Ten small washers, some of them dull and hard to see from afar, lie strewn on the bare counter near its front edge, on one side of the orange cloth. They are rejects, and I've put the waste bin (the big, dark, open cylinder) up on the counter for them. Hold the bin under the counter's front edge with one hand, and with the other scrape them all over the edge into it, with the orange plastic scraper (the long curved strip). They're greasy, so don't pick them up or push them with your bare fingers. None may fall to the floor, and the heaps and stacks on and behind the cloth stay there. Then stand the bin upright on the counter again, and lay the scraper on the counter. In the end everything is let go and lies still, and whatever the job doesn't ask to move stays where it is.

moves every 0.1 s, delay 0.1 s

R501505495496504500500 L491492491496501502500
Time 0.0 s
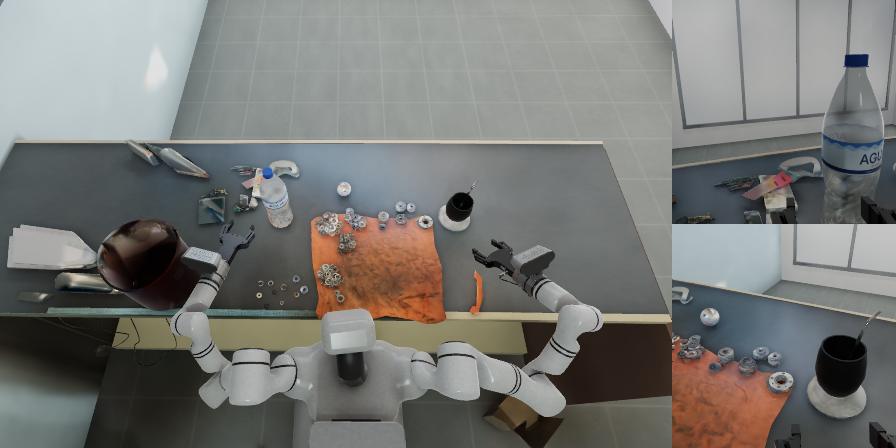C562 R605762367465554576591499542062e617755270 L425760387525524594596502474062e419780276

R503509491493509499500 L482483483491501504500
R504511490493509498500 L479480483491501506500
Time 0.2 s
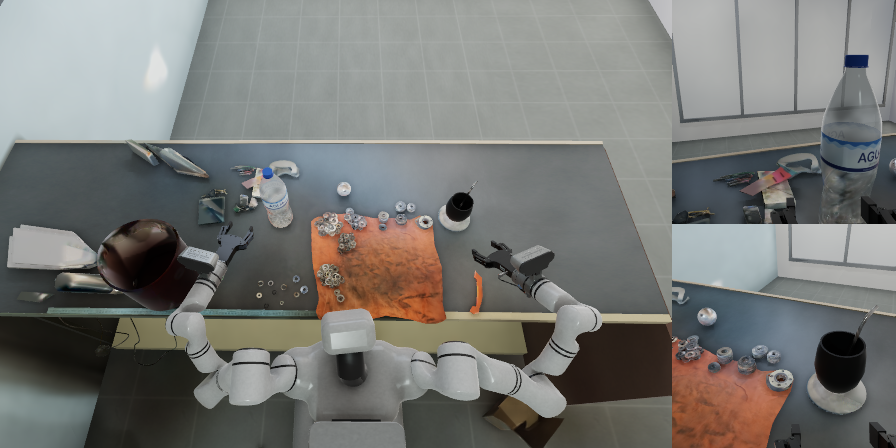C562 R605763365468557576593501538062e617755269 L423758384526528593596501473062e414777277

R504511489493509498491 L481480482492502506500
R505512488492510498491 L479480480491502506500
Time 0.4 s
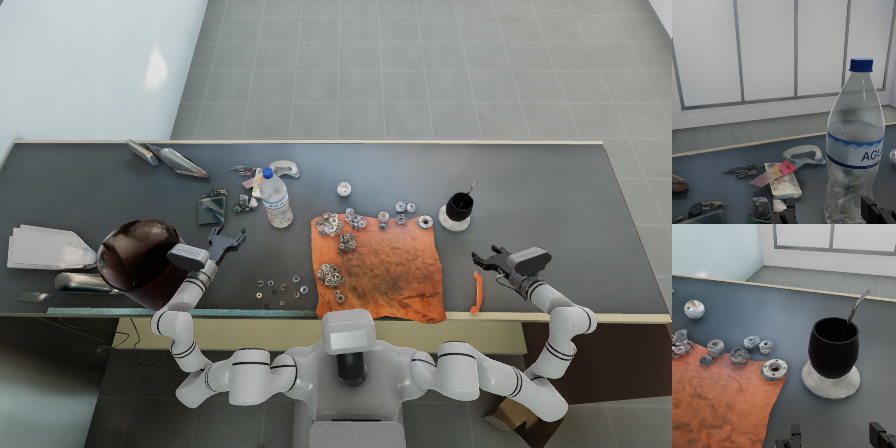C562 R605766363474561575595503531061e617754267 L419754381526535590596502472062e405769277

R504511489493509498494 L479481482491501506500
R504511489492509498494 L479481482490501505500
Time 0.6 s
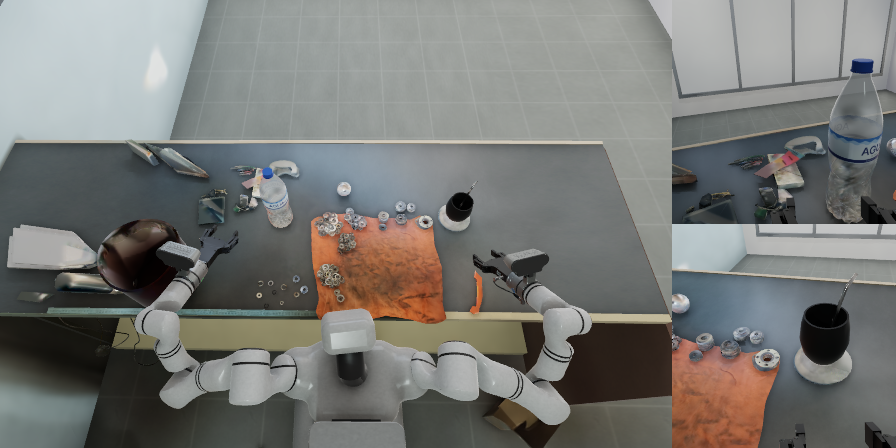C562 R606768361479565573597504524054e617753265 L415750377525541588596504471062e398761277

R504512488491510498495 L479479481490501505500
R505511489492509498500 L479479482491501505500
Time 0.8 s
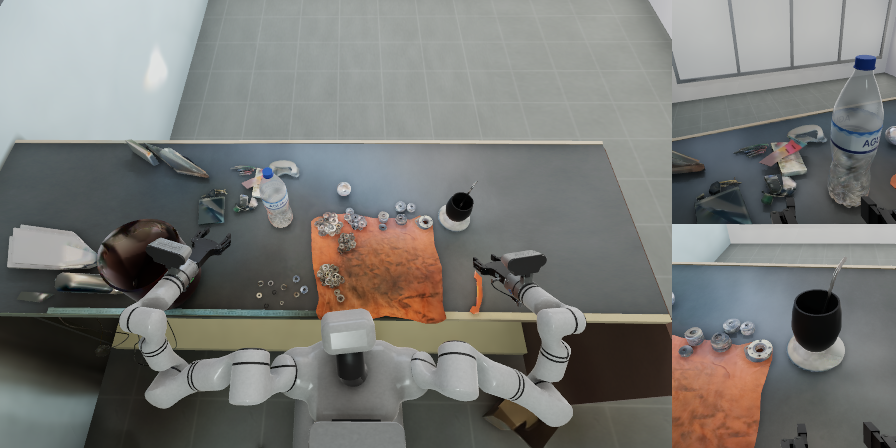C562 R606770359485569570599505516051e618751264 L411747373525548584595504470062e392753277

R505511488492508498495 L480480481491501505500
R505511488492509498500 L478480480490501505500
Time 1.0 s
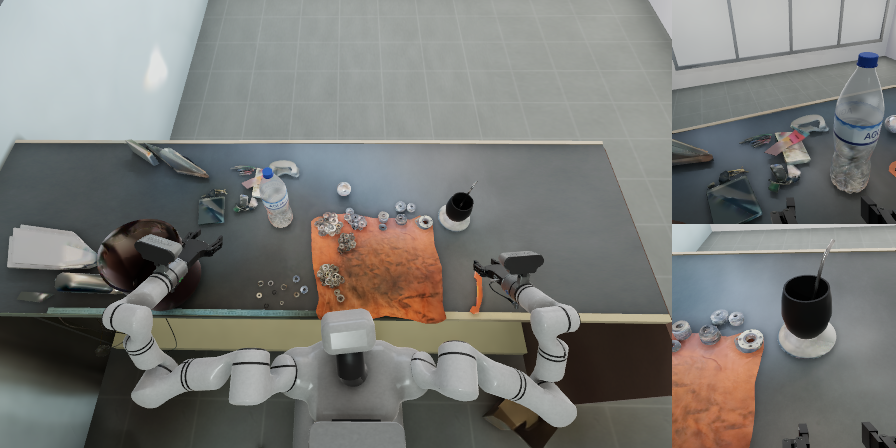C562 R607772357489573567599506509049e619749264 L406743369524554580595505468062e389744276

R504510489493509497500 L480481482491501505500
R504511488492510497495 L479484480490501505500
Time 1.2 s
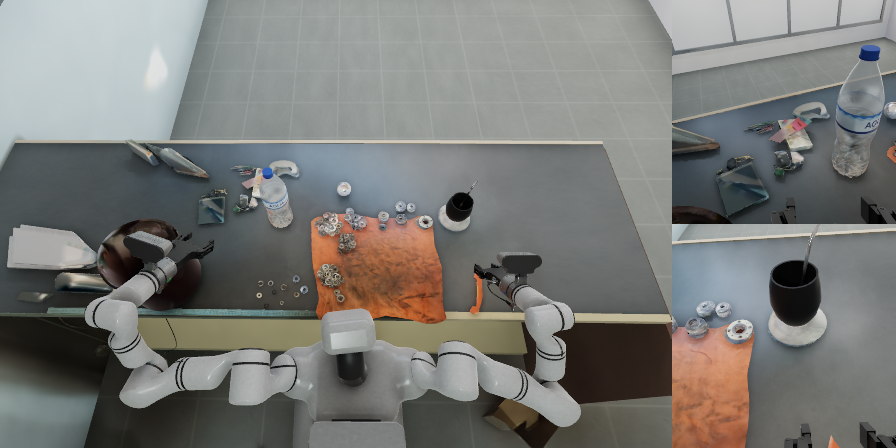C562 R608774355494577564600506502046e620747264 L402740365523561576594506467062e386735276

R504512486490511498495 L477486477488502506500
R503508491493507498500 L482490483490501504500
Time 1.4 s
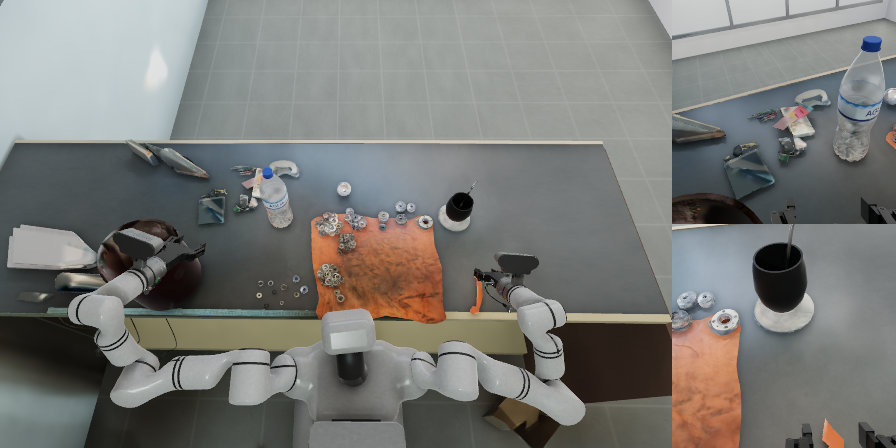C562 R608777352500581558600505492043e621744265 L397737361521567571593507465062e385727276

R504508492494507498494 L483496484491501504500
R503511490493509499495 L483502482490501505500e503470493
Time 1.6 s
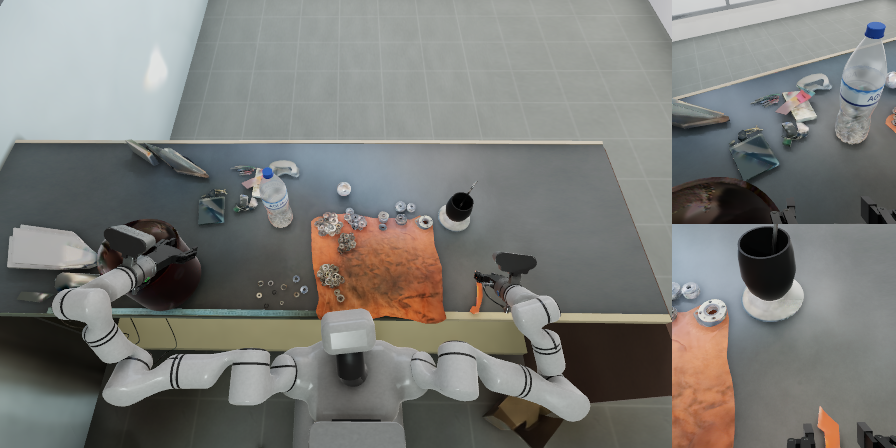C562 R609779350504584554599504486040e622741267 L394736358520572566593508464062e385719276

R502509490493507498500 L483502484491500504500e504471492
R502504495496503498500 L489500491495500502500
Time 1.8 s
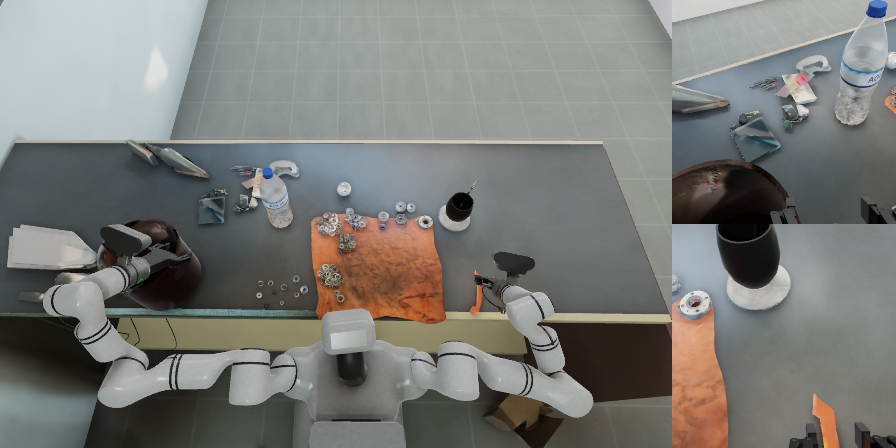C562 R609782347507587549598504479037e623739268 L390736354518578561592509462062e386714275

R502504497498501498500 L492501493495500501493
R501507495498503499500 L493504492495501502493
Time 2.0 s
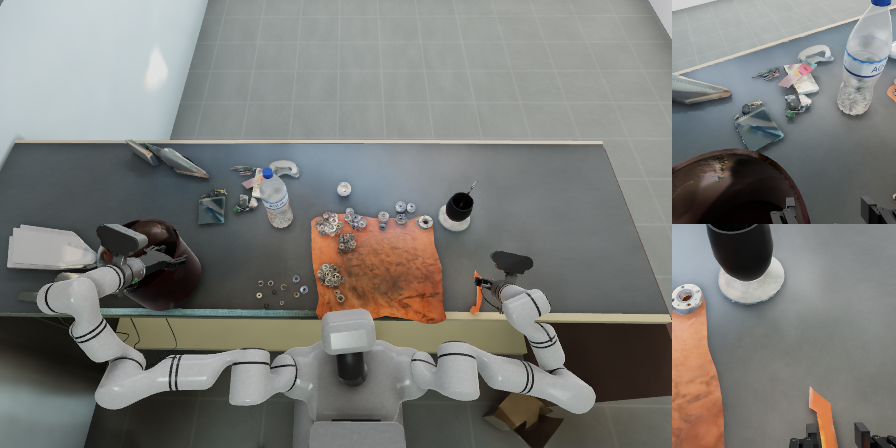C562 R609783346509588547597502477037e624738269 L388737352517580558592508462061e386711275

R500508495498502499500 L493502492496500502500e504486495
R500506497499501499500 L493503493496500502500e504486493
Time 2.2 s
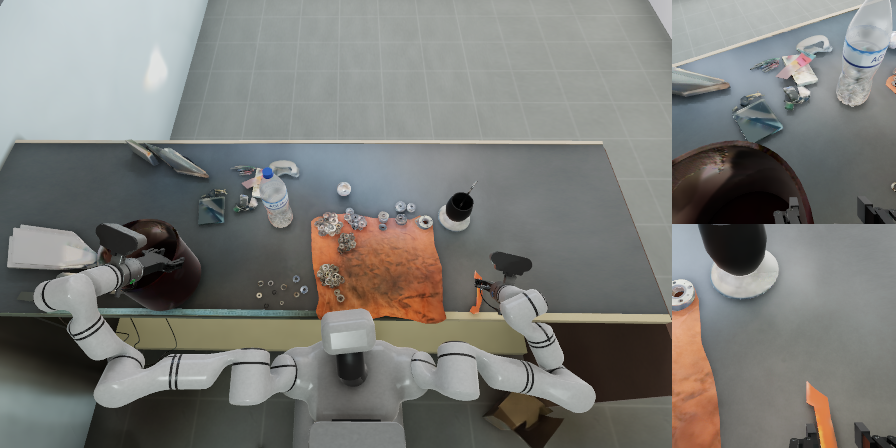C562 R610784345511589545597501475037e624738270 L387738351516582555591508460056e387709275

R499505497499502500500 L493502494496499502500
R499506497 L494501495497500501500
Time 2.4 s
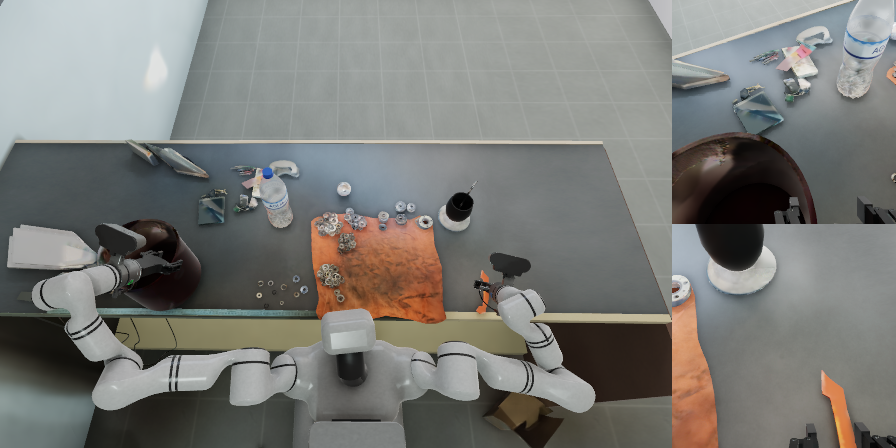C562 R610785344511589544597501474037e624738270 L385738350515584553591509460056e388706273

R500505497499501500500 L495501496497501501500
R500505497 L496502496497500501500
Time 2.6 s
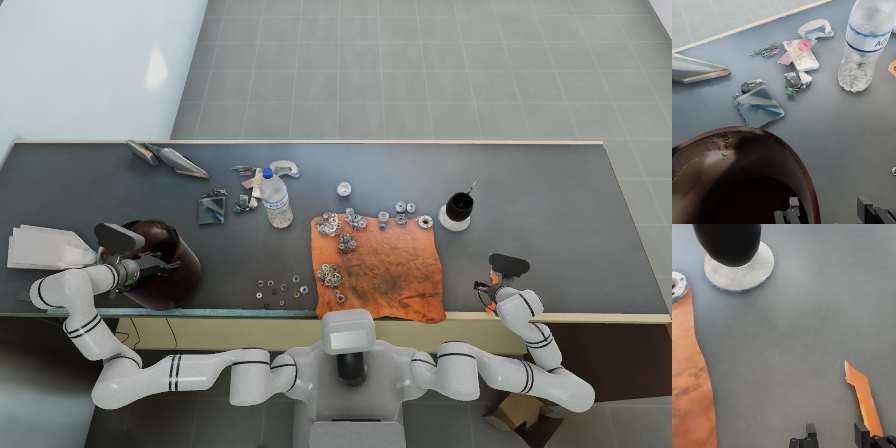C562 R609787344512589543596501473037e624739270 L384739349514585551591509460056e388705274

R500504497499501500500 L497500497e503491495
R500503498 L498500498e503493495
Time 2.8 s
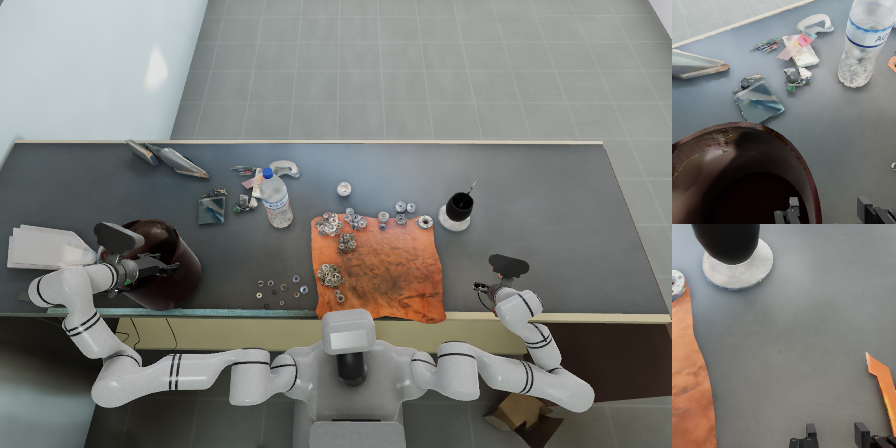C562 R609787343512590543596501472037e623739269 L383739348514586549591508459056e388703274

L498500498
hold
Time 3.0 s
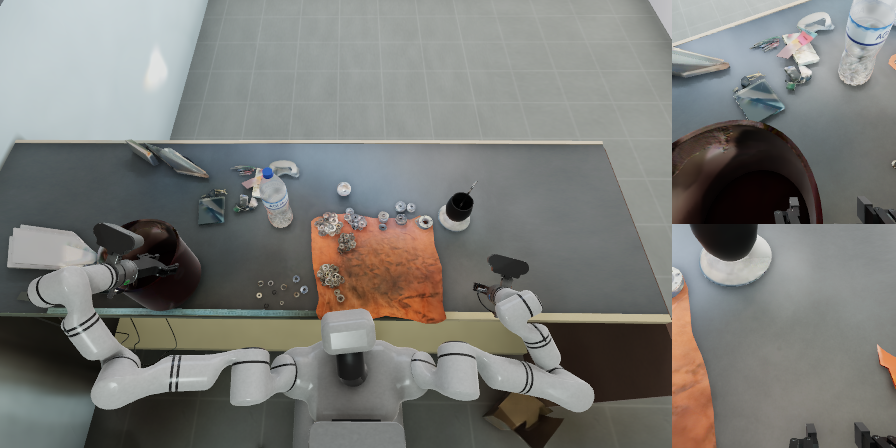C562 R609788343512590542596501472037e623739269 L383739348514586549591509459056e389702273

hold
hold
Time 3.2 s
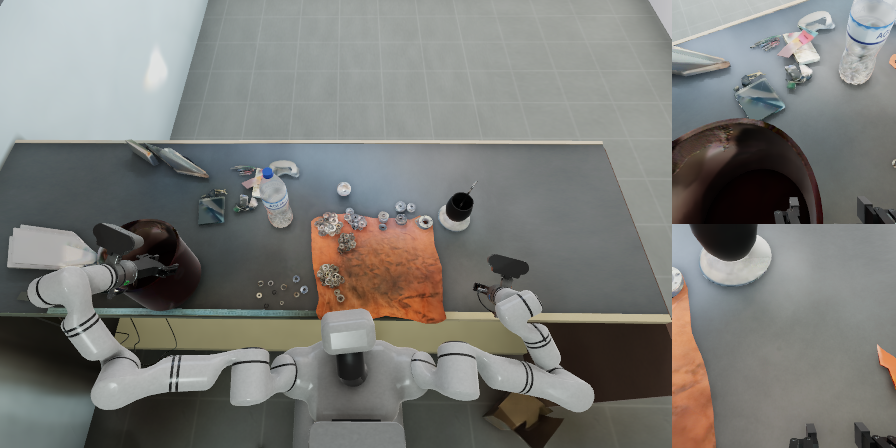C562 R609788343512590542596500472037e623740269 L383739347514586549591509460056e389702273

R515501498505501498500
R530501496510501497500
R534504492510503498500
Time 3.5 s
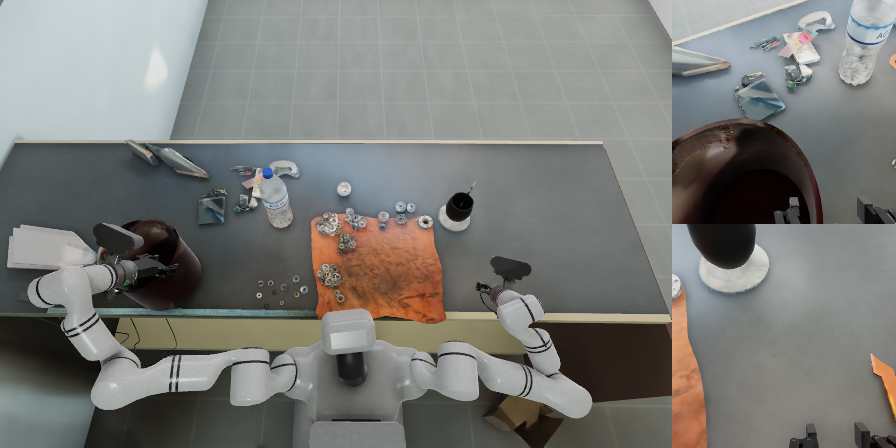C562 R613787344514587547596499474037e621742264 L383739347514586549591509460056e389702273

R522505493506503500500
R517504495506502501500
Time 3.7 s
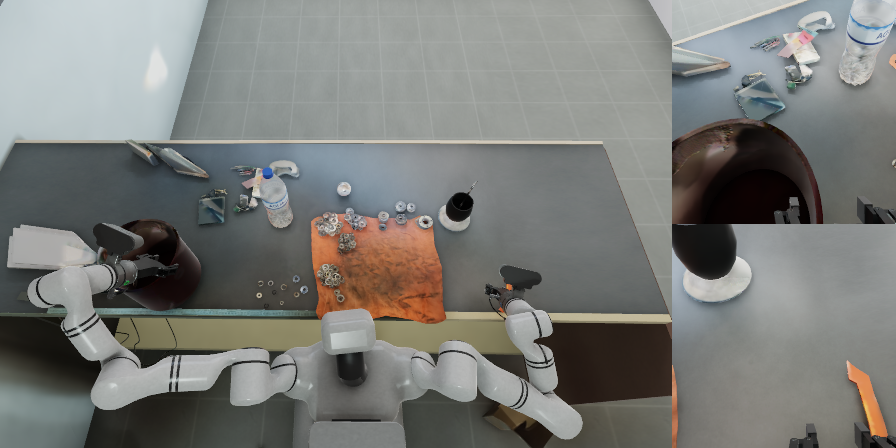C562 R619788342516584553596499473037e617748256 L383739347514586549591509460056e389702273

R518501497506501499500
R518502495505503500500
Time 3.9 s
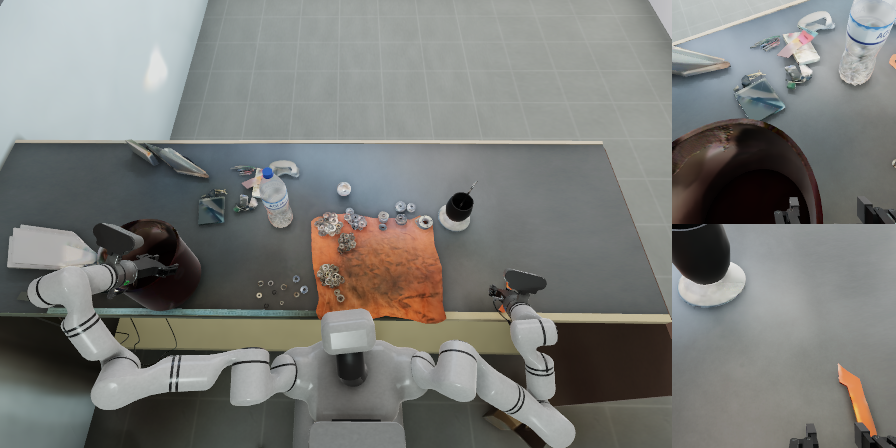C562 R623788342517581556596499473037e614751252 L383739347514586549591509460056e389702273

R514501497505502500500
R512502497504502500500
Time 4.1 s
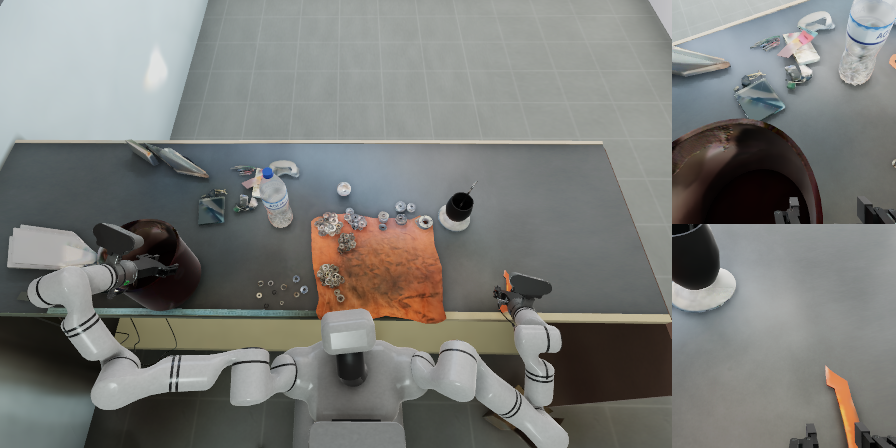C562 R626788341518579559596499472037e611753249 L383739347514586549591509460056e389702273

R510502497503501500500
R509501498503501500500
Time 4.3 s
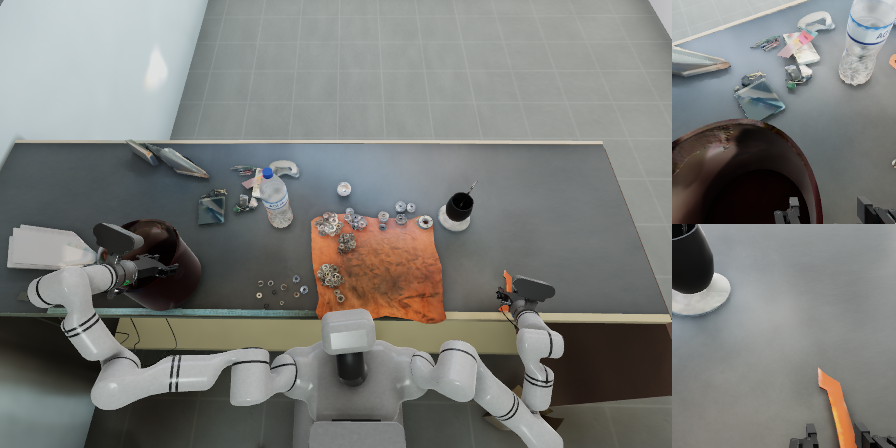C562 R628788341518577561596499472037e608755247 L383739347514586549591509460056e389702273

R508500498
R507500498502501500500
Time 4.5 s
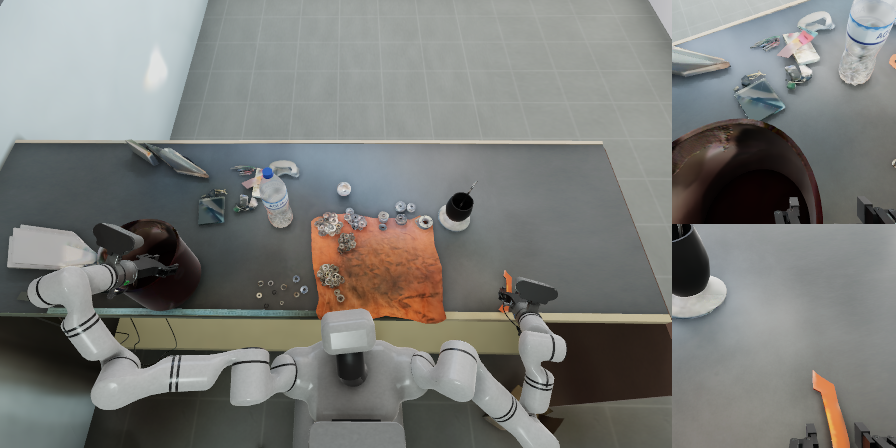C562 R630788340519576562596500472037e607756246 L383739347514586549591509460056e389702273

R507500498503501499500
R505501498
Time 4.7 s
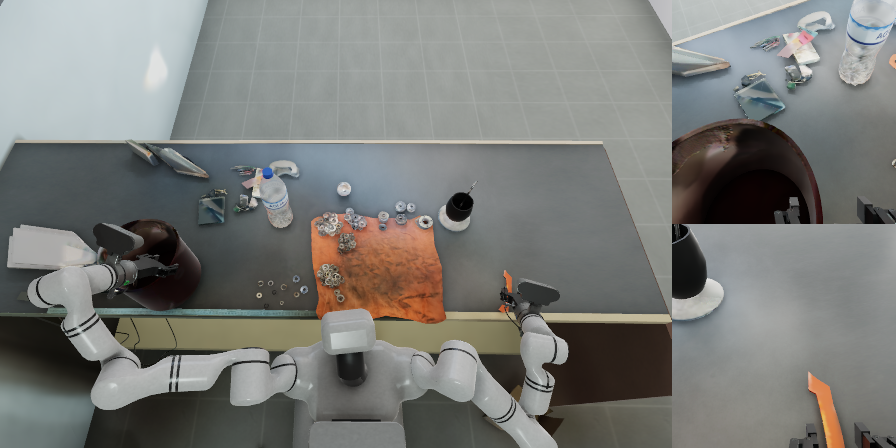C562 R631788340519575563596500472037e606757245 L383739347514586549591509460056e389702273

R504501498
R503500499
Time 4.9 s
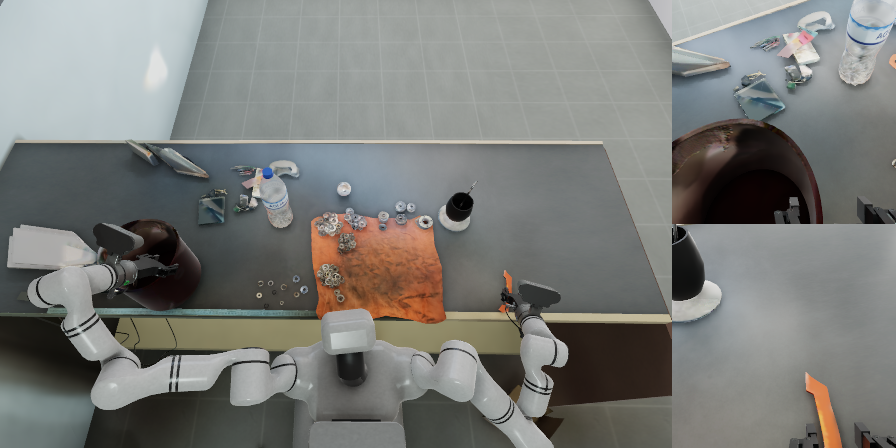C562 R631789340520574564596500471037e605757244 L383739347514586549591509460056e389702273

R502500499
hold
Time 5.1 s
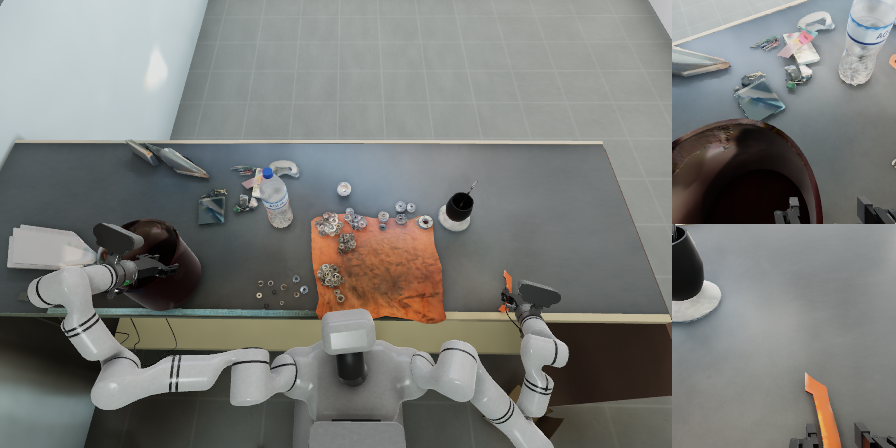C562 R632789340520574564596500471037e604757244 L383739347514586549591509460056e389702273

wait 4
R501500501 L499503501
R502501503 L499506501
R501501503 L498506500
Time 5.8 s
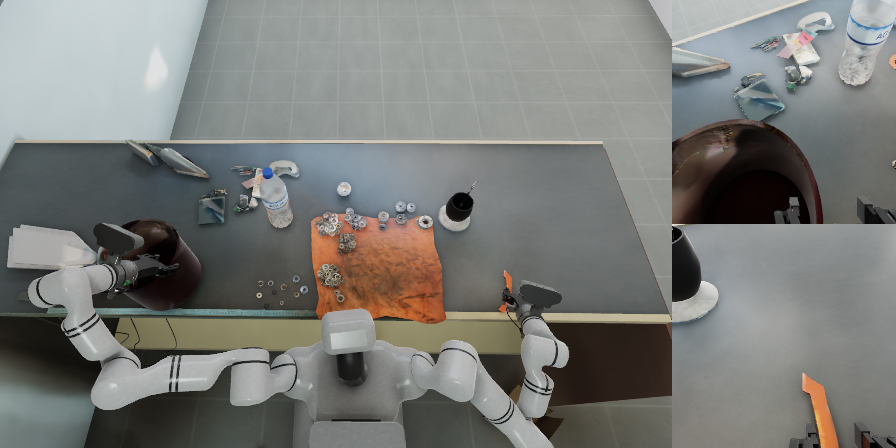C562 R632789340520574564595500470037e604757244 L383740348514586549591509459056e389703272

R500500505 L498506500499500501493
R500500505 L498506501500500501493
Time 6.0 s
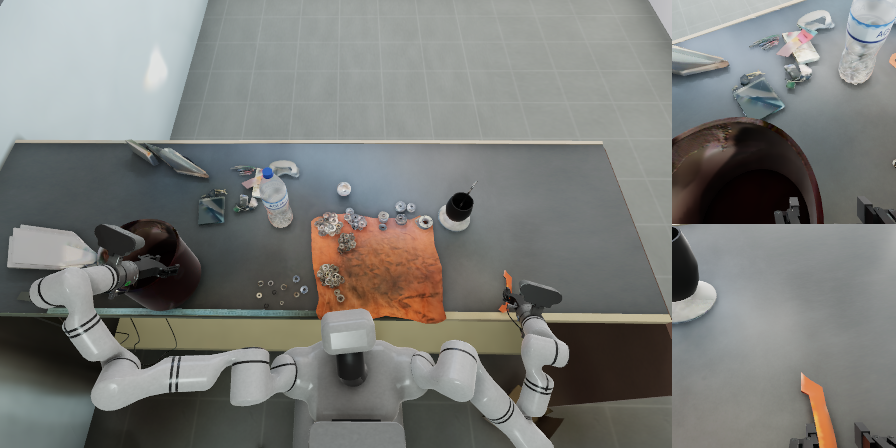C562 R633789340520574564595500470037e605758245 L383741348514586549591508459054e388704272

R500500505 L498506500
R500500505 L497506500e501499495
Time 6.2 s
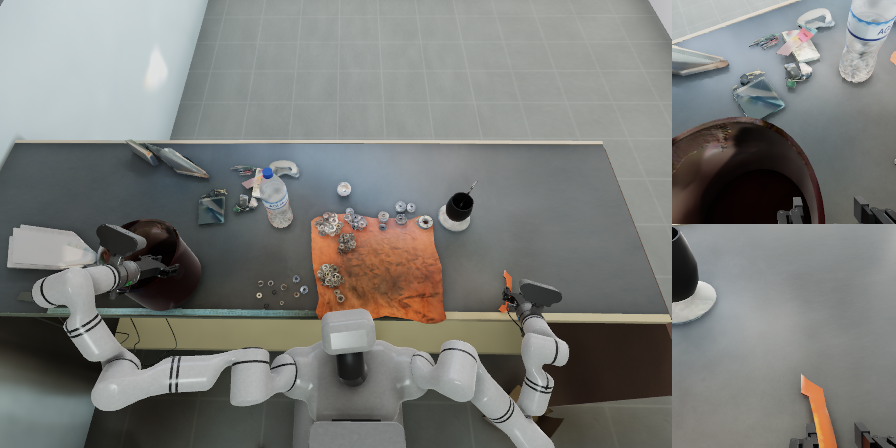C562 R633789341520574564595500470037e605758245 L383742348514586549591509459050e388704272

R500500505 L498507501e501498495
R500500505 L498506499
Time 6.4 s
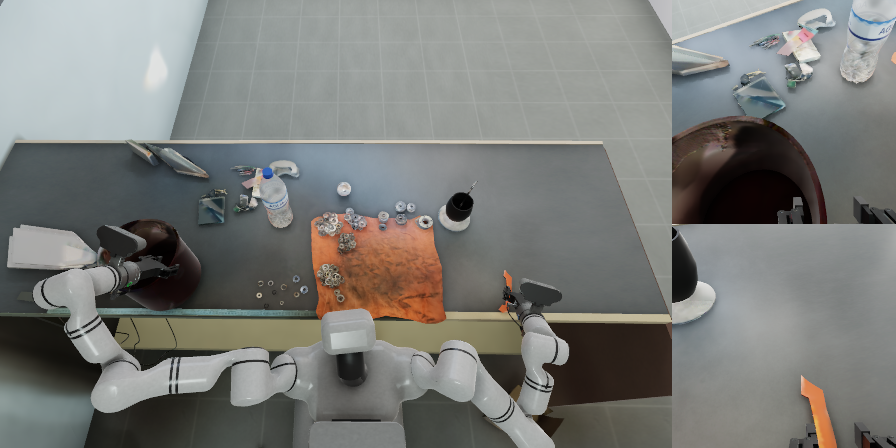C562 R633789341520574564595500470037e605758246 L382743348514586549591509459049e388704271

R500500505 L498506499499500500494
R500500505 L498507500499500500494
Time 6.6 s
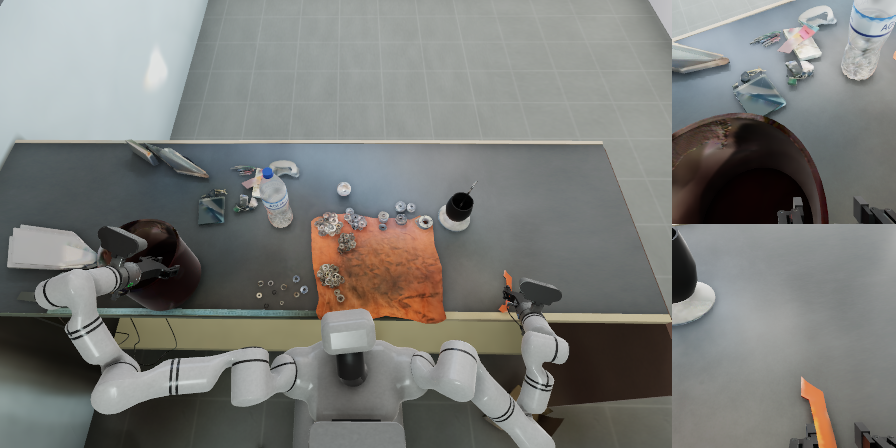C562 R633790342520574564595500470037e605758246 L382744348513586549591509459048e388704270

R500500505 L499505501
R500500505 L498506501
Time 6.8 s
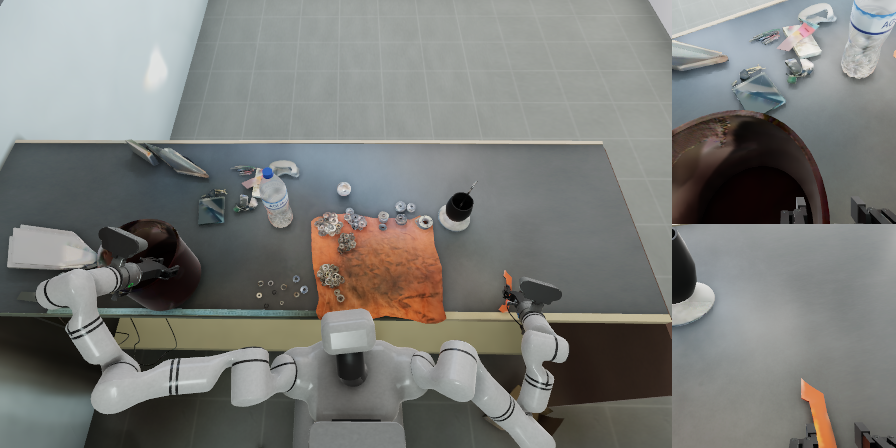C562 R633790342520574564595500470037e606758247 L382745348514586549591509459044e388705270

R501500505 L498507501
R500500505 L498506500
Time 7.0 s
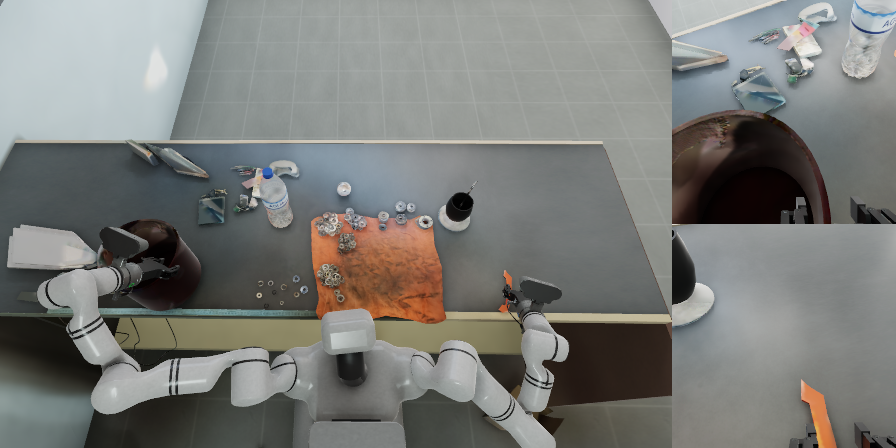C562 R634790343520574564595500470037e606758247 L382746348514586549591509459044e388706270

R500503503 L498506499
R499505502 L498508499
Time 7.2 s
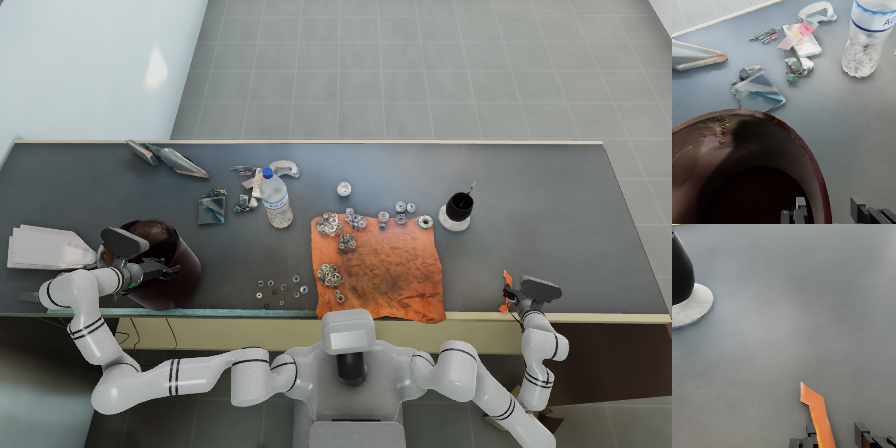C562 R634790343520574564595500470037e606758248 L382747349514586549591509459044e388706270

R499505502 L498507499
R499505502 L499506500
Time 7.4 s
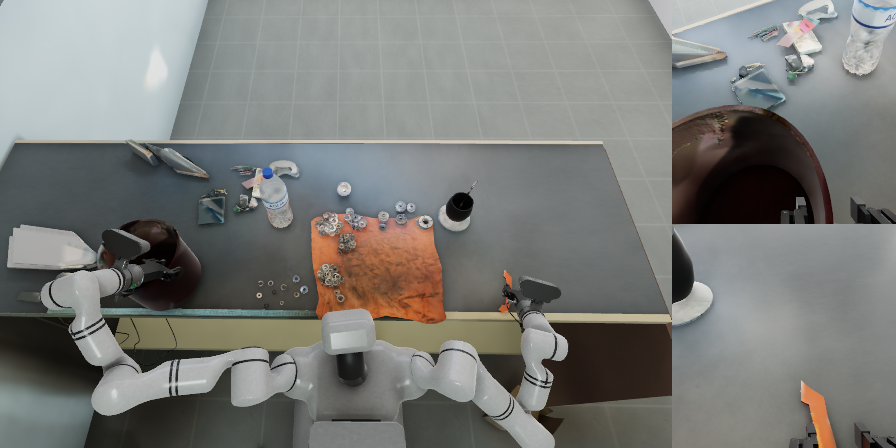C562 R634791344520574564595499470037e606759248 L382749348514586548591509459044e388707270

R499506502 L499506500
R498505502 L499506500
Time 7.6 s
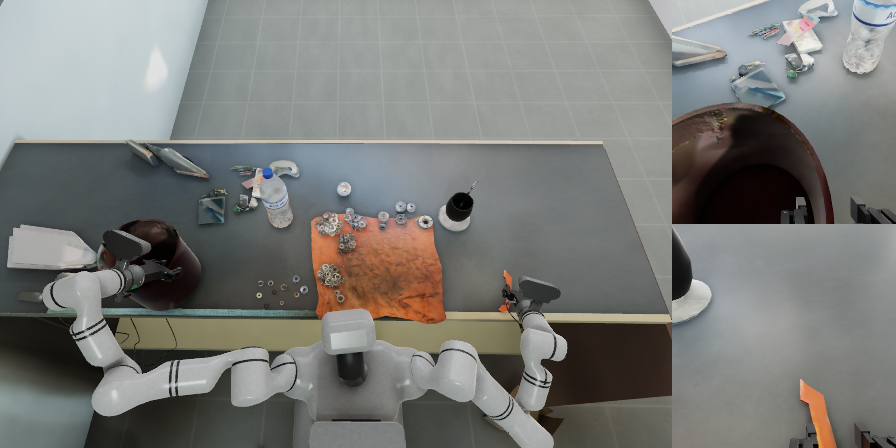C562 R634792344520574564595499470037e605760248 L382750348514586548591509459044e387708269

R498505501 L498506500
R498506501 L498507500
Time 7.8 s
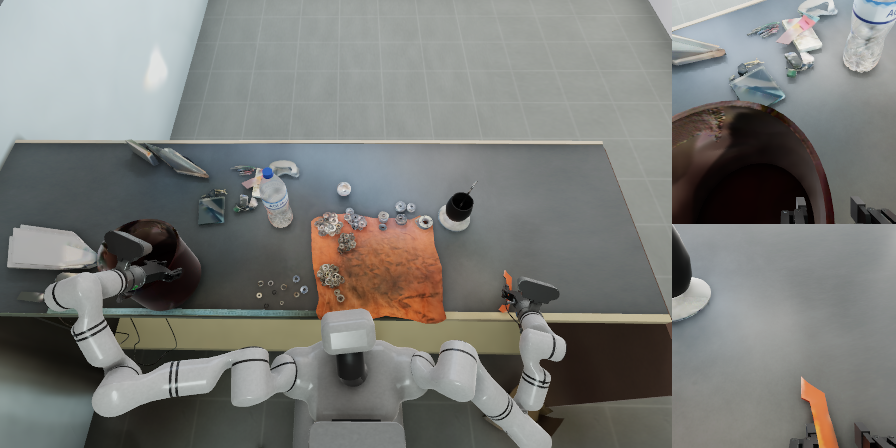C562 R634793344520574564595499470037e604760247 L382751348514586548591509459044e387709269

R499506501 L499506500
R500506501 L499506499
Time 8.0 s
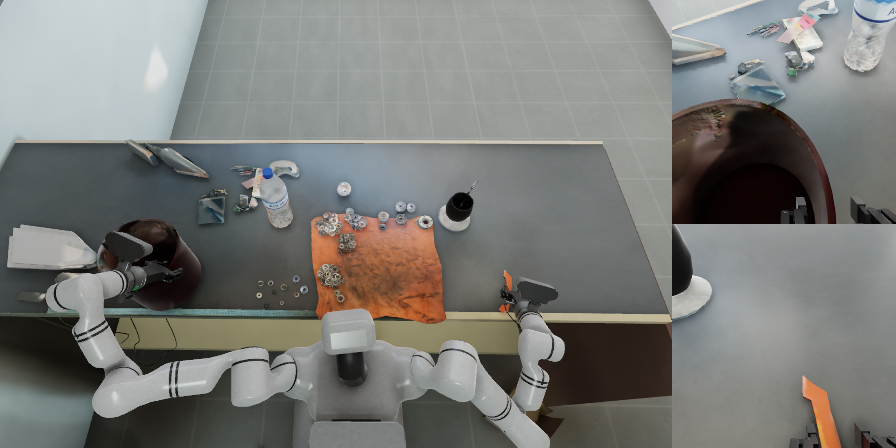C562 R634795344520574564596499471037e604761247 L382752349514586549591509459044e387710269

R499507501 L498507499
R499506501 L498506500
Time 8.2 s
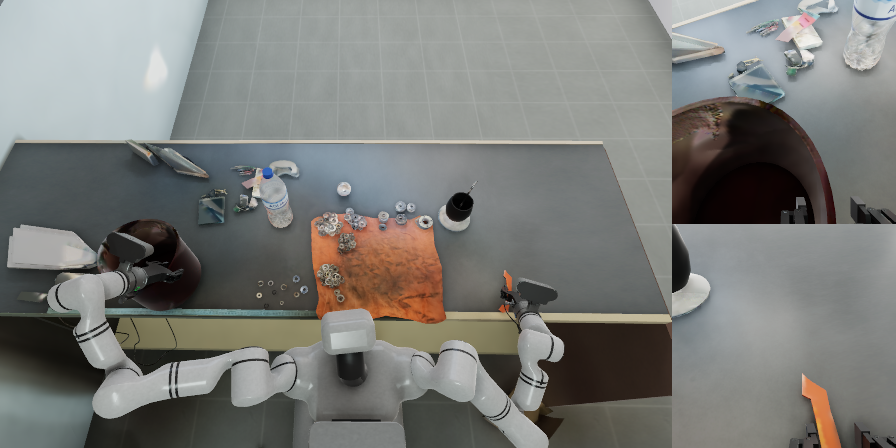C562 R634796344520574564596499470037e603762247 L382753348514586548591509459044e387710268

R499506500 L499506500
R499506500 L499508500
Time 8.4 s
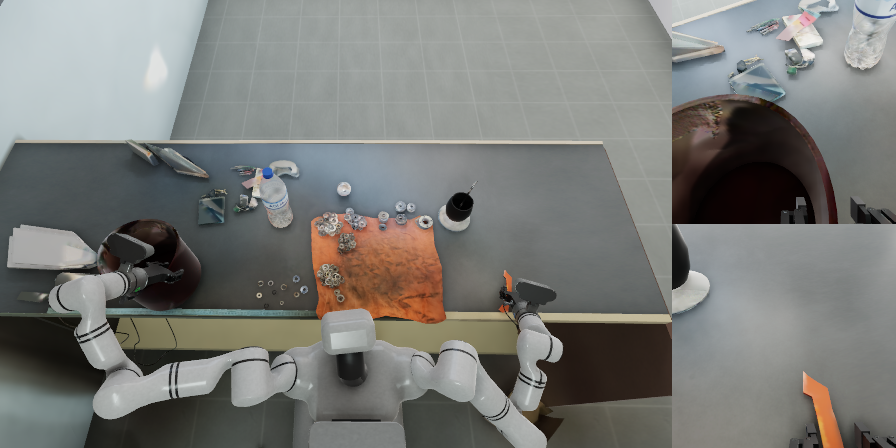C562 R634797344520574564596499471037e602763247 L382754349514586549591509459044e387711268

R499506500 L499507499
R499507500 L499507499
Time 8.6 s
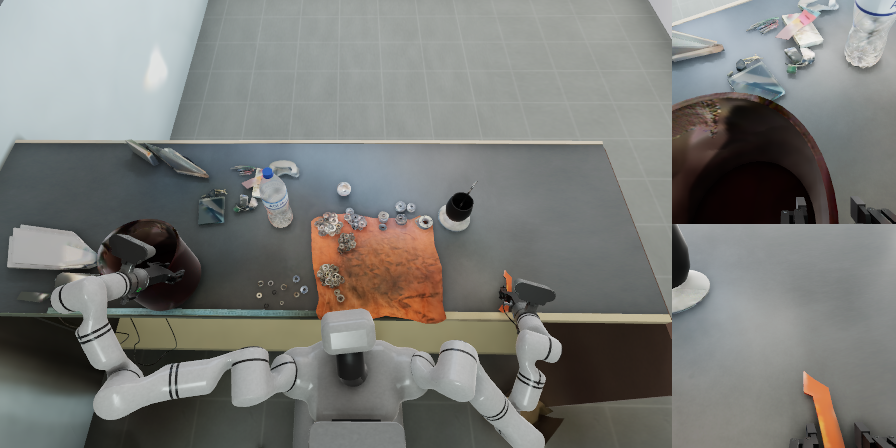C562 R634797344520574565596499471037e602763247 L382755349514586549591509459044e387712268

R499510498 L498508499
R500500500500500500500 L500500500
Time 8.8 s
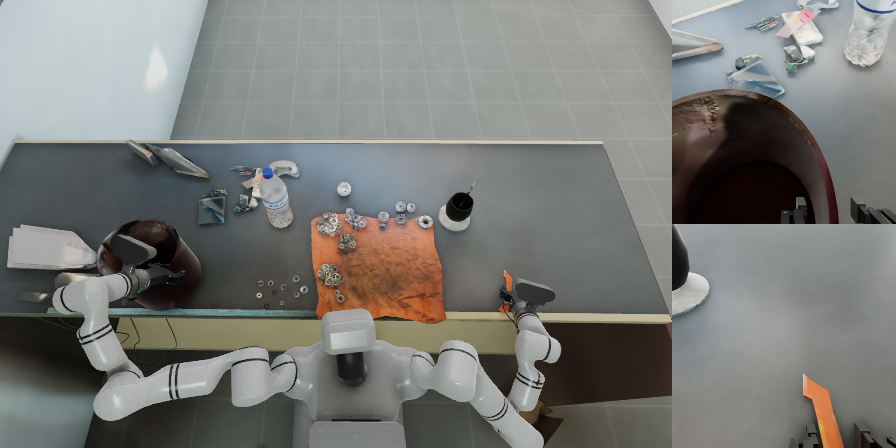C562 R634797345521573566596499471037e601764247 L382757348514586549591509459044e387713267

R500500500500500500500 L500500500
hold
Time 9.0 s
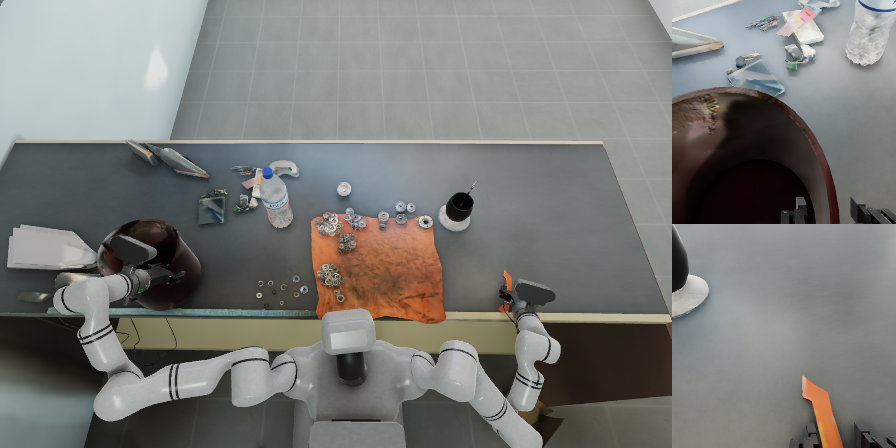C562 R635797345521572566595499470036e601764247 L382757348514586548591509459044e387713267

hold
R499500500 L499499500
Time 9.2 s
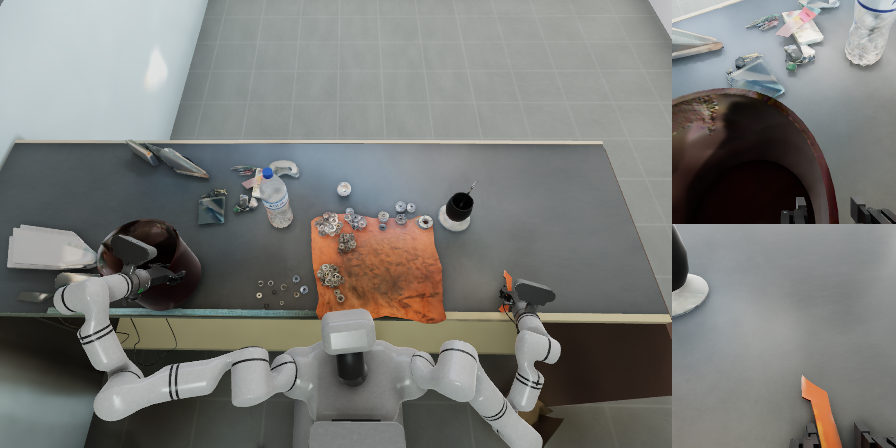C562 R635797345521572566596499470036e601764247 L382757349514586549591509459044e387713267

R499498500 L499498500
R499498500500500500464 L499498500500500500460
R499498501500500500464 L500499500500500500460
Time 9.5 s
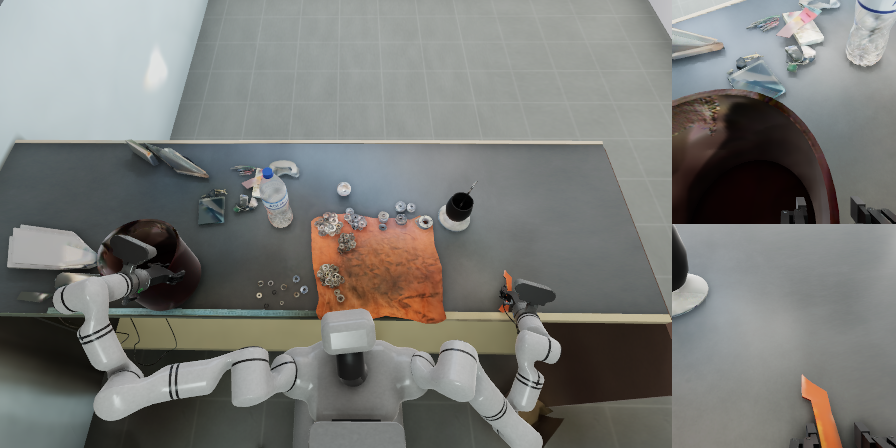C562 R635797345521572566595499470030e601764247 L382756349513586549591509459037e387713267

R499499501500500500477 L500500499500500500471
R500499501500499500485 L500500499500500500491
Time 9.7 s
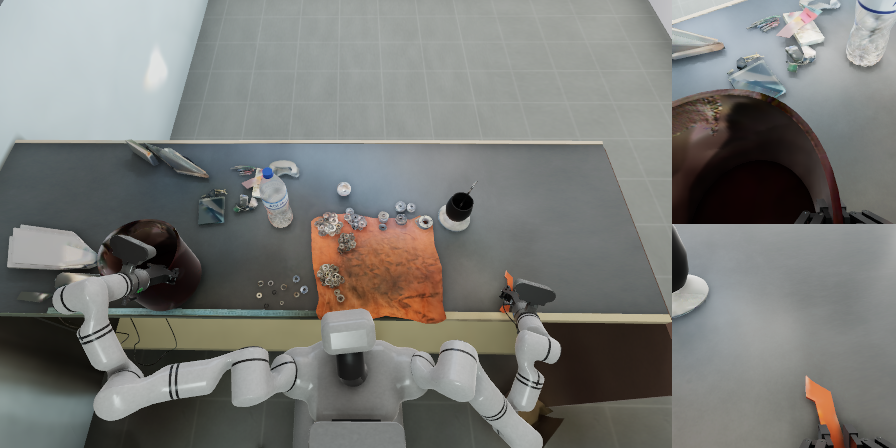C562 R635797345521572566595499470016e601764247 L382756349514586549591509459008e387713267

R500499501500499500485 L499500500500500500495
R499499501500500500485 L500500500500500500495
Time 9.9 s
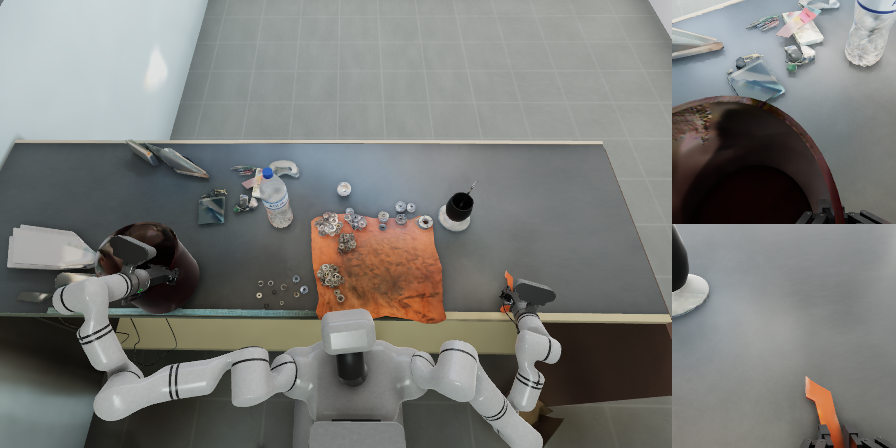C562 R635797345521573566596499470016e601764247 L382756348514586549591508459006e387713267

L500500500500500500495
R499491501 L500494500
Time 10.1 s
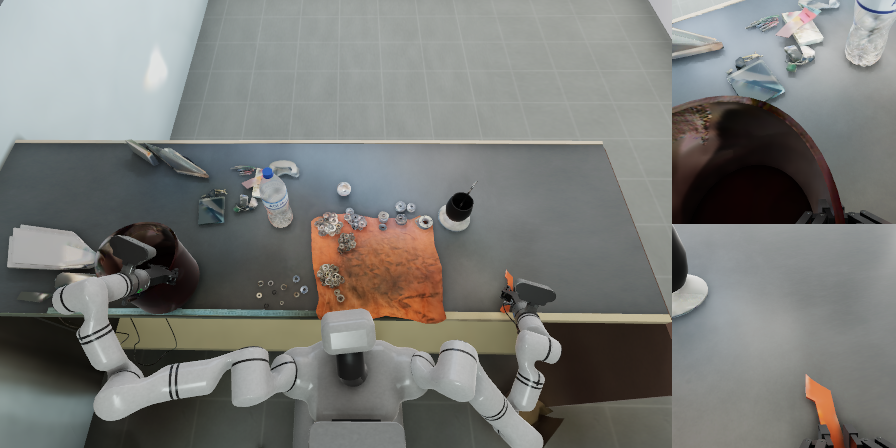C562 R635797345521573565595499470016e601764247 L382756348514586549591508459006e387713267

R500484500 L500487500
R500473501 L500478502
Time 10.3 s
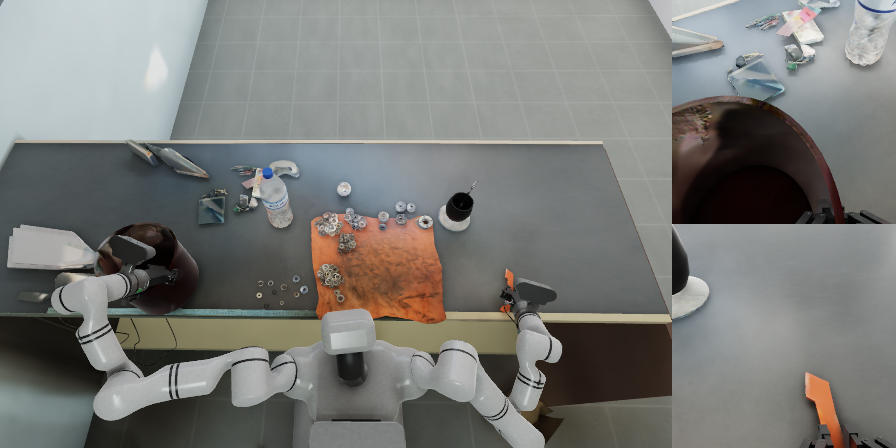C562 R635795345521573565595499470016e602763248 L382755348514587548591508459006e387712268

R499467501 L501472502
R500479501 L501481502
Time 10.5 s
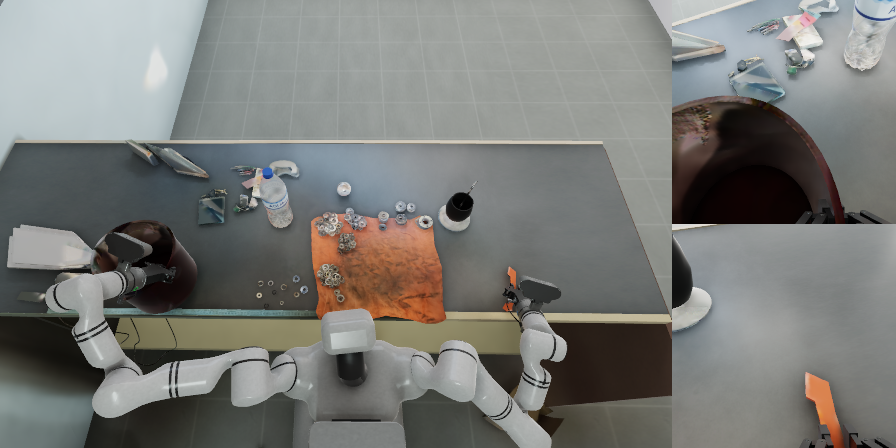C562 R635789345521573565595500470016e605760248 L382751348514587548591508459006e387709269

R500494501 L501492502
hold
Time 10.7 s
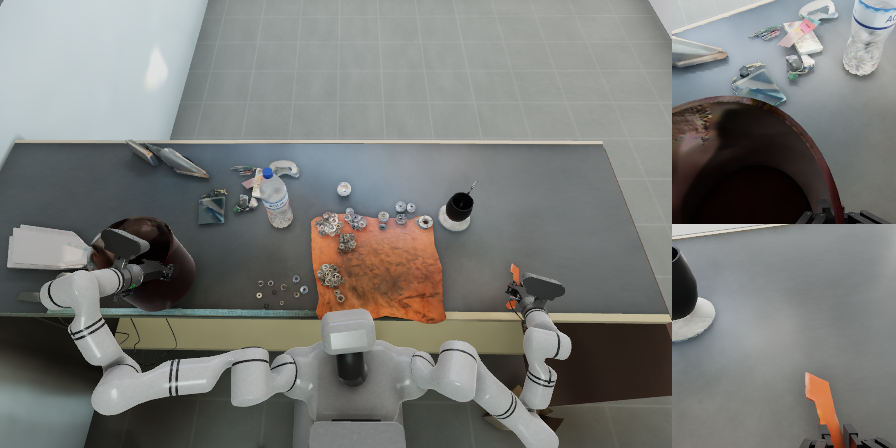C562 R635786345521572566595499470016e608757249 L382748348514586548591508459006e388707270

hold
hold
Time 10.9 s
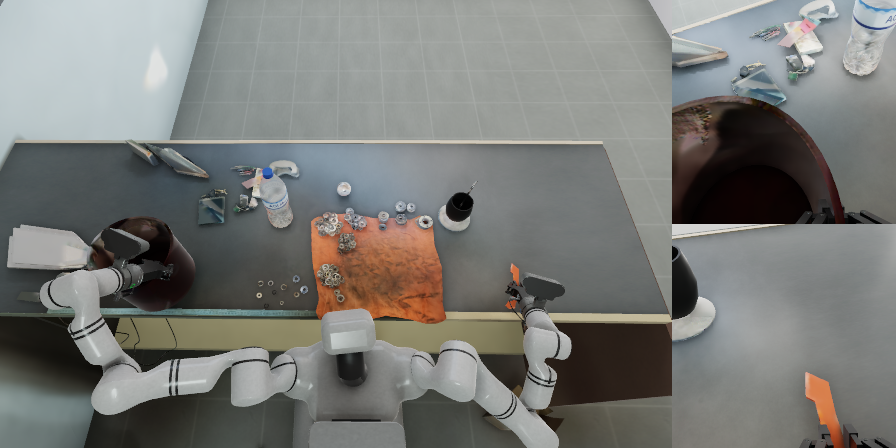C562 R635786345521572566595499470016e608757249 L382748348514587548591508459006e388707270

R485499505500494500490 L505499486501503500495
R471498510500489500490 L508500471501504500495
R465497512500487500490 L509504463499504500495
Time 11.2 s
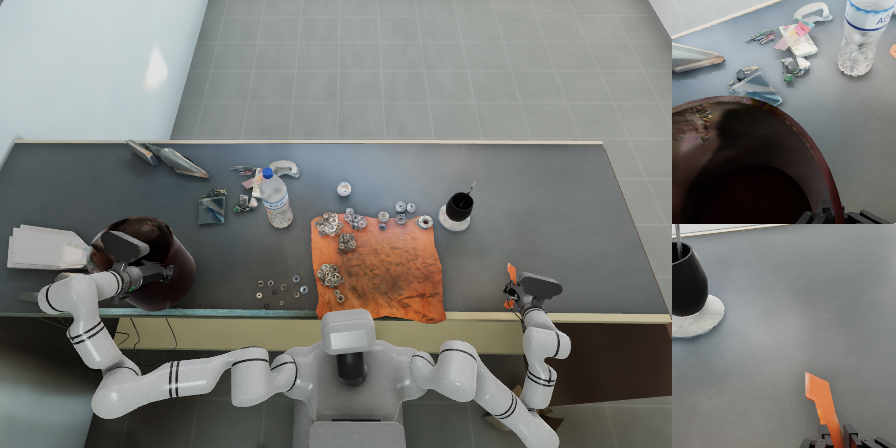C562 R631786346518573567597499475016e608757249 L383746345515586549590510457006e388708267

R480498507500493500490 L504505477
R480498507500493500490 L505503478499502499495
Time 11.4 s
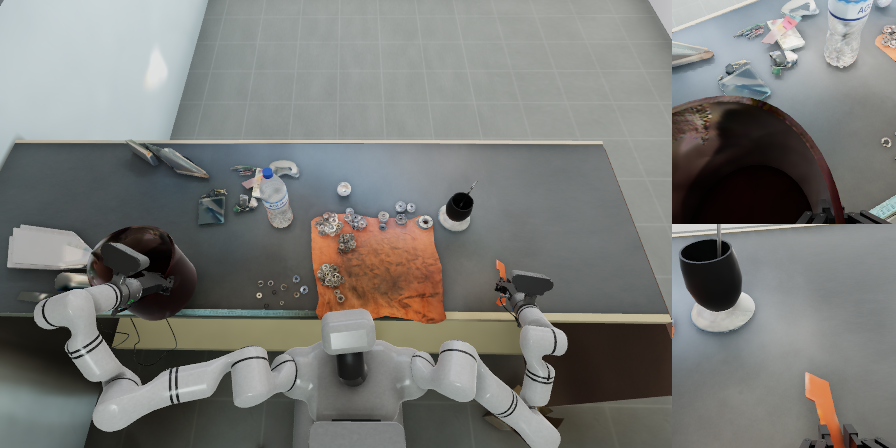C562 R625785349512573568599499483016e609757250 L384747338516586548589509455006e388710263

R472498510500489500490 L508501471500504500495
R466498512500487500490 L510503464500504499495e509503472
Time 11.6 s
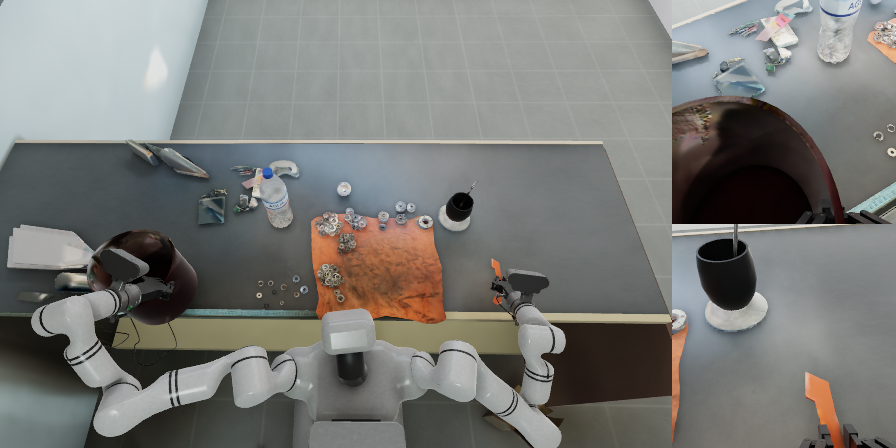C562 R621785350508573568599499489016e610757251 L386747334517586548587510452006e388711260

R481498507500493500490 L505503478e509497478
R480498508500492500490 L504502477499501500495
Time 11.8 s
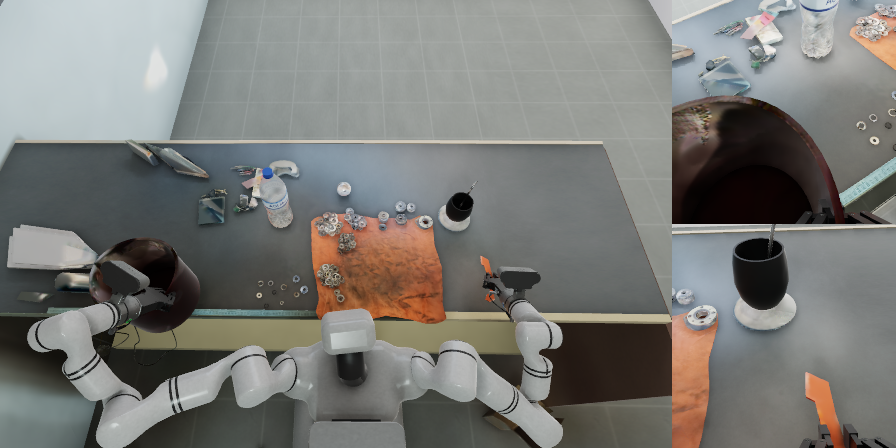C562 R615785353503573569600499496016e611757253 L388747327519586547586509449006e390712255

R471498510500489500490 L507500471500504501495
R465497512500487500490 L510502465500505499495
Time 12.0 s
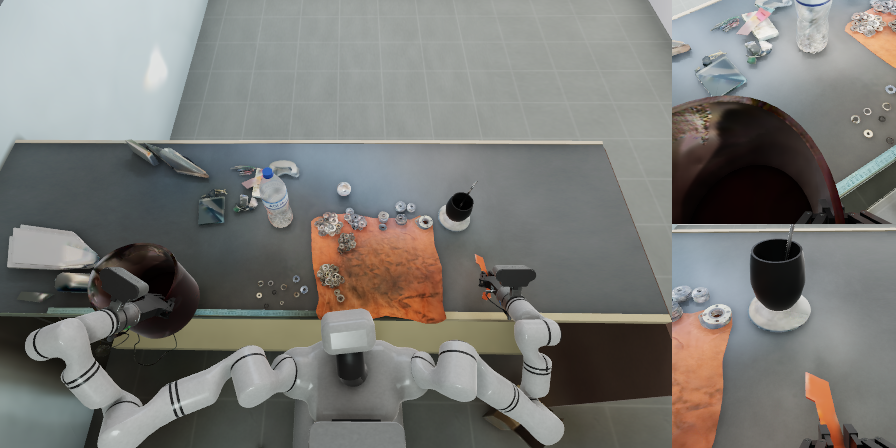C562 R610785354498573568600500503016e612756255 L388747323519586547585510448006e391712252

R480497507501492500490 L505503479e512495480
R480497507501492500490 L506501479500501499495e515492477
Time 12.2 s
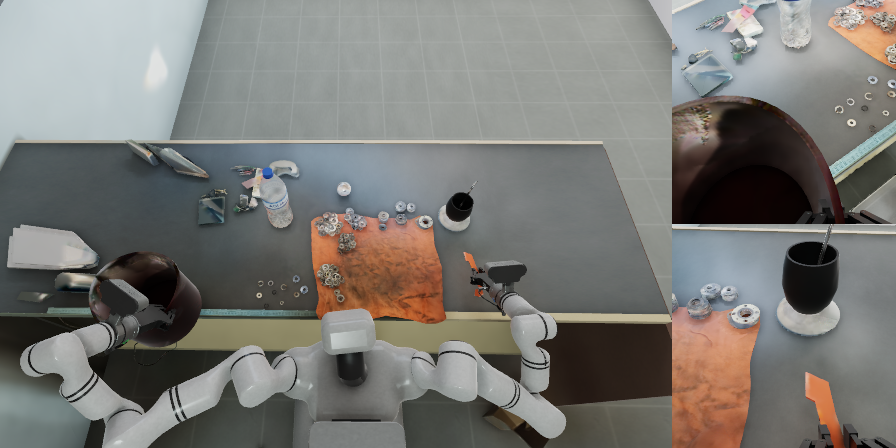C562 R604784357493573568599500511016e613756258 L390748316521586546583509445006e393713248

R472498510500490501490 L507500470499502500495
R466497513500487500490 L509502463499504500495
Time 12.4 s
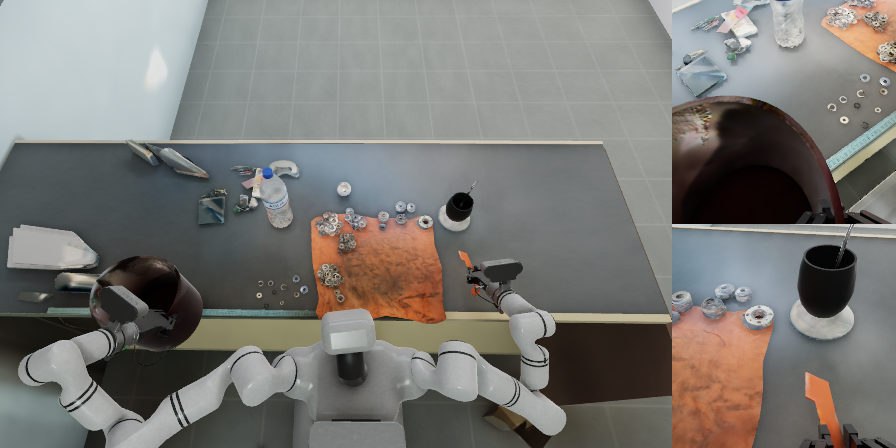C562 R600784358489573568599500517016e614756260 L391748312522586546582509443006e395711244

R481497508500492500490 L505501479
R480497507501492500490 L506501479500501499495e516493481
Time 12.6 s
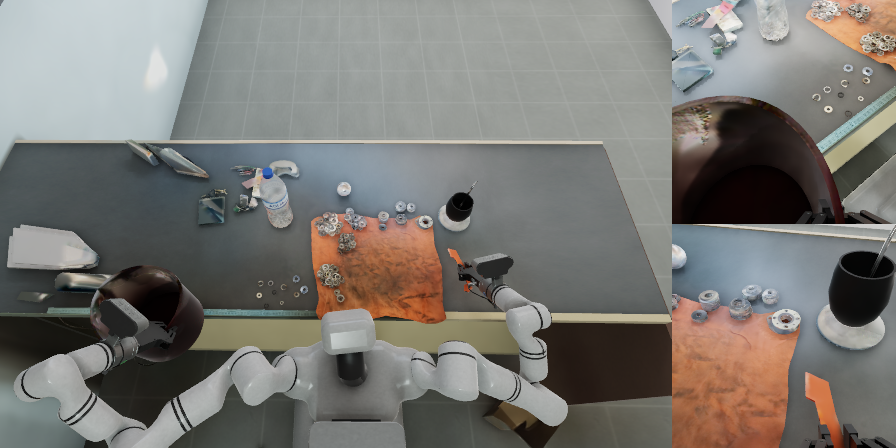C562 R594783361483573566597500525016e615756264 L392748305523587544580509441006e397712241

R472499509500490500490 L508500471501503500495e521492477
R464497511500488500490 L509501463500502499495
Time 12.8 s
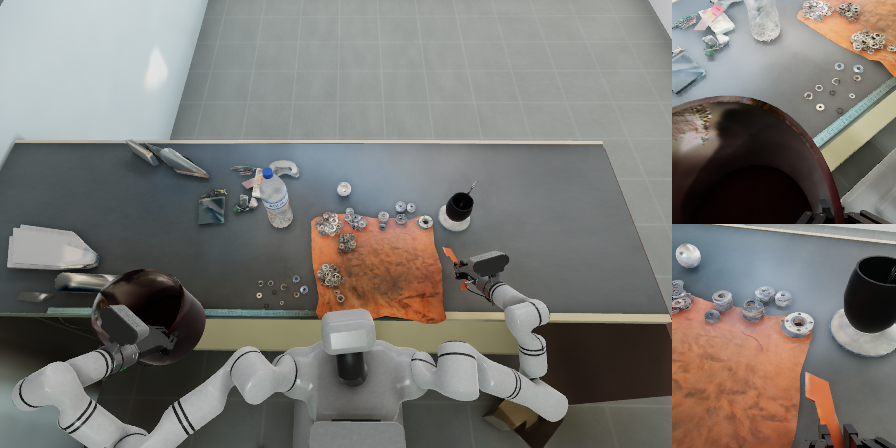C562 R589783362479573565595500531016e616756267 L394748301524586544578510438006e400711237

R479497507501492500490 L505500479
R479498504501493500490 L506500480500502499495e515493488
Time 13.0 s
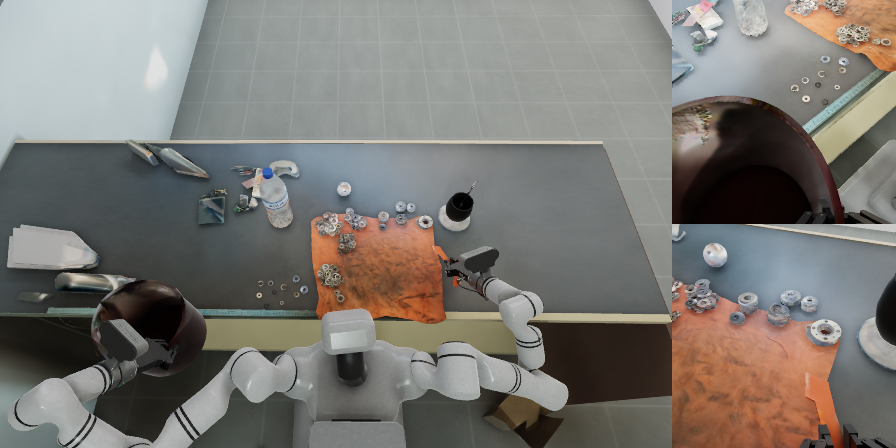C562 R583783364474573563592500538016e617755271 L395748294525586544577509437006e403711234

R470499505500491501490 L508500472500504500495e520491484
R463497506500488500490 L509502465499502499495
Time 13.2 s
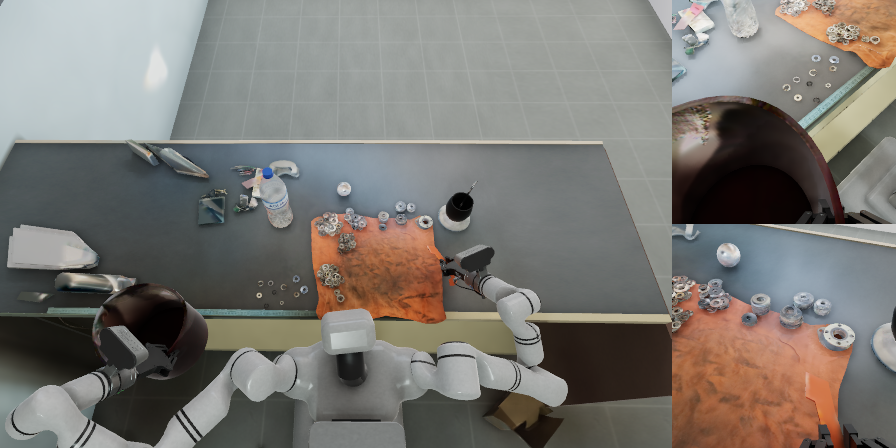C562 R578783365471573562590500543016e617755274 L396748290527586543575510434006e406710231

R477497504500493500490 L506501478
R477498502501494500490 L507508482501503499495
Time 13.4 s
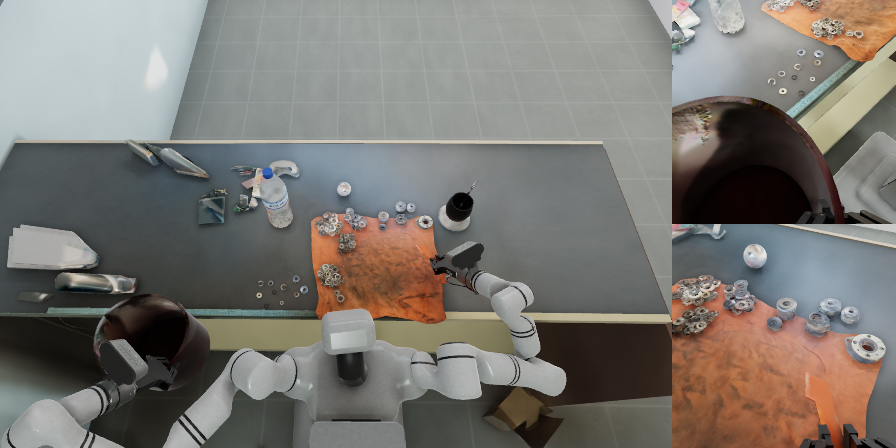C562 R572783366466573559587500549016e618755279 L398749284528587542573509433006e409709229

R469500500501491500490 L510515478501507500495e518500487
R462499501501489501490 L513518474500507499495e520500486
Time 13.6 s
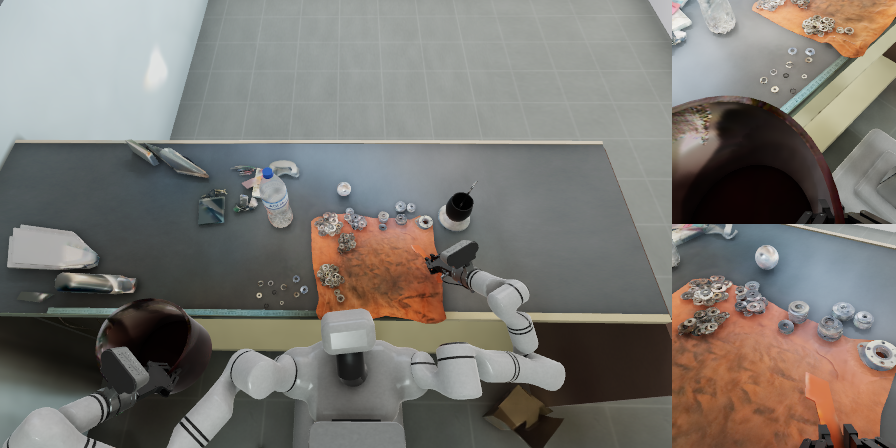C562 R567783366463573558584500554016e618755282 L399751280530586541570510429006e411709227

R476498502501494501490 L509511484500503499495
R476498502501494500490 L508517492500504500495
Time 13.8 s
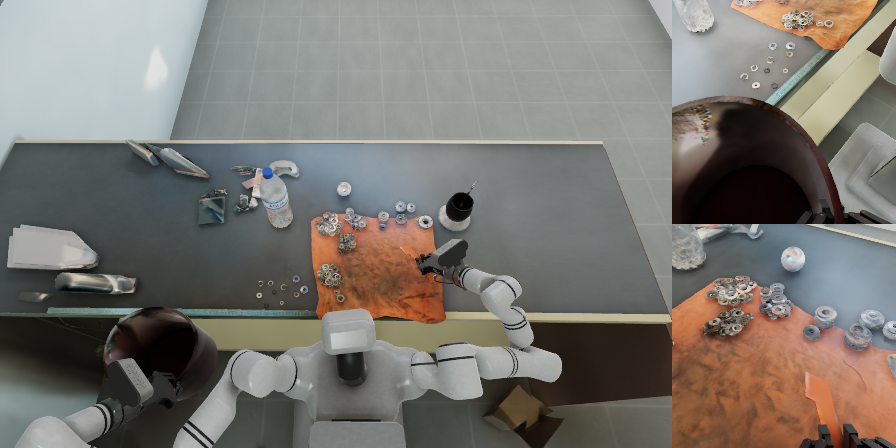C562 R560783366459573555581500559016e617756286 L401754275532586539567509426006e414710224

R468499501500492500490 L510527493500509500495
R462498500500490500490 L512532493500510499495e510509493
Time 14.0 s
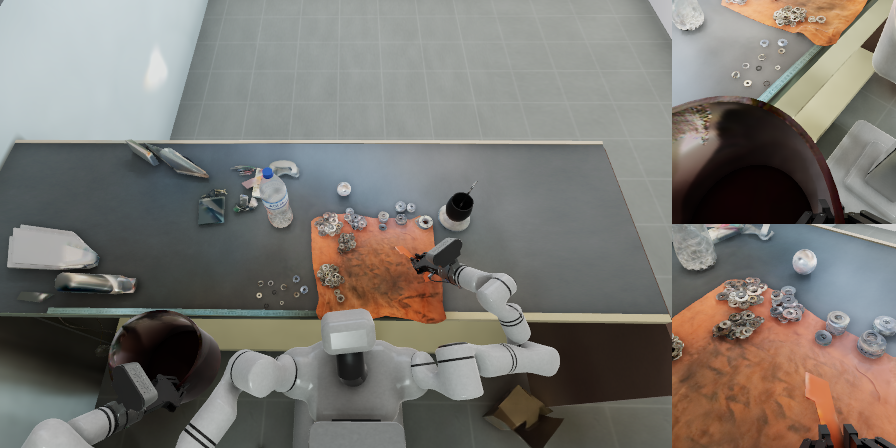C562 R555783367457573553578500563016e616756289 L403758273533586537563509423006e415711223

R476498500501494500490 L508519497501506500495e512496494
R476499501501494501490 L508519497500505500495
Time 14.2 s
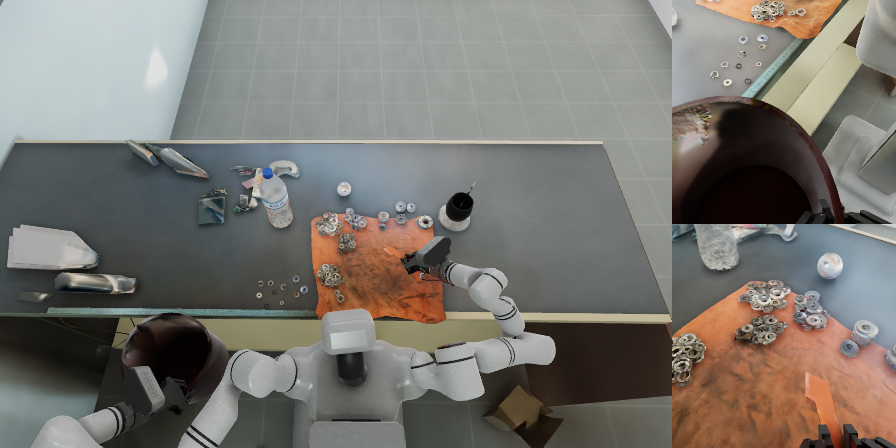C562 R548783367454573550574500567016e615755294 L405764272536586535557509419006e416713222

R468500500500491500490 L510527496500508500495
R462498501501490501490 L512533495500510499495
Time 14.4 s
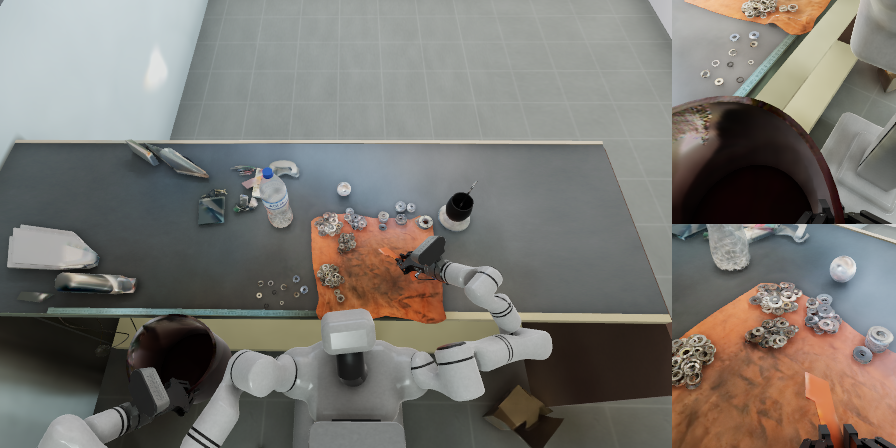C562 R543783367451573548570500571016e614756298 L407769271538587533554509416006e418714221

R476498502501494501490 L508520499501506500495e506499497
R475498501500494501490 L508520500501506500495e507494497
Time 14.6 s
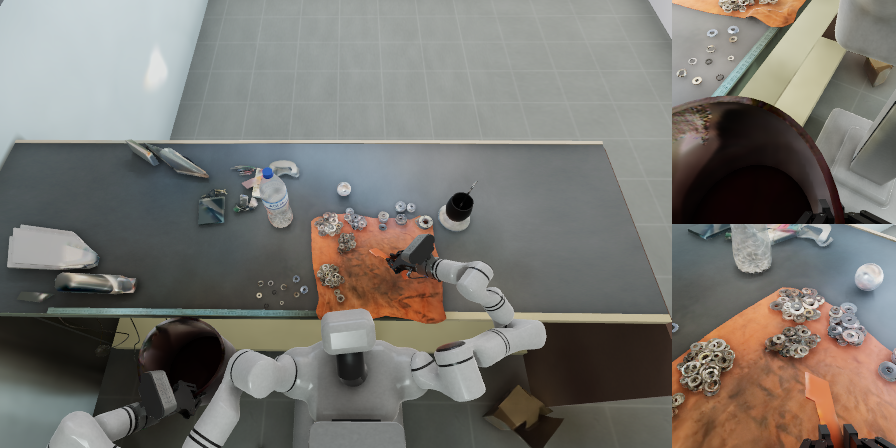C562 R537783367448573545566500575016e612756303 L409775270540586531548509413006e418717221

R468499501500492500490 L509527496500508500495
R462499500501490500490 L512532495500510499495
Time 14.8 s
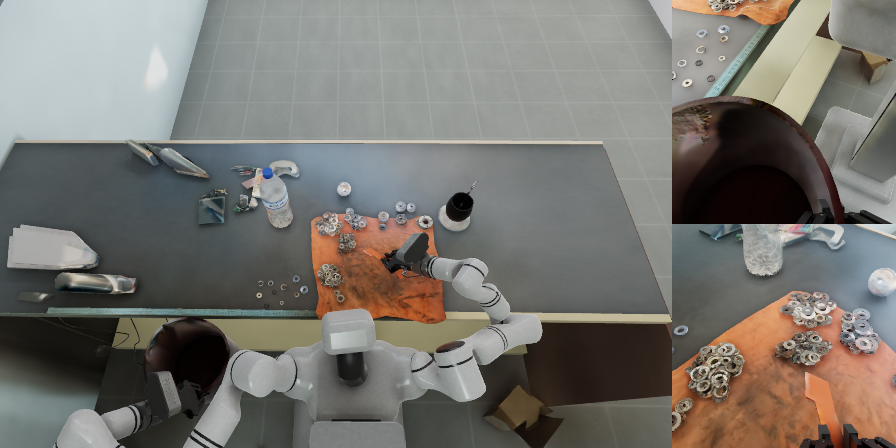C562 R532783367446573542562500578016e609756307 L410780269541587529543509410006e419717220

R475498500501494501490 L508520499501506500495
R474498500500494501490 L508520500501506500495e502504499
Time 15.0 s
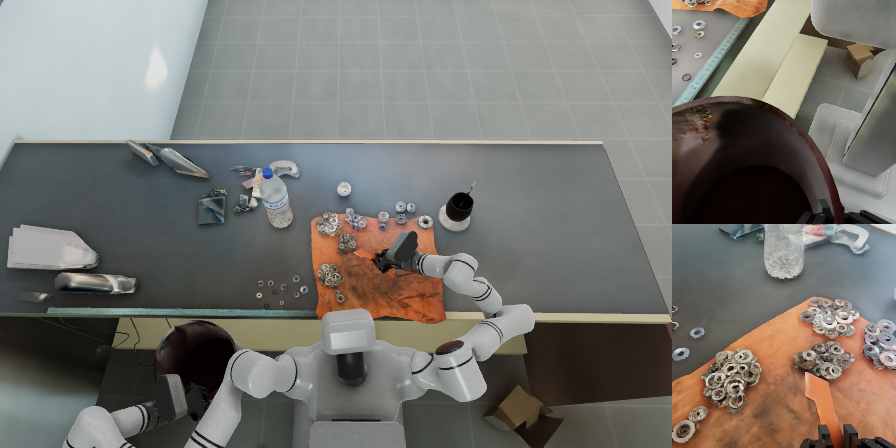C562 R525783367444573539557500582016e606756312 L412785268543586526537509408006e419720220

R468500501500492501490 L510528497501509500495e500507500
R462498500501490501490 L512532495499510499495
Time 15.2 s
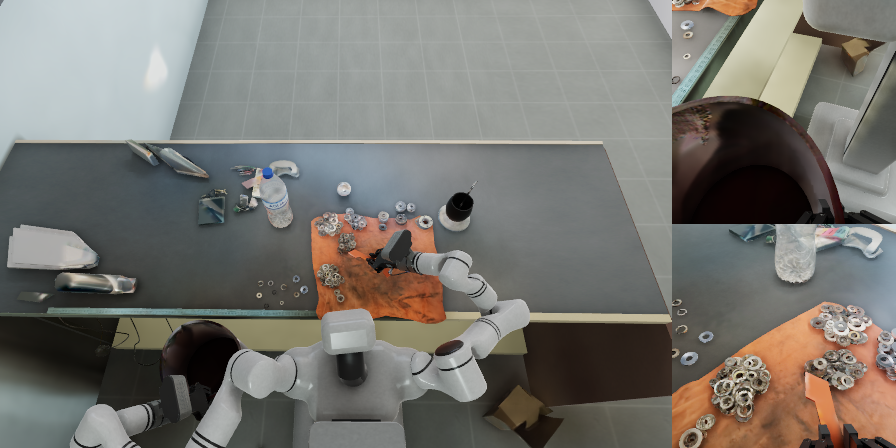C562 R520784367442573536553500585016e604756315 L414790268544586524532510406006e419721220

R475498500500494501490 L507520499500506499495
R474498500500493501490 L507520500501506500495
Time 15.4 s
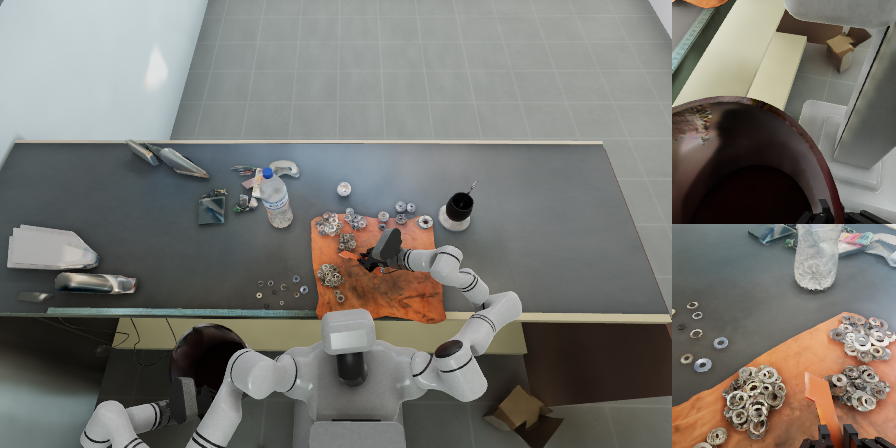C562 R513783367440573533548500588016e600755319 L415796267546586520526508404006e419724220

R467499500500491500490 L510528498501508500495
R461498499500490501490 L514532497501510499495
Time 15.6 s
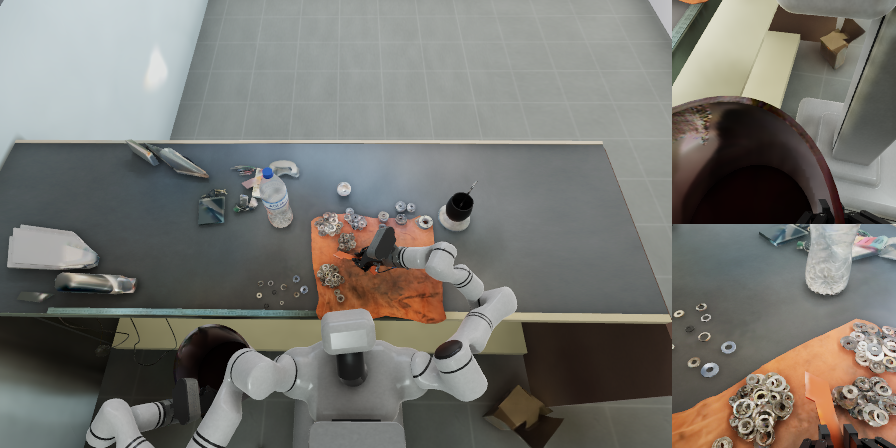C562 R508784368438573529543500590016e597755322 L417801266547587518521509403006e419727220

R474498499500494501490 L509520500501506500495
R474499499500495501490 L508520500500506500495
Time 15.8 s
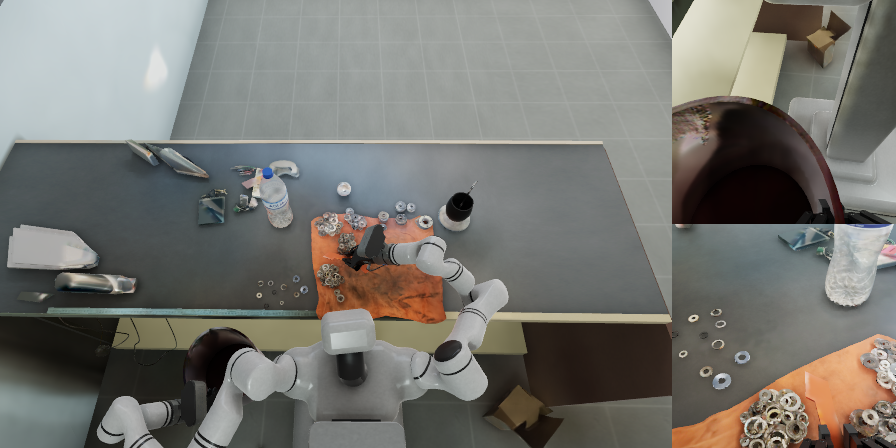C562 R502783368436573526538500593016e592754326 L419807265548586515515509402006e419730220

R467499500500492500490 L511528498500509500495
R461498498500490501490 L513531498501511499495
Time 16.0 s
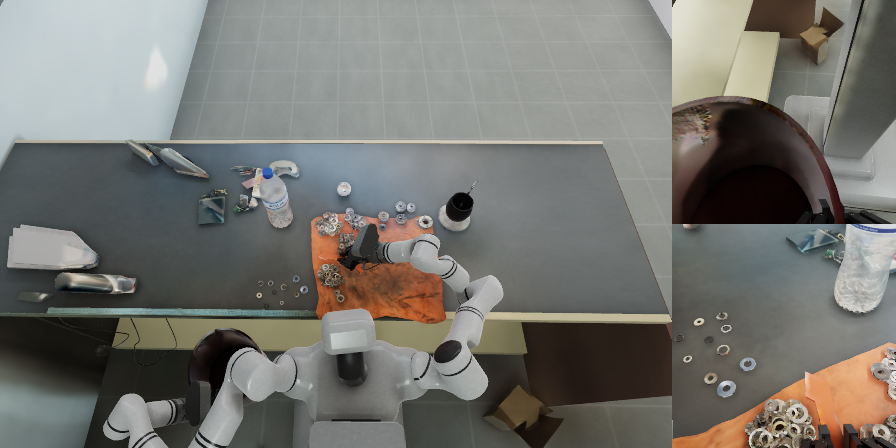C562 R497784368436573523534500594016e589754328 L420812264548587512510509401006e419733221

R474498498500494501490 L509519501501506499495
R474499497500494501490 L512516507500505499495
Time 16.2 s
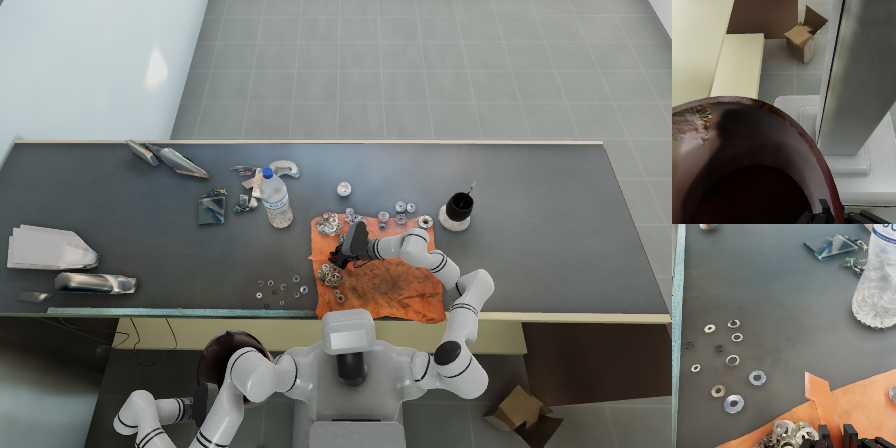C562 R490783368434573519528500596016e584753331 L422817264549587509503509400006e418736222

R467500499500491501490 L518521511500509500495
R461499498499490501490 L523523514501511499495
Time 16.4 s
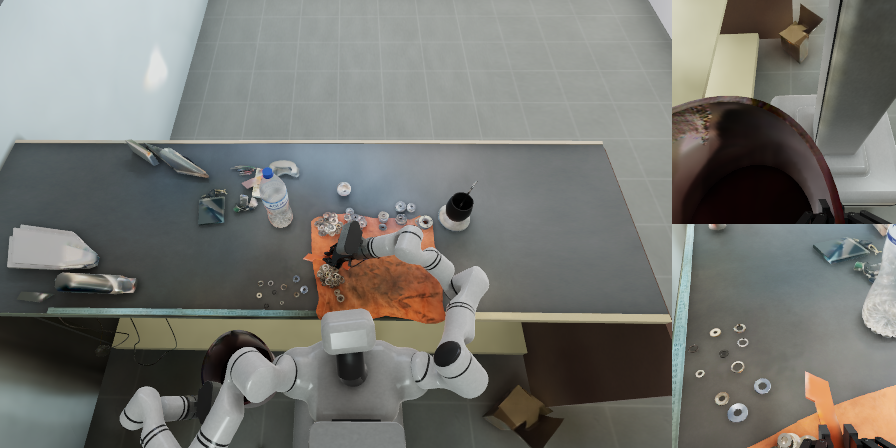C562 R485784368433573516523499597016e580752333 L425821265549587506499508400006e418739223

R474499497499494501490 L515514511502507499495
R474500497500494501490 L516504516501504500495
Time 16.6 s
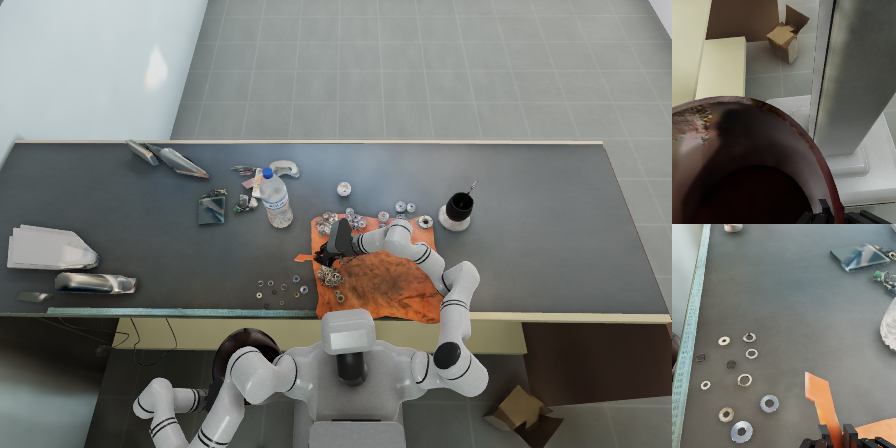C562 R478784368432573512517500599016e574750335 L429825267550586503492509401006e417742224

R468502498500492500490 L521501523500504500495
R461501496499491500490 L526500528502507499495
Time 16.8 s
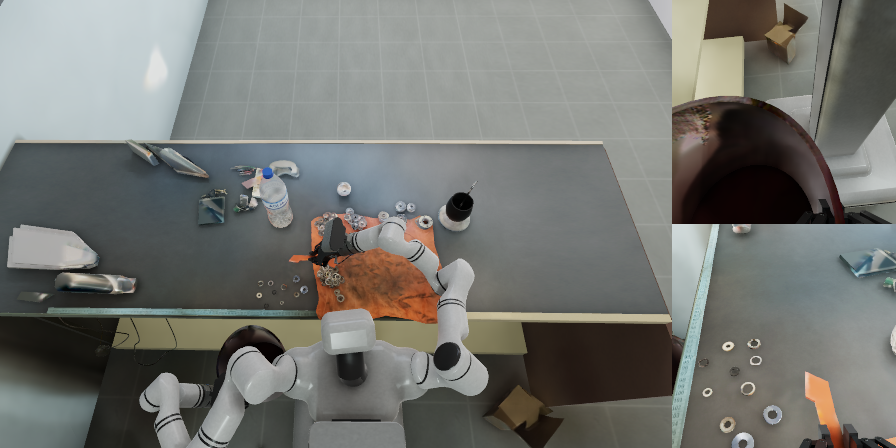C562 R473784369432573509512499599016e570749336 L432826270550587502490508401006e417744225

R474500496499494501490 L515501518501505500495
R477508497499495501490 L515499519501504500495
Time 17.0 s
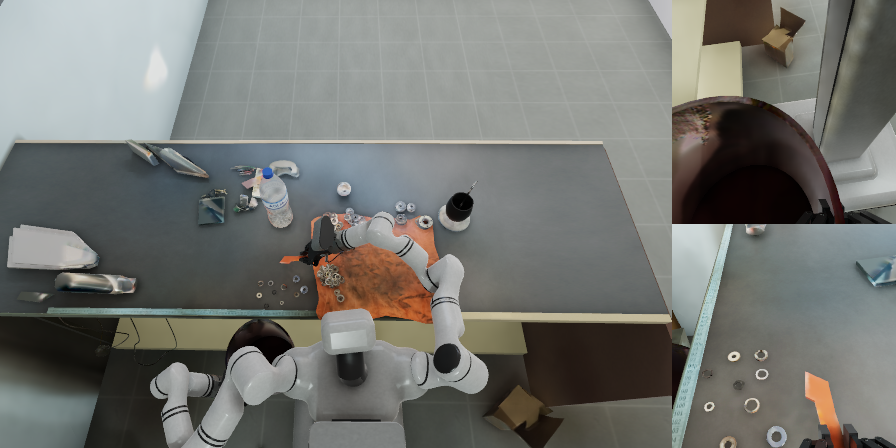C562 R467784368432573505507500600016e564747338 L436826275550587501486509401006e415747228

R473516499500495500490 L520498524500504500495
R470517496499495500490 L524497527502506499495
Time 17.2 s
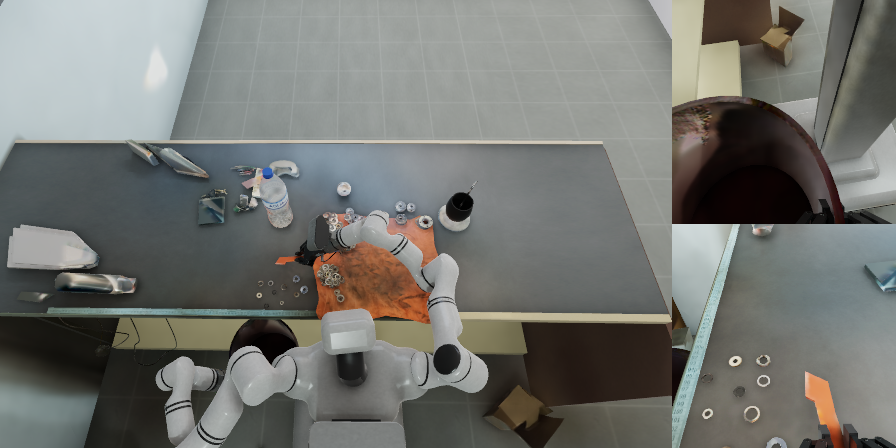C562 R462787369431573502503500600016e560747338 L439826279550587499485508401006e413749230

R480511496499496500490 L515498518502505499495
R489510497 L512499515501504499495
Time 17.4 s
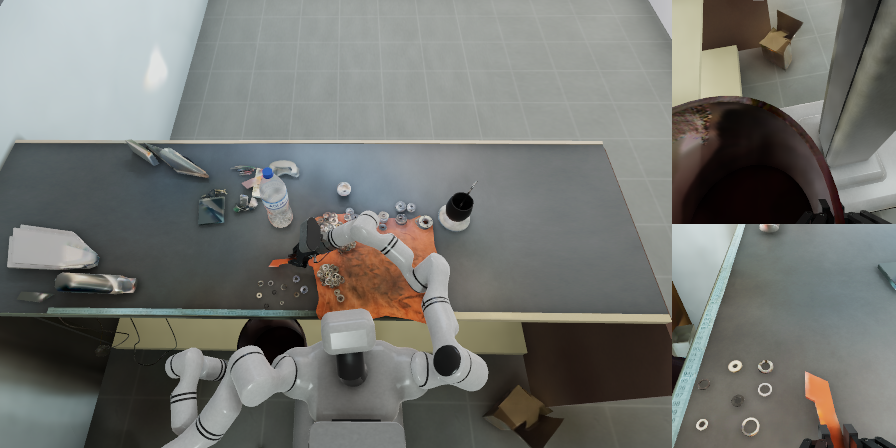C562 R457790369432573500499500600016e555746338 L443826283550587498481509402006e411752234

R493510498 L513499514
R495512498 L513498514501503500495
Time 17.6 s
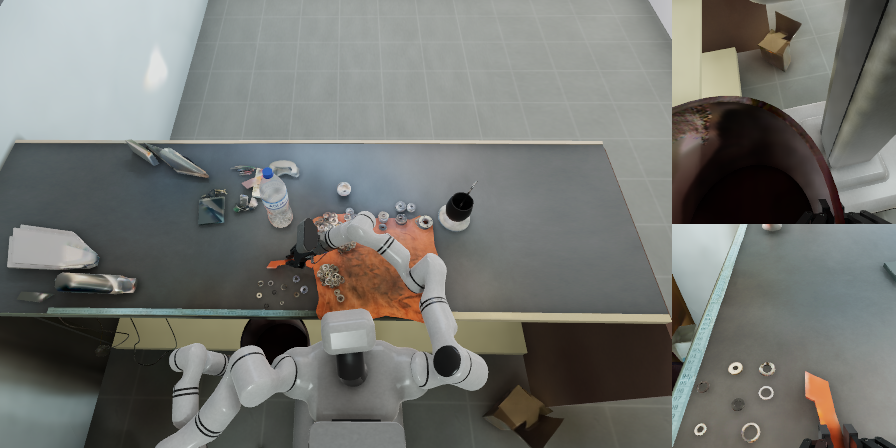C562 R456792368431573499499500600016e553746337 L445826286550586497480509402006e409753237

R497511500 L510498511
R498509500 L508499508500502499495
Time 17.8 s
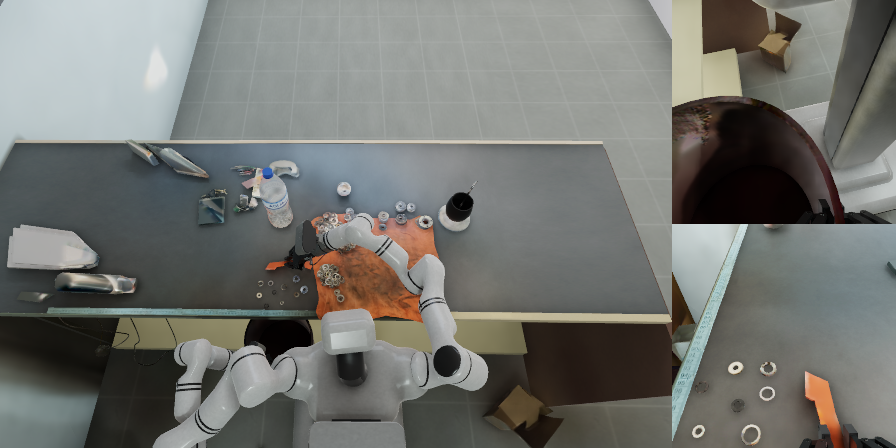C562 R455794368431573499498500600016e552747337 L447826289550587497479509403006e408755239

R498508500 L507499506
R498507500 L507499506500502500495
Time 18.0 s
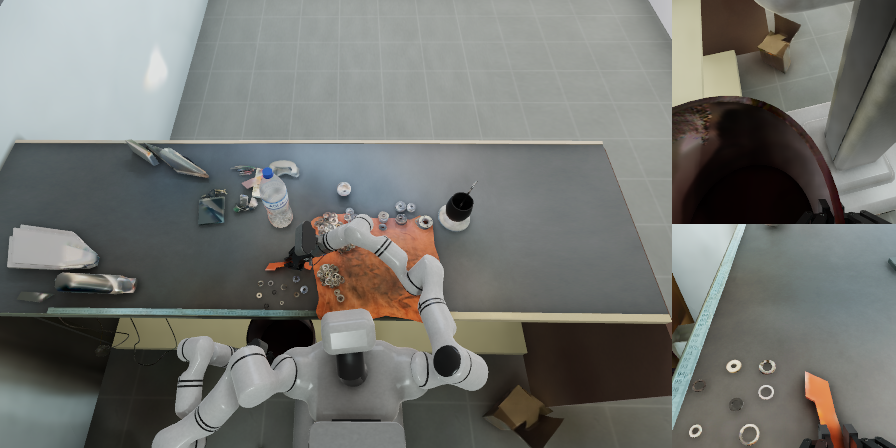C562 R454795368431573499498500600016e552748337 L449825290550586496478509403006e407756241

R499507500 L506499506
R499507500e504500501 L507499506
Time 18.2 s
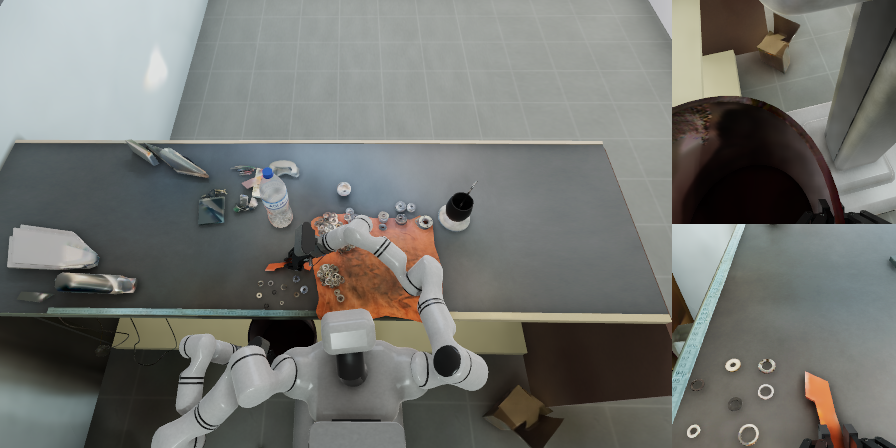C562 R454796368431573499498500600016e552748337 L450825291550587496477509403006e406757243

R499507500e504499501 L506500505
R500502502 L505499503
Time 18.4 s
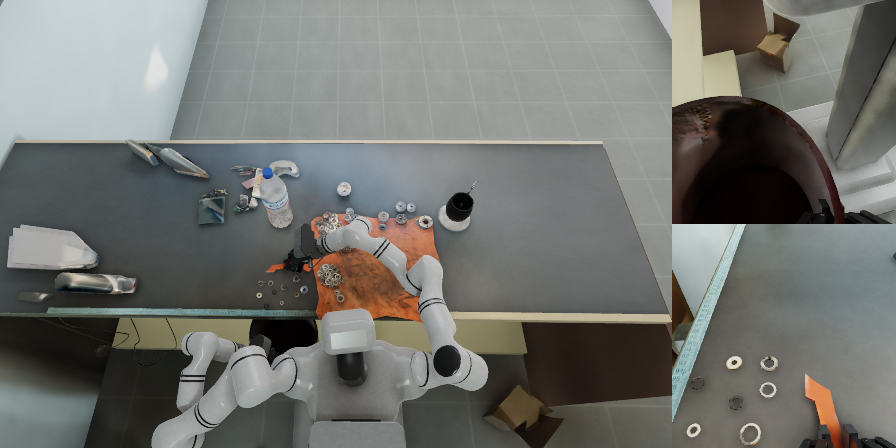C562 R453798368431573498498500600016e552748337 L451825292550587496476509403006e406758244

R501502502 L503499501
R501502501 L502500500
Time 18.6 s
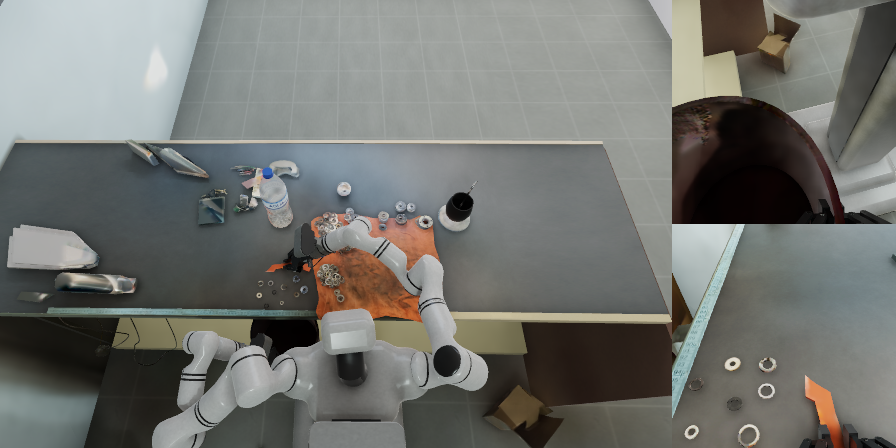C562 R453798368431572499498500600016e552748337 L451825293550587496476509403006e405758245

R501502501 L502500499
R501502501 L502499499
R501502501
R501502501
R501502501
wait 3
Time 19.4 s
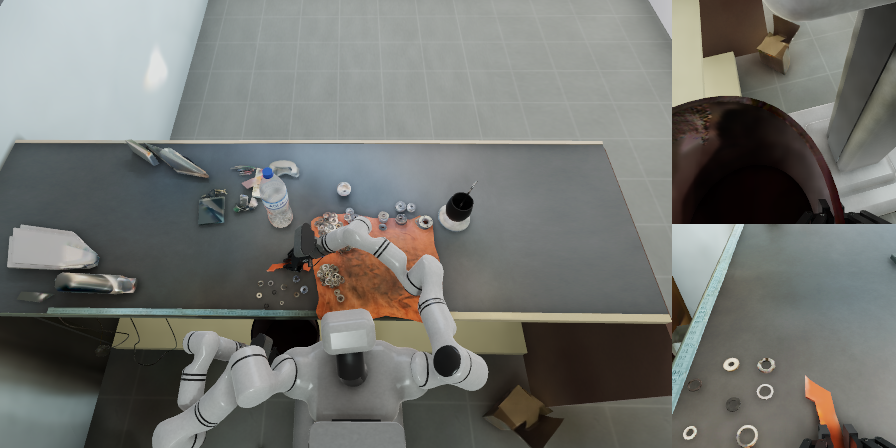C562 R453798368431572499499500600016e552748337 L452825293550587496476509403006e406758245

hold
R500501491
R499500482
R499501472
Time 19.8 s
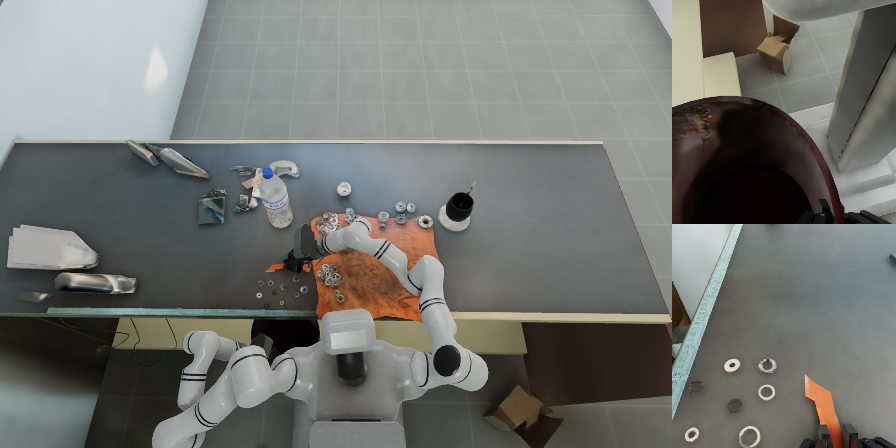C562 R453798367431572500500500600016e553749336 L452825293550587496476509403006e406758245

R500501468
R500501466
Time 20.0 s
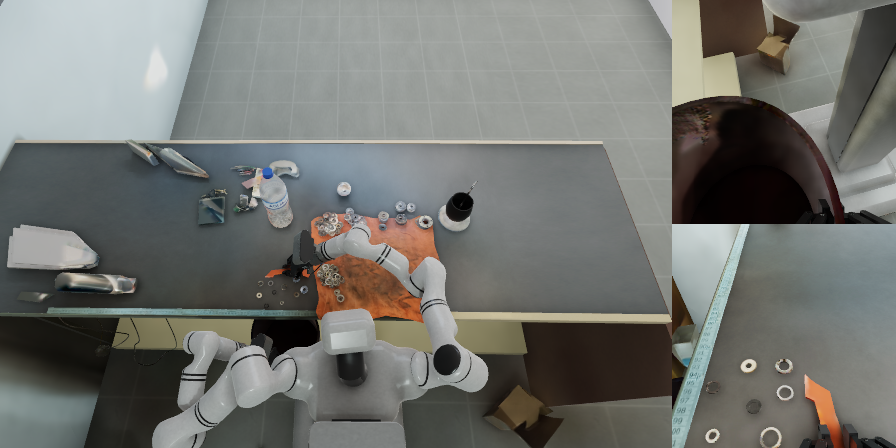C562 R453798361431573500500500600016e555751336 L452825293550587496476509403006e406758245

R501501466
R501501466
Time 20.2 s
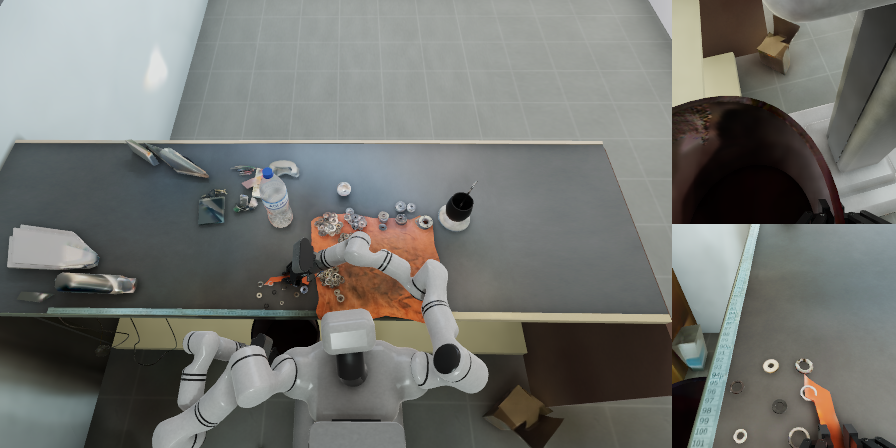C562 R453798355431572500500500600016e557753335 L452825293550587496476509403006e406758245

R500501467e509503499
R500501466e508501500
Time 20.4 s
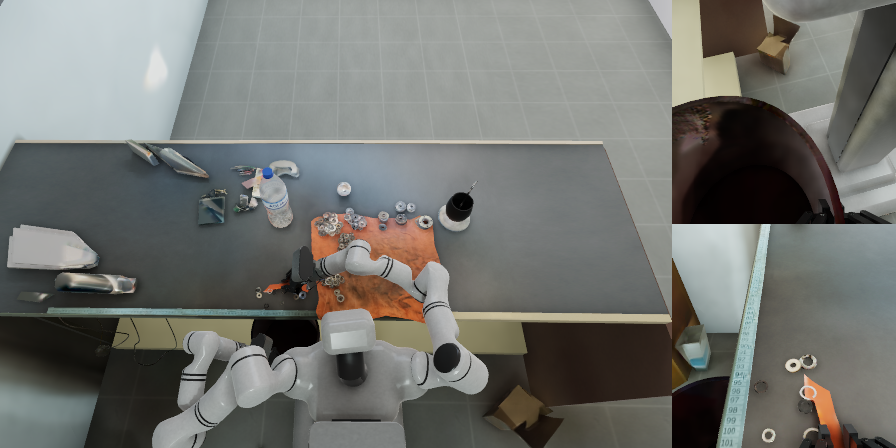C562 R452798349431572500500500600016e558755334 L452825293550587496476509403006e406758245

R502500468
R502500468
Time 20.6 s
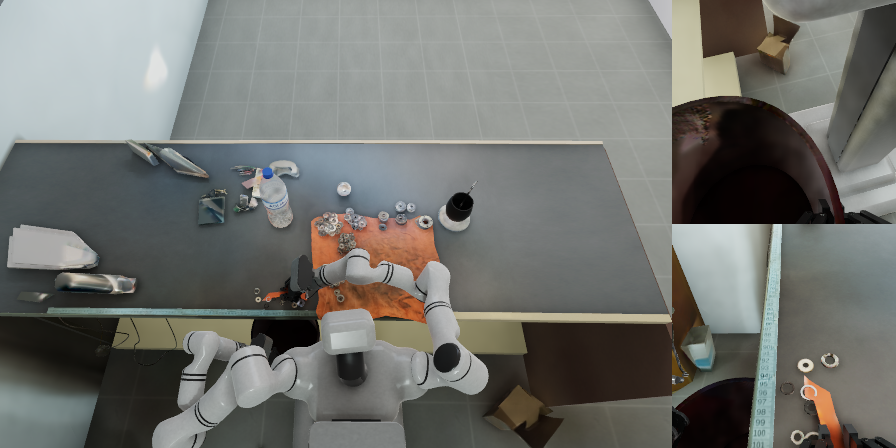C562 R452798342431572500500500600016e559755334 L452825293550587496476509403006e406758245

R501501467
R501501470
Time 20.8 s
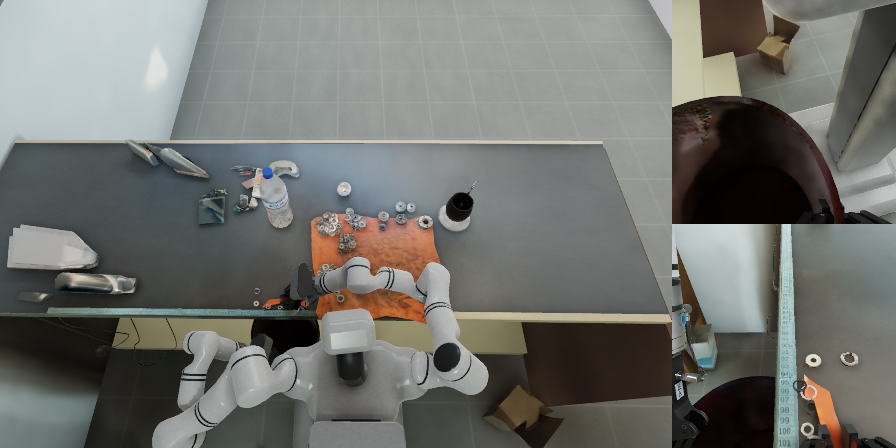C562 R452798336431572500500500600016e559756333 L452825293550587496476509403006e406758245

R501500474e501498501
R501500475e500495503
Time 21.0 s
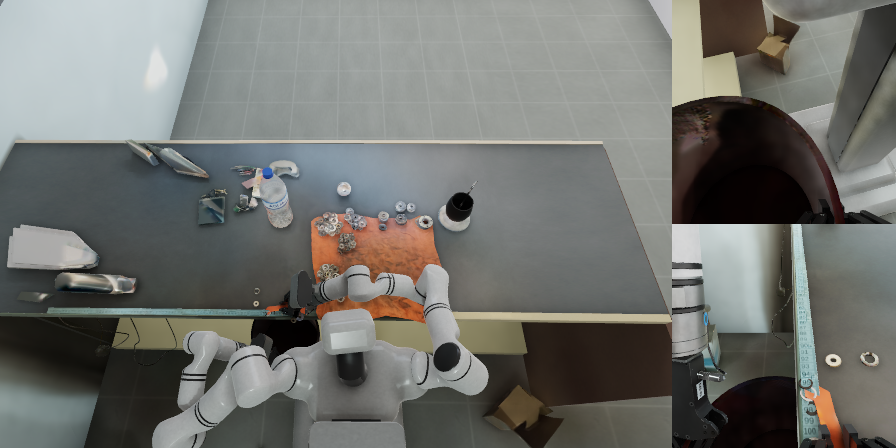C562 R452798331431572500500500600016e559757333 L452825293550587496476509403006e406758245

R501500477
R500490486
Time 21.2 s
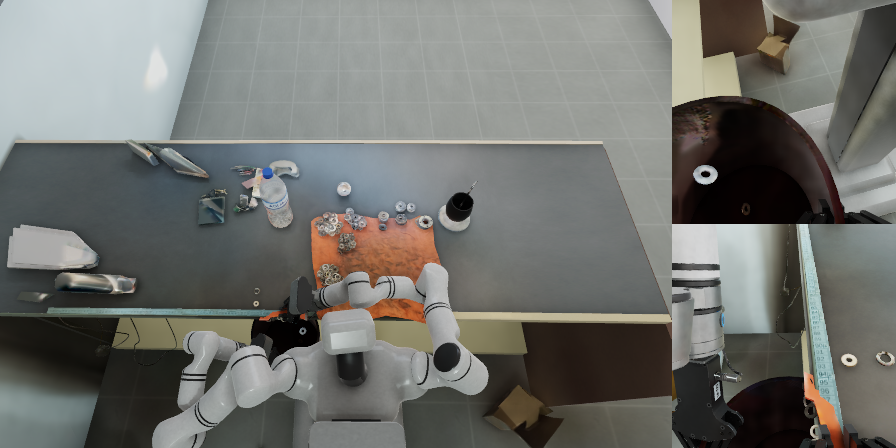C562 R452798327431572500500501600016e559756333 L452825293550587496476509403006e406758245

R498480495
R492481513
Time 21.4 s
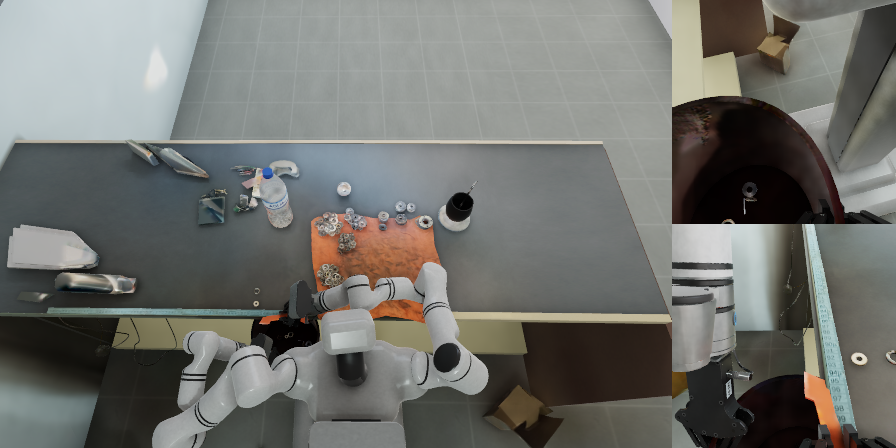C562 R452796325432573499499501600016e558755334 L452825293550587496476509403006e406758245

R489490527e498481509
R489494532e498483508
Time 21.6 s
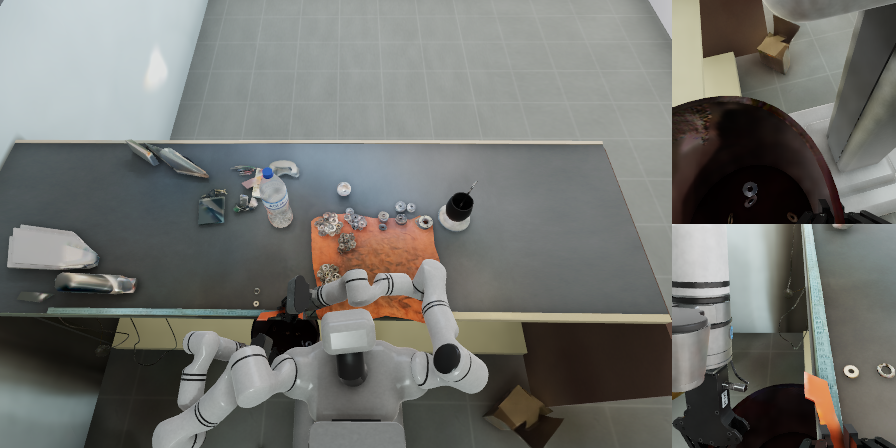C562 R451793329432573499498500600016e557752335 L452825293550587496476509403006e406758245

R488492532 L496500501
R487492531 L491500501
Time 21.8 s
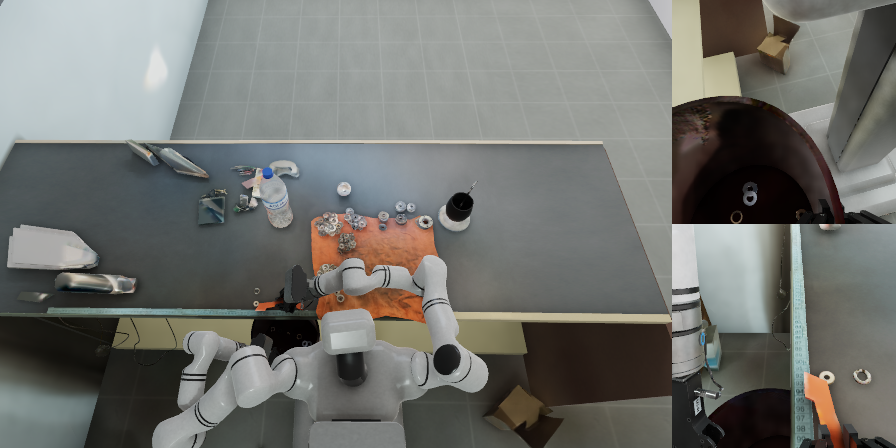C562 R449793336432573499499500600016e556749337 L451825293550586496476509403006e405758245

R487492529 L488501500
R487497529 L488501499
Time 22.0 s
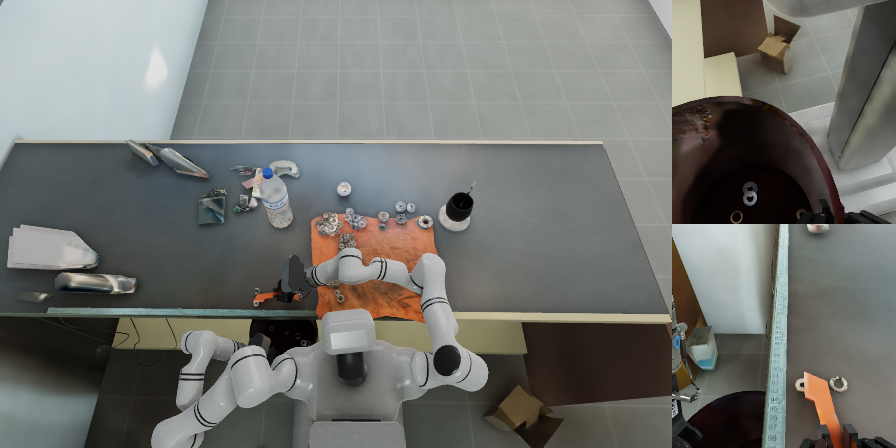C562 R447792343432573499499500600016e554747337 L450825293550586496476509403006e405758245

R487500530 L488500499
R486502528 L488500499
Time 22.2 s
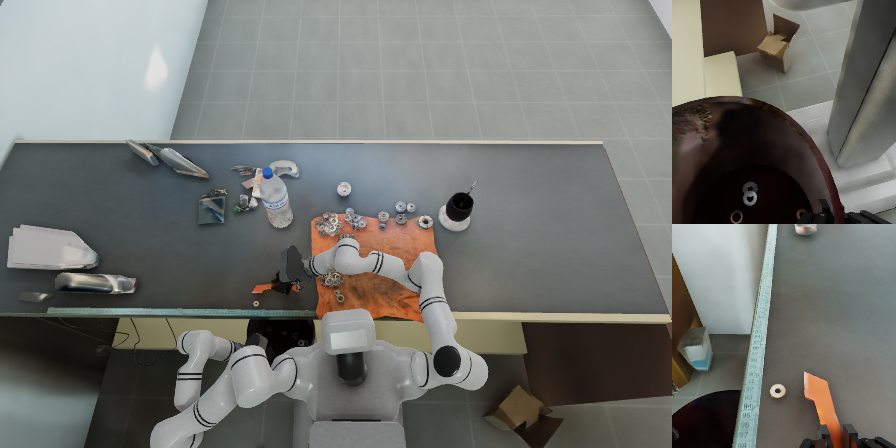C562 R445792350432573499499499600016e552745338 L447825293550586496476510403006e405757245

R485501527 L488500499
R485502527 L488500499
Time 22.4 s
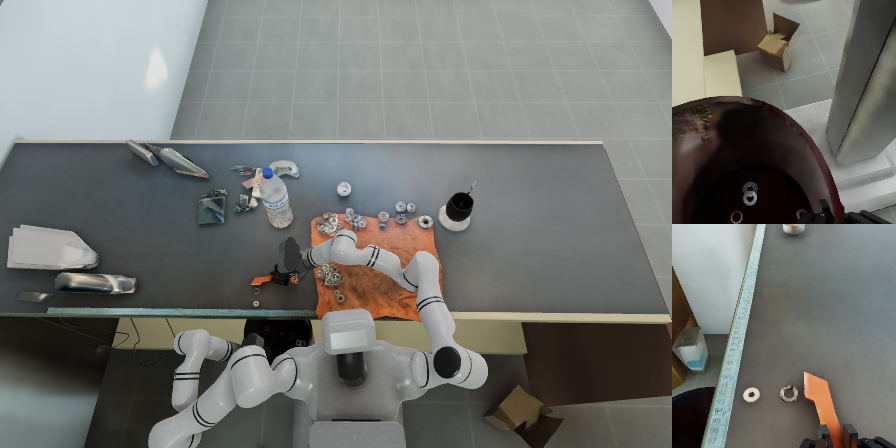C562 R443793357432573500499499600016e549744338 L445825293550586496476510403006e404756245

R485502526 L489500500
R489507510 L493500500
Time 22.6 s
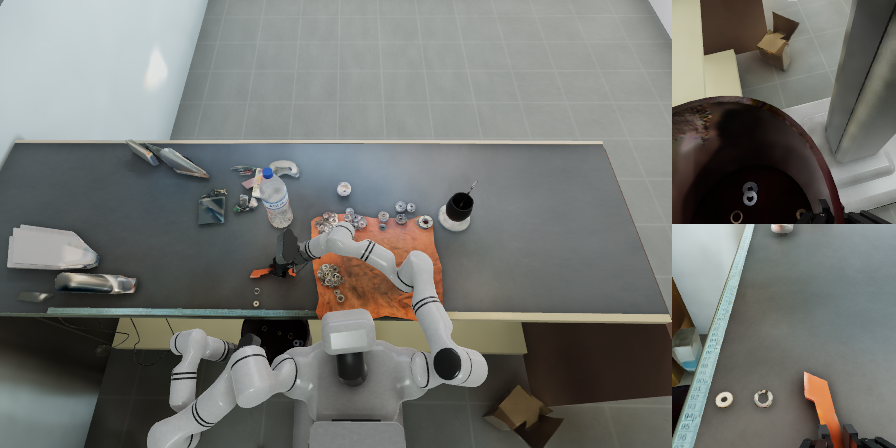C562 R442795364432573500499499600016e544742337 L443825293550586496476509403006e403756245

R493511495 L497500500
R496507485
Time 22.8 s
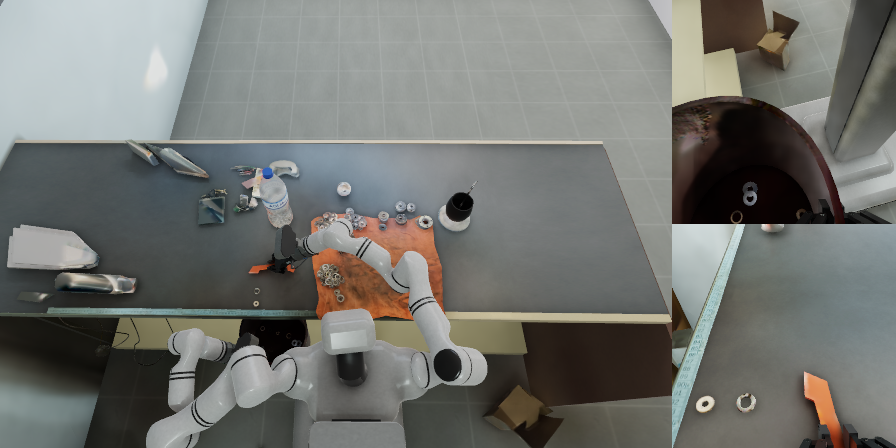C562 R440797366432573499499500600016e542741336 L442825294550586496476509403006e403755245

R498501483
R499500476
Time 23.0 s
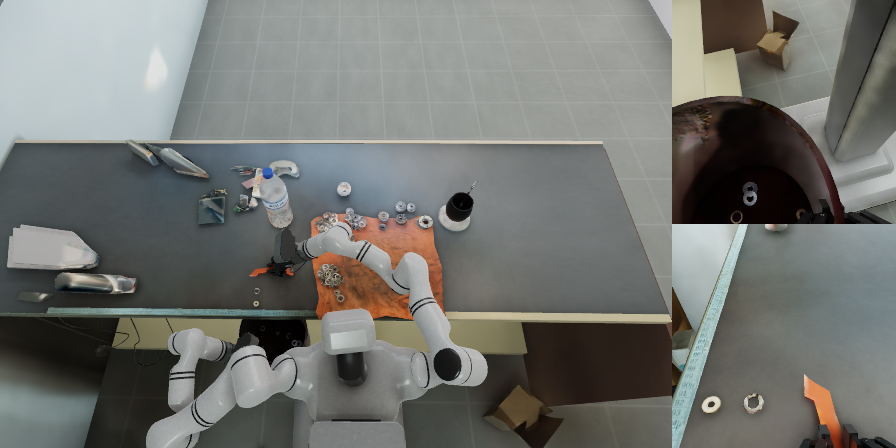C562 R439798363431573499500500600016e543743336 L442825293550586496476509403006e403755245

R500500473e514502504
R500500471e514499504
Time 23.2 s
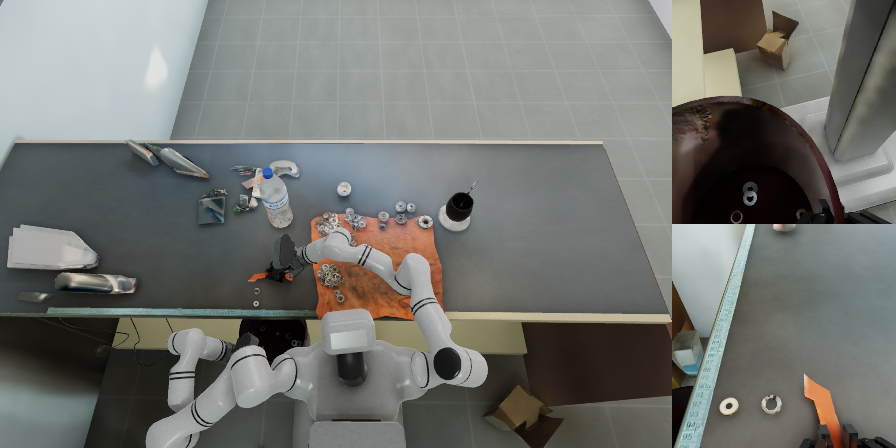C562 R439798358431573500500500600016e545744336 L442825293550586496476509403006e403755245

R501500471
R501500471
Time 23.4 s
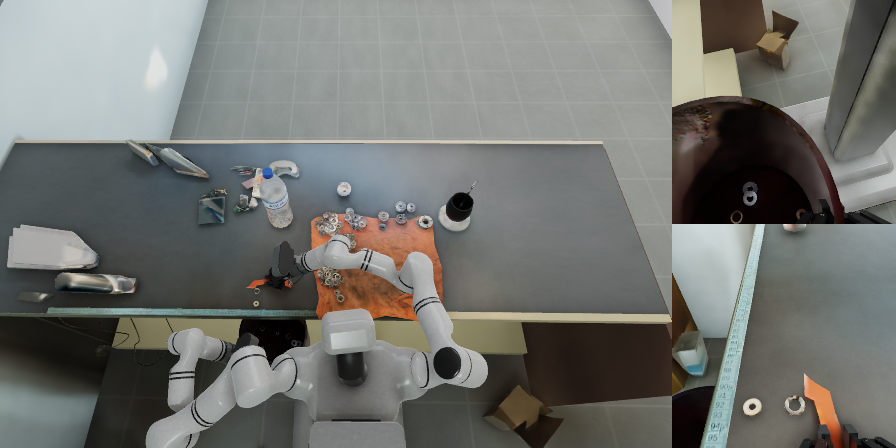C562 R439798353431573499500501600016e547744337 L442825293550587496476509403006e403755245

R501500471
R501500471
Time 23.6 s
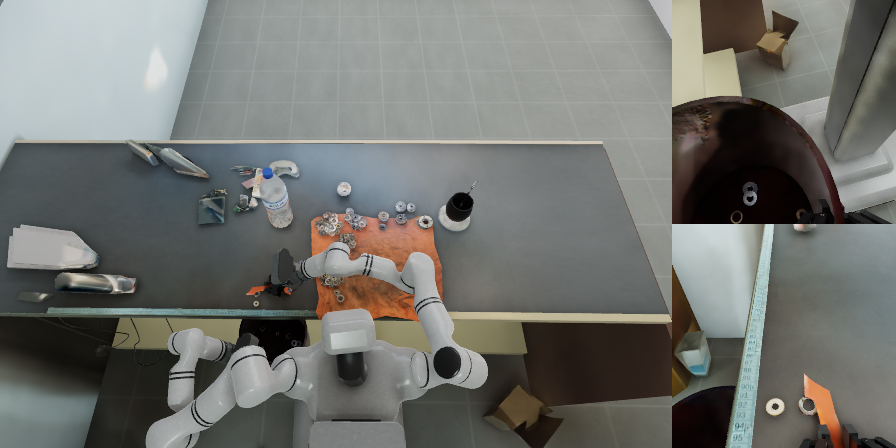C562 R439798347431572499500501600016e548745337 L442825293550587496476509403006e403755245

R501500470
R501500470
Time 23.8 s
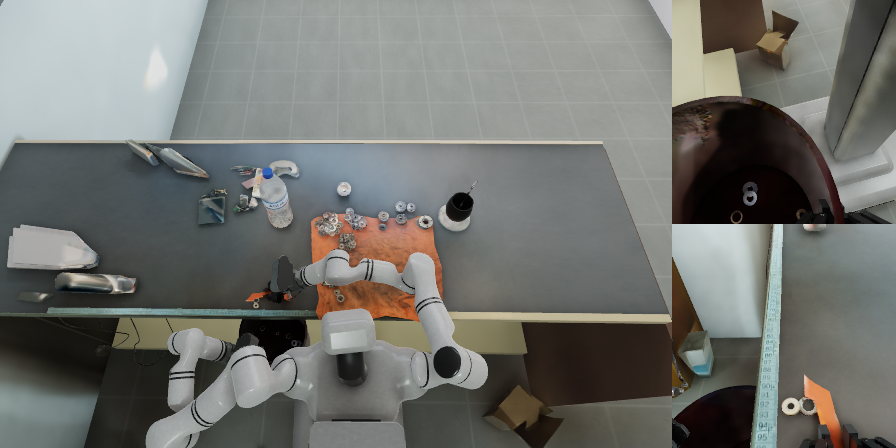C562 R439798342431573500500500600016e549746337 L442825293550587496476509403006e403755245

R501500469e501497501
R501500471e500496502
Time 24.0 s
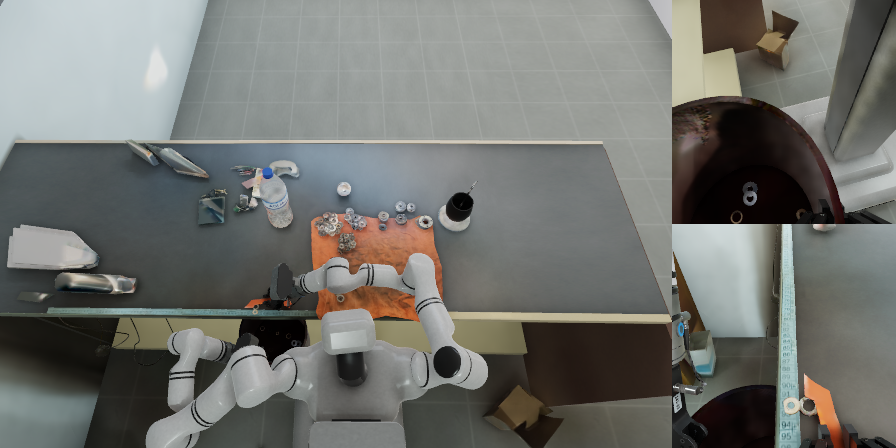C562 R439798336431572500500501600016e549746337 L442825293550587496476509403006e403755245

R501500475
R501500476
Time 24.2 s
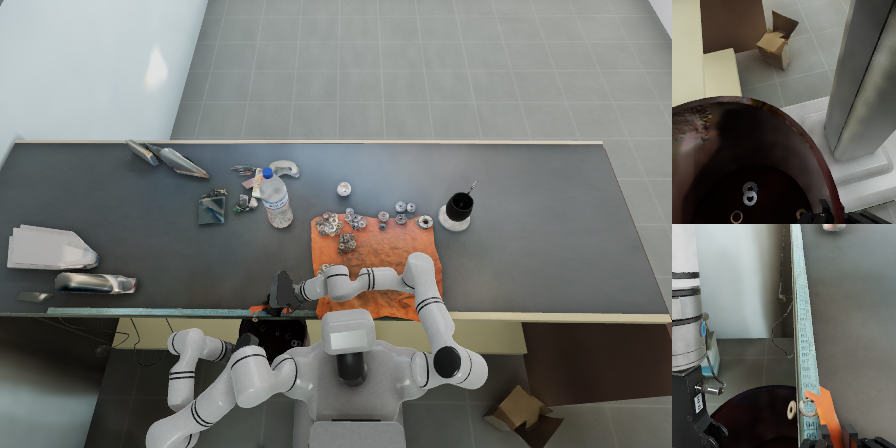C562 R439798332431572500500501600016e549745337 L442825293550587496476509403006e403755245

R500500474
R500489483
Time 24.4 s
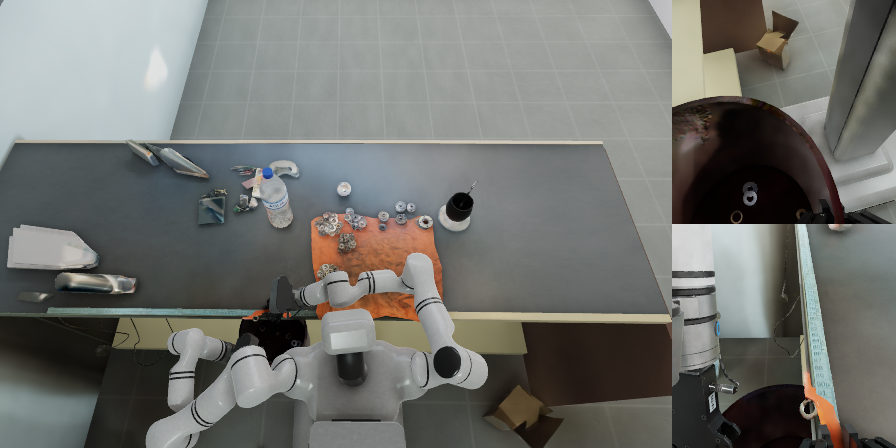C562 R439798328431572500500500600016e548746337 L442825293550587496476509403006e403755245

R500479493
R498480515e503481507
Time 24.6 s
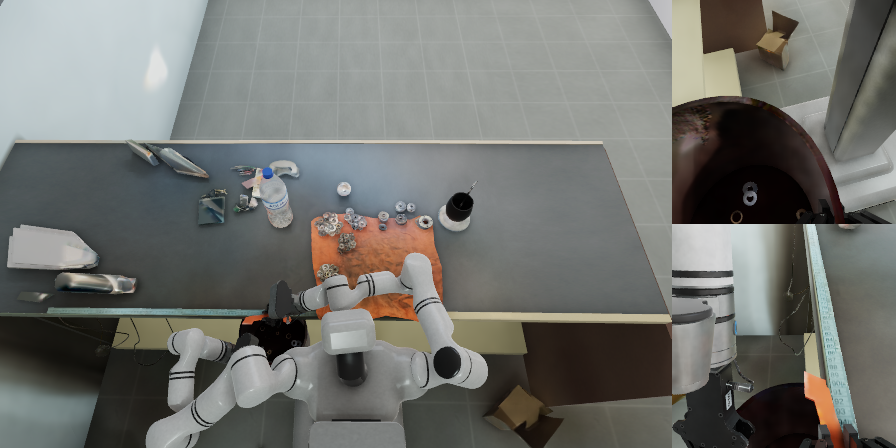C562 R439796325432573499499501600016e548744337 L442825293550587496476509403006e403755245

R499490529e506485506
R499493534
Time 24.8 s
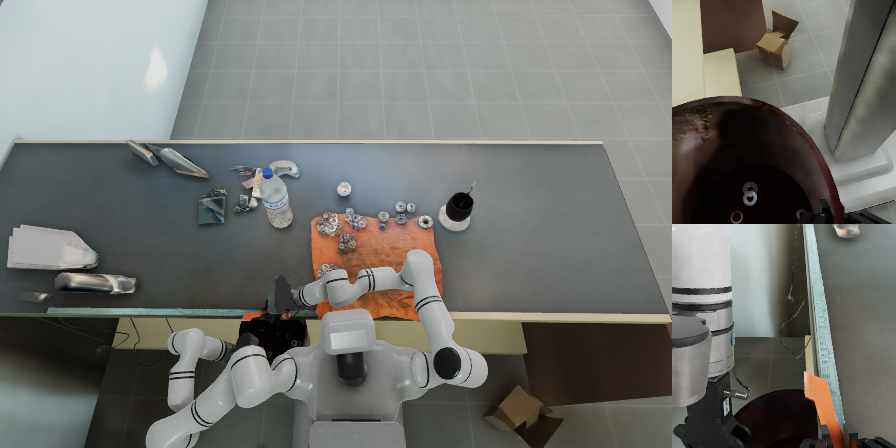C562 R439793329432573498498500600016e548741338 L442825293550587496476509403006e403755245

R497492531
R497492532
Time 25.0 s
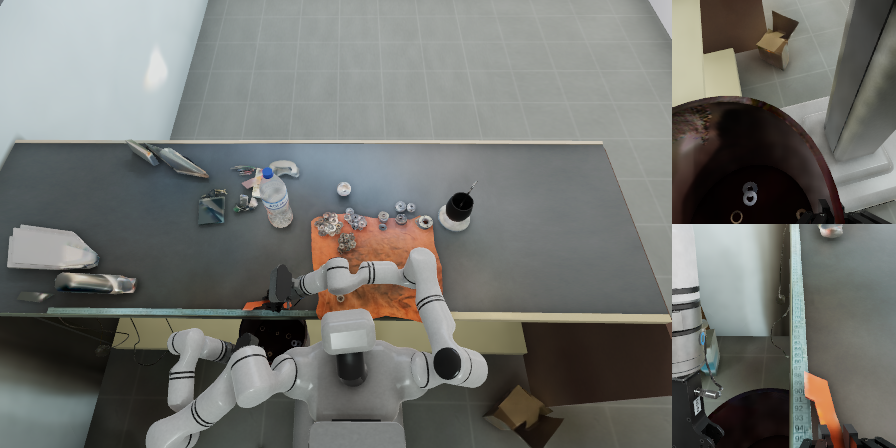C562 R439793336432573499498500600016e549740339 L442825293550587496476509403006e403755245

R498492531
R498497530
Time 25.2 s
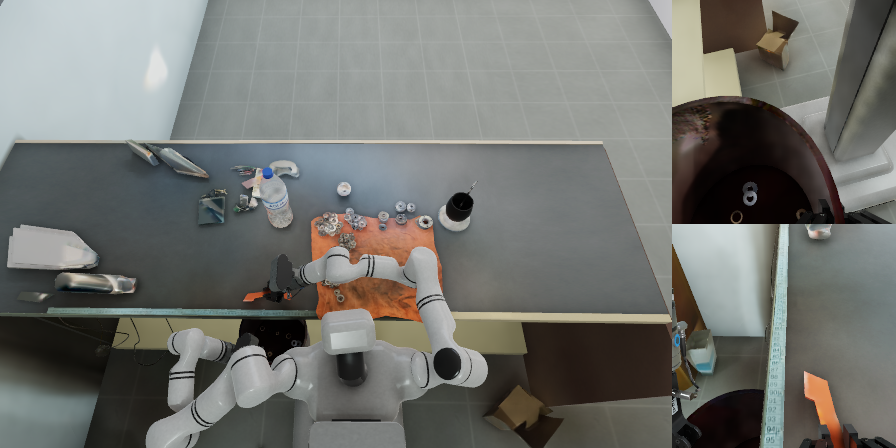C562 R439792344432573499498500600016e549739339 L442825293550587496476509403006e403755245

R498502532
R497503529
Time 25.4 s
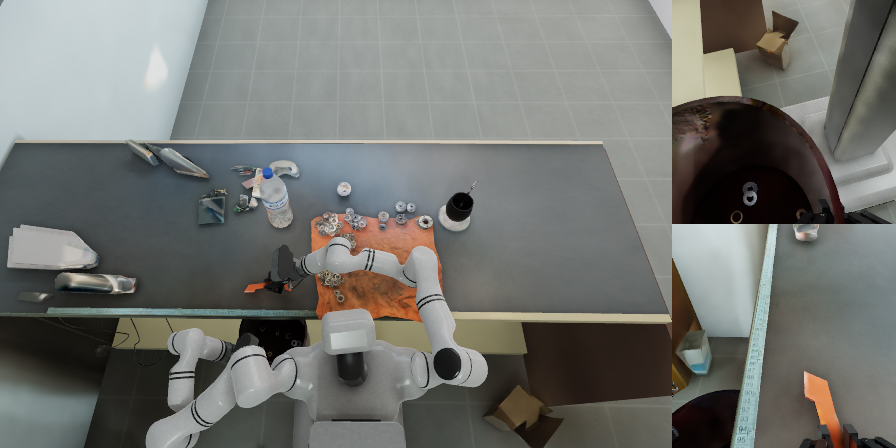C562 R440792351432573500498499600016e549739339 L442825293550587496476509403006e403755245

R496502523
R496501518
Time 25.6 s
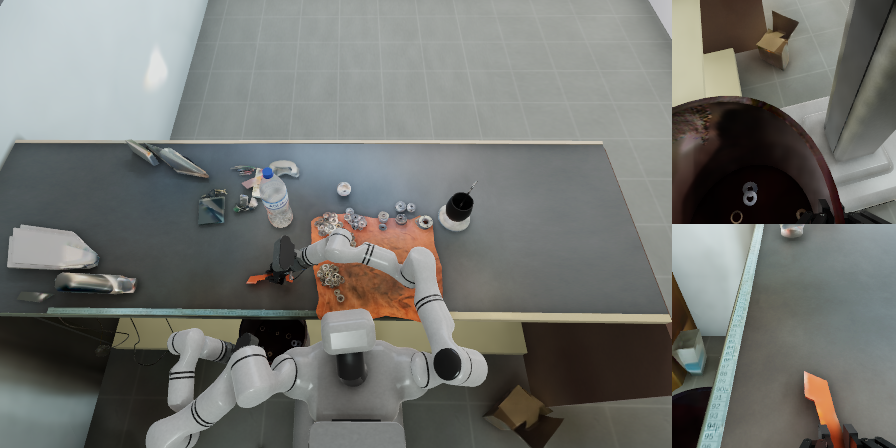C562 R440793358432573500499499600016e547739339 L442825293550587496476509403006e403755245

R496501515
R496499511
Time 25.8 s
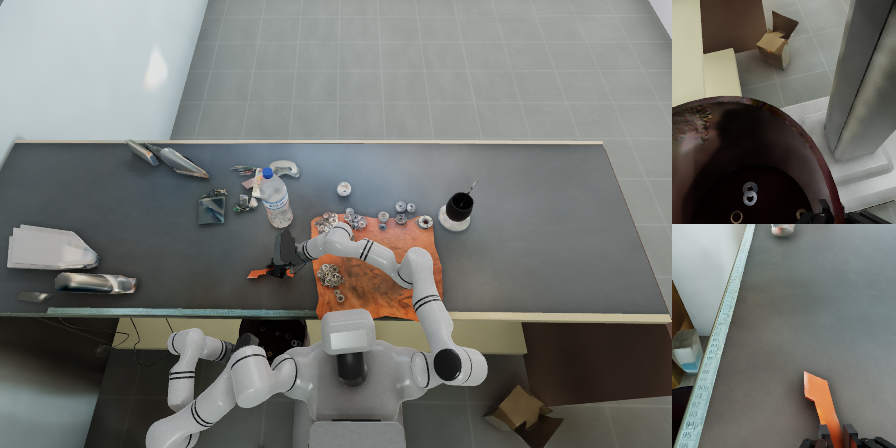C562 R440794363432573500499499600016e545738338 L442825293550587496476509403006e403755245

R496499508
R496498505
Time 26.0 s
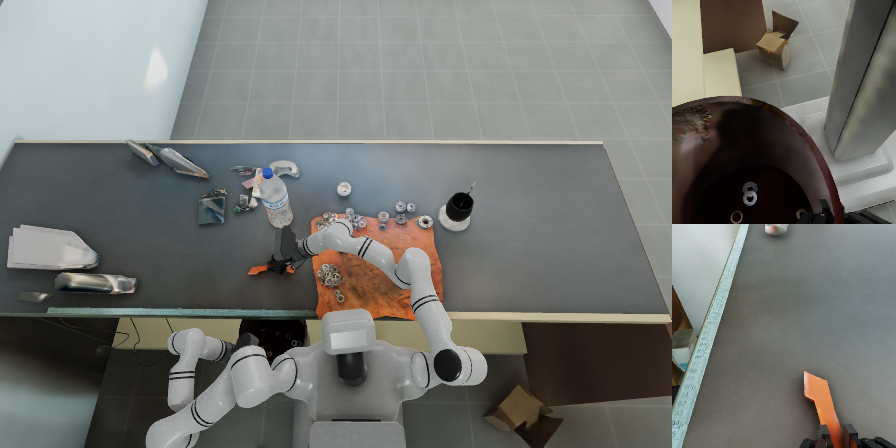C562 R441795366432573500499500600016e543738338 L442825293550587496476509403006e403755245

R496498501
R495499498
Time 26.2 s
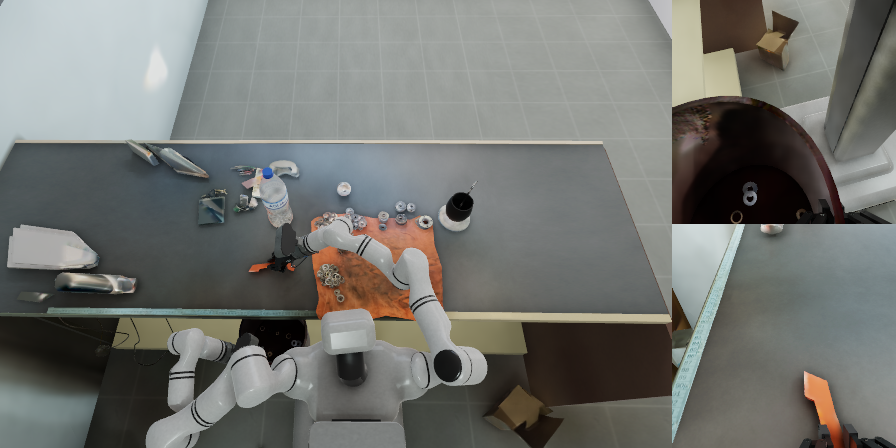C562 R441795367432573500499500600016e542737337 L442825293550587496476509403006e403755245

R495502497
R495503497
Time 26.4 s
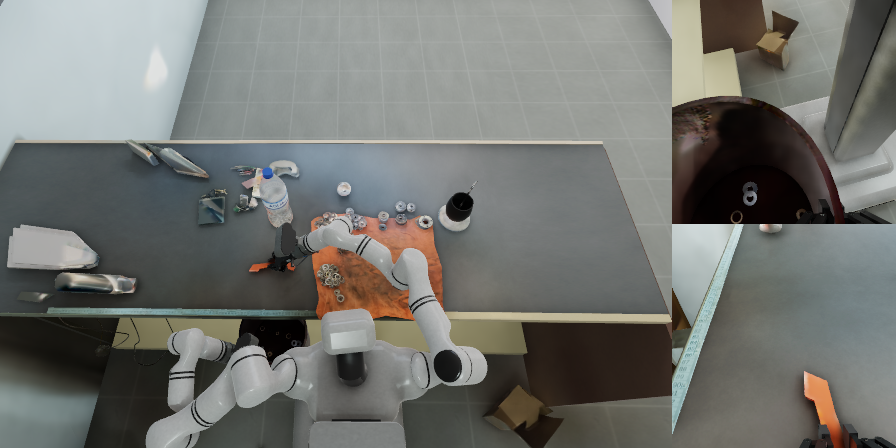C562 R441796368432573500499500600016e541738337 L442825293550587496476509403006e403755245

R495502498
R496502498
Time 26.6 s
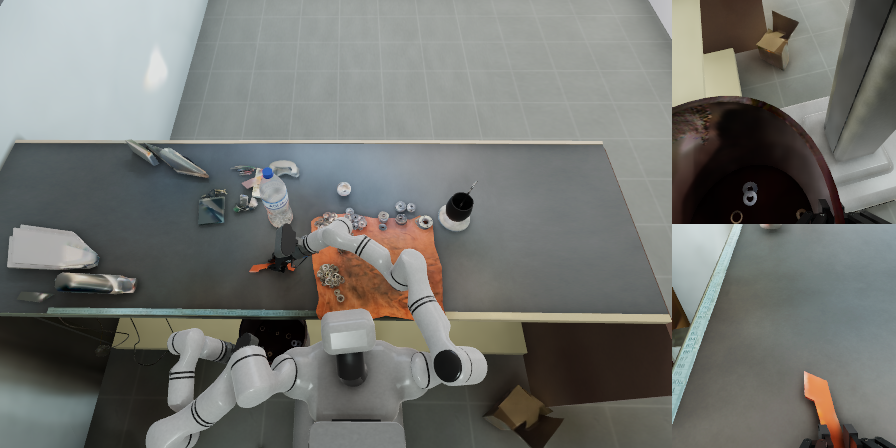C562 R440797368432573499499500600016e541738337 L442825293550587496476509403006e403755245

R496499497
R497499497
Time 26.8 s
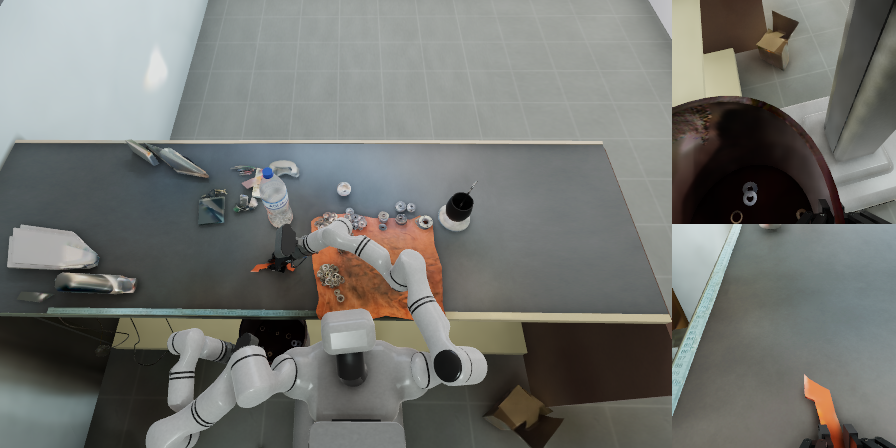C562 R440798368432573499499500600016e540738337 L442825293550587496476509403006e403755245

R497498497
R497498497
R497498497
R497498497
R498499498
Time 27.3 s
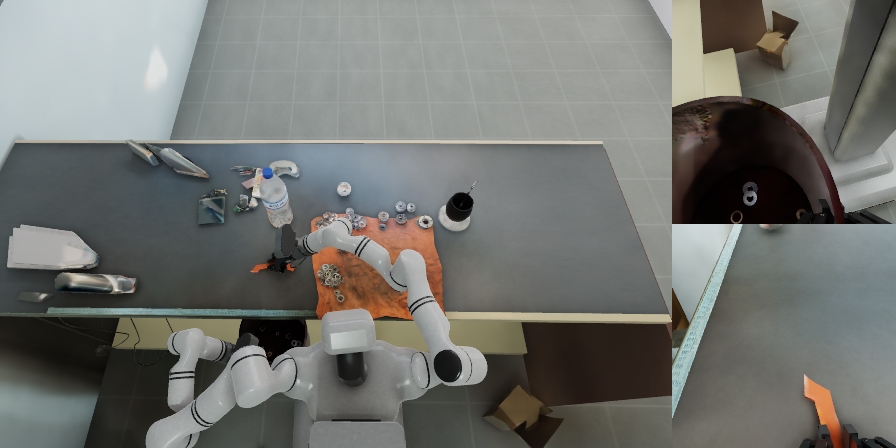C562 R440798368432573499499500600016e540739337 L442825293550587496476509403006e403755245

R498499498
R499499499
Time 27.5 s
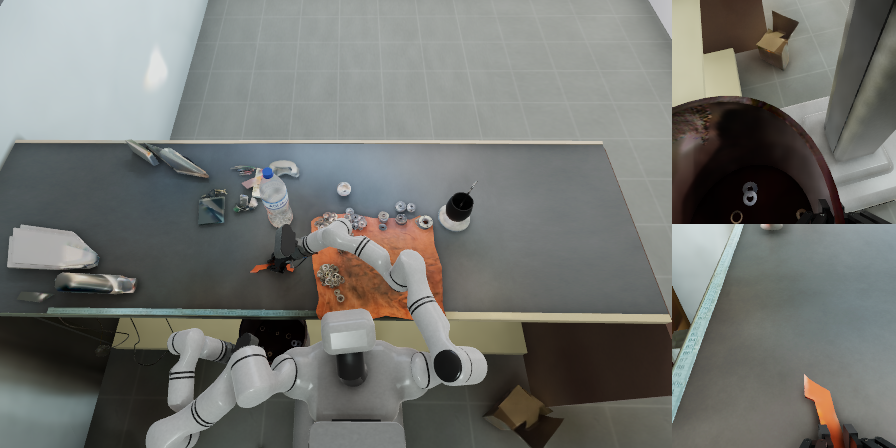C562 R440798367431573499499500600016e540739337 L442825293550587496476509403006e403755245

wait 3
R499499500500500501519 L493501487500499499495
R500499500500500501519 L486502474500497499495
R501500501500500500515 L481503466498493500495
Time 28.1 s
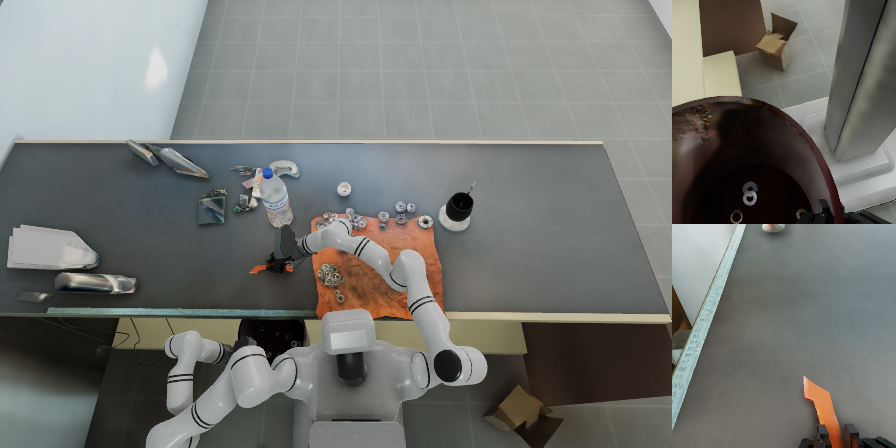C562 R439797367431572499498500600024e540739337 L440825291551586497476511404006e404754242

R501501502 L488502476498495500495
L488502476499495500495
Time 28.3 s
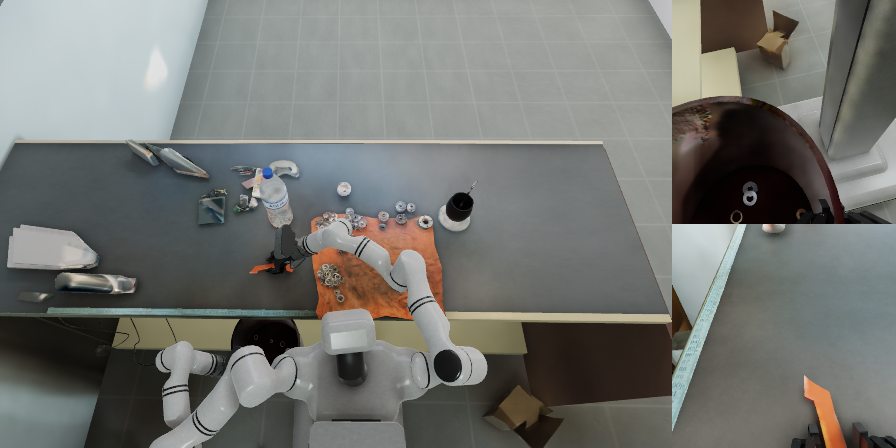C562 R439798367431572499499500600033e540739337 L436826285551586498479510403006e407751237

L485501472500495500495
L482502466498493500495
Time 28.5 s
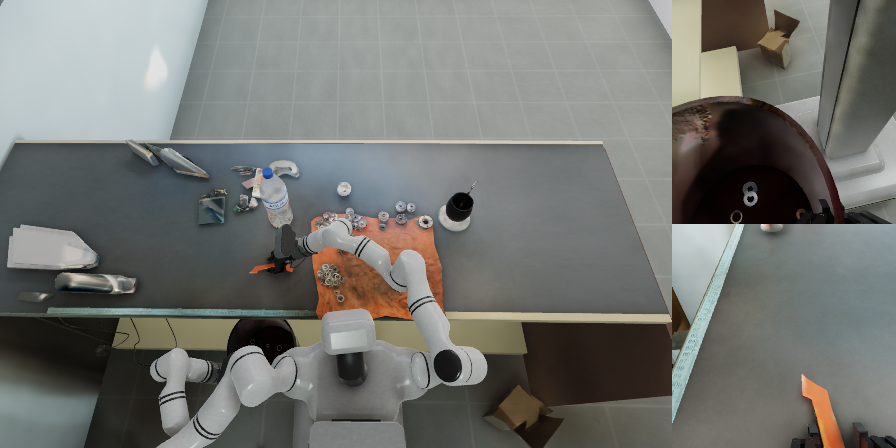C562 R440798368431572499499500600034e540739337 L433826280551586499481510402006e410749233

L489501476499495500495
L489494479499493500495
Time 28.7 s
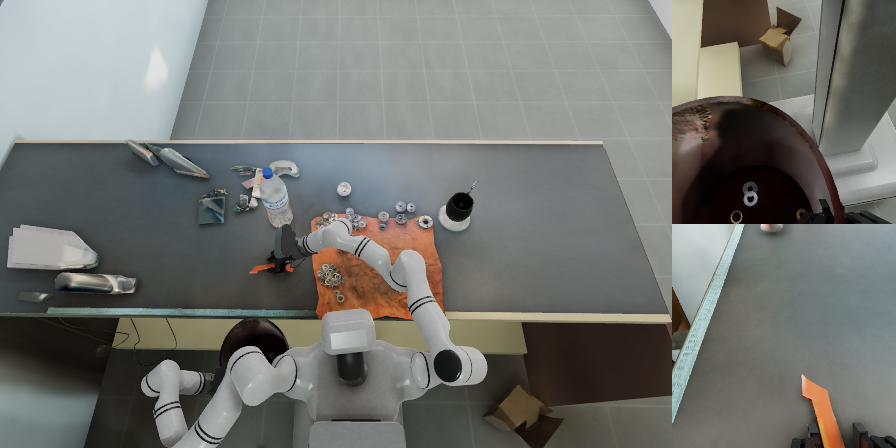C562 R439798368431572499499500600034e540739337 L430826274550586501485510402006e412746229

L485487477499490499495
L481485471498489500495
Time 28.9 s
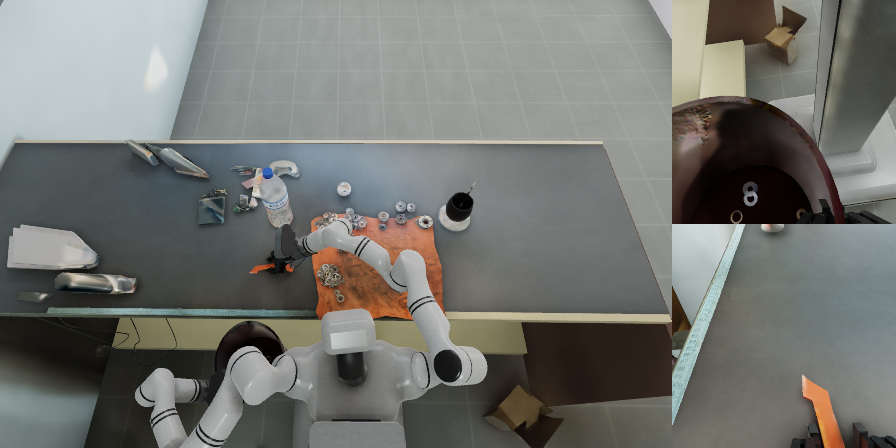C562 R439798367431572499499500600034e540739337 L427824271551586504490510401006e415744226

L489491480499493500495
R501494500 L495482492499492499495
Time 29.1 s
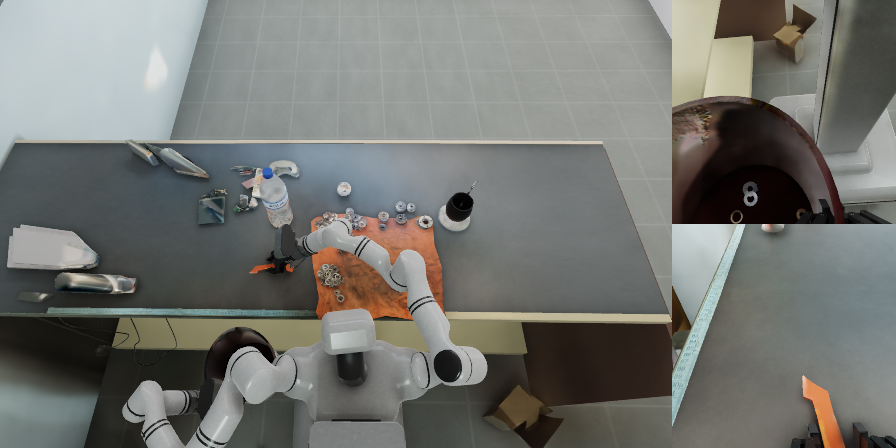C562 R439798367431572499499500600034e540739337 L423822266550586506496509401006e416740224

R502489500e506490505 L495470500500490499495
R503485502e508488506 L492465499499489500495
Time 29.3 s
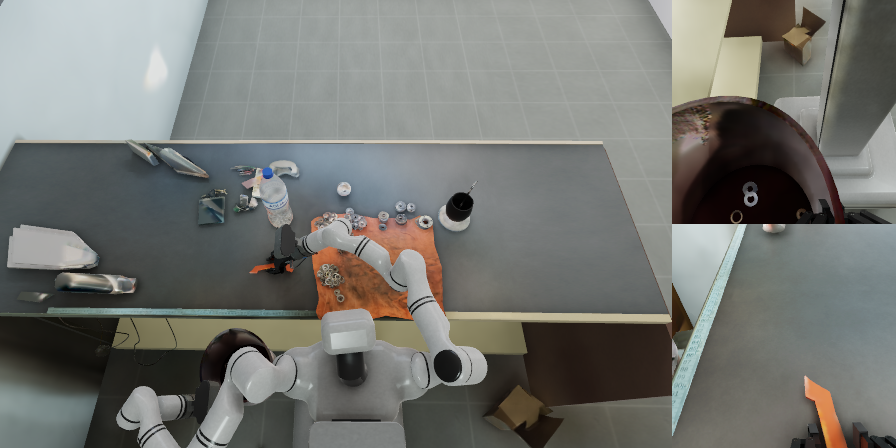C562 R440797367431573498498501600034e541738337 L422817266550586510503510401006e417738223

R502487504 L496476497499493500495
R505477503 L495467500499490500495
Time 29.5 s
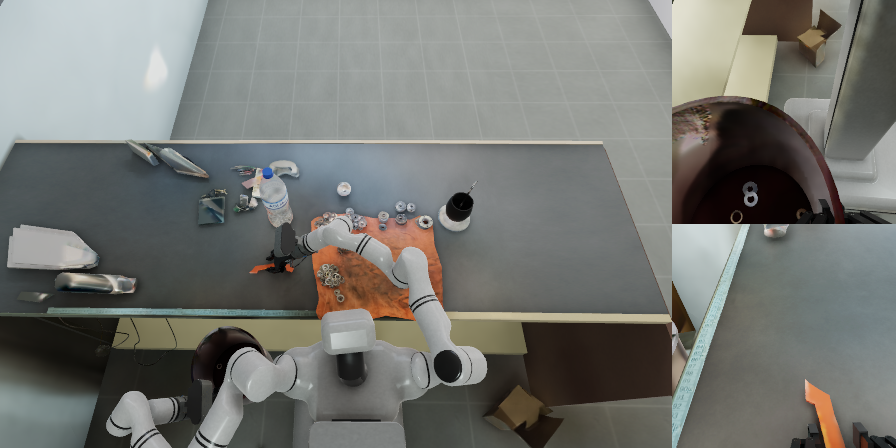C562 R440794367431572498498501600034e542735338 L420811266549586514510510401006e418734221

R508466501 L493451504499484500495
R506467504 L493453503499487500495
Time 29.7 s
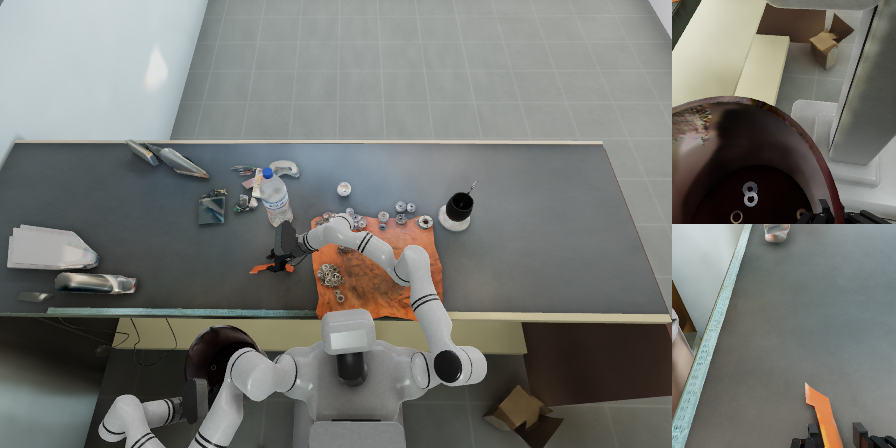C562 R441789366431573498498501600034e543733339 L419803267547586518520510402006e419729220

R504477504 L496462500499489499495
R504483502 L495465501499489500495
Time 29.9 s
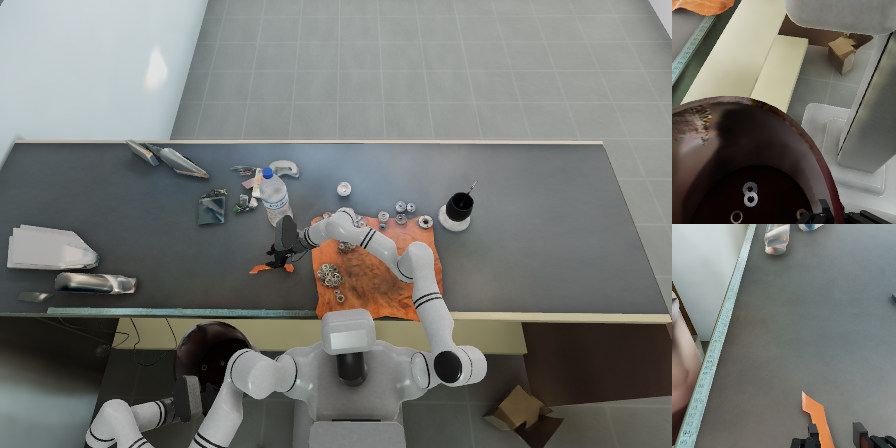C562 R442783367431572498498501600034e544730339 L418793268546586522529510405006e421723219

R503487501 L496476500499493500495
R501494502 L497477500499493500495
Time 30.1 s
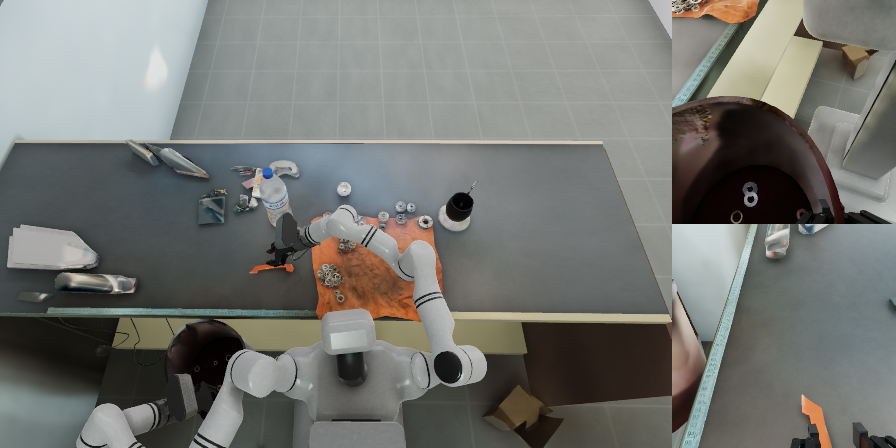C562 R443780367431572498498501600034e545728340 L417787269544586526535510407006e422719218

R501498502 L495469503499490500495
L494465504500489500495e509469502
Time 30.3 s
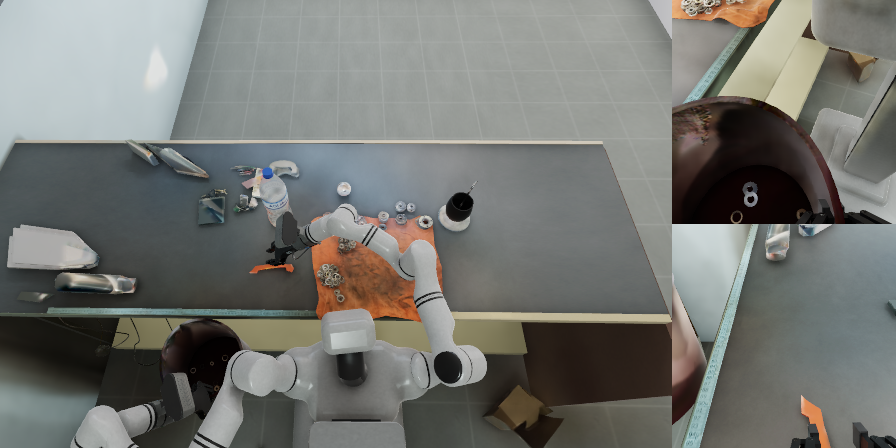C562 R443779367431572499498500600034e545728340 L416781270543586528541509409006e423715218

L496476500499492500495e507474502
L495476500498492500495
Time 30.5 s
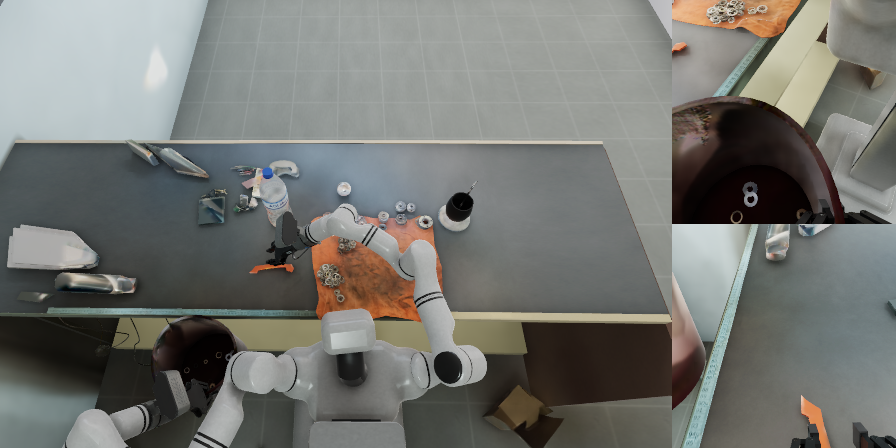C562 R443779367431572499498500600034e545728340 L415775271541586531547510412006e424710219

L494470503499490500495
L494465504500489500495
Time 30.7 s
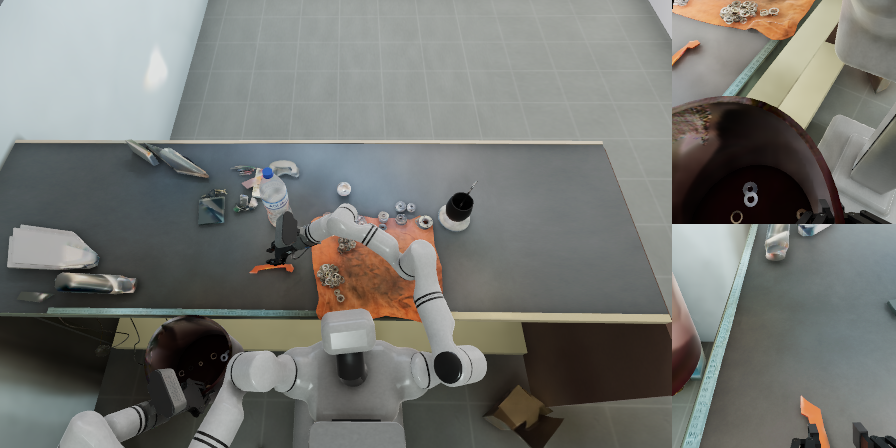C562 R443779367431572499498500600034e545728340 L414769271539586533552509415006e426706219

L496476501499492500495
L495477505499492500495e507476507
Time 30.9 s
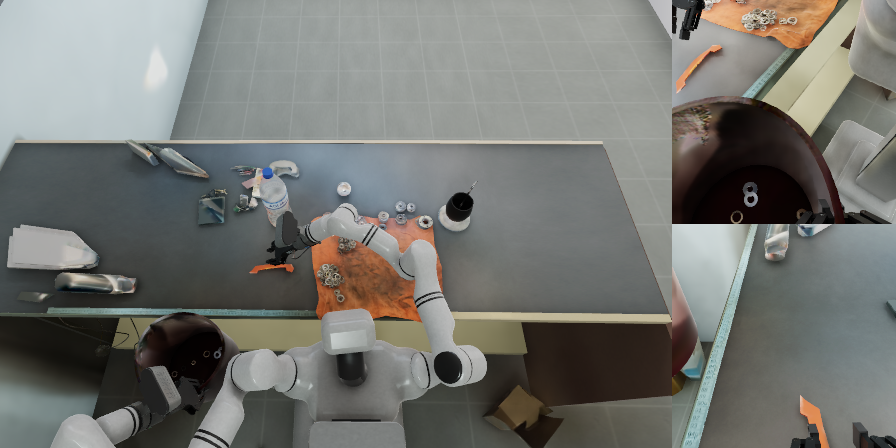C562 R443779367431572499498500600034e545727340 L413763272536586536558509419006e427702220

L493471509500490500495e508472510
L491467512500488500495
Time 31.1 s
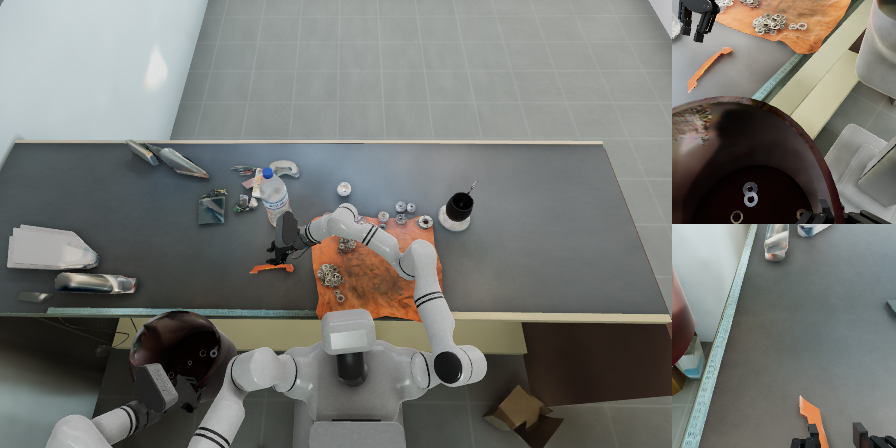C562 R443779367431572499498500600034e545727340 L412758274535586538562509422006e429697221

L494479506499492500495
L494488515499494500495
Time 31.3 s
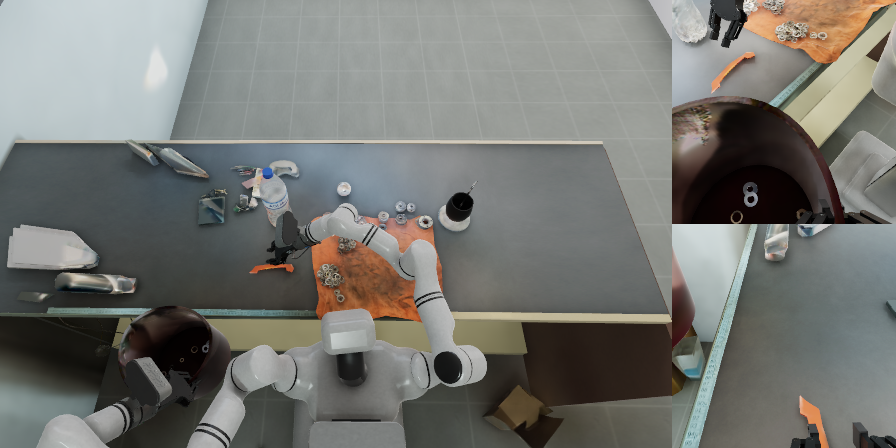C562 R443779367431572499498500600034e545727340 L411752276532586540568509427006e430693223

L492490527499493500495
L491489534500493501495
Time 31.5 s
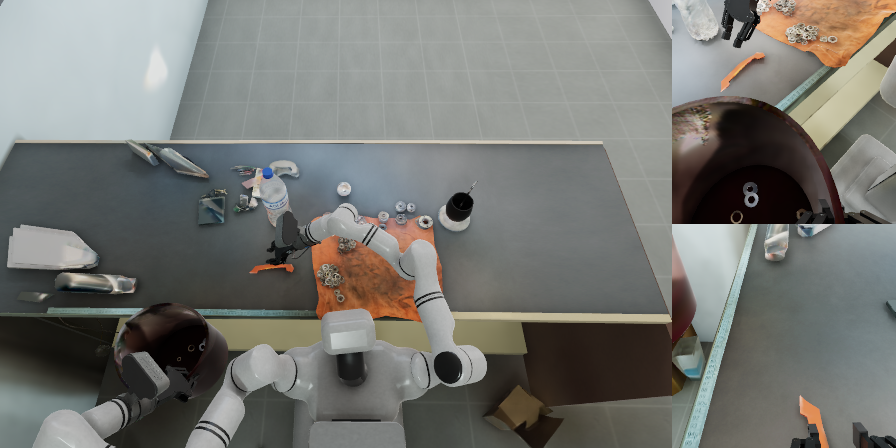C562 R443779367431572499498500600034e545727340 L410749280530586541572508431006e430690225

L494494521500496500495
L494498521500497500495
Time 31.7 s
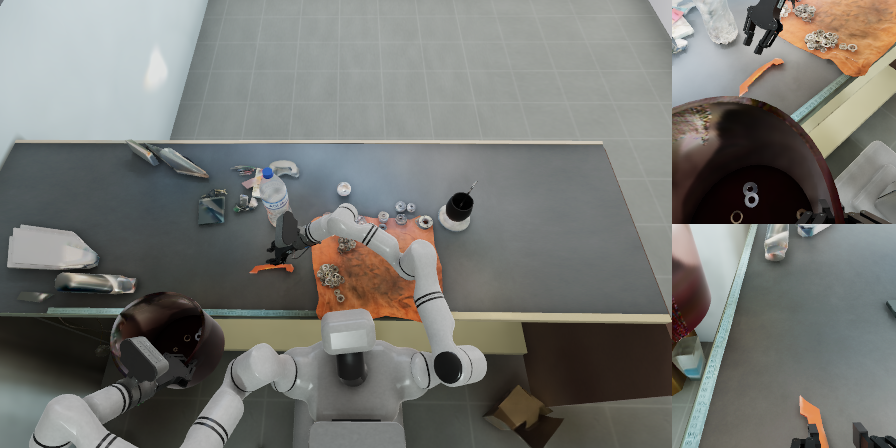C562 R443779367431572499498500600034e545727340 L408747287528586543575509434006e429688227

L493500529499496500495
L492500536500496501495
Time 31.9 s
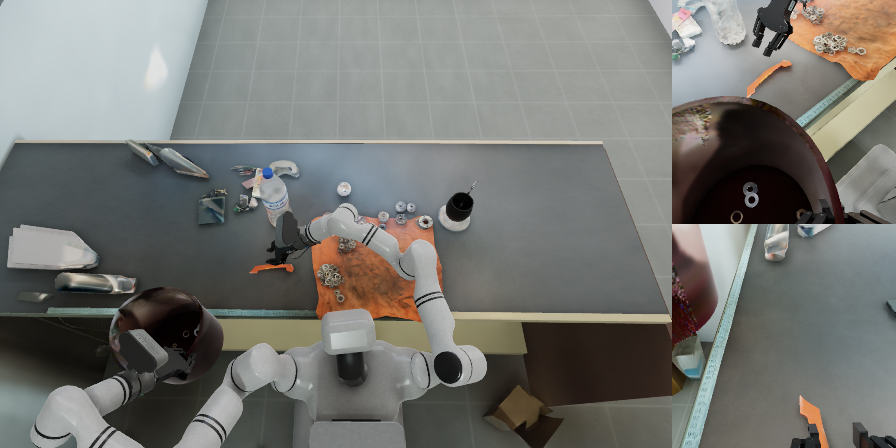C562 R443779367431572499498500600034e545727340 L407747291527586543577508436006e428686229

L495501524
L494500524500498500495
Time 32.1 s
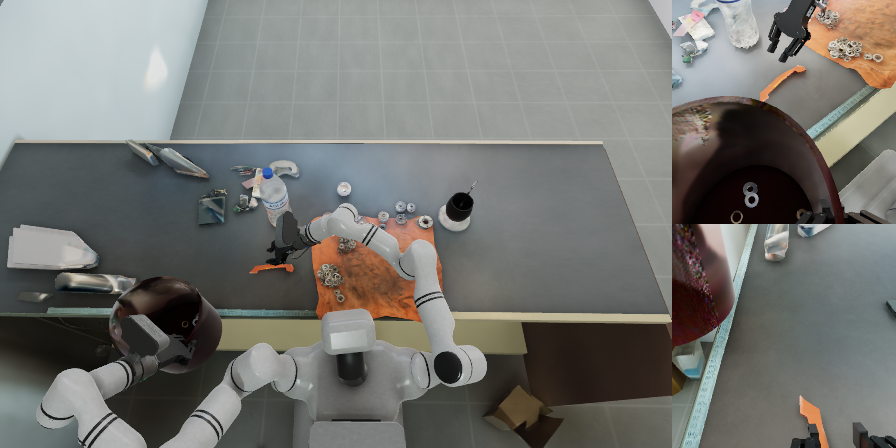C562 R443779367431572499498500600034e545727340 L406747298525586544578509438006e426684231

L493500531500496500495
L491500537500496501495
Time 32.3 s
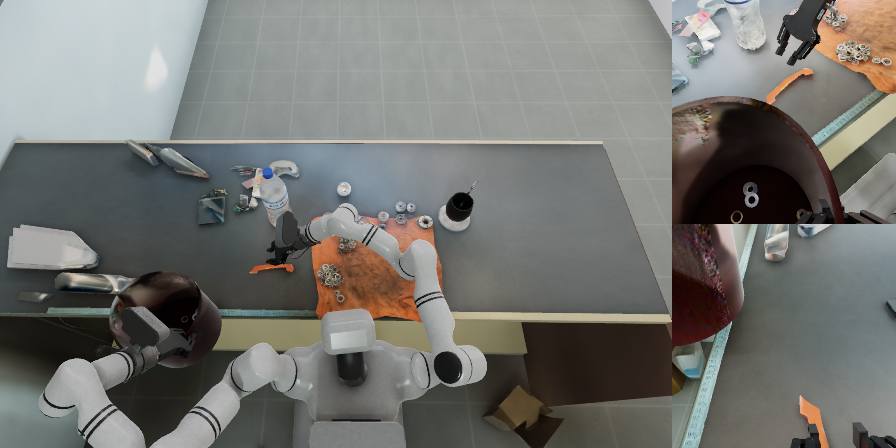C562 R443779367431572499498500600034e545727340 L405747304524586545580508440006e424683233

L494501524
L494501524499497500495e486499510
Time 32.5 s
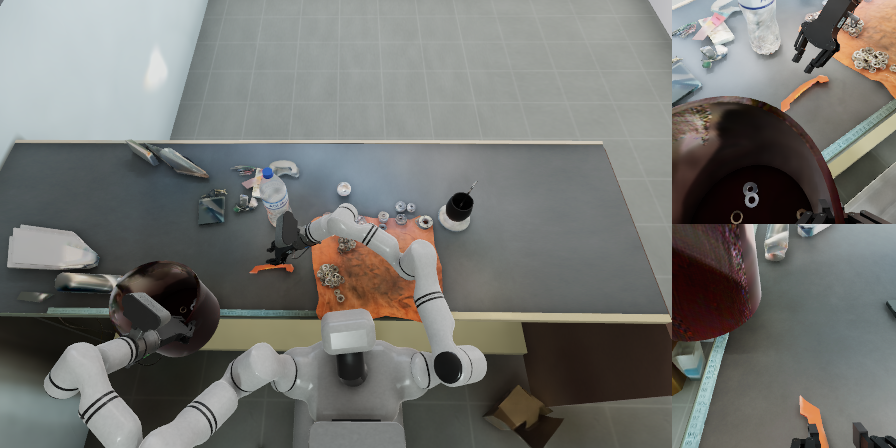C562 R443779367431572499498500600034e545727340 L404747310523586545581509442006e422682236

L493500530500495500495e484499513
L491499537501497501495
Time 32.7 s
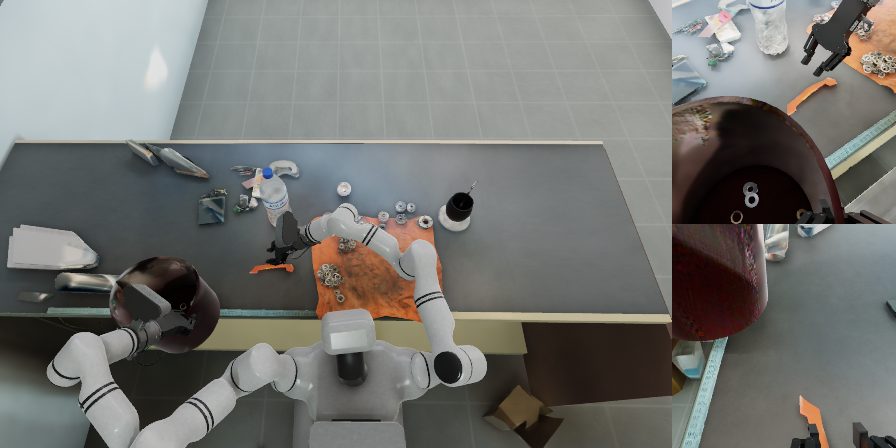C562 R443779367431572499498500600034e545727340 L403747315522586546583508445006e419681239

L494501525
L493501525500498501495
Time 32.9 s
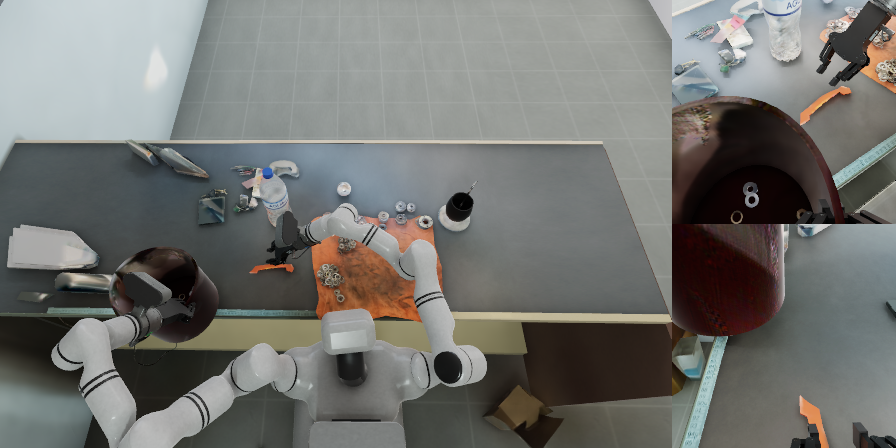C562 R443779367431572499498500600034e545727340 L402747322521586546584508447006e416680242

L491500531500496501495
L490499537500495501495
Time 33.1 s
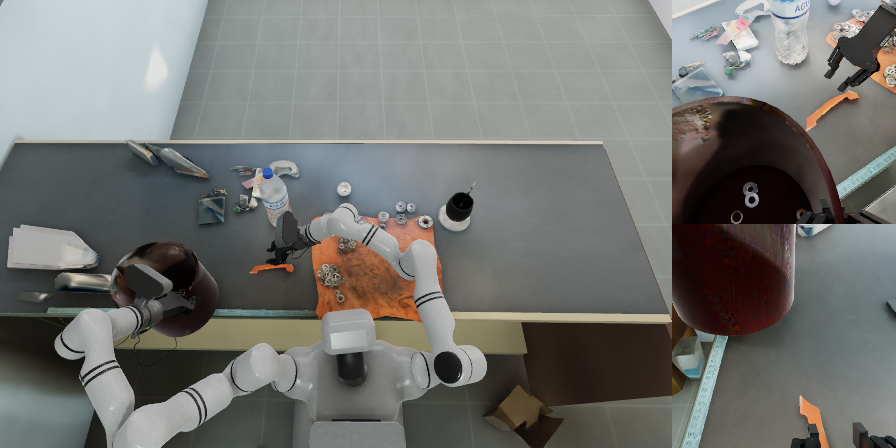C562 R443779367431572499498500600034e545727340 L401747327520586547585508448006e414679246

L493500525500497500495
L493502524500498501495
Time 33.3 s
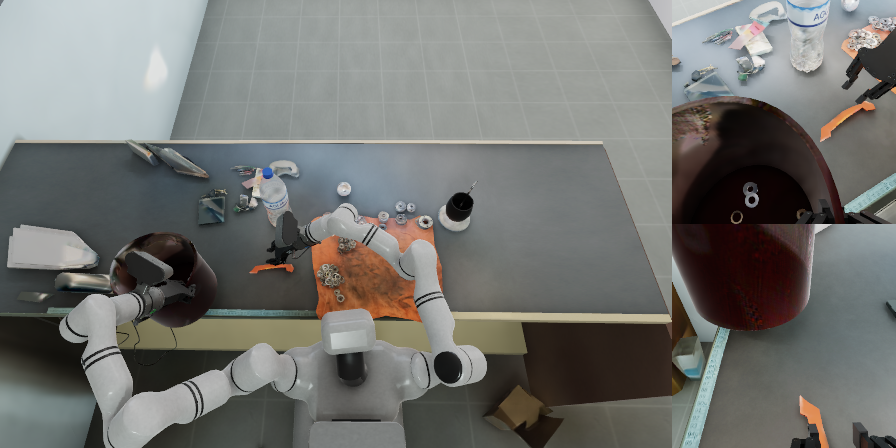C562 R443779367431572499498500600034e545727340 L400747334519586547587508451006e412678250

L491503531500496501495
L490502536500496501495
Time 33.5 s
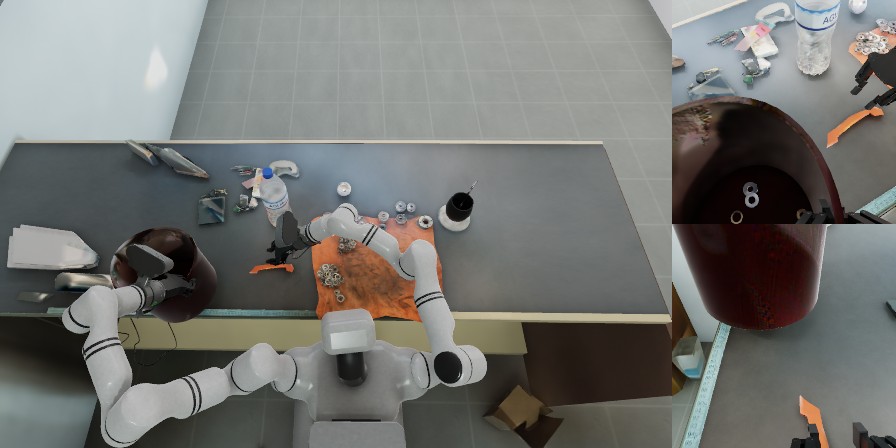C562 R443779367431572499498500600034e545727340 L399747339518586548588508453006e410677254

L492502525500497501495
L493509518500498501495
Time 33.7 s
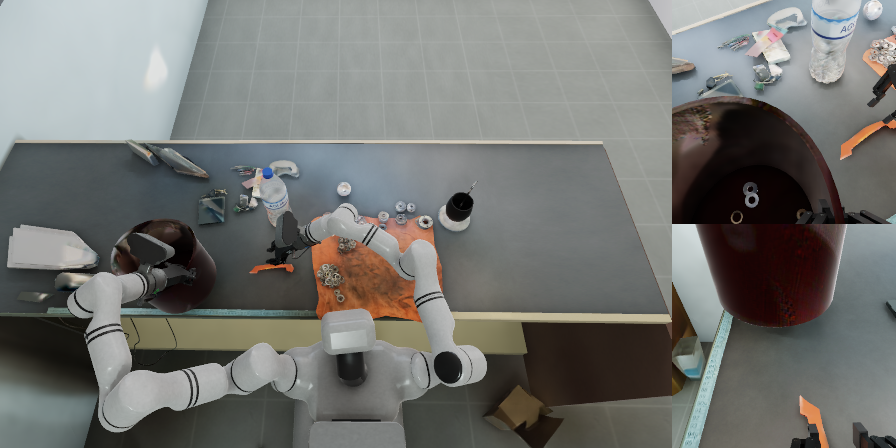C562 R443779367431572499498500600034e545727340 L398747346517586548589508455006e409677259

L493513515
L494514514500498501495
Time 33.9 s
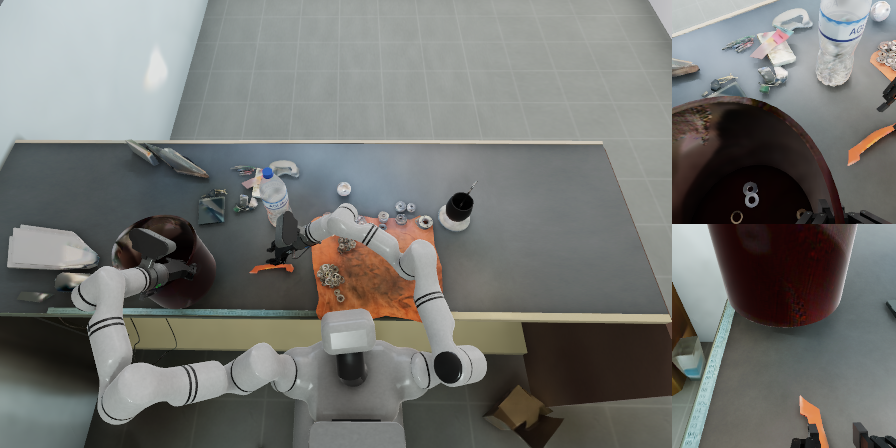C562 R443779367431572499498500600034e545727340 L397749350516586549590508456006e408677261

L496511512500498500495
L496509509
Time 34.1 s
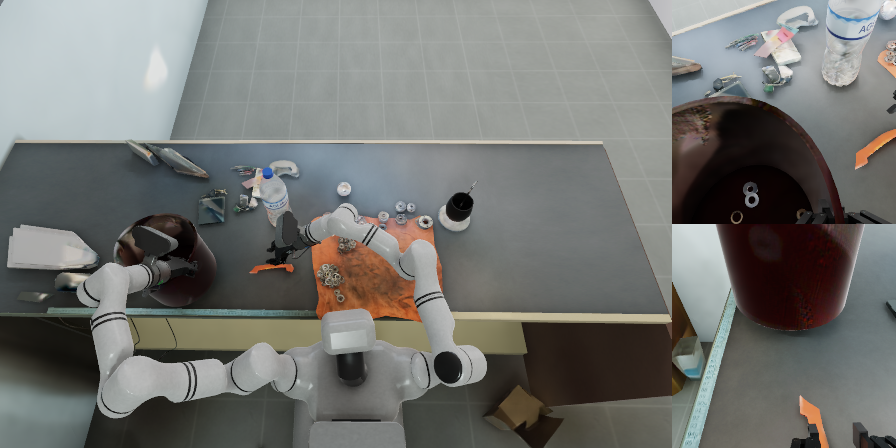C562 R443779367431572499498500600034e545727340 L397752352515586549590508457006e407677264

L496507507500498501495
L496504506
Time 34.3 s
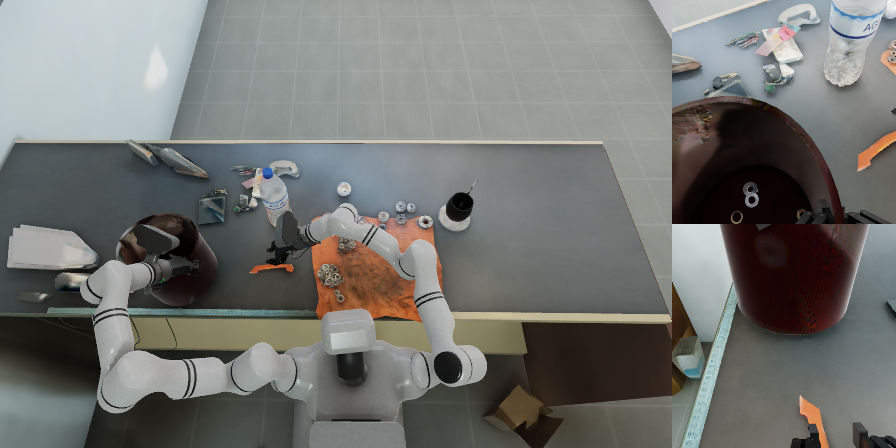C562 R443779367431572499498500600034e545727340 L396754354515586549590508458006e406677265

L497505502
L497506501
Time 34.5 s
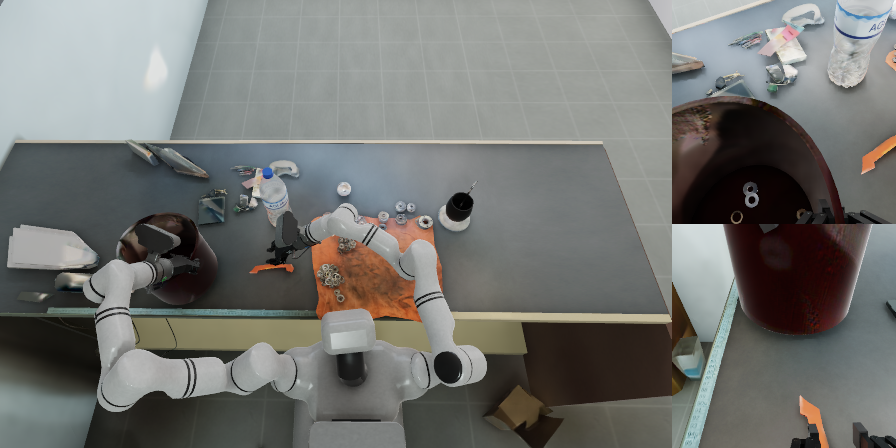C562 R443779367431572499498500600034e545727340 L396755355514586549591508459006e406677266

L497507499
L497507500
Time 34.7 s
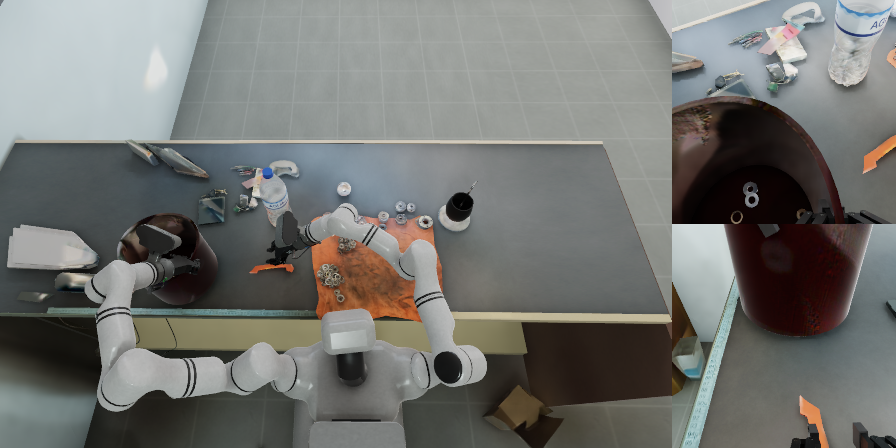C562 R443779367431572499498500600034e545727340 L396756355514586549591508458006e406677266

L497505500
L497504498
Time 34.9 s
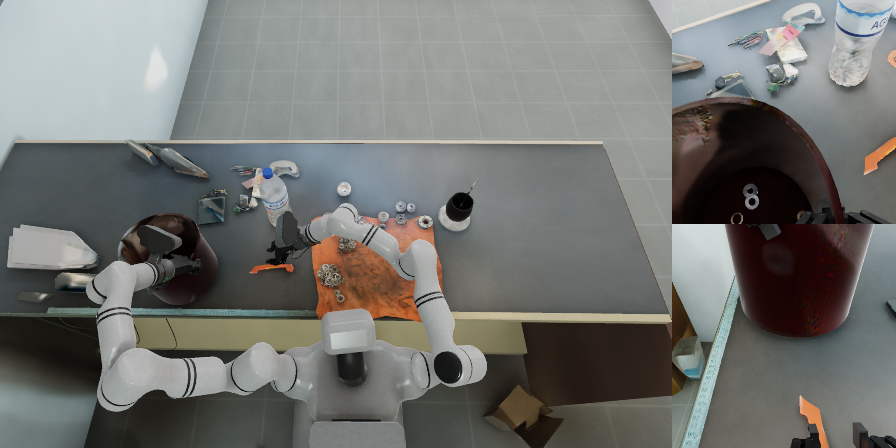C562 R443779367431572499498500600034e545727340 L396756356514586550591509459006e406677266

L497504497
L497504497
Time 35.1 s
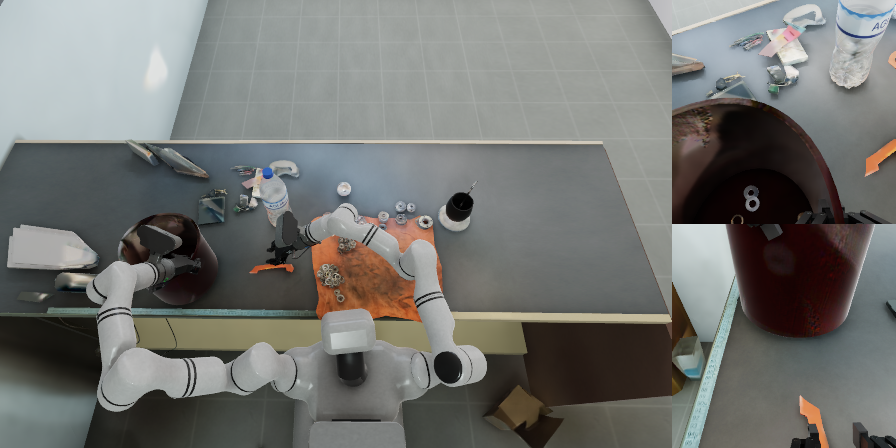C562 R443779367431572499498500600034e545727340 L396756356514585550591509459006e406677266

L497504497
L497504497
L497504497
L497504497
L497504497
L497504496498500500535
L497504496498500500535
L498503497499499500526
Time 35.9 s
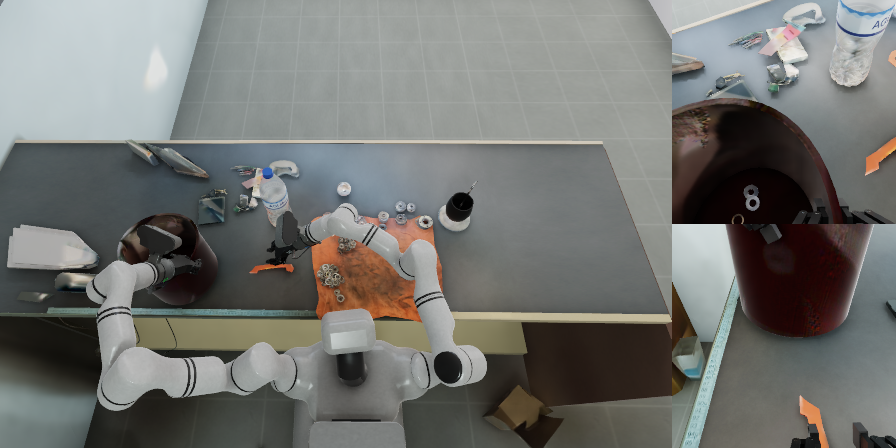C562 R443779367431572499498500600034e545727340 L396757356515586549591509458024e406677266

L498502498499499501507
L498502498
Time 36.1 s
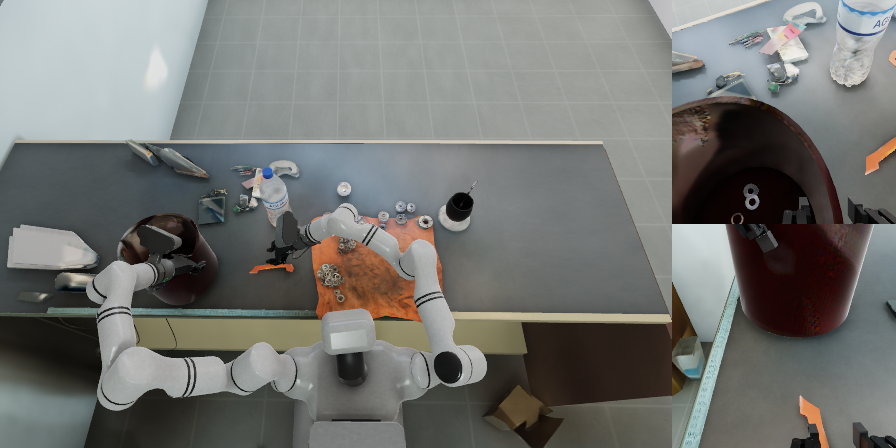C562 R443779367431572499498500600034e545727340 L396757356514586549591508459039e406677266

L498502498
L499501498
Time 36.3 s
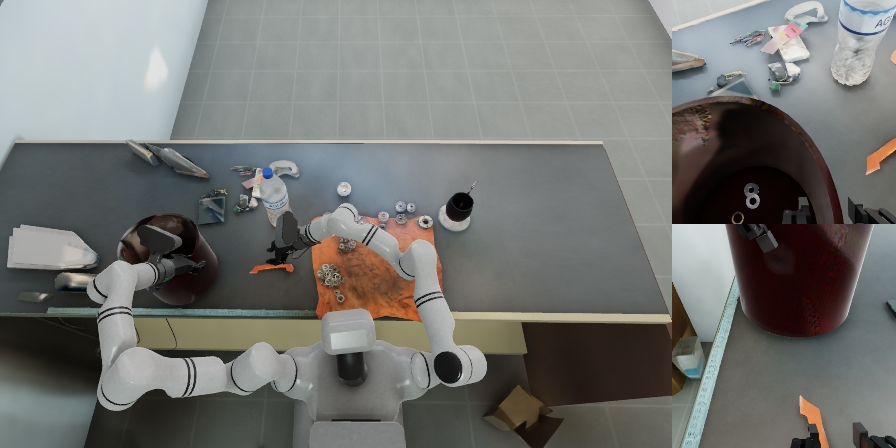C562 R443779367431572499498500600034e545727340 L396757356514586549591509459040e406677266

L498491497
L498481495
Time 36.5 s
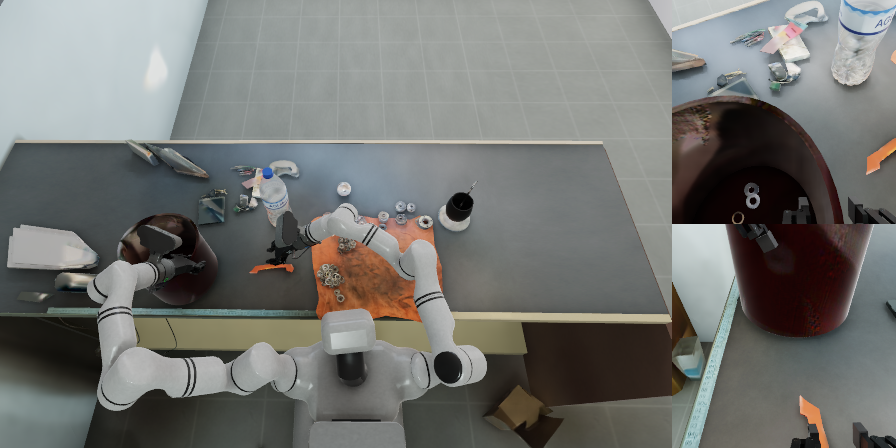C562 R443779367431572499498500600034e545727340 L396757355514586549591508459040e406677266

L497465497
L497457495
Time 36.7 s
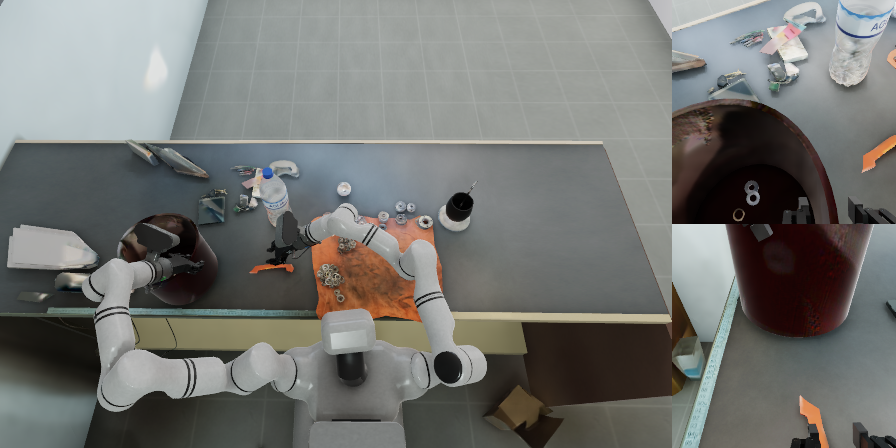C562 R443779367431572499498500600034e545727340 L396752354514587548591508459040e406677266

L497460496
L497467496
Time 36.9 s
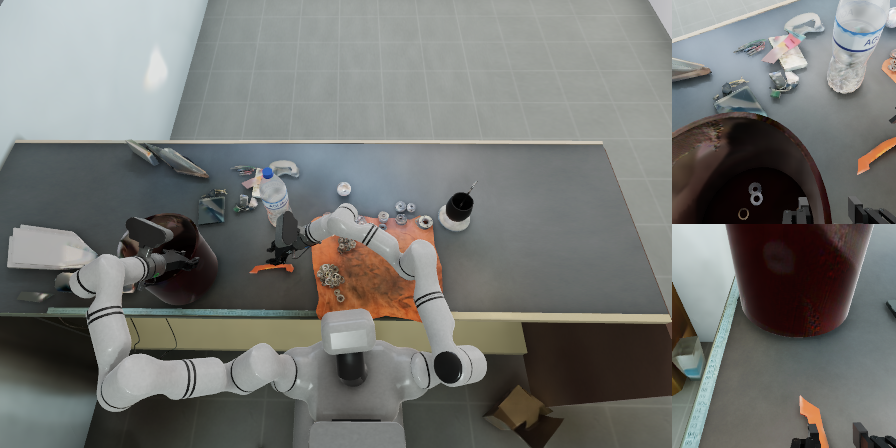C562 R443779367431572499498500600034e545727340 L395743353514586548591509459040e406677265

L498482498
L499494500
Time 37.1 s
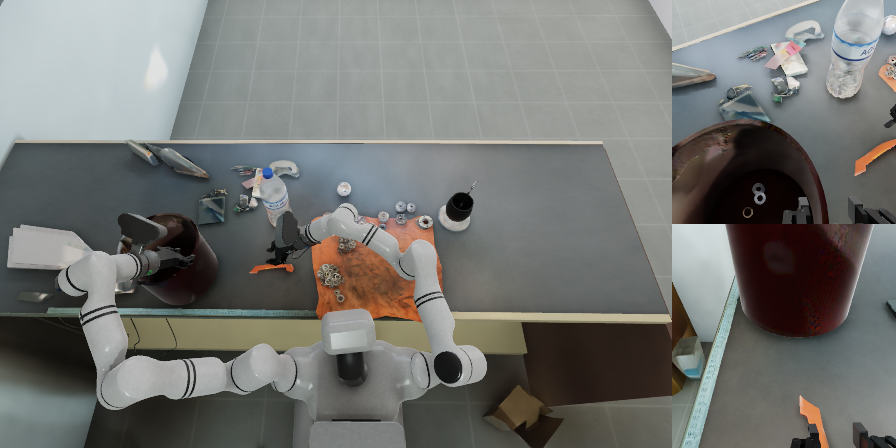C562 R443779367431572499498500600034e545727340 L395738353513586549591509459040e406677266

hold
hold
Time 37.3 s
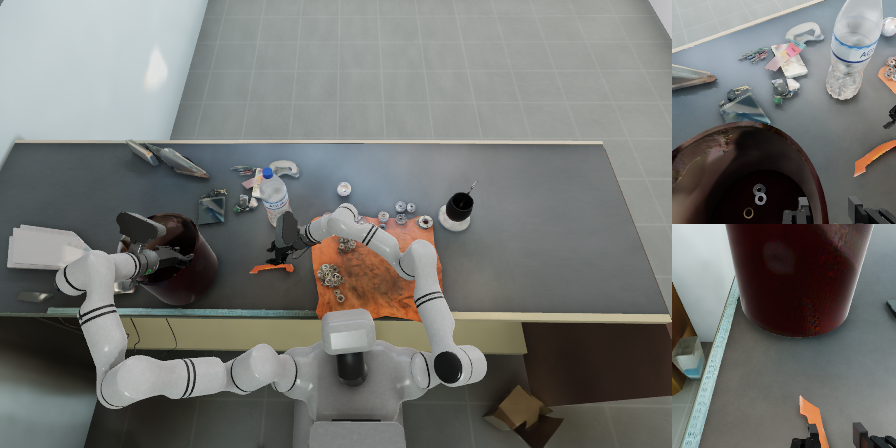C562 R443779367431572499498500600034e545727340 L395737353513586549591509459040e406677266

hold
hold
hold
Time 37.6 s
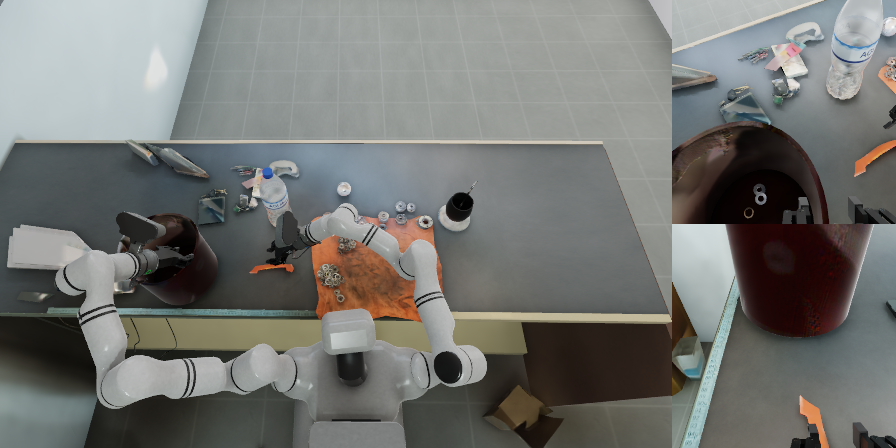C562 R443779367431572499498500600034e545727340 L395737353513586549591509459040e406677266

hold
hold
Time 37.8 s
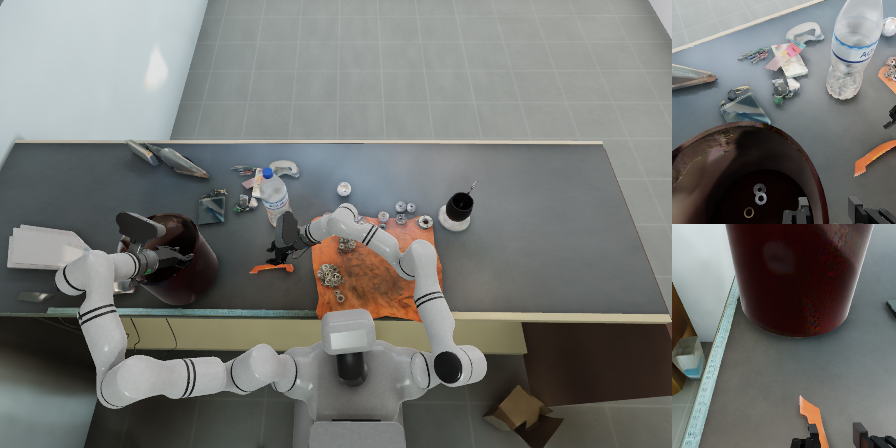C562 R443779367431572499498500600034e545727340 L395737353513586549591509459040e406677266

hold
hold
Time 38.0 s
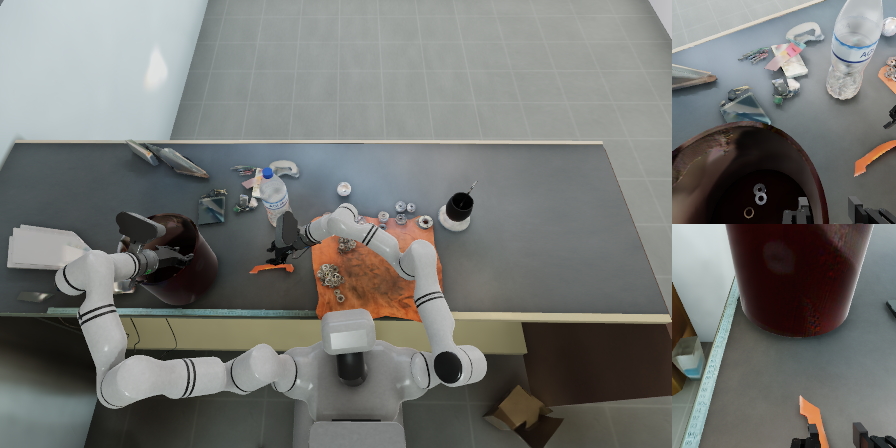C562 R443779367431572499498500600034e545727340 L395737353513586549591509459040e406677266

hold
hold
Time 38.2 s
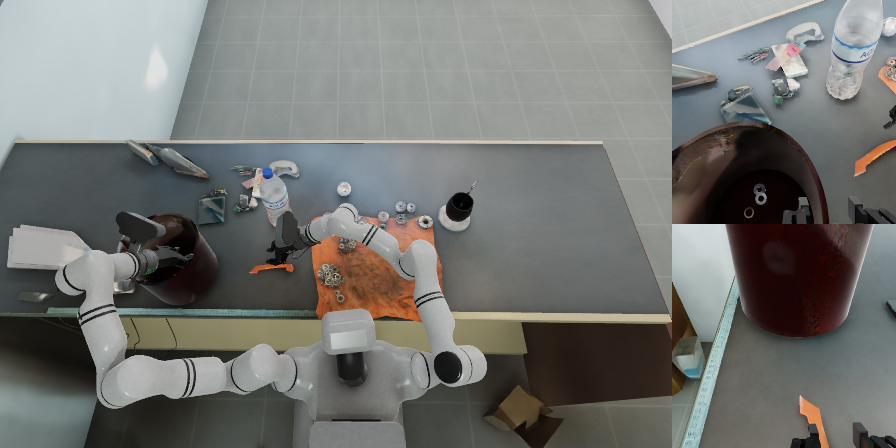C562 R443779367431572499498500600034e545727340 L395737353513586549591509459040e406677266

hold
hold
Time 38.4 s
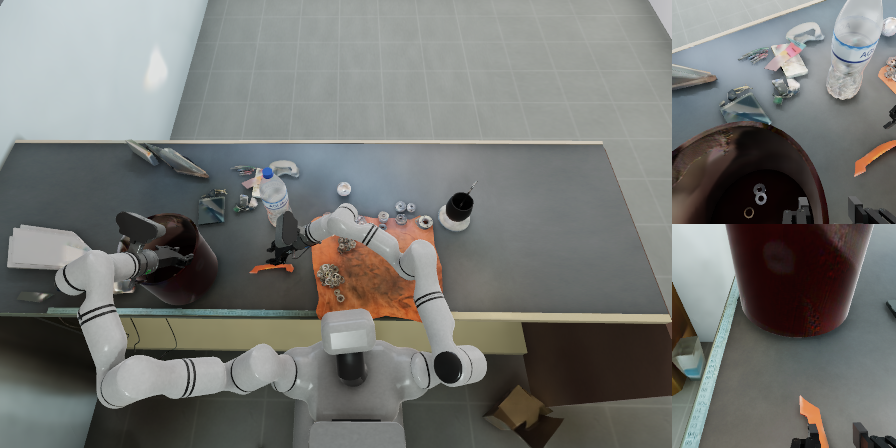C562 R443779367431572499498500600034e545727340 L395737353513586549591509459040e406677266

done
